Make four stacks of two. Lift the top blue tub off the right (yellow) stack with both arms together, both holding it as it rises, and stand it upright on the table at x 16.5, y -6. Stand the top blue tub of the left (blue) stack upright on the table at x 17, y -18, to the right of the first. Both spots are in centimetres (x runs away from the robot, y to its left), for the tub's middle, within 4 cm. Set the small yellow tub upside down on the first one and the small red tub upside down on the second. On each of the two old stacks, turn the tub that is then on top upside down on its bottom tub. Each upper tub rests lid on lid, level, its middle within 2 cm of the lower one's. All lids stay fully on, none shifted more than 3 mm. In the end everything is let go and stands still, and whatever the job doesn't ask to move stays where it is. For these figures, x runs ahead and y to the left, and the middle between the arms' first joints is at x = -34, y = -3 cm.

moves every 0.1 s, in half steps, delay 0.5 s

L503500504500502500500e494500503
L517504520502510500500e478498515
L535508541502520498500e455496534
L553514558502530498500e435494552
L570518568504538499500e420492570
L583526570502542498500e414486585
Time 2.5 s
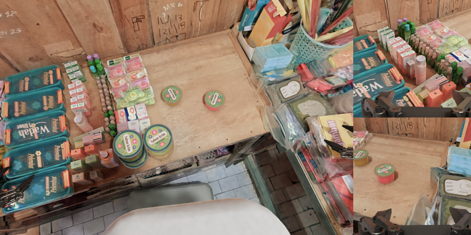C567 R632680316453559566582500558090e623656188 L380681283523559578596500472089e395647147

L594532567500546500500e412480601
L603536562500550502500e414472618
L608540555497552504500e420466631
L605546542495554505500e431460638
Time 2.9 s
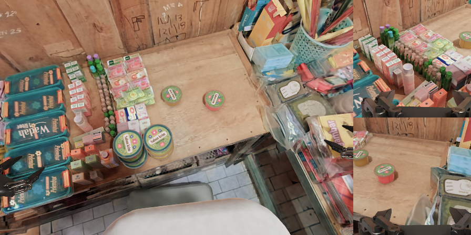C567 R632680316453559566582500558090e623656188 L390683294539556573588500453089e384645157

L599550529495552507500e445454640
L586552518495548509500e462450636
L576552506495546509500e477450630
L563550498494542511500e488454621
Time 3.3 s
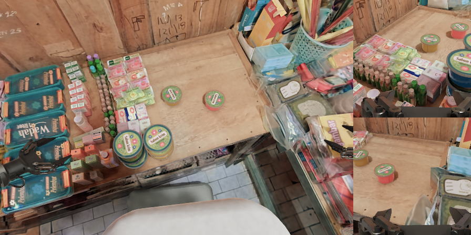C567 R632680316453559566582500558090e623656188 L411689307561557555567501425089e368640179

L547546494494536511500e498454607
L531536494494528511500e502458587
L519528494495520509500e506472563
L509518495497512506500e505484537
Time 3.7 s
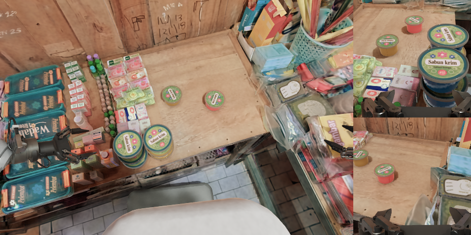C567 R632680316453559566582500558090e623656188 L431698312573561529535502407089e359630206

L502510498e502494514
L498504498
hold
hold
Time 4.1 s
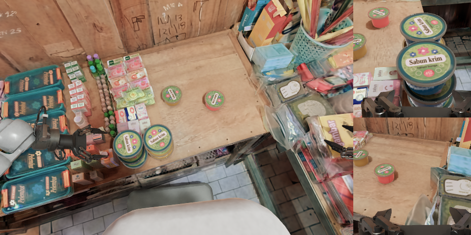C567 R632680316453559566582500558090e623656188 L439706311573567511515501401089e358623223

hold
L510508501
L520514503
L526518499
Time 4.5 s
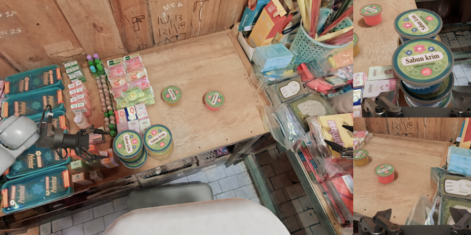C567 R632680316453559566582500558090e623656188 L439707310572568510513500401089e358622227

L526518499
L526520499
L522516499
L523518497
L522520499
L524522499
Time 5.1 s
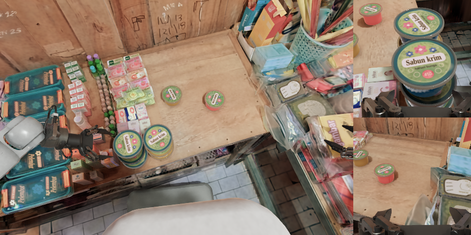C567 R632680316453559566582500558090e623656188 L443710311572568510513501401089e359621230

L522520501
L522518499
L520518499
L514512498
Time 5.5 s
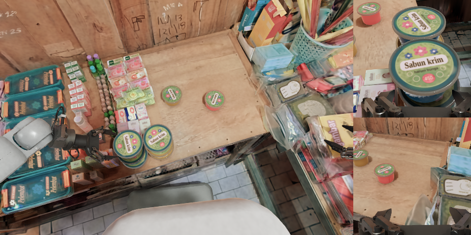C567 R632680316453559566582500558090e623656188 L447713312572568510513501401089e359621234

L510510497
L512510500
L510508499
L508506499
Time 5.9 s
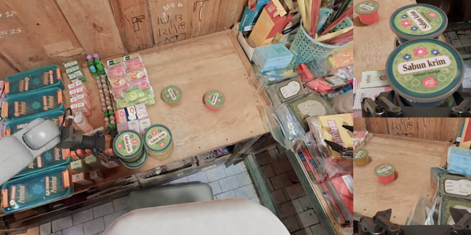C567 R632680316453559566582500558090e623656188 L451717312572568510513501401089e360621238

L504504501500500498479
L502502498500500498479
L500500500500500500481
L500500500500500500481
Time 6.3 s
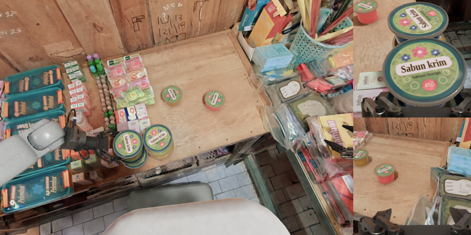C567 R632680316453559566582500558090e623656188 L453718312572568510513501401089e361621240

L500502500500500500482
L500490500
L500476500
L502466500
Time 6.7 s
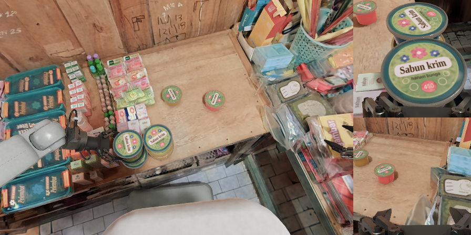C567 R632680316453559566582500558090e623656188 L453719312573568510512501401087e361621240

L504462503
L504462503
L503474504
L505486505
L504494503
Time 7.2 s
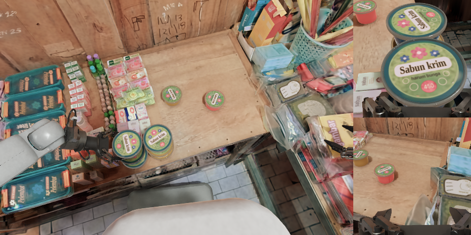C567 R632680316453559566582500558090e623656188 L453716312572569509513500401087e361621239

L504494503
L504494503
L504494501
L502494500
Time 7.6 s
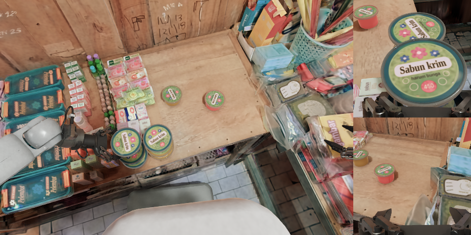C567 R632680316453559566582500558090e623656188 L453712312572568509513500401087e360620237

L502496500
hold
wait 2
L497496522e504496515
L496486574500494502490e517484553
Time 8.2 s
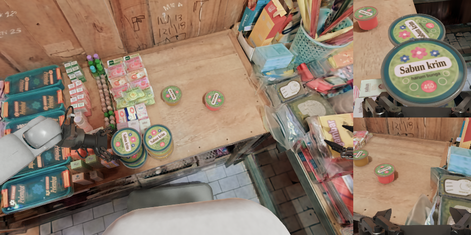C567 R632680316453559566582500558090e623656188 L453712312573568510512501401087e361620238

L502470639504488503490e536472594
L514450681508486501490e553468616
L531436692510486499490e565472620
L542434665508488497490e563478601
L534454609506492497490e546488567
L510484548e521496527
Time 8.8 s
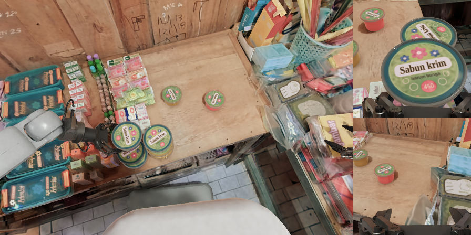C567 R632680316453559566582500558090e623656188 L454708325572568512516500401087e364617247

L496502512
L498504502
hold
hold
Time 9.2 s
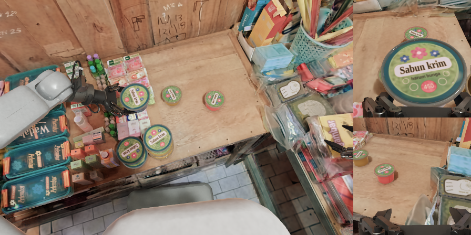C567 R632680316453559566582500558090e623656188 L462695356573565521524505403087e374613265

L511516506500502502490e510504513
L547552512497504504490e532516545
L595600517497508508490e564534581
L640636509497512508490e595556604
L675656491495514507490e617576606
L692656471496514503490e629590594
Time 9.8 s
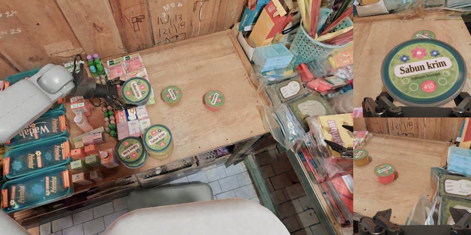C567 R632680316453559566582500558090e623656188 L462697358572566522524505403088e378614271

L690638455498512500490e626592571
L658604451498510498490e605578546
L602562465498506498490e568550523
L540522491e527522508
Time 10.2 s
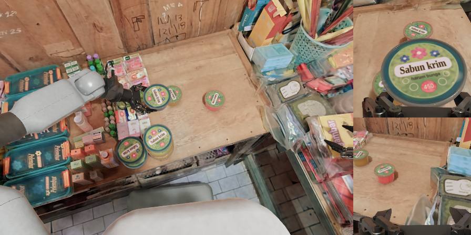C567 R632680316453559566582500558090e623656188 L488722360570570515517505402088e394623285

L505502507
L499496506
L500498502
hold
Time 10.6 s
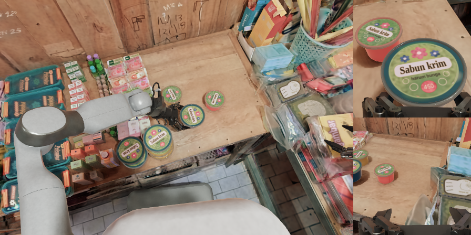C567 R632680316453559566582500558090e623656188 L521744350571569508509503400088e413637297

hold
L498512502
L498524502
L500522500
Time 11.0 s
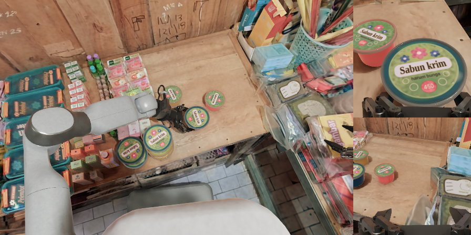C567 R632680316453559566582500558090e623656188 L522744351572569509510503401088e416639298

L502514498
L504512499
L502512498
L503510496
L502504498500500498514
hold
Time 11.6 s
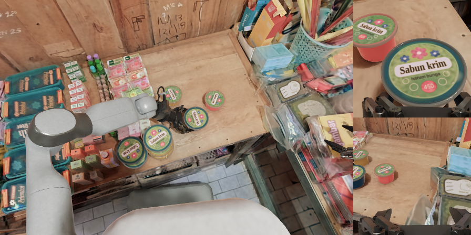C567 R632680316453559566582500558090e623656188 L521747351571569509510503401088e416641298

Le506494503
L498504498e506494503
L498504498
L498504498
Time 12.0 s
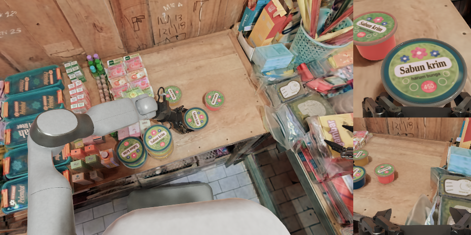C567 R632680316453559566582500558090e623656188 L521748351572569510510503401088e417641298

L490502497
L482500496
L476490497
L476482497
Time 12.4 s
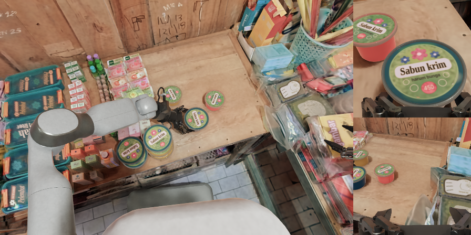C567 R632680316453559566582500558090e623656188 L522748351572568510510503401089e417641298

L478478497
L478482495
L476484495
L477484493
L477482493
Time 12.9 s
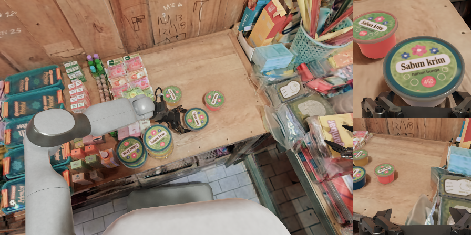C567 R632680316453559566582500558090e623656188 L518746351572568510510504401089e414639297

L479484493
L486492496
L492498497e502488502
L497502496
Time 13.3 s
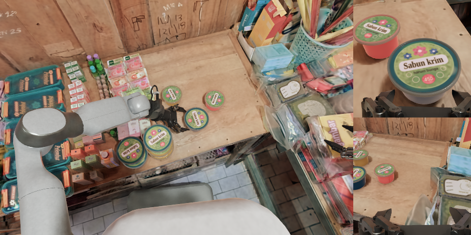C567 R632680316453559566582500558090e623656188 L514742351572568510510504401089e410636296

hold
hold
hold
hold
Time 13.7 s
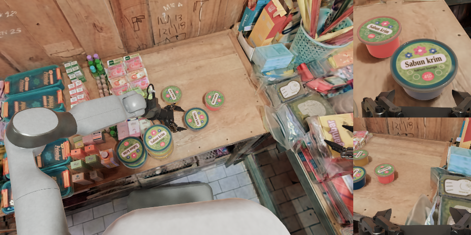C567 R632680316453559566582500558090e623656188 L511740350572568510511503401089e408634295

hold
hold
hold
L476480513500498502500e487484494
L416428539499488508500e447446473
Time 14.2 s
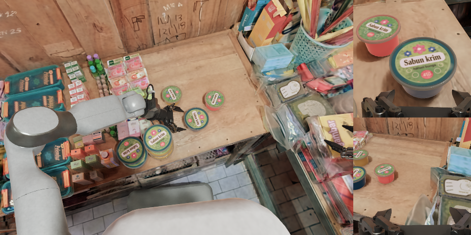C567 R632680316453559566582500558090e623656188 L511741350572569510510503401089e407632295

L352364563501476510500e403408443
L334318563503472506500e384394414
L363324532504478503500e399410408
L416376509502486500500e435444431
L470446496e474478470
L497490494
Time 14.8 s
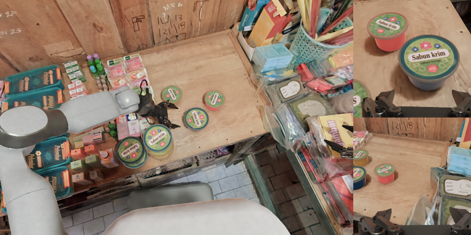C567 R632680316453559566582500558090e623656188 L500732354569572513516503401089e402626292

L501502496
hold
hold
L489502488e489500490
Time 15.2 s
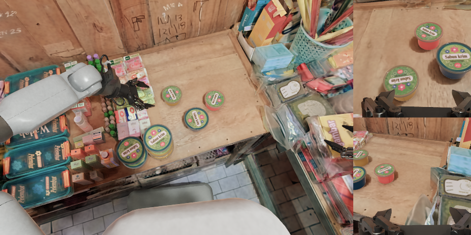C567 R632680316453559566582500558090e623656188 L476702361564573524529505405089e385611277

L465502457498502500500e467498463
L439502415498504502500e439496427
L432500378496506499500e423498397
L445498351495508495500e421506379
L469492342497510492500e429516369
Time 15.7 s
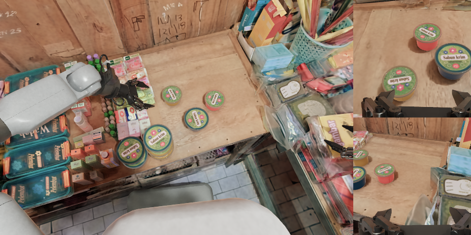C567 R632680316453559566582500558090e623656188 L476703360565573523529504404089e382611274

L494486352500510488500e444522377
L510482378502508488500e461522400
L512486423501506492500e478516437
L508492467e493508475
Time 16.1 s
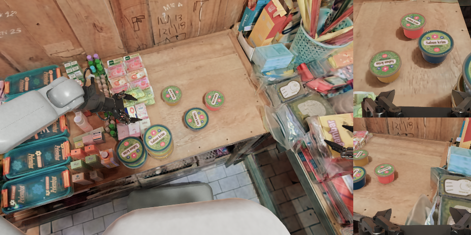C567 R632680316453559566582500558090e623656188 L462703338565573519527502404089e371611258

L503498492
hold
hold
hold
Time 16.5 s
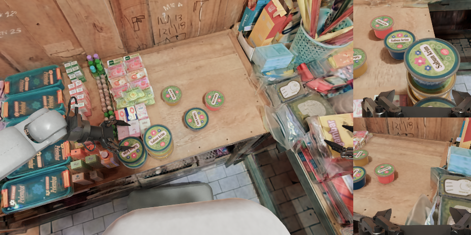C567 R632680316453559566582500558090e623656188 L461700315571568516522500402089e361615239

hold
R495498507500498498500e503496504
R478494525499492494500e516484518
R451490550499482490500e531468538
R416490573498470486500e544452562
R383496587498462482500e551440586
R350504593497454479500e552432606
R317518588496448481500e548428627
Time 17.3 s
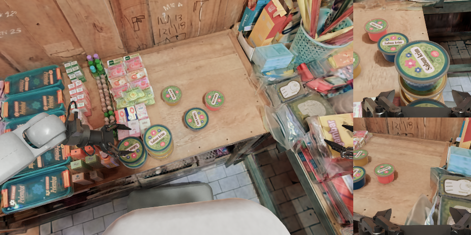C567 R631679317453559566581498559090e625654191 L462700314572568516521500402089e361615237

R288532577496444483500e537430644
R263550551494442487500e521438658
R247564523491440491500e506450668
R239576491489438494500e489462672
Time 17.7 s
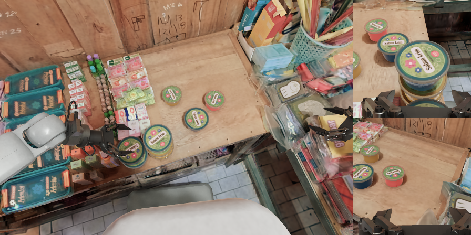C567 R612678334447565554565490575090e632645205 L462700314572568516521500402089e361615236

R243580460488440498500e473476668
R257576431488446502500e461490654
R280570410487450504500e451500637
R311558402489456507500e450508616
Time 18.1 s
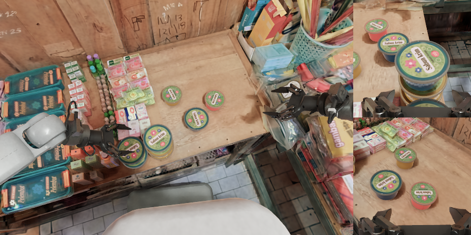C567 R569685347437571532533488594090e637634232 L462700314572568516521500402089e361615236

R349548405489464507500e453512595
R390534419489474505500e460512569
R432520447494484503500e474508541
R469508474498492502500e490504517
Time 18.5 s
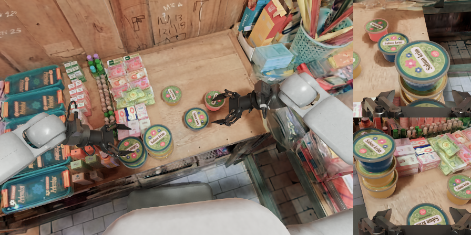C567 R523699337430572502498495600090e631630261 L462700314572568516521500402089e361615236

R489502488
R497500494
R497500494
R497500496
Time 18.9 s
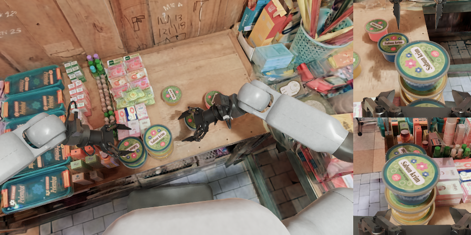C567 R500706323429569486480500598090e624631275 L462700314572568516521500402089e361615236

R497500496
hold
hold
hold
hold
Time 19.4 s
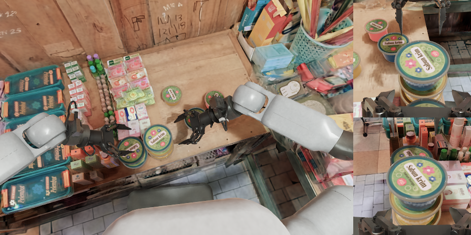C567 R499706322429568485479500598090e623632277 L462700314572568516521500402089e361615237

R492504499 L508508503
R486510496 L518516504
R483512494 L524520503
R483514492 L522520503
R485516492 L522520505
R487514492 L520518503
R489514494 L520516503
R487516494 L522518505
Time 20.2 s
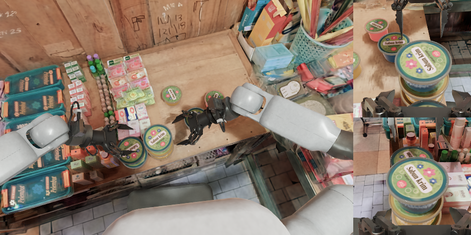C567 R497707322428568485479500598090e622632278 L464703314572568516521501402089e362615240

R487518494 L524520505
R487518494 L522520505
R487518494 L522520503
R488516496 L520518503
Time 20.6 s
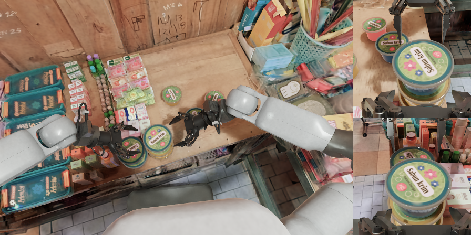C567 R494710321428568485479499598090e621633280 L468706315572568516521501402089e363615245

R488516496 L520518503
R488518498 L522518505
R488520496 L524520505
R490520499 L524520505
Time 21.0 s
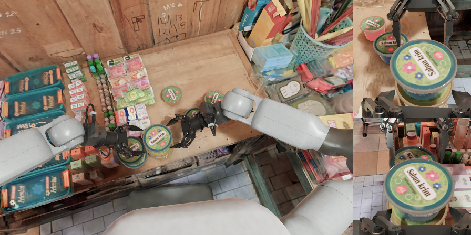C567 R491712320428568485479499598090e619634283 L472710316571568516521501402089e365616250

R490520501 L522520505
R492518501 L520518505
R494518501 L516514502
R496518501 L514510502
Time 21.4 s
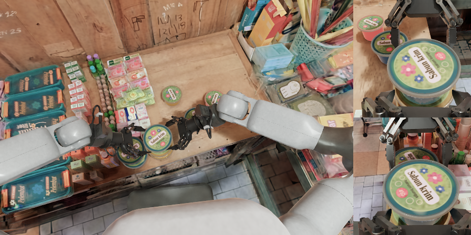C567 R487715319428568484478500598090e618635285 L476714317572568516521501402089e367617255

R498516502 L510506503
R500512502 L506504503
R504510503498502498479 L504502503500500500479
R506508503498502498478 L504500503500500500479
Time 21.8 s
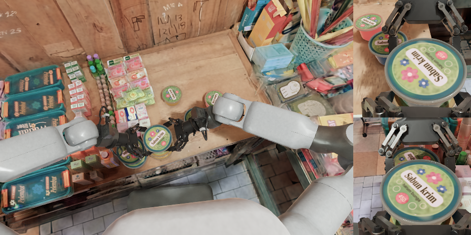C567 R485717318428568484478499598090e616636286 L479717318571568516521501402089e369618259

R506508503498502500479 L501500504500500500482
R506508503 L501500504500500500482
R506508503 L504500503500500500482
R504496503 L502488502
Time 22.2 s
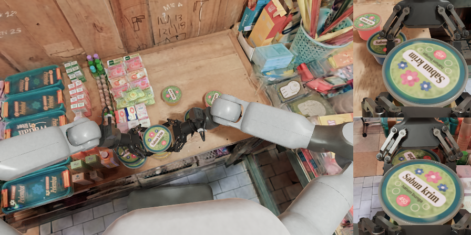C567 R484718318428568484478499598090e615637287 L481719318572568516521500402088e370619260

R504484503 L502476502
R506474503 L504466503
R505468505 L503460504
R505468505 L503460504
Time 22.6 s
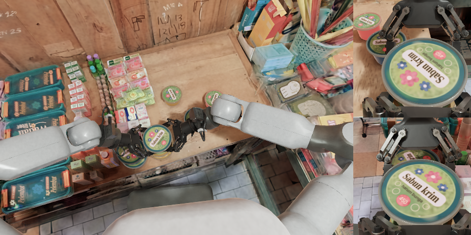C567 R484718318428568485478499598090e615637287 L481719318572568515521500402087e370618260

R503476504 L503468504
R506476503 L503468504
R506472503 L504466503
R503468504 L503462504
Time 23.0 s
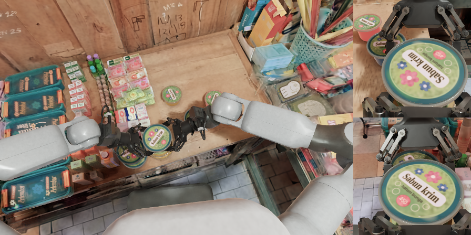C567 R484714318428568484479500598090e616636287 L481715317571569515521500402087e370617259

R504470503 L501462504
R504468503 L501460504
R506474503 L503468504
R506488503 L503480504
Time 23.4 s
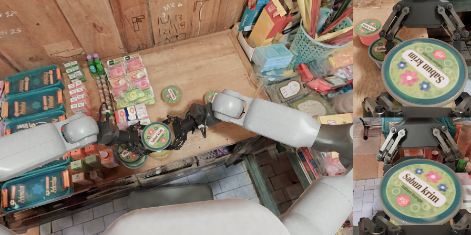C567 R484709318428568484479500598090e616634286 L481709317571569515521500402087e369615257

R504498503 L502490502
L502492502
L502492502
R504500503 L502492502
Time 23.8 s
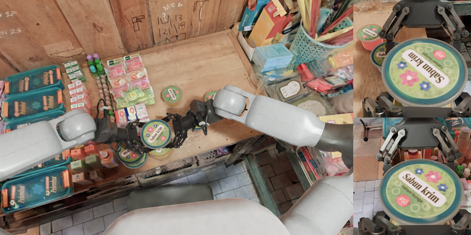C567 R484703318428568484479500598090e617633285 L481704318571569515521500402087e368613256

R504500503 L502494502
R504502501 L502496502
R504502501 L502496502
R504502501
R502502500
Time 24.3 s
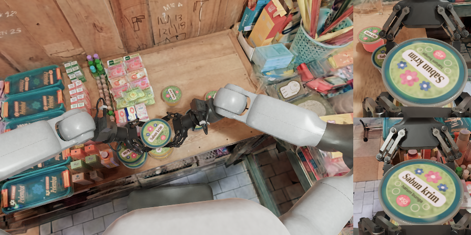C567 R484703318428568484479500598090e617632285 L481703318571569515521500402087e368613255

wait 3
L500498500500500500514
hold
R502504500
L498506498
R496498497 L498506498
R496498497 L498506498
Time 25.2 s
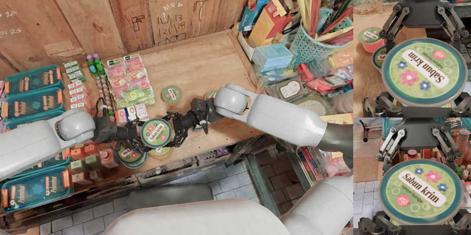C567 R484702318428568484479500598090e617632285 L481703318571568515521500402087e368613255

R498498498 L490498497
L480488495
L474482495
L476484495
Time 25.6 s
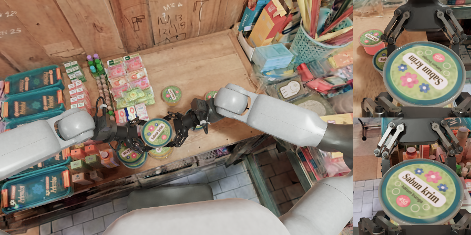C567 R485703319428568485480500598090e618632285 L481702318572568515521500402090e368612254

L476484495
L477484493
L485494494
L495502493
L499506494
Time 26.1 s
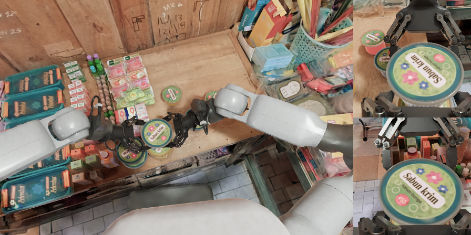C567 R485703318428568484479501598090e618632285 L478698318572568516521500402090e366612251

L497506494
L497508494
L497508494
L499506494
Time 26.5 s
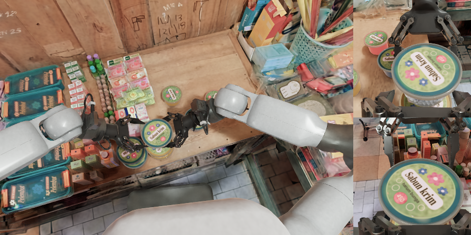C567 R485703318428568484479501598090e618632285 L475695317572568516521501402090e365611247

L499504496
hold
hold
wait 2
R517506524500502498490
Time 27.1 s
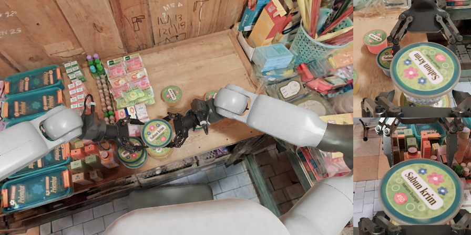C567 R485703318428568484479501598090e618632285 L475696317572568516521500402090e365611247

R534512549501506496490
R532512551501508496490
R525512554501508496490
R520512563500506498490
R516512559
R513514556500506498490
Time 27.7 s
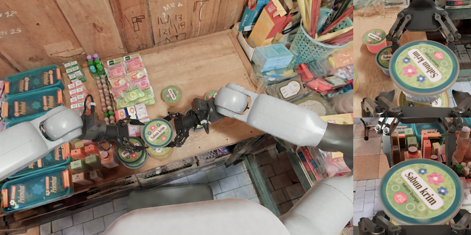C567 R487704322429569485480500598090e617632285 L475696317572568515521500402090e365611247

R512518562499506496490
R511516554
R507522555500506498490
R506530559501506496490
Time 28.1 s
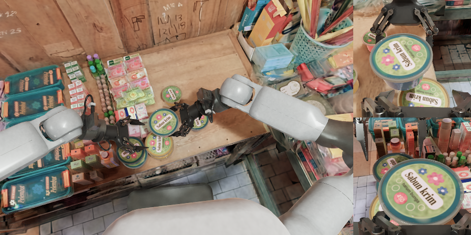C567 R491705333429570489484500599090e616632286 L475696317572568515521500402090e365612247

R508528549499506496490
R502546527
R500566514498504498490
R503562506
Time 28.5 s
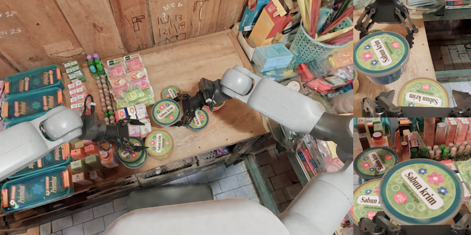C567 R492707342430571491487500599090e613632290 L475696317572568515521500402090e365612247

R500560500
R498568502
R502562498
R500564498
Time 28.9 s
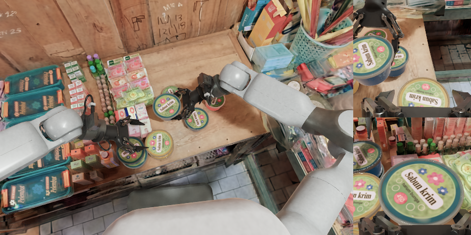C567 R493716350431572493490500600090e609635293 L475696317572568515521500402090e365612247

R498568502
R502562498
R503564496
R502570502
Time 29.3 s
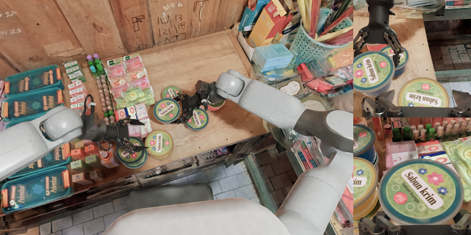C567 R493726350431572493491500600090e607638295 L475696317572568515521500402090e365612247

R504562499
R504542497
R500524502
R502518502
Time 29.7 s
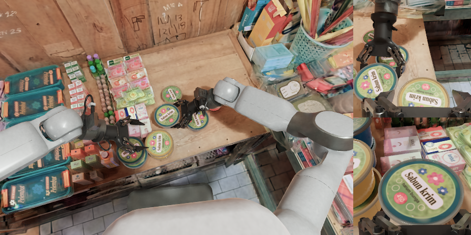C567 R492737350431572494491500600090e604643296 L475696317572568515521500402090e365612247

R504514501
R504508503500500500514
R504506503
R504506501
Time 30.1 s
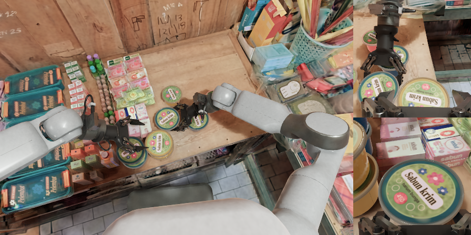C567 R492746350431572493491501600090e602647297 L475696317572568515521500402090e365612247

R504506501
R504506501
R510504499
R518500500
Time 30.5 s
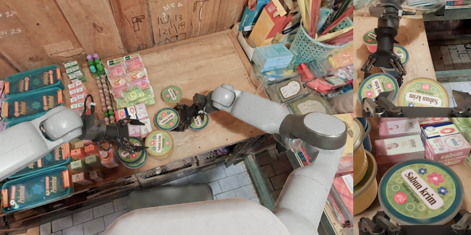C567 R492747350431572493491501600090e602647297 L475696317572568515521500402090e365612247

R540474503
R558446506
R549420509
R531410506
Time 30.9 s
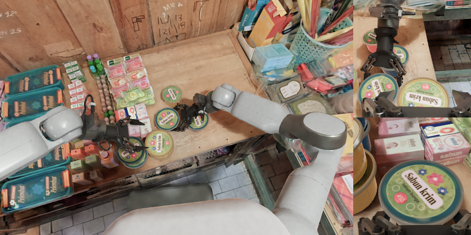C567 R492747350431572493491501600091e602647297 L475696317572568515521500402090e365612247

R522404505
R522406501
R524408501
R524410501
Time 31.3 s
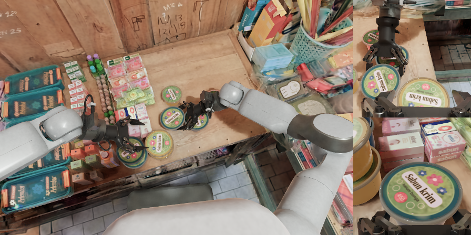C567 R500741351432573493491502600091e606644294 L475696317572568515521500402090e365612247

R524410501
R524410501
R514446500
R504480499
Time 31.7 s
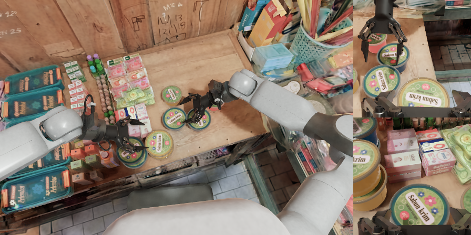C567 R506721352431572493491501600091e613636290 L475696317572568515521500402090e365612247

R501502492
R501504492
R501504492
R501504492
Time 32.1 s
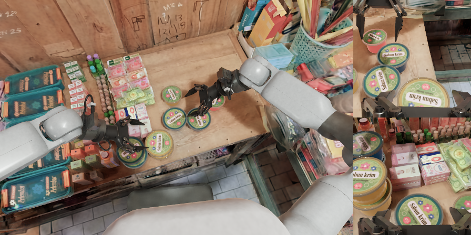C567 R510705353431572494491500600091e616631286 L475696317572568515521500402090e365612247

R501502494
R503502496
hold
hold
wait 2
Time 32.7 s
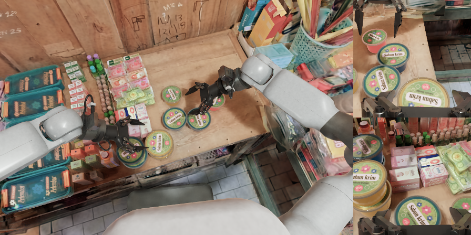C567 R510705352431572494491500600091e617630286 L475696317572568515521500402090e365612247

R472508484500498500500e493502507
R409528437500490498500e476506525
R346548370501480496500e455512547
R321554317499472494500e442516559
R346546308499470494500e440516555
R402528358500478498500e457512539
R457512430500490500500e480506517
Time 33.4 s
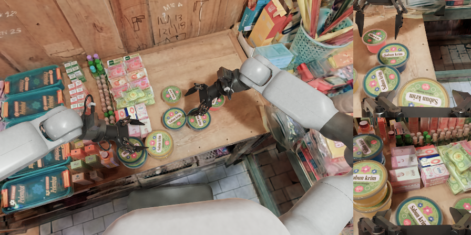C567 R504708349432573494491500600091e615631288 L475696317572568515521500402090e365612247

R490504483
hold
hold
hold
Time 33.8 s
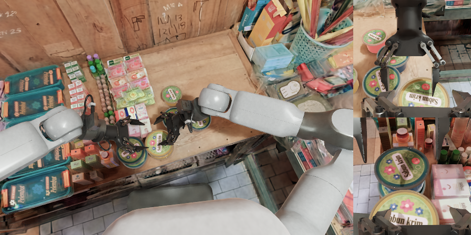C567 R475716317436575483475500597091e607633295 L475696317572568515521500402090e365612247

L478508499502498500500e492508483
L420534493501496504500e475526442
L358568477501494510500e463548398
L328592457498490512500e465560372
L345594437492490511500e476558378
L401566444493494507500e489540416
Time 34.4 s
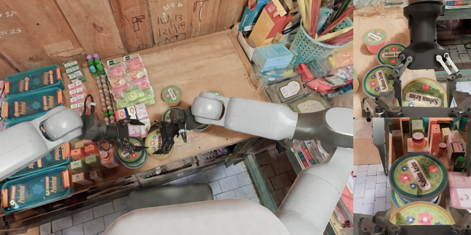C567 R474717315437575483474500597091e605634297 L473697317571568516521501402090e363614243

L463526477e498516467
L495502495
L502496502
hold
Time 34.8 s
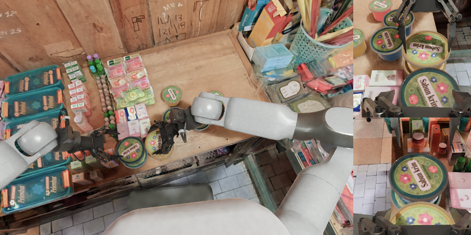C567 R474717315437575483474500597091e605634297 L442714308564575518525501403090e358621226

hold
R490508499 L509506505
R482516496 L515516508
R479520493 L520522505
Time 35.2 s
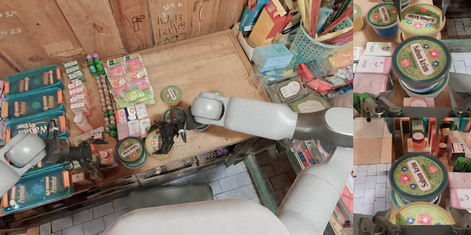C567 R474717315437575483474500597091e605634297 L437717305563575518527500404090e357625219

R480522497 L518522504
R488516500 L514514502
R488518500e482492514 L512516502
R486522502e480490515 L516520504
R484524500 L520522505
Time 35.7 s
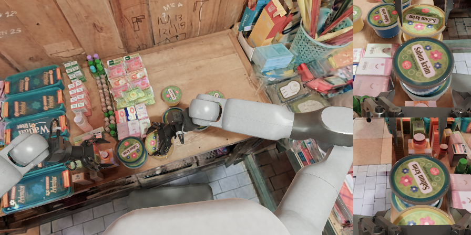C567 R471719314436575483474500596091e603635298 L439719306563575518526501404090e358624222

R482522500 L520522505
R488516500 L512516502
R488518498 L512516502
R484522502 L516518504
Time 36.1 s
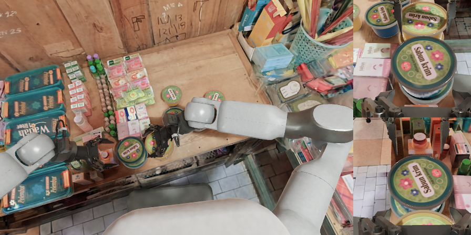C567 R468723313437575483474500597091e600636301 L442723307563575518526501404090e358623226

R482526498e476502515 L520522503
R482526498e476500515 L520522503
R490516501 L514514502
R492510503 L510510503
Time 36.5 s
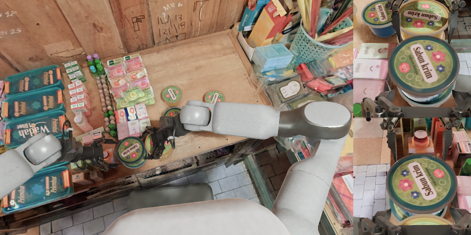C567 R465726312437575483474500597091e596636303 L445726308563575518527501404090e359623232

R491512505 L509508505
R494510503 L508506503
R497506504 L506504503
R499504504500502500491 L504502503500502500492
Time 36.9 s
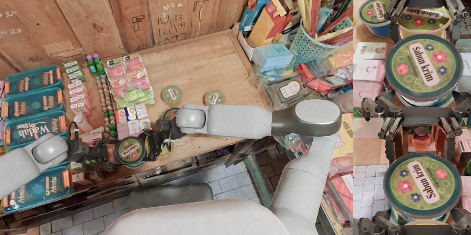C567 R461730311437575482474500596091e593637305 L448730308563575518526501403090e360623236

R501502504500502500491 L502500500500502500492
R502502502500500500493e496492503 L502498500500500500494
R502502500498500500495e496492503
R502502500500500498495
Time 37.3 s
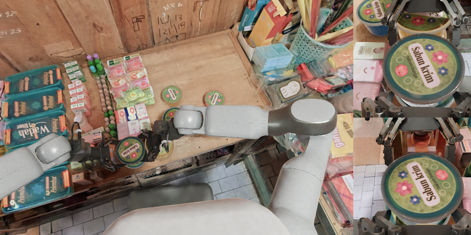C567 R460732311437575483474500597091e591638306 L449731309563575518526501404090e360623238

R502502500500500500495
R496502499500500500505 L506498503500500500506
R492502499 L510498503
R492490499 L510486503
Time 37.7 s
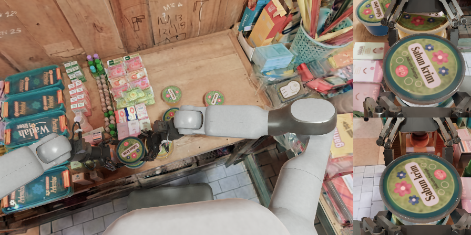C567 R460732311436575483474500597087e591638306 L449732309563576517526500403085e360623239

R492476497 L508474503
R490466497 L508464503
R490460497 L508462503
R490462497e497470504 L508466501
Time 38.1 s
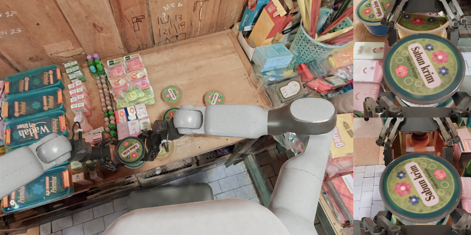C567 R460732311437575483474500597087e591637306 L449732309563576517526500403085e360622238

R490462497511498506500e506468499 L508464503512502500500
R490460499523498509500 L506464503524502503500
R493464493521498509500 L510468499522502503500
R493466491523498509500 L512470498522502503500
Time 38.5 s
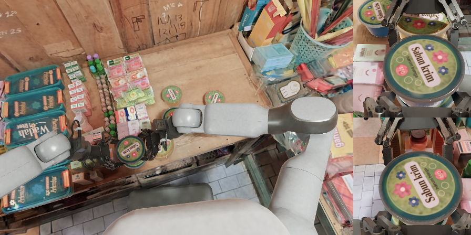C567 R460728311438576483475501597087e591635306 L449728309562576517526500404085e360622236

R492462497529498510500 L510466501527502506500
R493466491523498507500e511478493 L510472497522502503500
R493466491520496513500e517484490 L510472497525504497500
R490462497525494522500 L510466503531508494500
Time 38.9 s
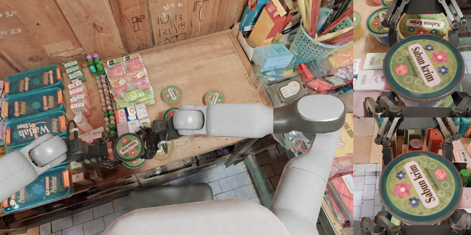C567 R459723313435576492475490596087e593631305 L449722310560576526526512404085e359623229

R493470491516496516500 L510476499521506495500
R493470489516496518500 L510478499521508493500
R489462494523492525500 L508470503530510490500
R489466488519492523500 L508474499526510489500
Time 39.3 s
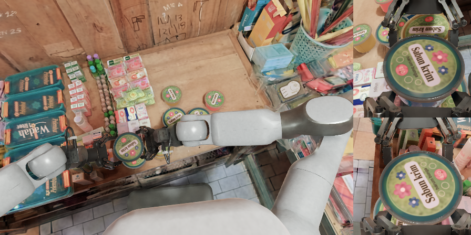C567 R459718314431573505476471593087e597630303 L448717311558572539524531408085e358625219

R492470487514494518500 L506480499519508490500
R489470488512492518500 L506482501517508492500
R489470488512492518500 L504482503517508494500
R489464492519490521500 L503476504525510493500
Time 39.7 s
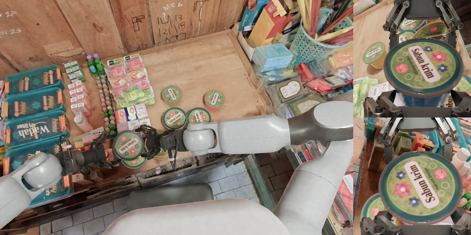C567 R459714316422562514479454586087e602630300 L449712312563560549521547414085e358629210

R489458492525488524500 L503470506532514490500
R489470488512492516500 L504482501519510492500
R489472490512490516500 L504482503519510494500
R489464494521486521500 L503472506529514494500
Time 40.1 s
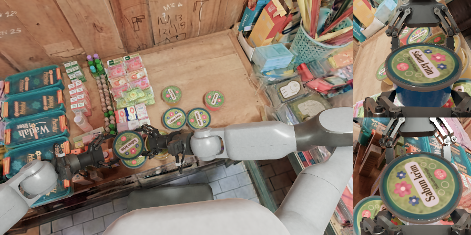C567 R459710316416552517481443580087e606633296 L449708313569551552518557420086e358631205

R491468495525486524500 L505476507531518492500
R491474495525486522500 L505482507531520492500
R491476493526484520500 L505484507531520494500
R489476492526482520500 L503484506529520494500
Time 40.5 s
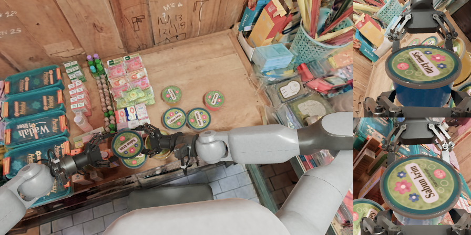C567 R458706317410540519484431570087e608635294 L449704314575538555515570431086e358631205

R489478492526482518500 L503484506529520496500
R489480492528482516500 L501486506531520498500
R489478492528480514500 L501484506531522498500
R489478492526480514500 L501484508531522498500
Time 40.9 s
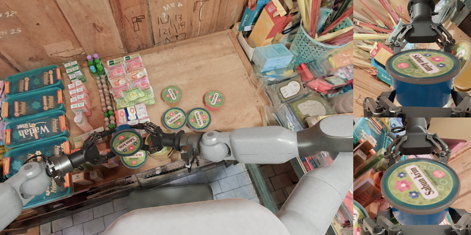C567 R458701319404524517489416553087e609637294 L449700316583521552511585448086e358629211

R489478494529480512500 L501482510531522498500
R488478496529480512500 L503482508530522500500
R490482497529480510500 L503486508530520500500
R490486497529478508500 L503488510532520500500e515490569
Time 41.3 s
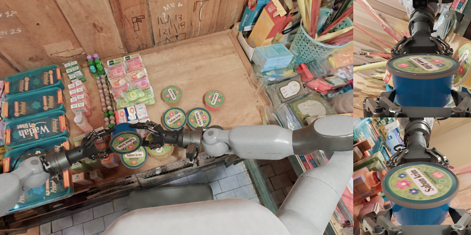C567 R457698319401511510493406534087e607640295 L449697316590509542506594466086e358628222

R491488495529476508500 L503490508532520502500e517486569
R489486494531476506500 L501488506534522505500
R489488492532476504500 L502488502533520506500
R491488493532476504500 L504488503531518506500
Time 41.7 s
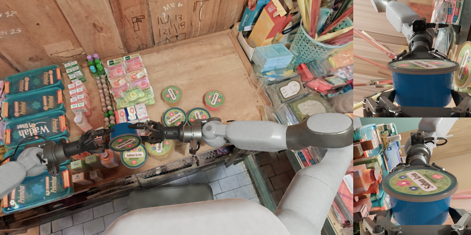C567 R457695320400503498497401512087e603641297 L448695317596502528502599487087e359627234

R491488495518486502500 L504488503518510502500
R490490499506496503500 L505490505506504499500
R493490495 L506490501
R495490495 L508490501
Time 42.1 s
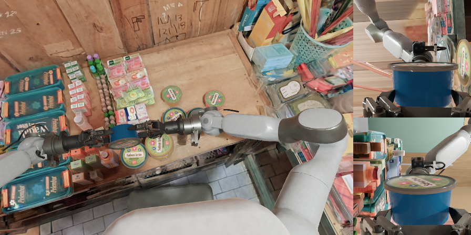C567 R457695319401502483500401489087e599641301 L448694317599501514497599511087e362627244

R495490495 L508490501
R495490495 L508490501
R495490495 L508490501
R495490495 L508490501
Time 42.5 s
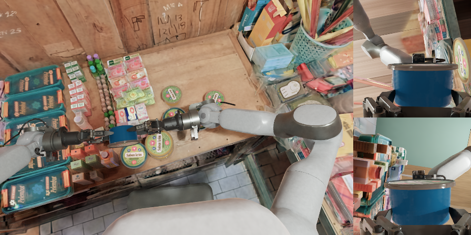C567 R456694319402502478502402482087e596641302 L448694317599502510496598518086e363627246

R495490495 L508490501
R495490495 L508490501
R495490495 L508490501
R495490495 L508490501
R495490495 L508490501
R493488493512488502500 L508488499512508502500
R493486491526480501500 L509486495526516505500
R493484495532478500500 L506484499531518508500
R493482495532478500500 L506484499531518508500
R493488493532478500500 L508488497531516510500
R493492493532478500500 L509492495531516512500
R493496491531478498500 L509496495529516512500
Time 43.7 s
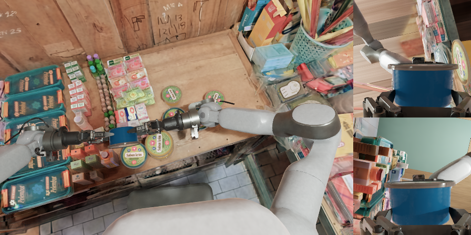C567 R456695318404505472503404473087e595640304 L448694316600505505494596526087e363626247

R493498491533480496500 L511500495528514514500e499496496
R493500491533480496500 L511500493528514514500e495494489
R493498489533480496500 L511498491528514514500
R493498489533482496500 L511500491528512516500
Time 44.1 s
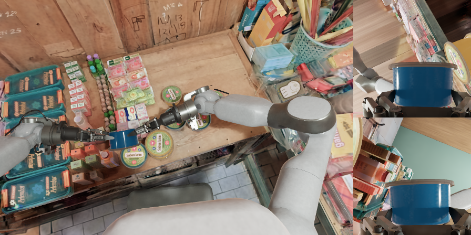C567 R457695316410514460508412452087e590635307 L448694315599514495490588547086e364624249

R493498489533482494500 L511498491530512516500
R494504485533482492500 L512504489528512518500
R494510483533482492500 L513508490528512518500
R494510483527486496500 L513508490522510515500
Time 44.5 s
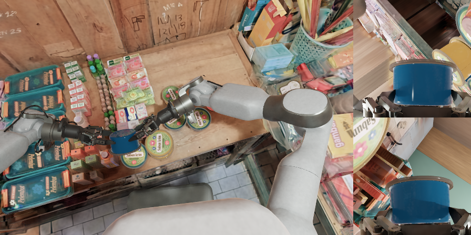C567 R457697315416526453511423437087e586631309 L448697313596526490486577562086e363623248

R494506485521490497500 L513506490517508510500
R494504485519492496500 L513504490515506510500
R492504485519490496500 L512506489515506510500
R492510485523490495500 L512510489518506513500
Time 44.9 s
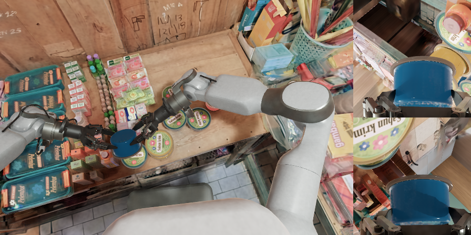C567 R457700314423542452516440422087e583624310 L448700312590542490481560577086e362620245

R494516485529488492500 L512516487522508517500
R494506485519492494500 L513508490515506510500
R494506485521492497500 L513508490515506512500
R494514487529492494500 L512516489522506519500
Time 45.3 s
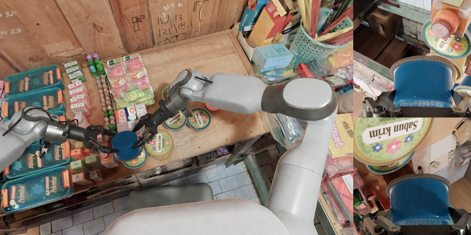C567 R458704313429554455519454413087e581619310 L449704311583555492477546586086e362618241

R494506485519492494500 L514508488515504512500
R494506483519494496500 L514508488513504510500
R494514487527494496500 L512518489520504515500
R494510483523494497500 L514514488517504512500
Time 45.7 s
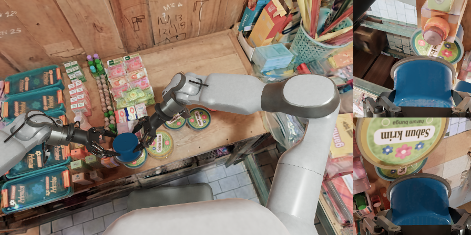C567 R458709312434565462521468408087e580614310 L448709310576565498475532592086e361618237

R496510483518496500500 L516514488517504506500e496500483
R494514487521498507500 L513518492522504503500
R494516483519498509500 L516520488520502501500
R498518484509498505500 L520520489510502499500
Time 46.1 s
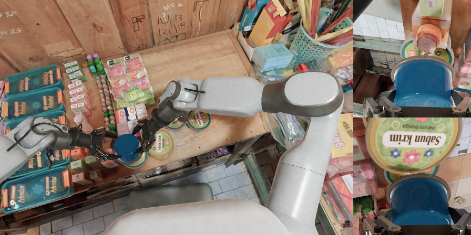C567 R458714312438574473523484404087e579611309 L448713310567574506474516595086e360618234

R500518486 L519522490
R499514492 L519518496
R495508493 L514512498
R491504495 L510508499
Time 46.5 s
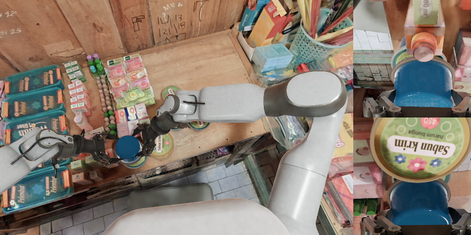C567 R458718311437576484524499403087e580610309 L448718309562576516474501597086e359619231

R491500495 L510504499
R491498495 L510502499
R488496496 L508500501
R488496496 L508500501
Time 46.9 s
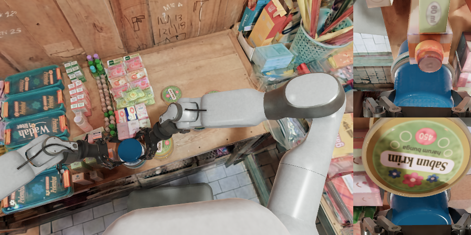C567 R460723310437576485524500403087e580611309 L450723308562576516474501597086e359620232

R496496497 L502500498
R502496498 L496500497
R502496498500498502514 L498500498502502498514
hold
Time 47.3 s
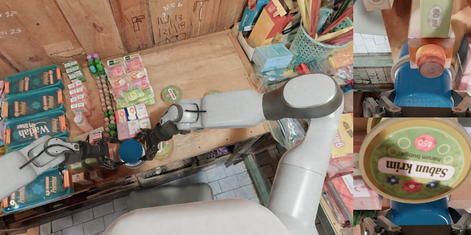C567 R460725310437576484524500403087e580612310 L450724308563576516474501597086e359620233

hold
hold
hold
hold
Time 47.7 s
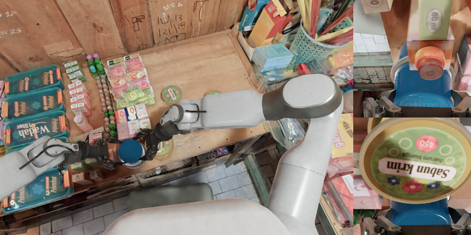C567 R459725310436575484525500403087e580613310 L450724308563576516475500597086e359620233

R506502503 L496502497
R510504503 L492504497
R514494504 L486494496
R517484506 L480484497
R520478505 L478478499
R516484498 L486484498
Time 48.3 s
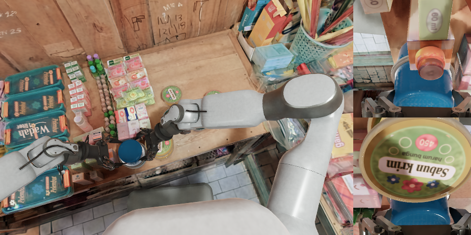C567 R460724310436575484525500403089e581612309 L450724308564575516475500597089e359620232

R516482498 L486482498
R518480498 L484480496
R520478501 L482476498
R520478501 L482476496
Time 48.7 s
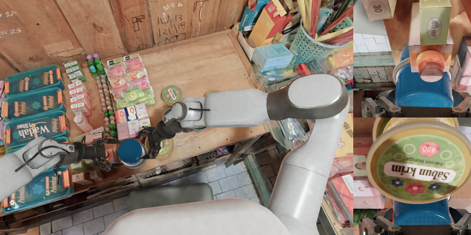C567 R463722312436575484525500403089e583611308 L446722307564575516475500597089e358621228

R518480498 L482478498
R512488498 L490488501
R505496495 L498494502
R503502492
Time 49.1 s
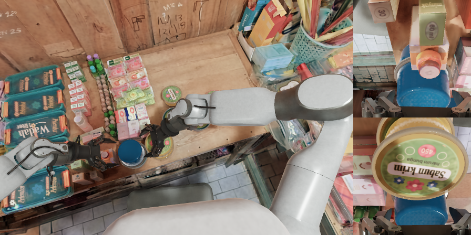C567 R466718312436575484525500403089e586608306 L443718306564575516475500597089e358622222

R501502492
R501502492
R501502492
R501502494
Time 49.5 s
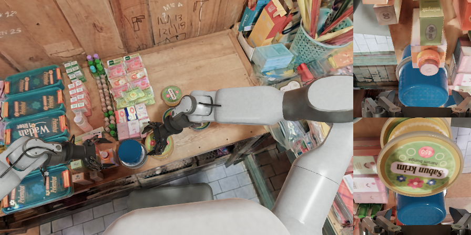C567 R468715313436575484524501403089e589606304 L441716305564575516475500597089e357624218

hold
hold
hold
R536500521e524498487
R624500557502498502500e577496454
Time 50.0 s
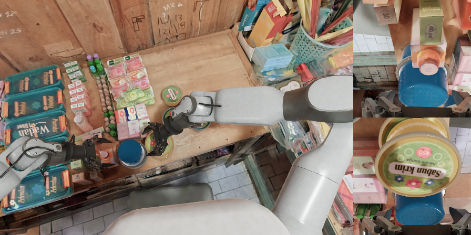C567 R468716312436575484525500403089e590606303 L441715305564575516475500597089e357624218

R701504579502498500500e618500421
R690510572e603506425
R595504541500506500500e552506459
R526498518
R502496512
R501498510
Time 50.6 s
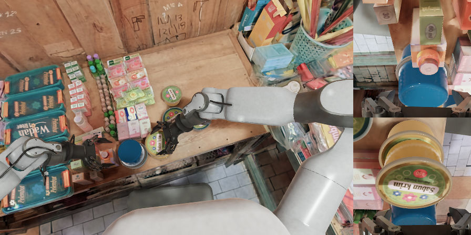C567 R489716317437575480531500405089e597606299 L441715305564575516475500597089e357624218

R501498510
R501498510
R501498506
hold
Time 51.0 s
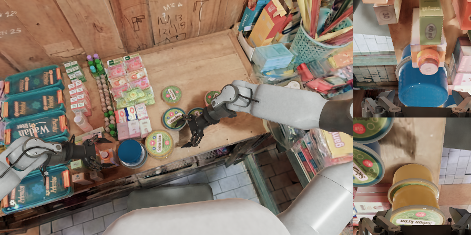C567 R501717321437575481529499404089e607606292 L441715305564575516475500597089e357624218

L511500508e500494514
L545498522500498500500e505478551
L586500534500496500500e512466592
L612506525e521466612
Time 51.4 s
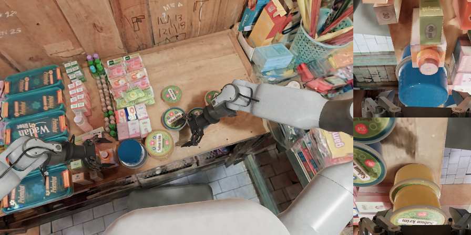C567 R501717322437575481528500404089e607606292 L441715305564575516475500597089e358623219

L610514511498500500500e526476606
L579514500e520486573
L535508495e510496532
L506504497
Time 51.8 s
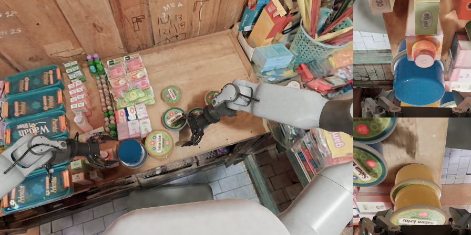C567 R501717322437575481528500404089e607606292 L449715310563575519472499596089e359621227

hold
hold
hold
R492508499 L510510503
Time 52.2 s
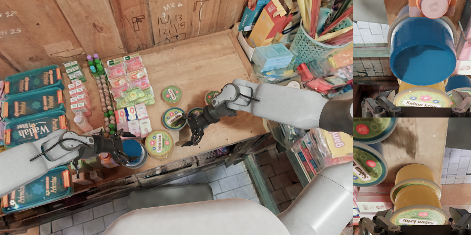C567 R501717322437575481528500404089e607607292 L465717312563575518472500596089e362617242

R482518498 L517518506500498500500
R478524495 L521520507
R477522493500498500500 L521520507
R484514496 L514512504
R484514496 L512514504500498500500
R482520498 L515518508
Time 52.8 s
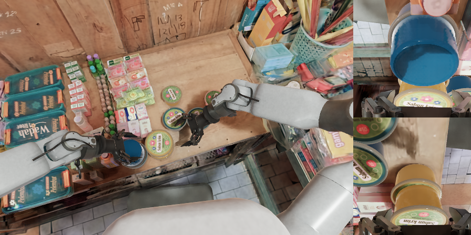C567 R500718322437575482528500404089e606607292 L466718312563575519472500596089e363617245

R479524493 L522522505
R479524491 L521522507
R485514494 L514514504
R485514494 L511514506
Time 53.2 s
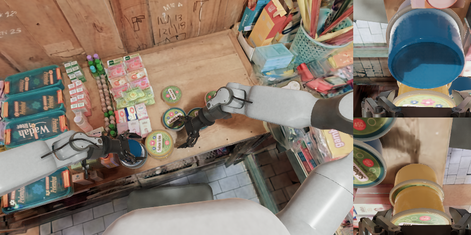C567 R497721322437575482529500404089e603609295 L469722313563575519471500596089e365618250

R482518496 L515518508
R479524491 L519522507
R479524491 L519522507
R485516494 L513514506
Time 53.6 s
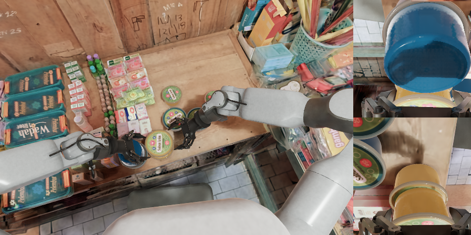C567 R494725321437575481529500404089e601611298 L473726314563576519471500596089e367619255

R489512494 L510510503
R490510497 L509508505
R492508497 L508506503
R494504497 L504504503
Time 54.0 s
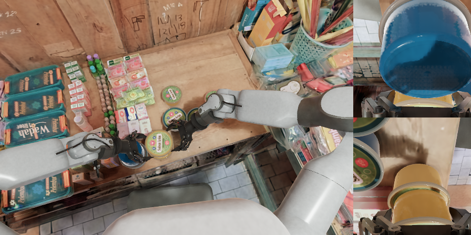C567 R490729320437575482529500404089e598612300 L476730315563576519471500596089e369621259

R496502499500498500492 L502502502500500500492
R496500499500498500492 L502500502500500500492
R496500499500500500494 L502500502500500500494
R496500499
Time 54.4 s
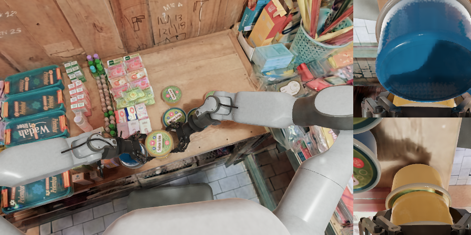C567 R489731319437575481529500404089e597613301 L478731316563576519471500596089e370622261

R498500500
R498500500
R492500499 L506500501500500500507
R488500496 L512500502
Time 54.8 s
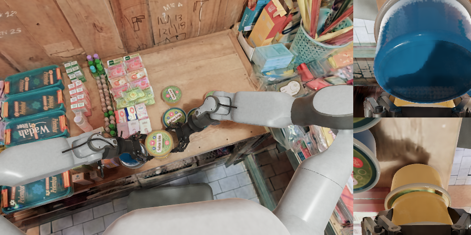C567 R489731319437575481529500404085e596614302 L478732316563576519471500596084e371622262

R488488496 L512488502
R488474496 L510474499
R489464494 L510464499
R491458495 L512458500
R491462493 L512464498
R491462493490498501500 L513464496491502493500
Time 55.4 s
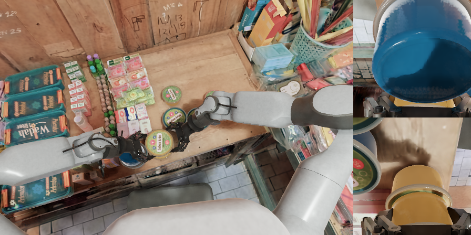C567 R489732320438576481529500404085e596613302 L478732317562576519470500595085e371622262

R491462489480498497500 L511462493481502491500
R488460500480498495500 L507460505481500491500
R488460502478500501500 L509460507482500485500
R486460500473502506500 L509460507481500479500
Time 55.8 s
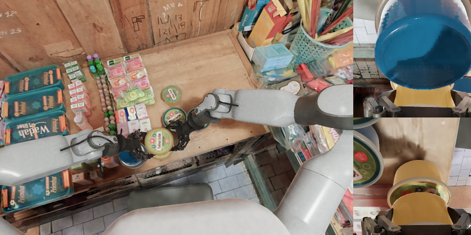C567 R489727320438576482528500404085e597611301 L478727317561577520470500595085e370619261

R486468500479502507500 L507466507487498480500
R486468502477502509500 L507466509487496478500
R488464498470504510500 L510462503483496476500
R488472500481504510507 L507470507488498482500
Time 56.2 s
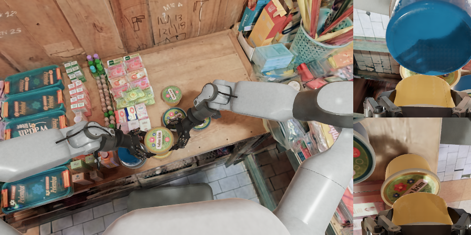C567 R490721318441575471528486405085e595609302 L479722315565575509470515594085e370618261

R488474498481506508500 L509468507489498480500
R490466497473508508500 L511460506483496476500
R490470499479506509500 L509466507489496480500
R488476500483504508500 L507470507492496485500
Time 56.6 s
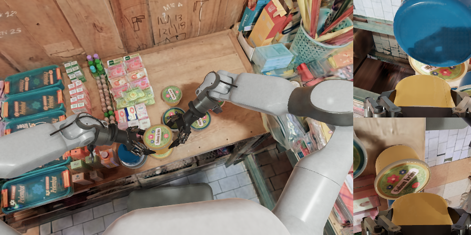C567 R489715318437565458526467409085e593612303 L479716315576565500472533590085e370619260

R488474496481506508500 L509470505490496485500
R488472496479506507500 L507468505488496482500
R490470497479506507500 L507468505488496482500
R490466499475510509500 L509464505483494480500
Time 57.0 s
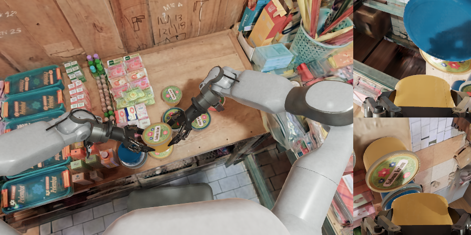C567 R489711319432556453523456414085e593615304 L479712316583556496474546585085e369621260

R490462499468512510500 L509460505477494477500
R490466501466514512500 L507464507477492475500
R490470499466516510500 L509468507477490475500
R492472497464516509500 L509470505475488476500
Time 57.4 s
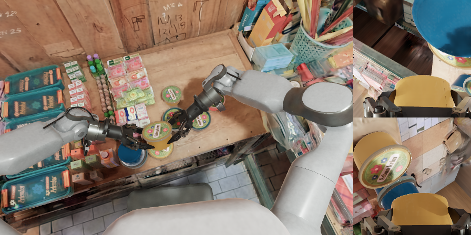C567 R489707319428547449521445419085e593619305 L479708316588546494476556580085e369623259

R492472499464516509500 L509468507475488476500
R492472497467518508500 L507468509477488479500
R492472497467518506500 L507468507475488478500
R493474493465518505500 L507470505474488480500
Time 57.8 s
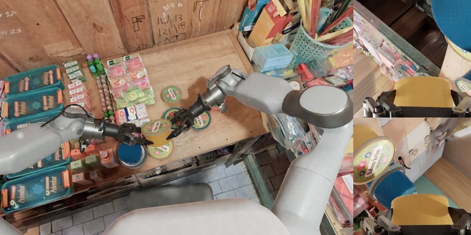C567 R489702320421532448516429432086e594623305 L479703317595531493481572567085e369627259

R493478489465518505500e533524478 L505474505474486480500
R496482487467518506500e536524475 L506478503474486482500
R495484489467518506500 L508482503474486484500
R495486489465518503500 L508484503474484484500
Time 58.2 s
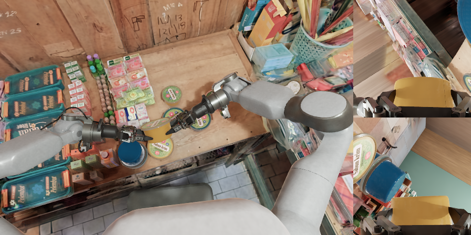C567 R489698322413518455510415448087e597628303 L480699319599517498487586550086e368630259

R493486489467518502500 L508484499472484486500
R496486487467518502500 L508486497471484488500e495490491
R496486485468518500500 L509486495471484488500e497486494
R496486485466520497500 L509486493471484490500
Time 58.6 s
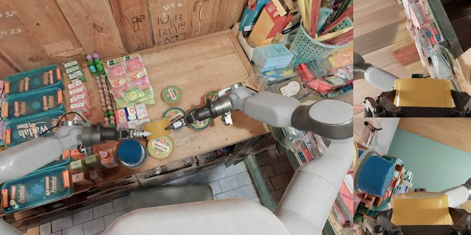C567 R489696323406507466504405468087e603631299 L480696320600506507492595530086e367632256

R496484485464520497500e523472479 L509486493469482490500
R498482484466518497500e519466482 L509484491469482492500
R496482481470514496500 L510484489471482492500
R496482483482506500500 L509486491485490494500
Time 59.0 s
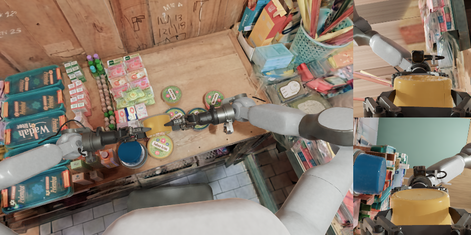C567 R488695324402503480500401489087e609631294 L480695322598501521497600509086e366632253

R496484485494500503500 L509488491
R493488489 L506490497
R491488489 L506490497
R491488489 L506490497
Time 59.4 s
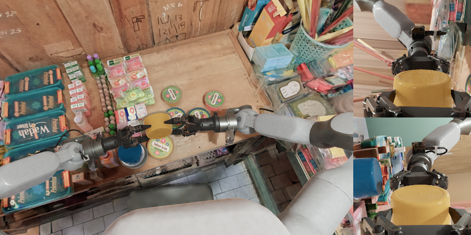C567 R489695324400504493496401511087e613628290 L480695322594502533501599488086e364631249

R491488489 L506490497
R493488489 L504490497
R493488489 L504492497
R493488491 L506492497
R493490491 L506492497
R493490491 L504492497
R493490491 L504492497
R493490491 L506492497
R493492489488506498500 L507494495488494498500
R493494489475512493500 L507496495474484497500
R496494483471514490500 L510498489470482496500
R496494483471514490500 L510498487470482498500
R496494485471514490500e510464483 L510496487470482498500
R496494487473514488500e506460485 L510496487470482498500
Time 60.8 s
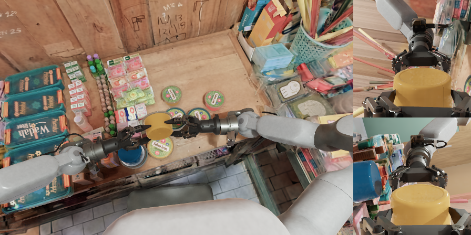C567 R489695324400505497495402519087e615625287 L480694322592504538504598481086e363630246

R496496487474512486500 L510498487470484500500
R496494487474510486500 L510496487470484500500
R495494489476510485500 L510496489471484502500
R495494489476512485500 L509496491469484502500
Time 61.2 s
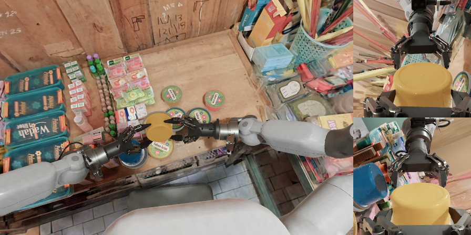C567 R489696323401515507490409541087e618621283 L480696321585514550509591460086e361629241

R495498489476510483500 L509502491469486502500
R493504489474510482500 L509506493471486504500
R493506493480506485500 L509508495475490505500
R493504491485502488500 L509506493482494502500
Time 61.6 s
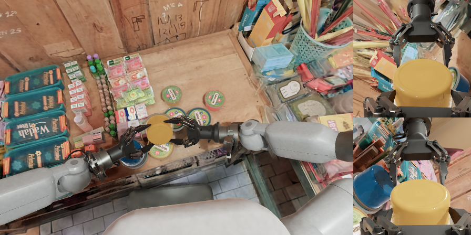C567 R489698322405529512484421559087e619613281 L480698320577528557515580441086e360627238

R493504491487502488500 L509506493484494502500
R493504491487504488500 L509506493483494504500
R493510493484504484500 L509510495477492505500
R493514491479504479500 L509516495471492506500
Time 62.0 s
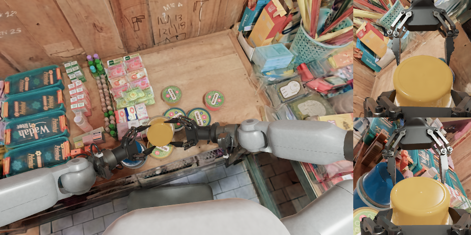C567 R490701322411543514480435574087e618606280 L480701319570543558520565427085e360626239

R491514493477504477500 L506516497469492506500
R490514497479504477500 L504516499469492506500
R490516501477502479500e452470530 L504518503467492506500
R490518503477500479500 L505518507467494504500
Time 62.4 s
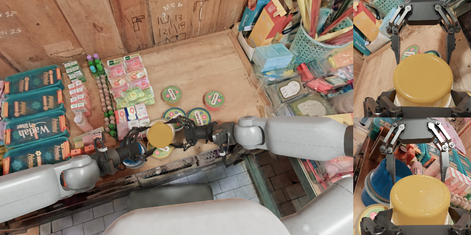C567 R490704321417554512477447582086e614600282 L481704318564554555524554419085e362624243

R489518507474498484500 L505520509470498498500
R487520506471496490500 L505520509471500490500
R487512506480498495500 L503512510481500491500e513486522
R487514506484498496500 L503514510483500492500e515486524
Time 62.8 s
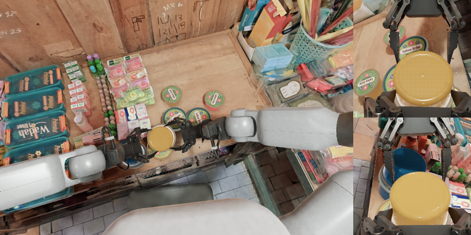C567 R491710319428569503473468591086e606594287 L481710316558570543528533410085e365622251

R489518505478498495500 L503518506479500491500
R487516504480498497500 L503516508483500492500
R485518504492498499500 L501518508493500495500
R484520502 L499522504
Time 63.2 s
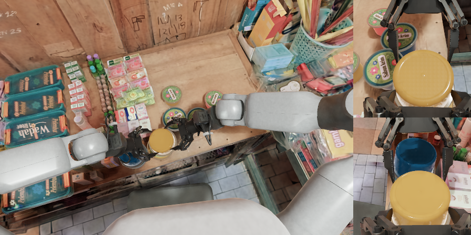C567 R491715320436576489471489595086e597593294 L481715317559576529530513405085e368620257

R484518498 L500518502
R486512498e499518508 L502512502
R490508501e503516506 L503508504
R490504501 L505506505
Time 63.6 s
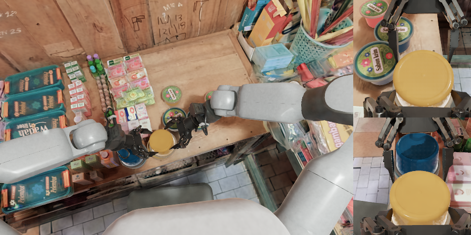C567 R490719320438576480470501595086e592595298 L480719317562576520530500405085e370620260

R492502501 L505502505
R490502501 L505502505
R490502501 L505504505
R496502501 L498506502
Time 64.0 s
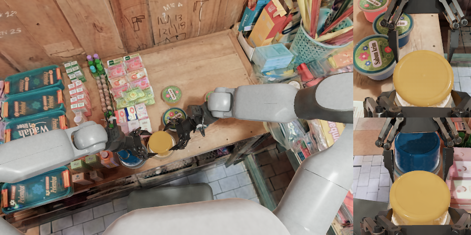C567 R489723320439577480470501595086e590598300 L480723317562576519530500405085e370621261

R502502502 L490506499
R500502502499500504514 L490506499500500500514
L492506499
L494506499
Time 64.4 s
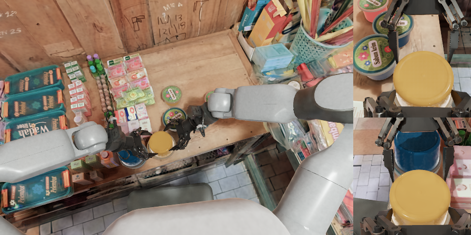C567 R490724320439577480470501595086e590599301 L480723317563575520530500405086e370622261

R503502504 L494506499
R503500504 L494506499
R503500504 L496504499
R505502505 L494504499
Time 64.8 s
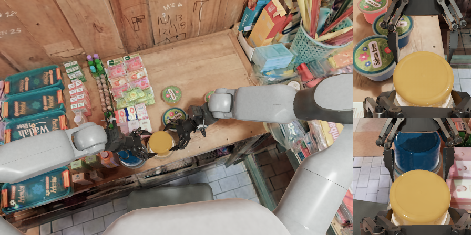C567 R489724320437575479469501595089e591600301 L480724317563575520530500405088e370622261

R509504505 L490504499
R515496506 L486494496
R519486507 L482482496
R521478511 L482476496
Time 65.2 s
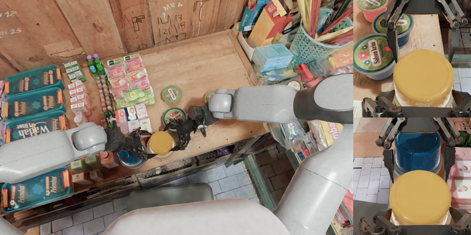C567 R489724320437575479470501595090e591600301 L479724317563575520530500405089e370622261

R517482508 L488482496
R515482506 L489482494
R518480504 L485478492
R520478505 L483476494
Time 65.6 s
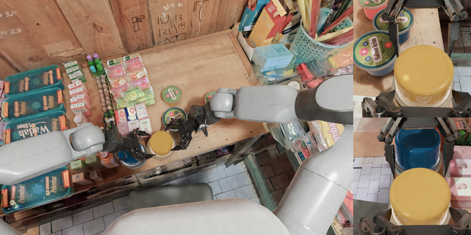C567 R491723321437575479470501595090e592599300 L476723316563575520530500405089e369621258

R520478503 L483476494
R520478503 L484478496
R510486499 L492486499
R504496497 L498494500
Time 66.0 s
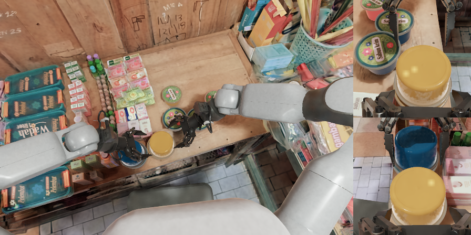C567 R495719322437575480470501595090e595597297 L473719315563575520530500405089e366620254

R501500492
R501500492
R501502492
R501502492
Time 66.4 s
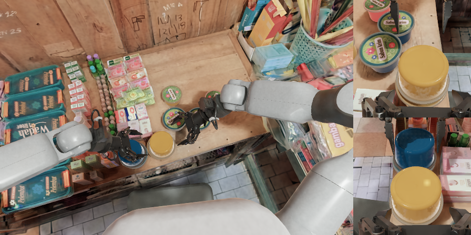C567 R498715324437575480470500595090e597596295 L470716315563575520530500405089e365619250

R501502494
R499500496
hold
hold
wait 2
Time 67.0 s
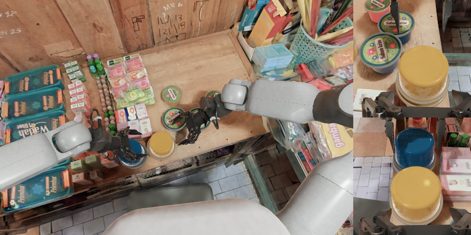C567 R498716324437575480470500595090e598595294 L470715314563575520530500405089e364618249

R498502516500504500500e502508502
R496510558501514504500e507530511
R498520619501526510500e512560518
R516534668500540514500e517586522
R541546689500548514500e522600517
R572556687500552512500e523602509
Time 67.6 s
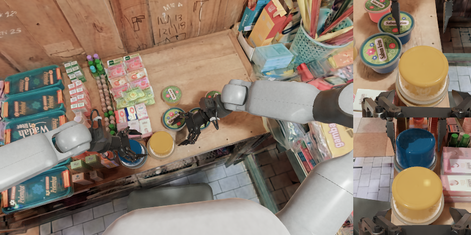C567 R498716323438575480470501595090e598598295 L470715314563575520530500405089e364618249

R592560670499550510500e522594501
R595556632499542508500e519578496
R572540582499528504500e513550496
R537518537500514500500e506522497
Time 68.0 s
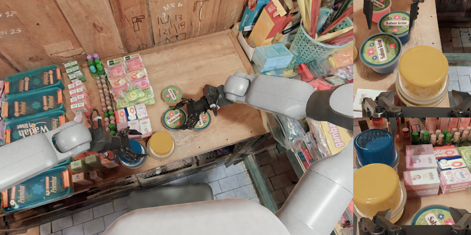C567 R499720346429570492489499599090e600607297 L470715314563575520530500405089e364618249

R512502518
R504496513
R505498509
R505500509
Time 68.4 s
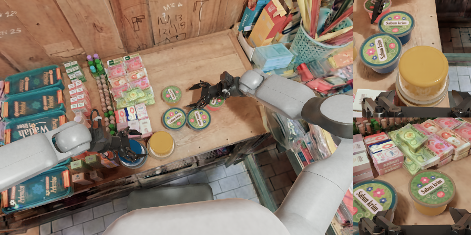C567 R515731376426566515520501598090e604623298 L470715314563575520530500405089e364618249

R505500509
R505500507
R503500504
hold
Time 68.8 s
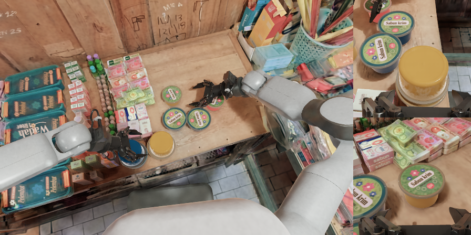C567 R516731377426566516522501598090e604625298 L470715314563575520530500405089e364618249

hold
hold
R481520510
R459540517
R457536508
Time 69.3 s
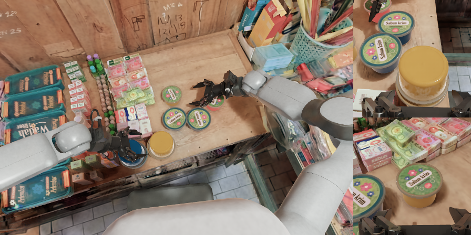C567 R516731378427566517522500597090e603626299 L470715314563575520530500405089e364618249

R451538504
R446542509
R453536502
R451536502
R446542511
R451536504
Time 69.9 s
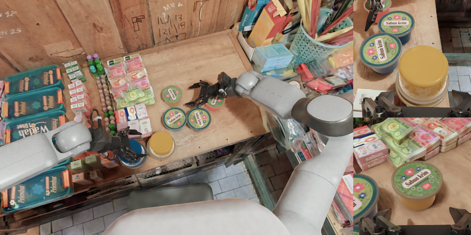C567 R511738381427566518523500597090e598630302 L470715314563575520530500405089e364618249

R468522498
R482510502
R486506502
R488504500
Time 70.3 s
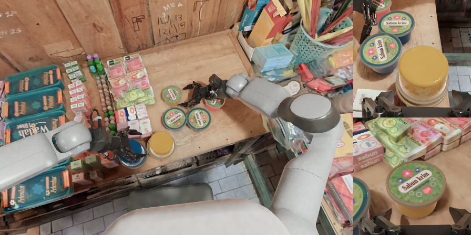C567 R502746383427566518523500597090e591635306 L470715314563575520530500405089e364618249

R492500499500498502469
R494498499500498502469
R494500497500500500477
R496500499500500500486
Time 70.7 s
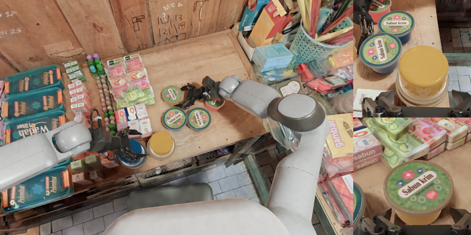C567 R498749383427566517523500597090e587638308 L470715314563575520530500405089e364618249

R494500497500500500486
R495500493500498500486
R495474495
R495450495
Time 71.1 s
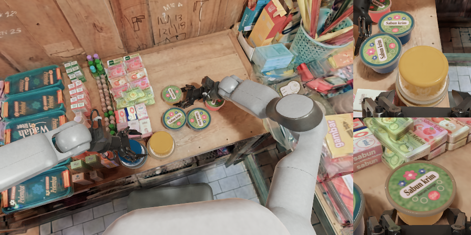C567 R498749384427566517523500597074e586639308 L470715314563575520530500405089e364618249

R497430504
R503426508
R501454504
R500478502
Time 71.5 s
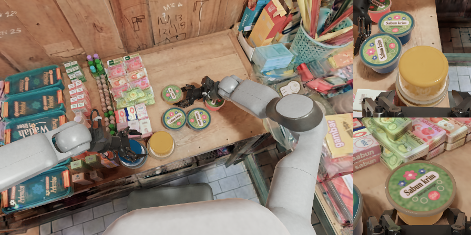C567 R497749383427566516522500598074e587637308 L470715314563575520530500405089e364618249

R500496498
hold
hold
hold
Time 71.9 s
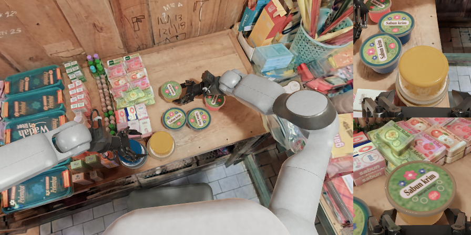C567 R497737384427566517522500598074e590632307 L470715314563575520530500405089e364618249

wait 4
R491488491497500510490e509508495
R470456468488502533490e531526482
R456408450480506560490e557546463
R474358450479510578490e580558442
R517314466488512587490e593560424
R567292485499516585490e593550411
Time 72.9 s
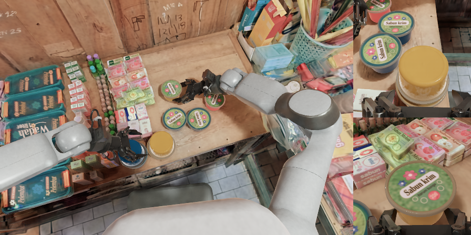C567 R496736383425564516522501598074e593633305 L470715314563575520530500405089e364618249

R602306495507518572490e582536412
R607342498511516554490e565524424
R579402498510510534490e539514451
R537462497504504513490e517506478
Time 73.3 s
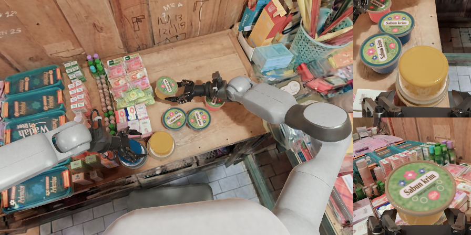C567 R490707373403520514518523595074e604640296 L470715314563575520530500405089e364618249

R506494497
hold
hold
hold
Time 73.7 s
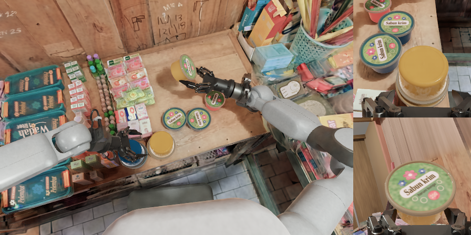C567 R508675373405480523518525595074e616646284 L470715314563575520530500405089e364618249

L505494521510502501500e503498504
L520474573536504499500e510494519
L547436629565508495500e517488537
L567398644580512491500e524486546
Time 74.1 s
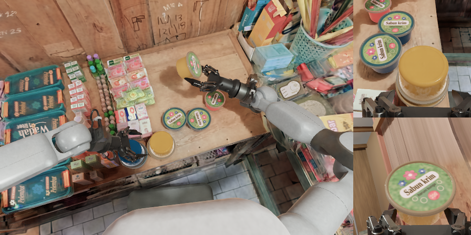C567 R508674372405479523518524595074e618646282 L470715314563575520530500405089e365618250

L586368627579516484500e528486548
L583372586565516482500e525488542
L558410548542512485500e518492529
L524464515515504494500e509496511
L503494504
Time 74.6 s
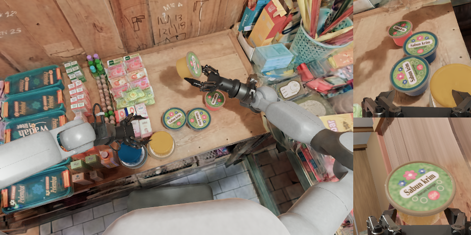C567 R508674372405479523518524595074e618646282 L478703336567559545526538411089e367617255

hold
L502498502
L502498502
hold
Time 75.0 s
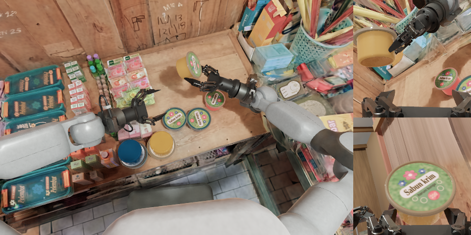C567 R508674372405479523518525595074e618646282 L490685348575537555524562425089e371615261

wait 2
L501498506502500498500e501502504
L503496521510498497500e507508511
L507496539519494496500e511518522
L511494550525494491500e516530532
L517490553532494488500e521538537
L517488551534492486500e525546540
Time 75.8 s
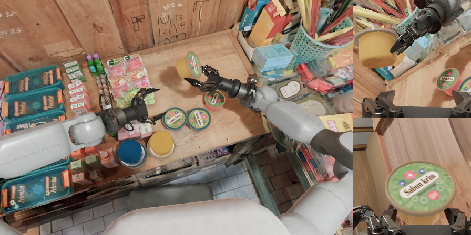C567 R508674372405479523518525595074e618646282 L490684349575536555525562426089e371616262

L523482539535492482500e527552540
L525478528535494478500e529556538
L522480513533496476500e530558534
L518482504527498477500e527554528
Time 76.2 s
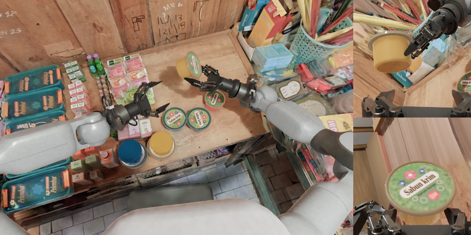C567 R508674372405479523518525595074e618646282 L492682358574520564532574440089e374621267

L515488496521498481500e523548521
L511488493516498484500e518538515
L507496493509500491500e513524510
Le506510503
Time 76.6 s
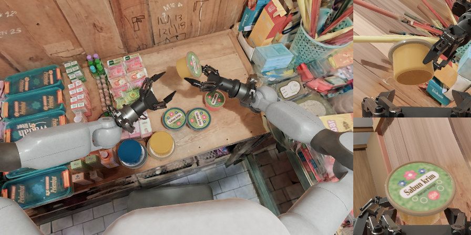C567 R508674372405479523518525595074e618646282 L497675364572490569546581463089e380630274

hold
hold
hold
hold
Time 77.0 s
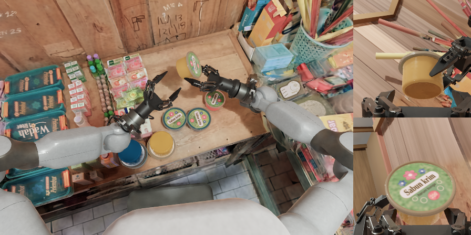C567 R508674372405479523518525595074e618646282 L500673363569475567555579473089e383638278

R491504493
R482506485
R486506486
R488508486 Le514478516
R486510486 Le516472518
R484508484
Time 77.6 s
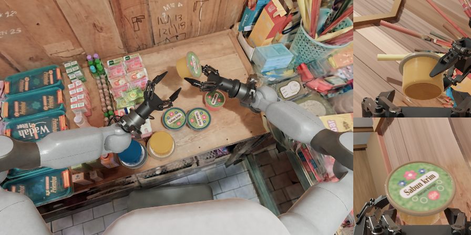C567 R508674372405479524518525595074e618647282 L500673363569474567556579473089e384638278

R488508486
R490508487
R490508487 Le514480514
R492508487 Le516476516
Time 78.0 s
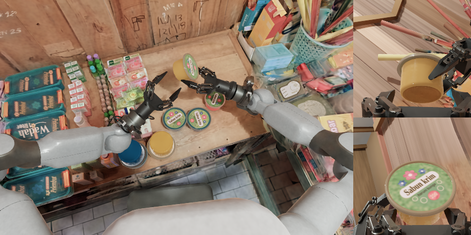C567 R504675369405479523518525595074e618647282 L500673363570474567555579473089e385637279

R493506489
R495508491
R495506491
R495506491
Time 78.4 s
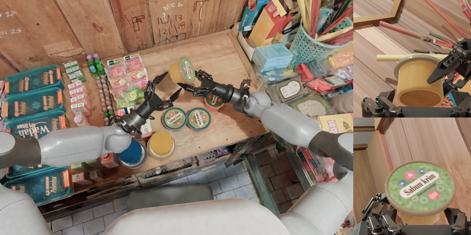C567 R502676367405479523518525595074e618647281 L499673363569474567556579473089e385635280

R495506491
R495506493e503512492 Le513486512
R497506494e503512492 Le513486512
R499502496
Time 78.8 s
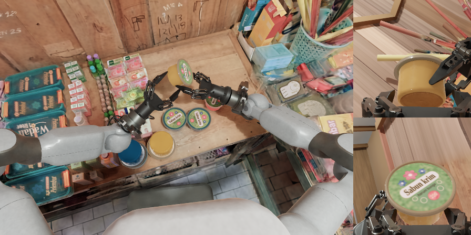C567 R500676365405479523518525595074e618647281 L500673363569474567555579473089e387633281

R497502496
R495502493
R495502493
R497504494
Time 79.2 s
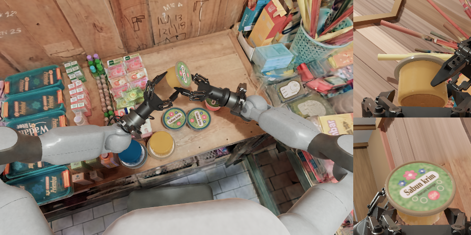C567 R499677364405479523518525595074e618648281 L500673363569474567555579473089e387632282

R495504493
R495504491
R497504494 Le509492507
R501504496 L500500500500500500471e509492507
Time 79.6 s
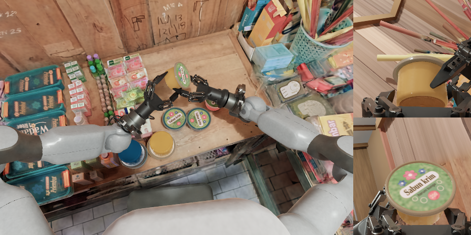C567 R498677363405479523518525595074e618649280 L500673363569474567555579473089e388631282

R502504498e501510494 L502500500500500500471
R502504498e501510494 L500500500500500500479
L502502498500500500484
L500500500500500500483
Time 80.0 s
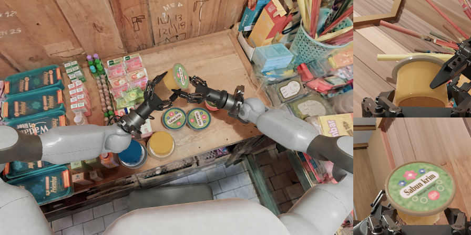C567 R497678362405479523518525595074e619649280 L500673363569474567556579473089e388631283

L500500500500500500483
hold
hold
hold
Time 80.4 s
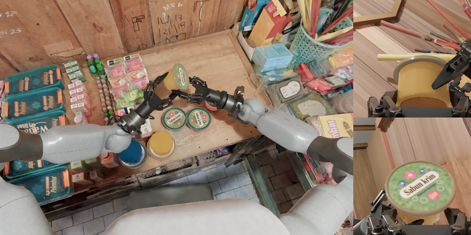C567 R497678362405479523518525595074e619650279 L500673363569474567556579474077e389630283

hold
R498500500500500500517
R498500500500500500517
R500500500500500500514
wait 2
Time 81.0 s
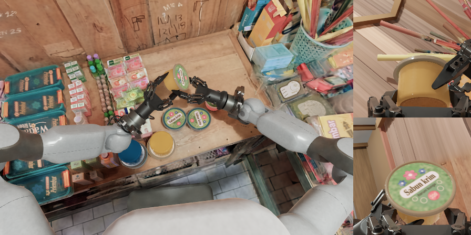C567 R497678362405479523518525595074e619650279 L500673363569474567556579474077e389630283

hold
hold
R523508495
R544512490
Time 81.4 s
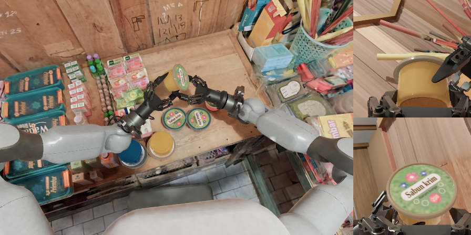C567 R497678362405479523518524595089e619650279 L500673363569474567556579473077e389630283

R539512495
R538510499
R541508497
R542510500
R530508502
R532490500
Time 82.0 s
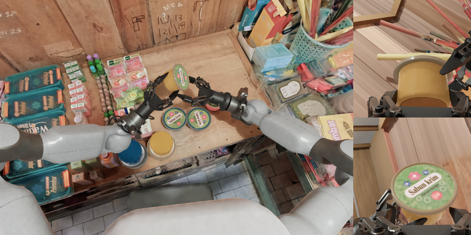C567 R502679360405479522517524596089e621649277 L500673363569474567556579473077e389630283

R541472497
R529476498
R512486502
hold
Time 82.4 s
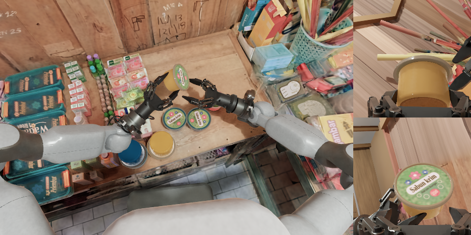C567 R507679358405479522517524596089e623648274 L500673363569474567556579473077e389630283

hold
R504506501498500498500e503498496
R512532502496500487500e507496491
R526566503494502471500e513490480
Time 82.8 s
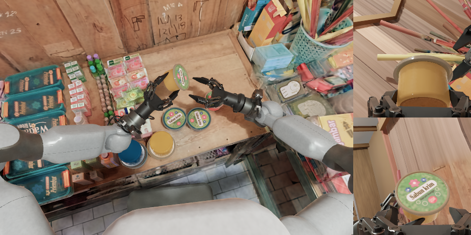C567 R512676358405479523518524595089e625646271 L500673363569474567556579473077e389630283

R549598513491508458500e518484470
R573620516491512448500e521480464
R597634517492514440500e523480461
R624632521492516436500e522478459
R648626524494518437500e520478458
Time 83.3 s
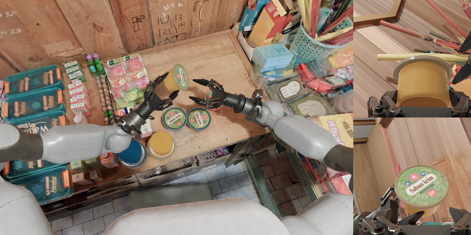C567 R513681358404486523519525595089e626645270 L500673363569474567556579473077e389630283

R656608523498520441500e517480460
R654588523499520445500e515482464
R631560518500516458500e512484471
R581530511499510476500e506490483
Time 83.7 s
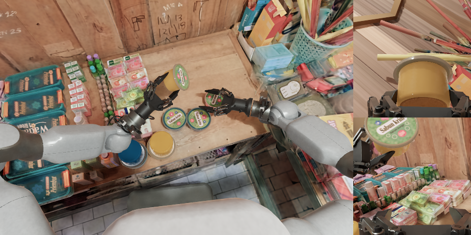C567 R531711361410532531538519591089e630642263 L500673363569474567556579473077e389630283

R536510505499504490500e503496492
R514500504
R508500503
R506502501
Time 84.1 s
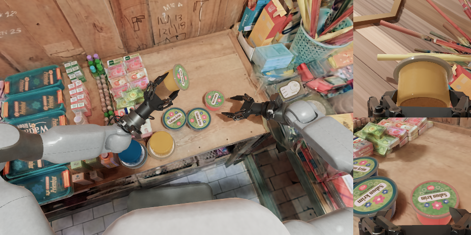C567 R560730364433563539552503585089e633638256 L500673363569474567556579473077e389630283

R506502501
R506502501
R504502503
R504502503
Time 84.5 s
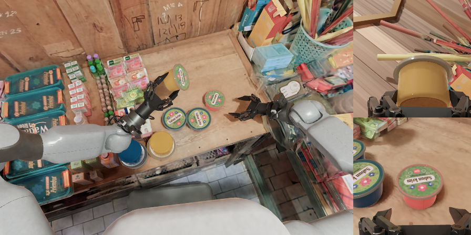C567 R564731365436566540554501584089e633638255 L500673363569474567556579473077e389630283

hold
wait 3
L502500498502500500490e502502502
L509502495505504505490e504500503
L517506490509508511490e505498505
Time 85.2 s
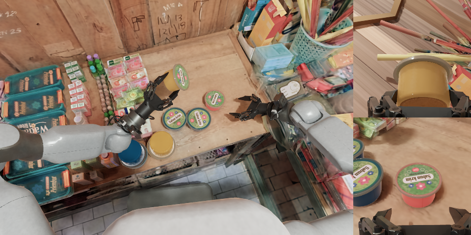C567 R565731365436566540554500584089e633638255 L500673363569474567556579473077e389630283

L524508487514510516490e509494507
L529510482519512521490e513492510
L533516478525514526490e515490512
L535522476528516530490e517490512
L538528475532518535490e518488513
L536532473535518537490e520484515
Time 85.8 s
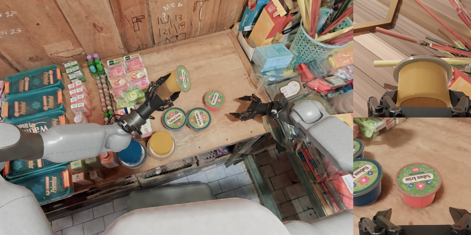C567 R565731365436566540554500584089e633638255 L503673361574474562549584477077e390629284

L532538470539520538490e522484515
L528546469541522540490e524484515
L522554475545522542490e524482515
L515556478547524541490e526480516
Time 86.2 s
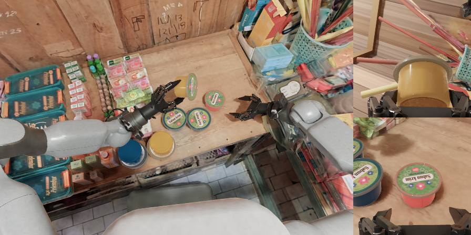C567 R565731365436566540554501584089e633638255 L511677355586480547528596491077e393627287

L506562483549524541490e528480516
L498566488551524541490e528480514
L491566493551526541490e526478514
L484564498551528539490e529478512
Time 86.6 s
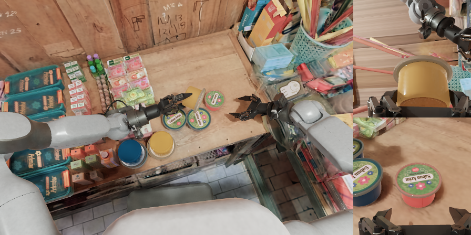C567 R565731365436566540554501584089e633638255 L517686348596494528500598519077e397623289

L477560505550528537490e527478512
L470558510550526537490e527478510
L468554516548528535490e527478510
L465548518544528532490e527480510
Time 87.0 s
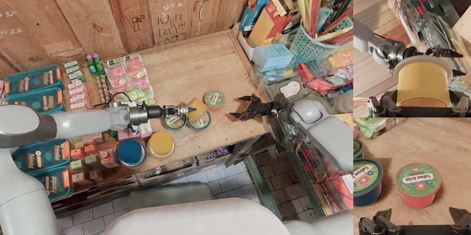C567 R565731365436566540554501584089e633638255 L518699343598517510481581555077e403619292

L463544523544526530490e525482507
L460536525541526526490e523482507
L463530523535526525490e523484507
L464526525531524522490e520486505
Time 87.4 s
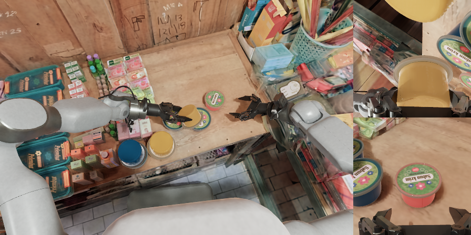C567 R565731365436566540554501584089e633638255 L514710343593537500478554581077e408616294

L468520526528520518490e518488504
L471518522522516515490e516490504
L475512519518514513490e512490502
L482508516513510510490e510492501
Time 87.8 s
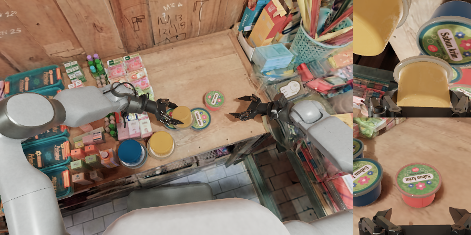C567 R565731365436566540554501584089e633638255 L505719346581559495491521597077e413612296

L488504511507504505490e506496501
L495500505e502498500
hold
hold
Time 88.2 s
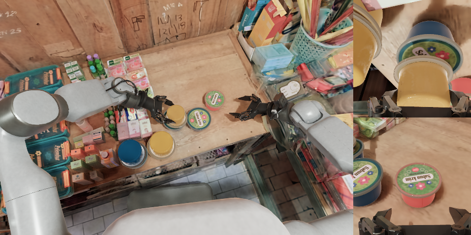C567 R565731365436566540554501584089e633638255 L500723350573568495503504600077e416610297

hold
hold
hold
hold
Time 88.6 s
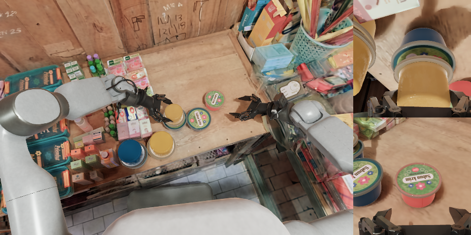C567 R565731365436566540554501584089e633638256 L498723351571570496505501600077e417609297

hold
R493508505 L502502500
R485516510 L504502501
R480520511 L504504501
R480522511 L504504499e480518497
R480524511 L504504501e474520495
R483520510 L506500503
R483520508 L506500501
R483522510 L502502500
R480524511 L502502500e486514498
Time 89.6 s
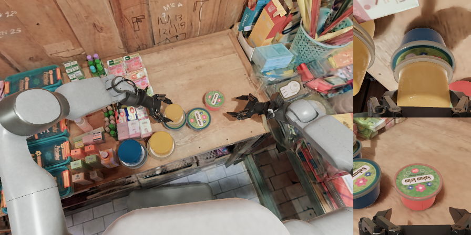C567 R562734367436566540554500584089e632640258 L499724351571571496506500600077e416610297

R478522511 L504504501e482518496
R478522511 L506502501
R483520510 L504502501498500502490
R483520510
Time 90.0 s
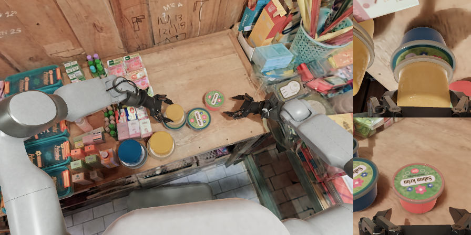C567 R558738370437566540554500584089e630642262 L499724351571570496505500600077e414612296

R482520512 L502502500e488512496
R478522511 L502502500e484516496
R478522511 L502504500
R479522509 L500506500
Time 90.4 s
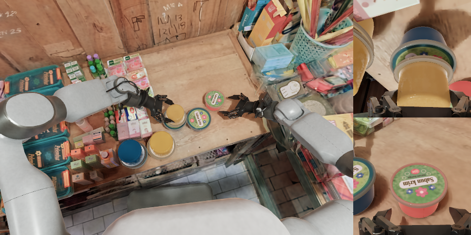C567 R554742372436566540554500584089e628645265 L500725351571571496505501600077e412614296

R483520510 L500506500
R487516506 L500508500
R489514507 L500512500e488520498
R492510503 L500512498e486522496
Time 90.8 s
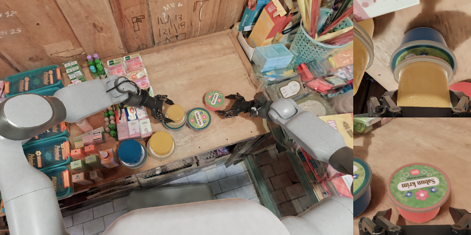C567 R551745375436566540554500584089e626647269 L500725351571571495505501600077e411615296

R496506501 L500508498
R500504502500502500469 L498508498500498500514
R500504500500502500469 L498508498500498500513
R498502498500500500478 L498506498500500502511
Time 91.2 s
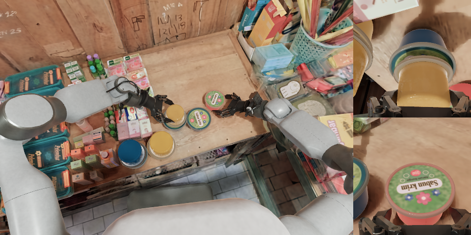C567 R548748376436566540554500584089e624649271 L500726351570571495505501600077e411617296

R498502498500500500484 L498504498
R498502498500500500484 L498504498
R498502498500500500484 L498504498
L498504498
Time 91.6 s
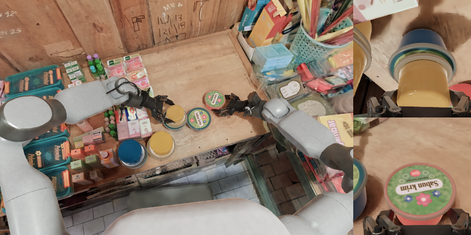C567 R548749377437566541554500584076e624650272 L500727351571570496504501600086e410618296

R500494498 L488496498
R500484498 L482486500
R498478498 L477478503
R498470502 L478478501
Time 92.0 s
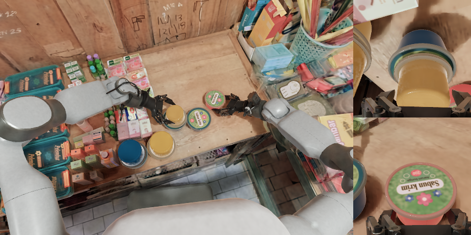C567 R548749377437566541554500584076e624650272 L500727351571571496505501600089e409618295

R495464505 L476480501
R495464507 L478482501
R495462507 L478480501
R495460507 L478480501
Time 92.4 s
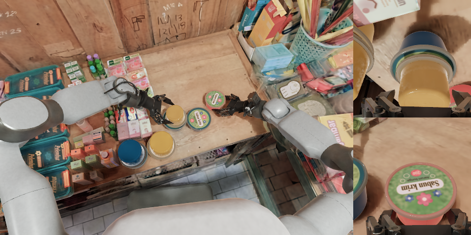C567 R548749376437567540555501584076e624649271 L498725351571571496505501600089e408617294

R495460507 L476480501e480494487
R495460509 L476480501
R495460507 L480476501
R495460507 L482478502
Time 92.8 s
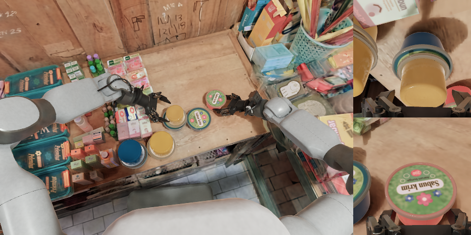C567 R548745375438567540554501584076e625648270 L494721351571571496505501600089e404614292

R495470507 L490486503
R495478509 L496496501
R495484507
R495484507
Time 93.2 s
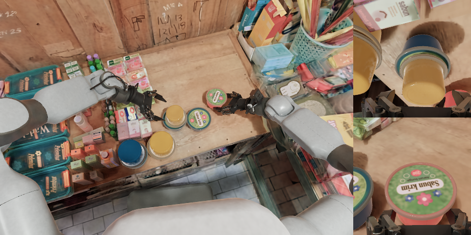C567 R548741375438567540555501584076e626646269 L489717352571571496505501600089e401613290

R495484507
R495484507
R497488506
R498492502
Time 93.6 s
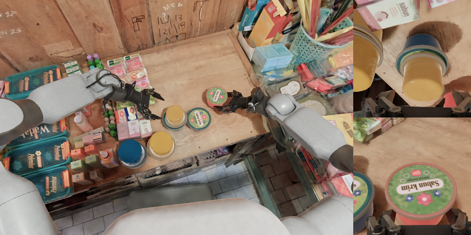C567 R548739375437567540554501584076e627645269 L488715352571571496505501600089e400611289

R498496502
hold
hold
hold
L498512500
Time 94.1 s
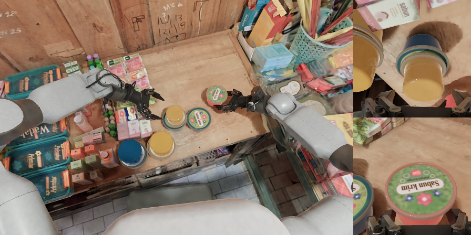C567 R548737376437566541554500584076e627645269 L488715352571571496505501600089e400612289

L496524501
L494532499500500498500
L494532499
L494532501
L494530501500500498500
L496532501
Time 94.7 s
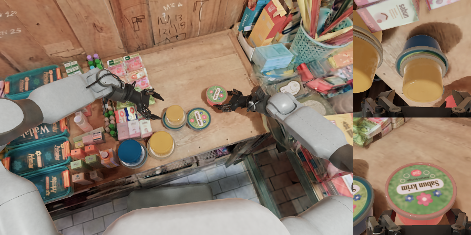C567 R548737376437566541554500584076e627645269 L487717352571571496505501600089e400613290

L494534501
L496532499502500498500
L496532499
L500532498
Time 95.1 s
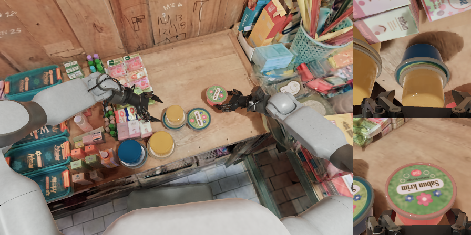C567 R548737376437566541554500584076e627645269 L486723352571570496505501600089e401617291

L506532501
L510530499
L510530499
L510528499
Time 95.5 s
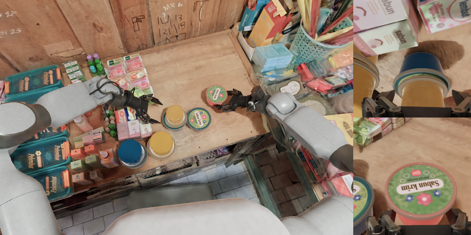C567 R548737376437566541554500584076e627645269 L485729352572569496505500600089e401621292

L512528500
L514528500
L516526498
L516524498
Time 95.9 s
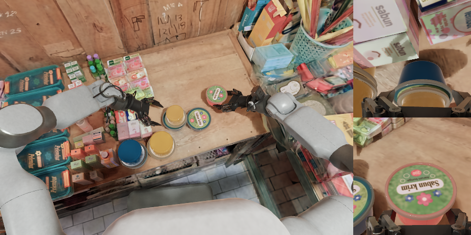C567 R548737376437566541554500584076e627645269 L486734352572569497505500600089e403625293

L516522500
L512518500
L512514500
L514512500
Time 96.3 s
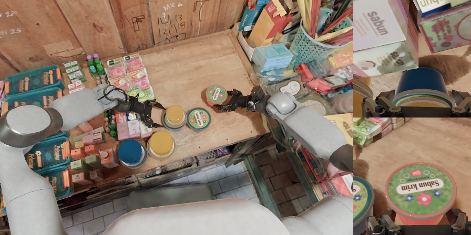C567 R548737376437566541554500584076e627645269 L489740352572569497505500600089e405629294

L516512500
L514510500
L512510500
L510510499
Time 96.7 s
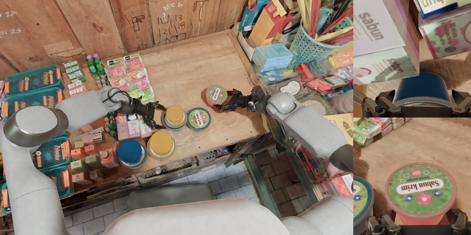C567 R548737376437566541554500584076e627645269 L491743352572569497505500600089e407631295

L510510499
L510508499
L510506499
L510506499
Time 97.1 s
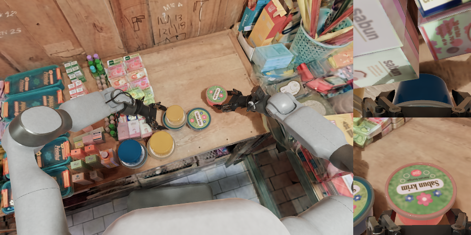C567 R547737376437566541554500584076e627645269 L493745352572569497505500600089e409633296

L510508501
L510508499
L508506499
L508506499
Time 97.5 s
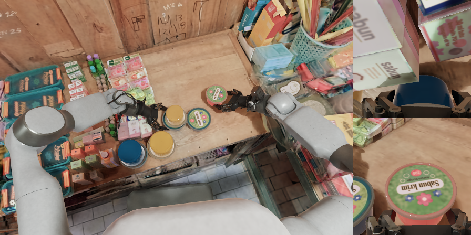C567 R547737376437566541554500584076e627645269 L494747351572569496505500600089e410634296

L508506501
L510508499
L508506501
L506506499
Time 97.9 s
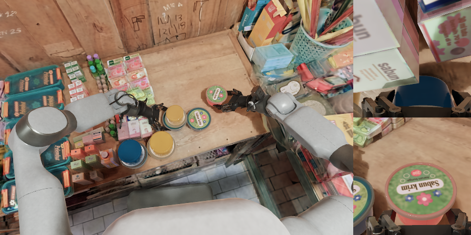C567 R547737376437566541554500584076e627645269 L496748351572569496505500600089e411635297

L506504501
L506502499500500498479
L504502501500500498479e496510497
L502502500500500500483
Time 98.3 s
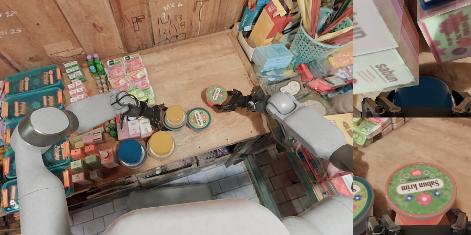C567 R547737376437566541554500584076e627645269 L497749351572569496505500600089e412636297

L502500500500500500483
L502500500500500500483
hold
hold
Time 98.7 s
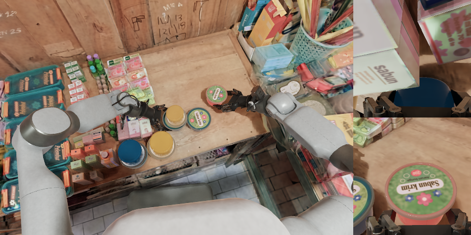C567 R547737376437566541554500584076e627645269 L497749351572569496506499600086e412637297

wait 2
L496500499
L492500499
L486500498500500502490
L482500500499500504490
L478502499499500508490
L478502499501500510490
L480502499501500508490
L484502498
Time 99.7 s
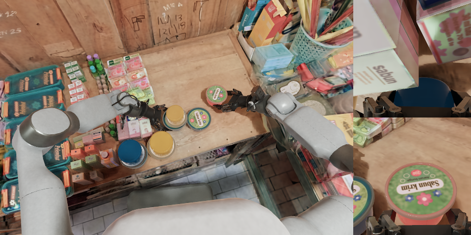C567 R547737376437566541554500584076e627645269 L497749351572569496506500600086e412637297

L486502500499500504514
L488502500499500504505
L492502499
L496502497
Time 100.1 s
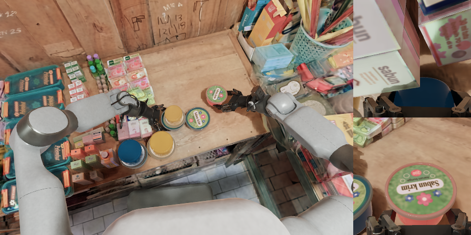C567 R547737376437566541554500584076e627645269 L495750351569573496506500600086e411635297

L496500497
L496500499
L496500499
L488492500
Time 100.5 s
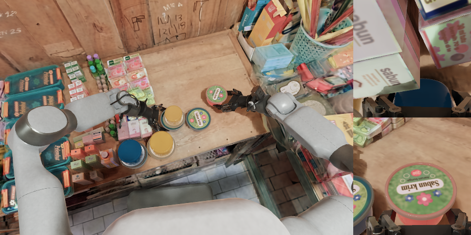C567 R547737376437566541554500584076e627645269 L493750351567574496505500600088e411634297

L480482501
L486486502
L488486498
L486482496
L480476501
L482478502
L482480500
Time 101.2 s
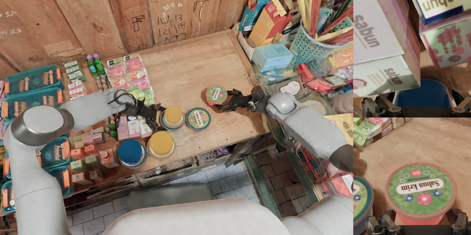C567 R547737376437566541554500584076e627645269 L491748352567574497505500600089e409632296

L482478500
L482476500
L482474500
L482476500
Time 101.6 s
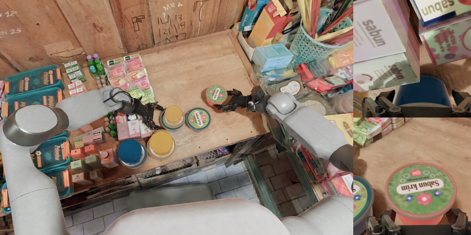C567 R547737376437566541554500584076e627645269 L487744352567574496505500600089e407629295

L482476500
L486480498
L488480500
L486478500
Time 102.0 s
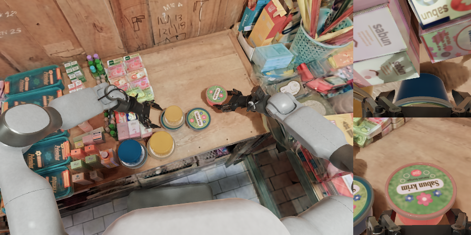C567 R547737376437566541554500584076e627645269 L484739352567574496506500600089e404626293

L484474500
L484474500
L484474500
L490482501
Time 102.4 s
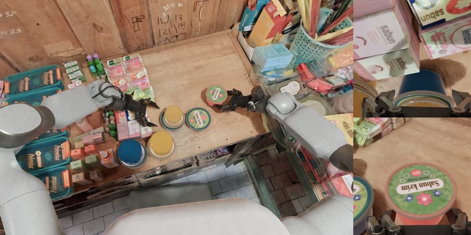C567 R547737376437566541554500584076e627645269 L481735352567574496506500600089e402622292

L490482501
L488480498
L484474502
L484474500
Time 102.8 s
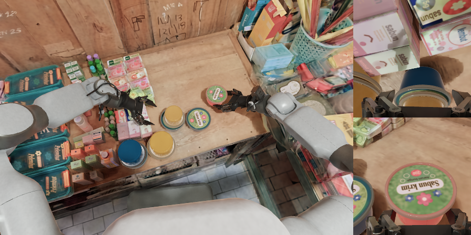C567 R547737376437566541554500584076e627645269 L477730352567574496506500600089e399619290

L484474500
L490482501
L496492499
hold
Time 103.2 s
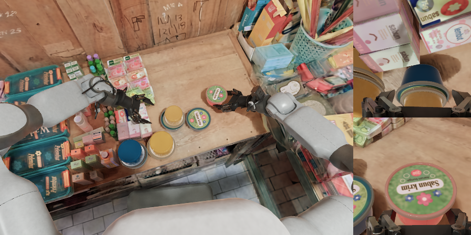C567 R547737376437566541554500584076e627645269 L475726352567574496506500600089e398617289

hold
hold
hold
R468478498500496512490e497506504
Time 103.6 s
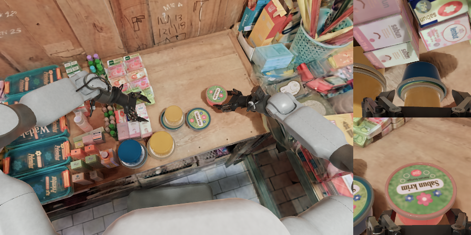C567 R547737376437566541554500584076e627645269 L473723352567574496506500600089e396615287

R388418495500488544490e486526512
R315336493503478581490e475550523
R306266488509472602490e464568527
R359242485516476605490e461576521
R431272487518484591490e464570511
R479360491512492558490e475550505
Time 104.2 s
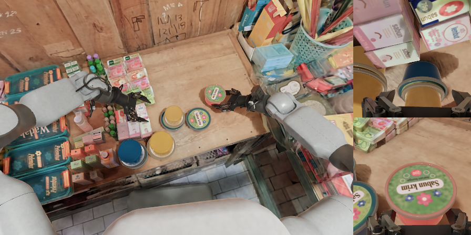C567 R538730376427556538551508586076e625648270 L473723352567574496506500600089e396615287

R498454498505498521490e488522500
hold
R502504500
hold
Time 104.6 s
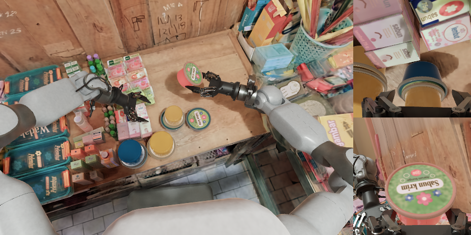C567 R508679372404489524521524595076e620658273 L473723352567574496506500600089e396615287

hold
hold
hold
L504498501498500498500e500502500
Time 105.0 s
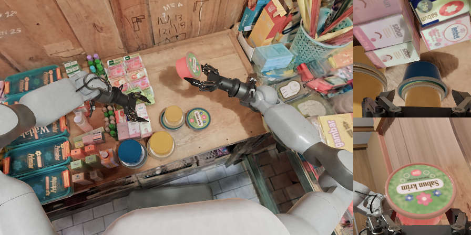C567 R508673372405479523518524596076e617663274 L473723352567574496506500600089e396615287

L510496497497496496500e500504500
L523492497493492491500e498506500
L534486490490490487500e496508499
L542482487486488482500e496510499
L550478485483484480500e494514497
L557474483479482477500e492516497
L560466486477480473500e492516497
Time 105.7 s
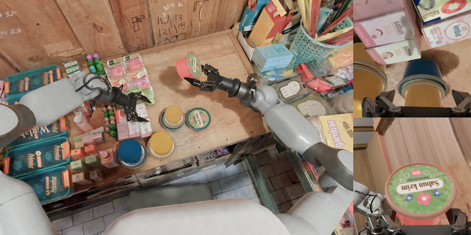C567 R508673372405479523518524595076e617663274 L475722352570572496503503600089e396615287

L560460486474478470500e492518497
L560456488470478468500e492520497
L560450490466476465500e492520497
L556446491462476465500e491520495
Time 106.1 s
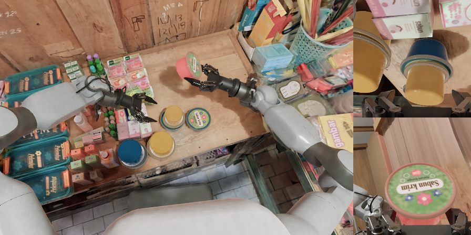C567 R508673372405479523518524595076e617663274 L484717349580560497492516598089e394618287

L551444493460476464500e489522494
L547442498458476464500e489522492
L540442501459476462500e489522492
L531442506457476462500e489522492
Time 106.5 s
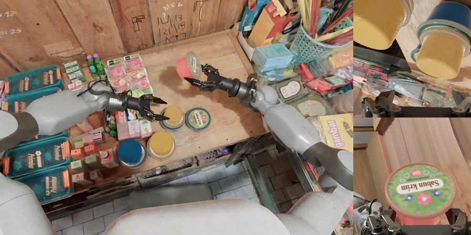C567 R508673372405479523518524595076e617663274 L497707348592539501482539590089e393621286

L525446507453478461500e489524492
L518448513453480461500e489524492
L510452513455480462500e491522493
L504456517455482462500e489520490
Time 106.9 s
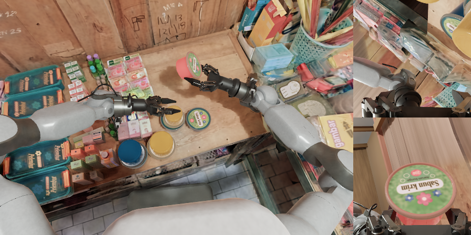C567 R508673372405479523518524595076e617663274 L506694349598514511482569570089e391625285

L500460516455484462500e489522490
L496466518456484464500e489520490
L489472519456484464500e489518490
L488480517458486466500e491518491
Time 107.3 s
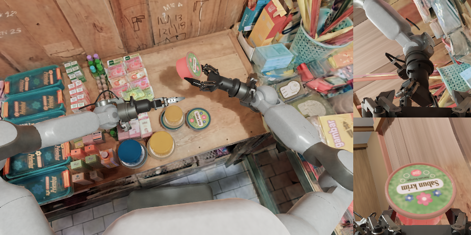C567 R508673372405479523518524595076e617663274 L509683352596493527496592540089e388630283

L488486515462488469500e493518491
L486490514466488471500e493516493
L486494512468490471500e495516493
L487496510471492474500e495514493
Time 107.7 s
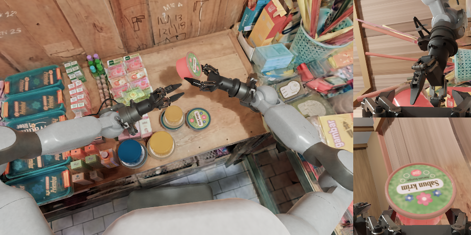C567 R508673372405479523518524595076e617663274 L507676357589480541516598513089e387633281

L487498510475492478500e495512493
L487500508478492481500e495510493
L492502503484496486500e497508496
L496502501489498490500e498506498
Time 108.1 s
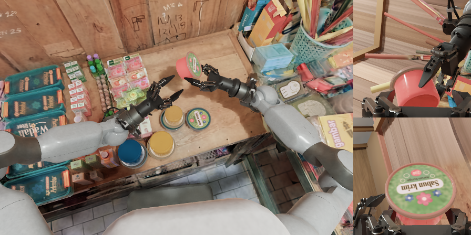C567 R508673372405479523518524595076e617663274 L503673361577474558541590486089e385636279

L497500504495498495500e498504498
Le500502500
hold
hold
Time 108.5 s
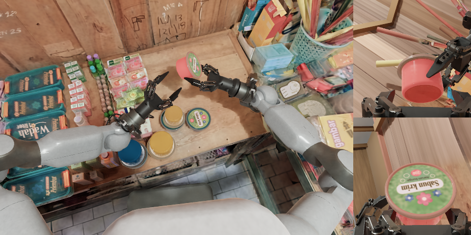C567 R508673372405479523518524595076e617663274 L500673363570473566554581475089e384638278

hold
hold
R491502493
R482506485
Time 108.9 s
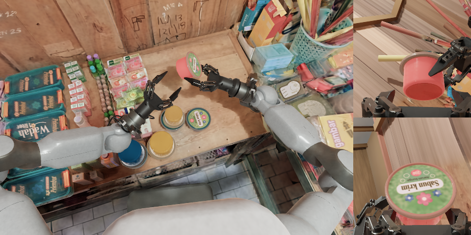C567 R508673372405479523518524595076e617663274 L500672363569473567556579474089e384639278

R482504483
R482502481 Le512476516
R480504483500500502490 Le514472518
R480504481
R483506480
R482502481
R482502481 Le512478514
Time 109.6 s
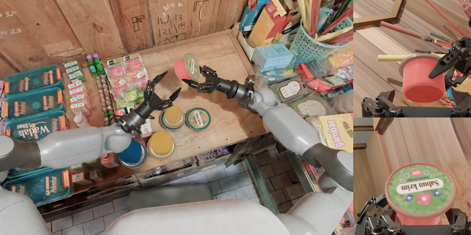C567 R506674371405479524519524595076e618663273 L499673364569473567556579474089e384638278

R486502484 Le514476514
R488502484
R490502485
R490502485
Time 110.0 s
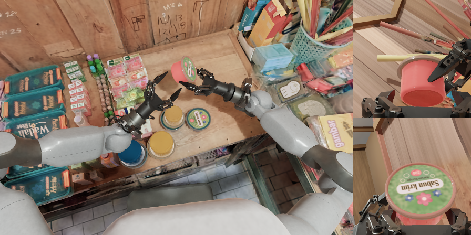C567 R503675369405479524519524595076e618664273 L500673363569473567555579474089e386635280

R490502487
R489502488 Le511484510
R489500488 Le511484510
R491500489
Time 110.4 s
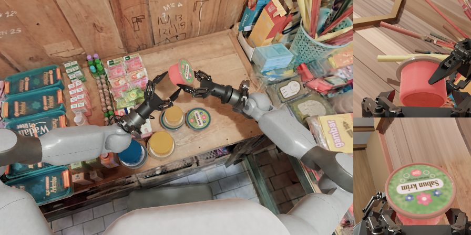C567 R501676367405479524518524595076e618664272 L500673363569473567555579474089e387633281

R492500487
R489500488
R490500487
R490500487
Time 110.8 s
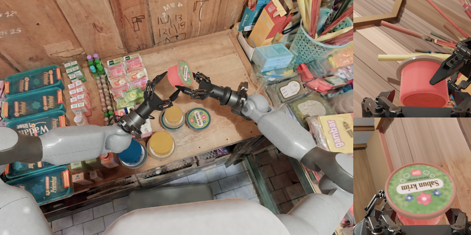C567 R500677366405479524519524595076e618664272 L500673363569473567556579474089e387632282

R490502487
R489502488 Le507488507
R490500487 Le509488507
R491498489
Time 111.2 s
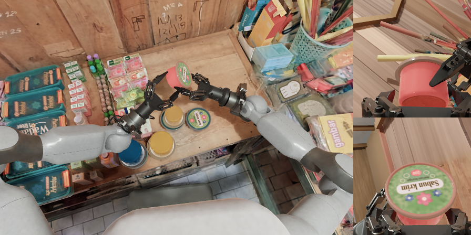C567 R499677365405479524519524595076e618665272 L500673363569473567556579474089e388631283

R493498491 L498502500498500500471
R497498494 L498502500498500500471
R497498494 L498500500500500500479
R497498494 L498500500500500500484
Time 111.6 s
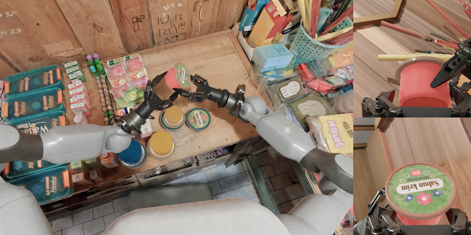C567 R498677363405479524519524595076e618665271 L500673363569473567556579474089e389630283

R497498494 L500500500500500500484
R497498496 L500500500500500500484
R499500496
R499500496
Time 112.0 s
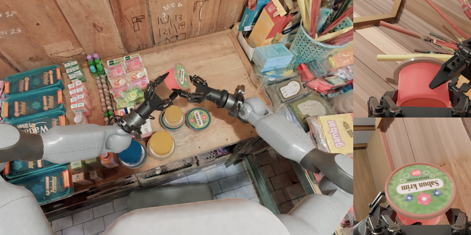C567 R497677363405479524518524595076e618665271 L500673363569474567556579473077e389630283

R499498496
R498498498
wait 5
R498500498500500500515
R498500498500500500515
R498500498500500500513
R503502504
R503504506
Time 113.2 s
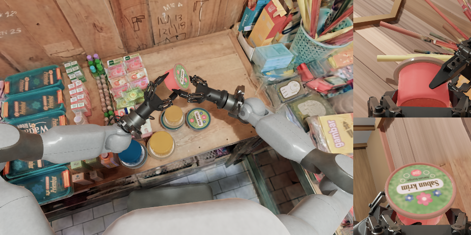C567 R497677363405479524519524595076e618665271 L500673363570474567556579473077e389630283

R503504506
R503504506
R531510498
R560516490
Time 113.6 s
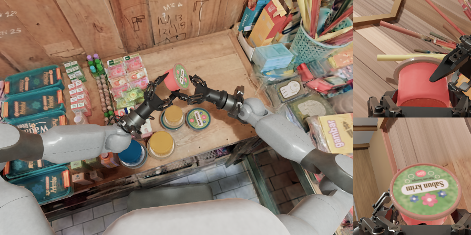C567 R497677362405478523517524596090e619664271 L500673363569474567556579473077e389630283

R558518492
R561516496
R572508491
R563510496
R563504496
R570496491
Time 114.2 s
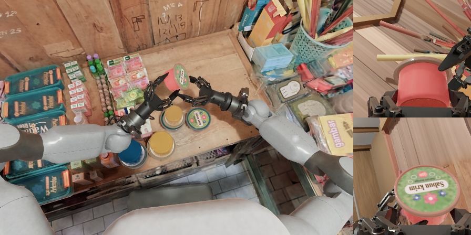C567 R503678359405478523517524596090e621663268 L500673363570474567555579473077e389630283

R559498496
R557498496
R559494494
R561496496
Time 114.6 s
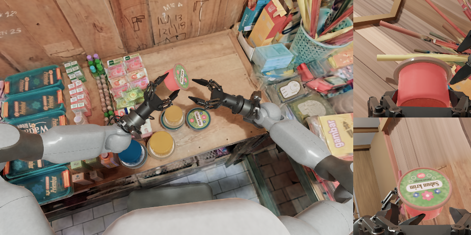C567 R514678357405478522517524596090e625659263 L500673363570474567555579473077e389630283

R540502501
R532502500
R533498498
R534498501
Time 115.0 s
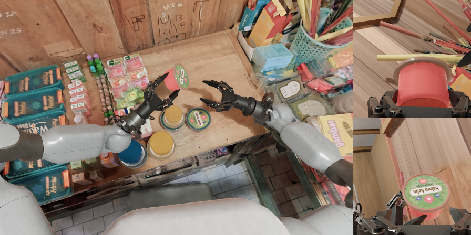C567 R524676354405478522517524596090e628655260 L500673363570474567555579473077e389630283

R530500502
R526502501
R522502501
R522502503
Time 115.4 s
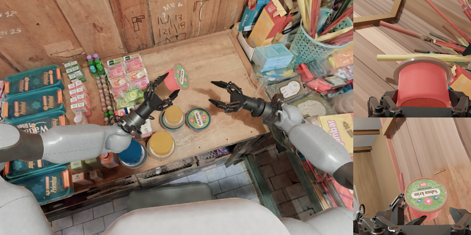C567 R529675353405478523517524596090e630652257 L500673363570474567555579473077e389630283

R520502503
R520502503
R518504502
R516504504
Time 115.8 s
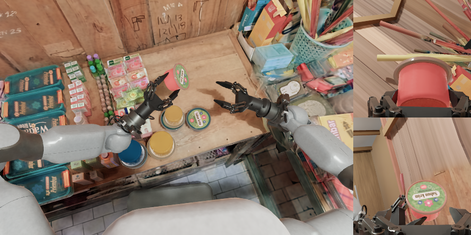C567 R534674352405478523517524596090e631650256 L500673363570474567555579473077e389630283

R511504506
R509504505
R509504505
R509504505
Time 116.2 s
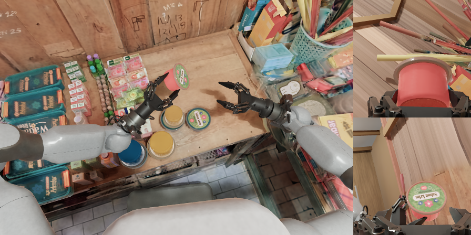C567 R536673351405478523517524596090e632649255 L500673363570474567555579473077e389630283

R506502503
hold
hold
hold
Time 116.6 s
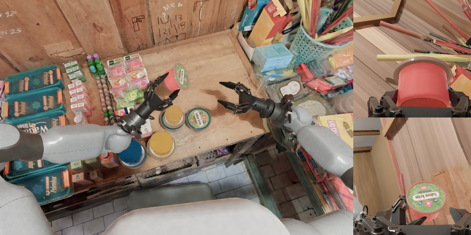C567 R536673352405478523518524595090e632649255 L500673363570474567555579473077e389630283

hold
L506500497503502504490e502498500
L526504483513512520490e502486502
L546512470525522542490e504472503
L546526470535524557490e506458503
L533538476542524566490e508452503
L516548488543522568490e508452501
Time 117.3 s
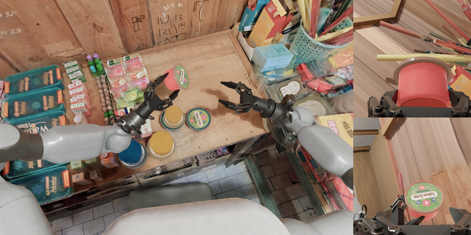C567 R537674352405479523518524595090e632648255 L500673363570474567555579474077e389629283

L497546504540516562490e506454499
L488536515534508549490e506464499
L486520514522504529490e504476499
L493508507509502511490e502488500
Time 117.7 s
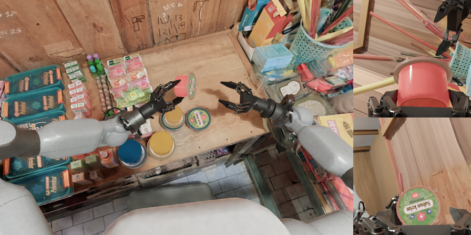C567 R537674352405479523518524595090e632648255 L510679356587491548516598488077e390623284

L496504503
hold
hold
hold
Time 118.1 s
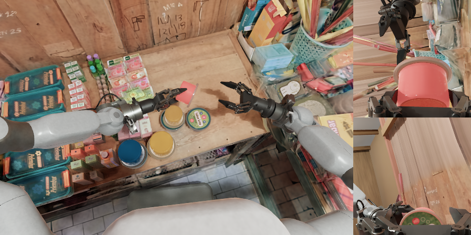C567 R537674352405479523518524595090e632648255 L509686356590512541482598512077e391616284

L502504500501500504490e502498502
L511510491505506509490e507496505
L523518481510514513490e515496510
L530528474515520522490e520494515
L532540470520524529490e524492515
L535544468526528532490e530492520
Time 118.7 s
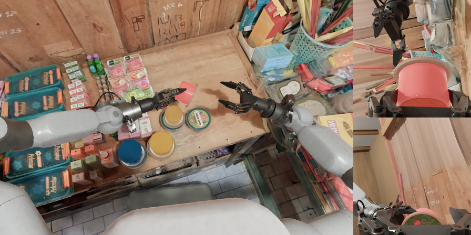C567 R537674352405479523518524595090e632648255 L508687357590514541479597513077e392615284

L532550470530530534490e534492521
L527554477535532539490e538490521
L522554485539532540490e540488521
L519550492541532538490e541488522
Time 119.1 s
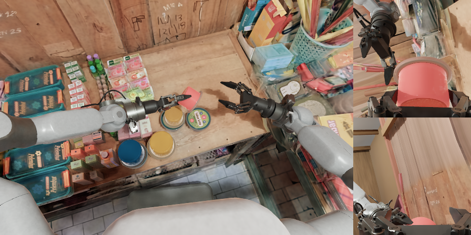C567 R537674352405479523518524595090e632648255 L514693351592524530468591527077e395614286

L514548502541532538490e542488520
L511544510544530536490e542490518
L510536519544528532490e542490516
L511528522540526530490e540490515
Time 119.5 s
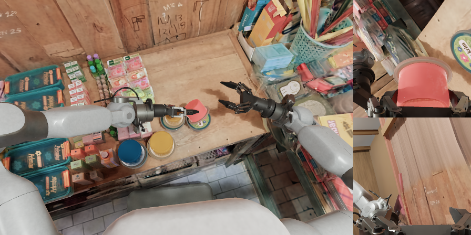C567 R537674352405479523518524595090e632648255 L520705345588544517455569557077e402612290

L508520527539524525490e537492513
L510512528534522521490e531492510
L509506525528516516490e525494507
L507502521521512511490e520496505
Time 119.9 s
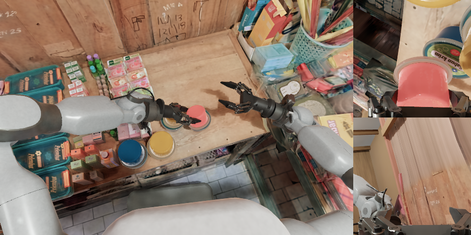C567 R537674352405479523518524595090e632648255 L522715345577562514457535584077e410610294

L506500513513506506490e512498504
L503498508506502503490e506498501
L501498504
hold
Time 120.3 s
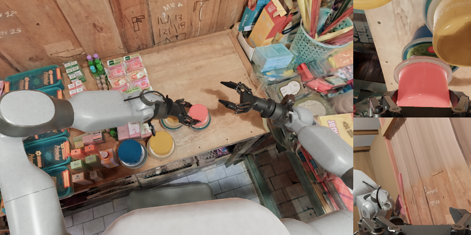C567 R537674352405479523518524595090e632648255 L524719349569570518469506595077e416608296

L501498504
hold
hold
hold
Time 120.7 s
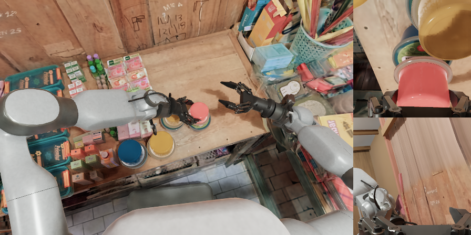C567 R537674352405479523518524595090e632648255 L524719351568571520471501596077e418608297

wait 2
L500512500
L500524500
L500532498e485540504
L498532500e481546504
L500530502
L499522504
L498516502
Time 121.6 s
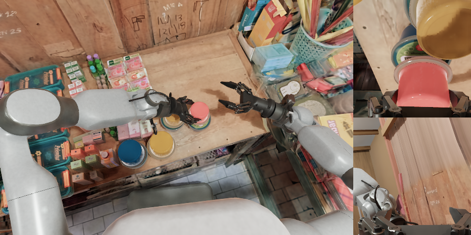C567 R537674352405479523518524595090e632648255 L525720351568571520472500596077e418610297

L498514502e484530498
L498512502e478534497
L500506502
L498504502500498498514
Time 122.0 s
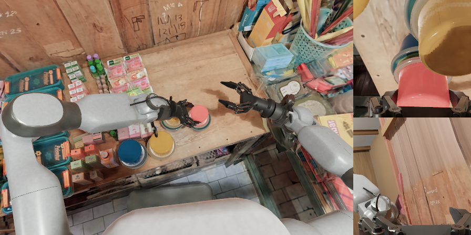C567 R537674352405479524518524595090e632648255 L525726351568571520472500596077e417617298

L496504501500498500513
L496504499500498500511
L496504497
L496504497
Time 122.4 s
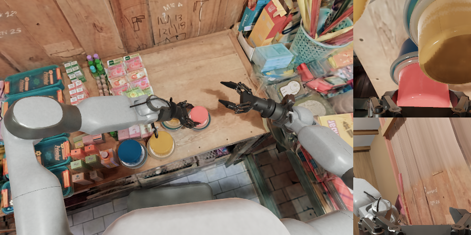C567 R537674352405479524518524595090e632648255 L525728351568571520472500596077e415621298

L496504499
hold
L490494497
L482484496
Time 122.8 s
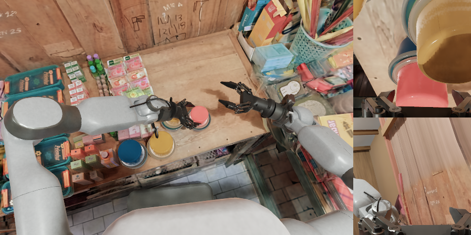C567 R537674352405479524518524595090e632648255 L525728351568570521471500596089e415621298

L478478495
L479478493e470494486
L479480489e468498486
L491484493
L497480494
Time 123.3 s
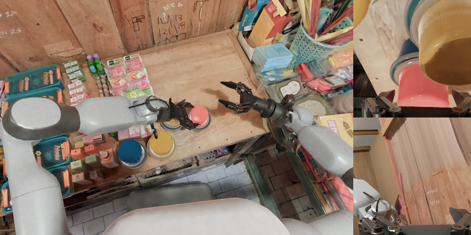C567 R537674352405479524518524595090e632648255 L523727351568570521471500596089e413620297

L495474495
L492468499
L494470497
L495468495
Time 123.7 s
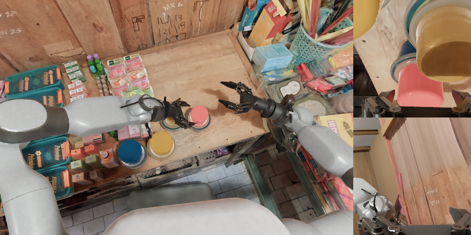C567 R537674352405479524518524595090e632648255 L519723350568570521470500596089e408618295

L499480496
L498478498
L497474496
L496466499
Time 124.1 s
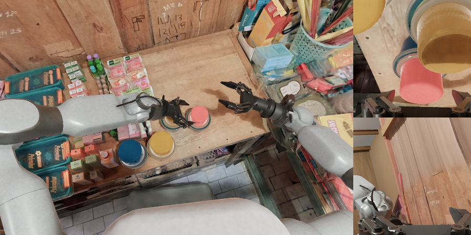C567 R537674352405479524518524595090e632648255 L518718349568571521471500596089e406616293

L496468497
L496470497
L496478497
L498478498
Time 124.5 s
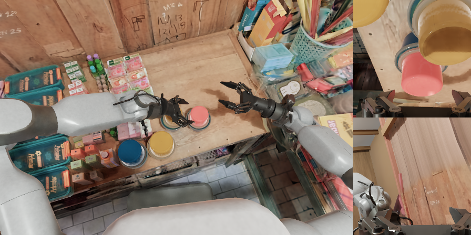C567 R537674352405479524518524595090e632648255 L517714349568571521471500596089e404612292

L497474496
L496468497
L496468497
L496468497
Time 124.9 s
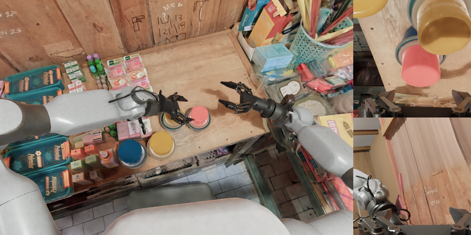C567 R537674352405479524518524595090e632648255 L516708349568570521471500596089e402609290

L496478497
L500490498
hold
hold
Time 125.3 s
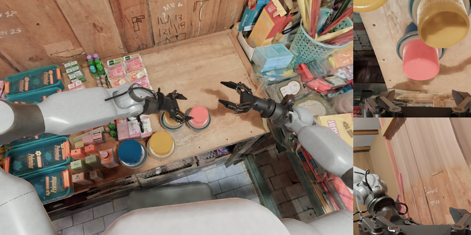C567 R537674352405479524518524595090e632648255 L515703348568571521471500596089e401606288

hold
hold
hold
hold
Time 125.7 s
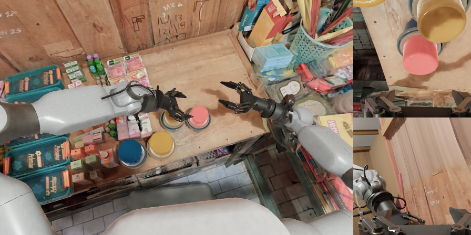C567 R537674352405479524518524595090e632648255 L515701348568570521471500596089e400605287

hold
hold
hold
hold
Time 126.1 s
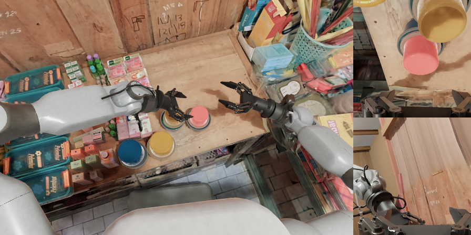C567 R537674352405479524518524595090e632648255 L515700348568570521471500596089e400605287

hold
hold
hold
hold
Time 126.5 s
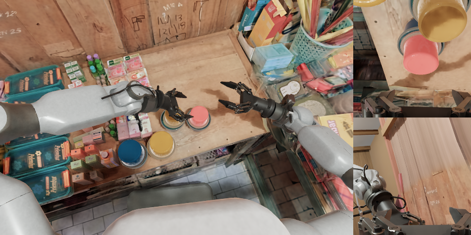C567 R537674352405479524518524595090e632648255 L515700348568570521471500596089e400605287

done
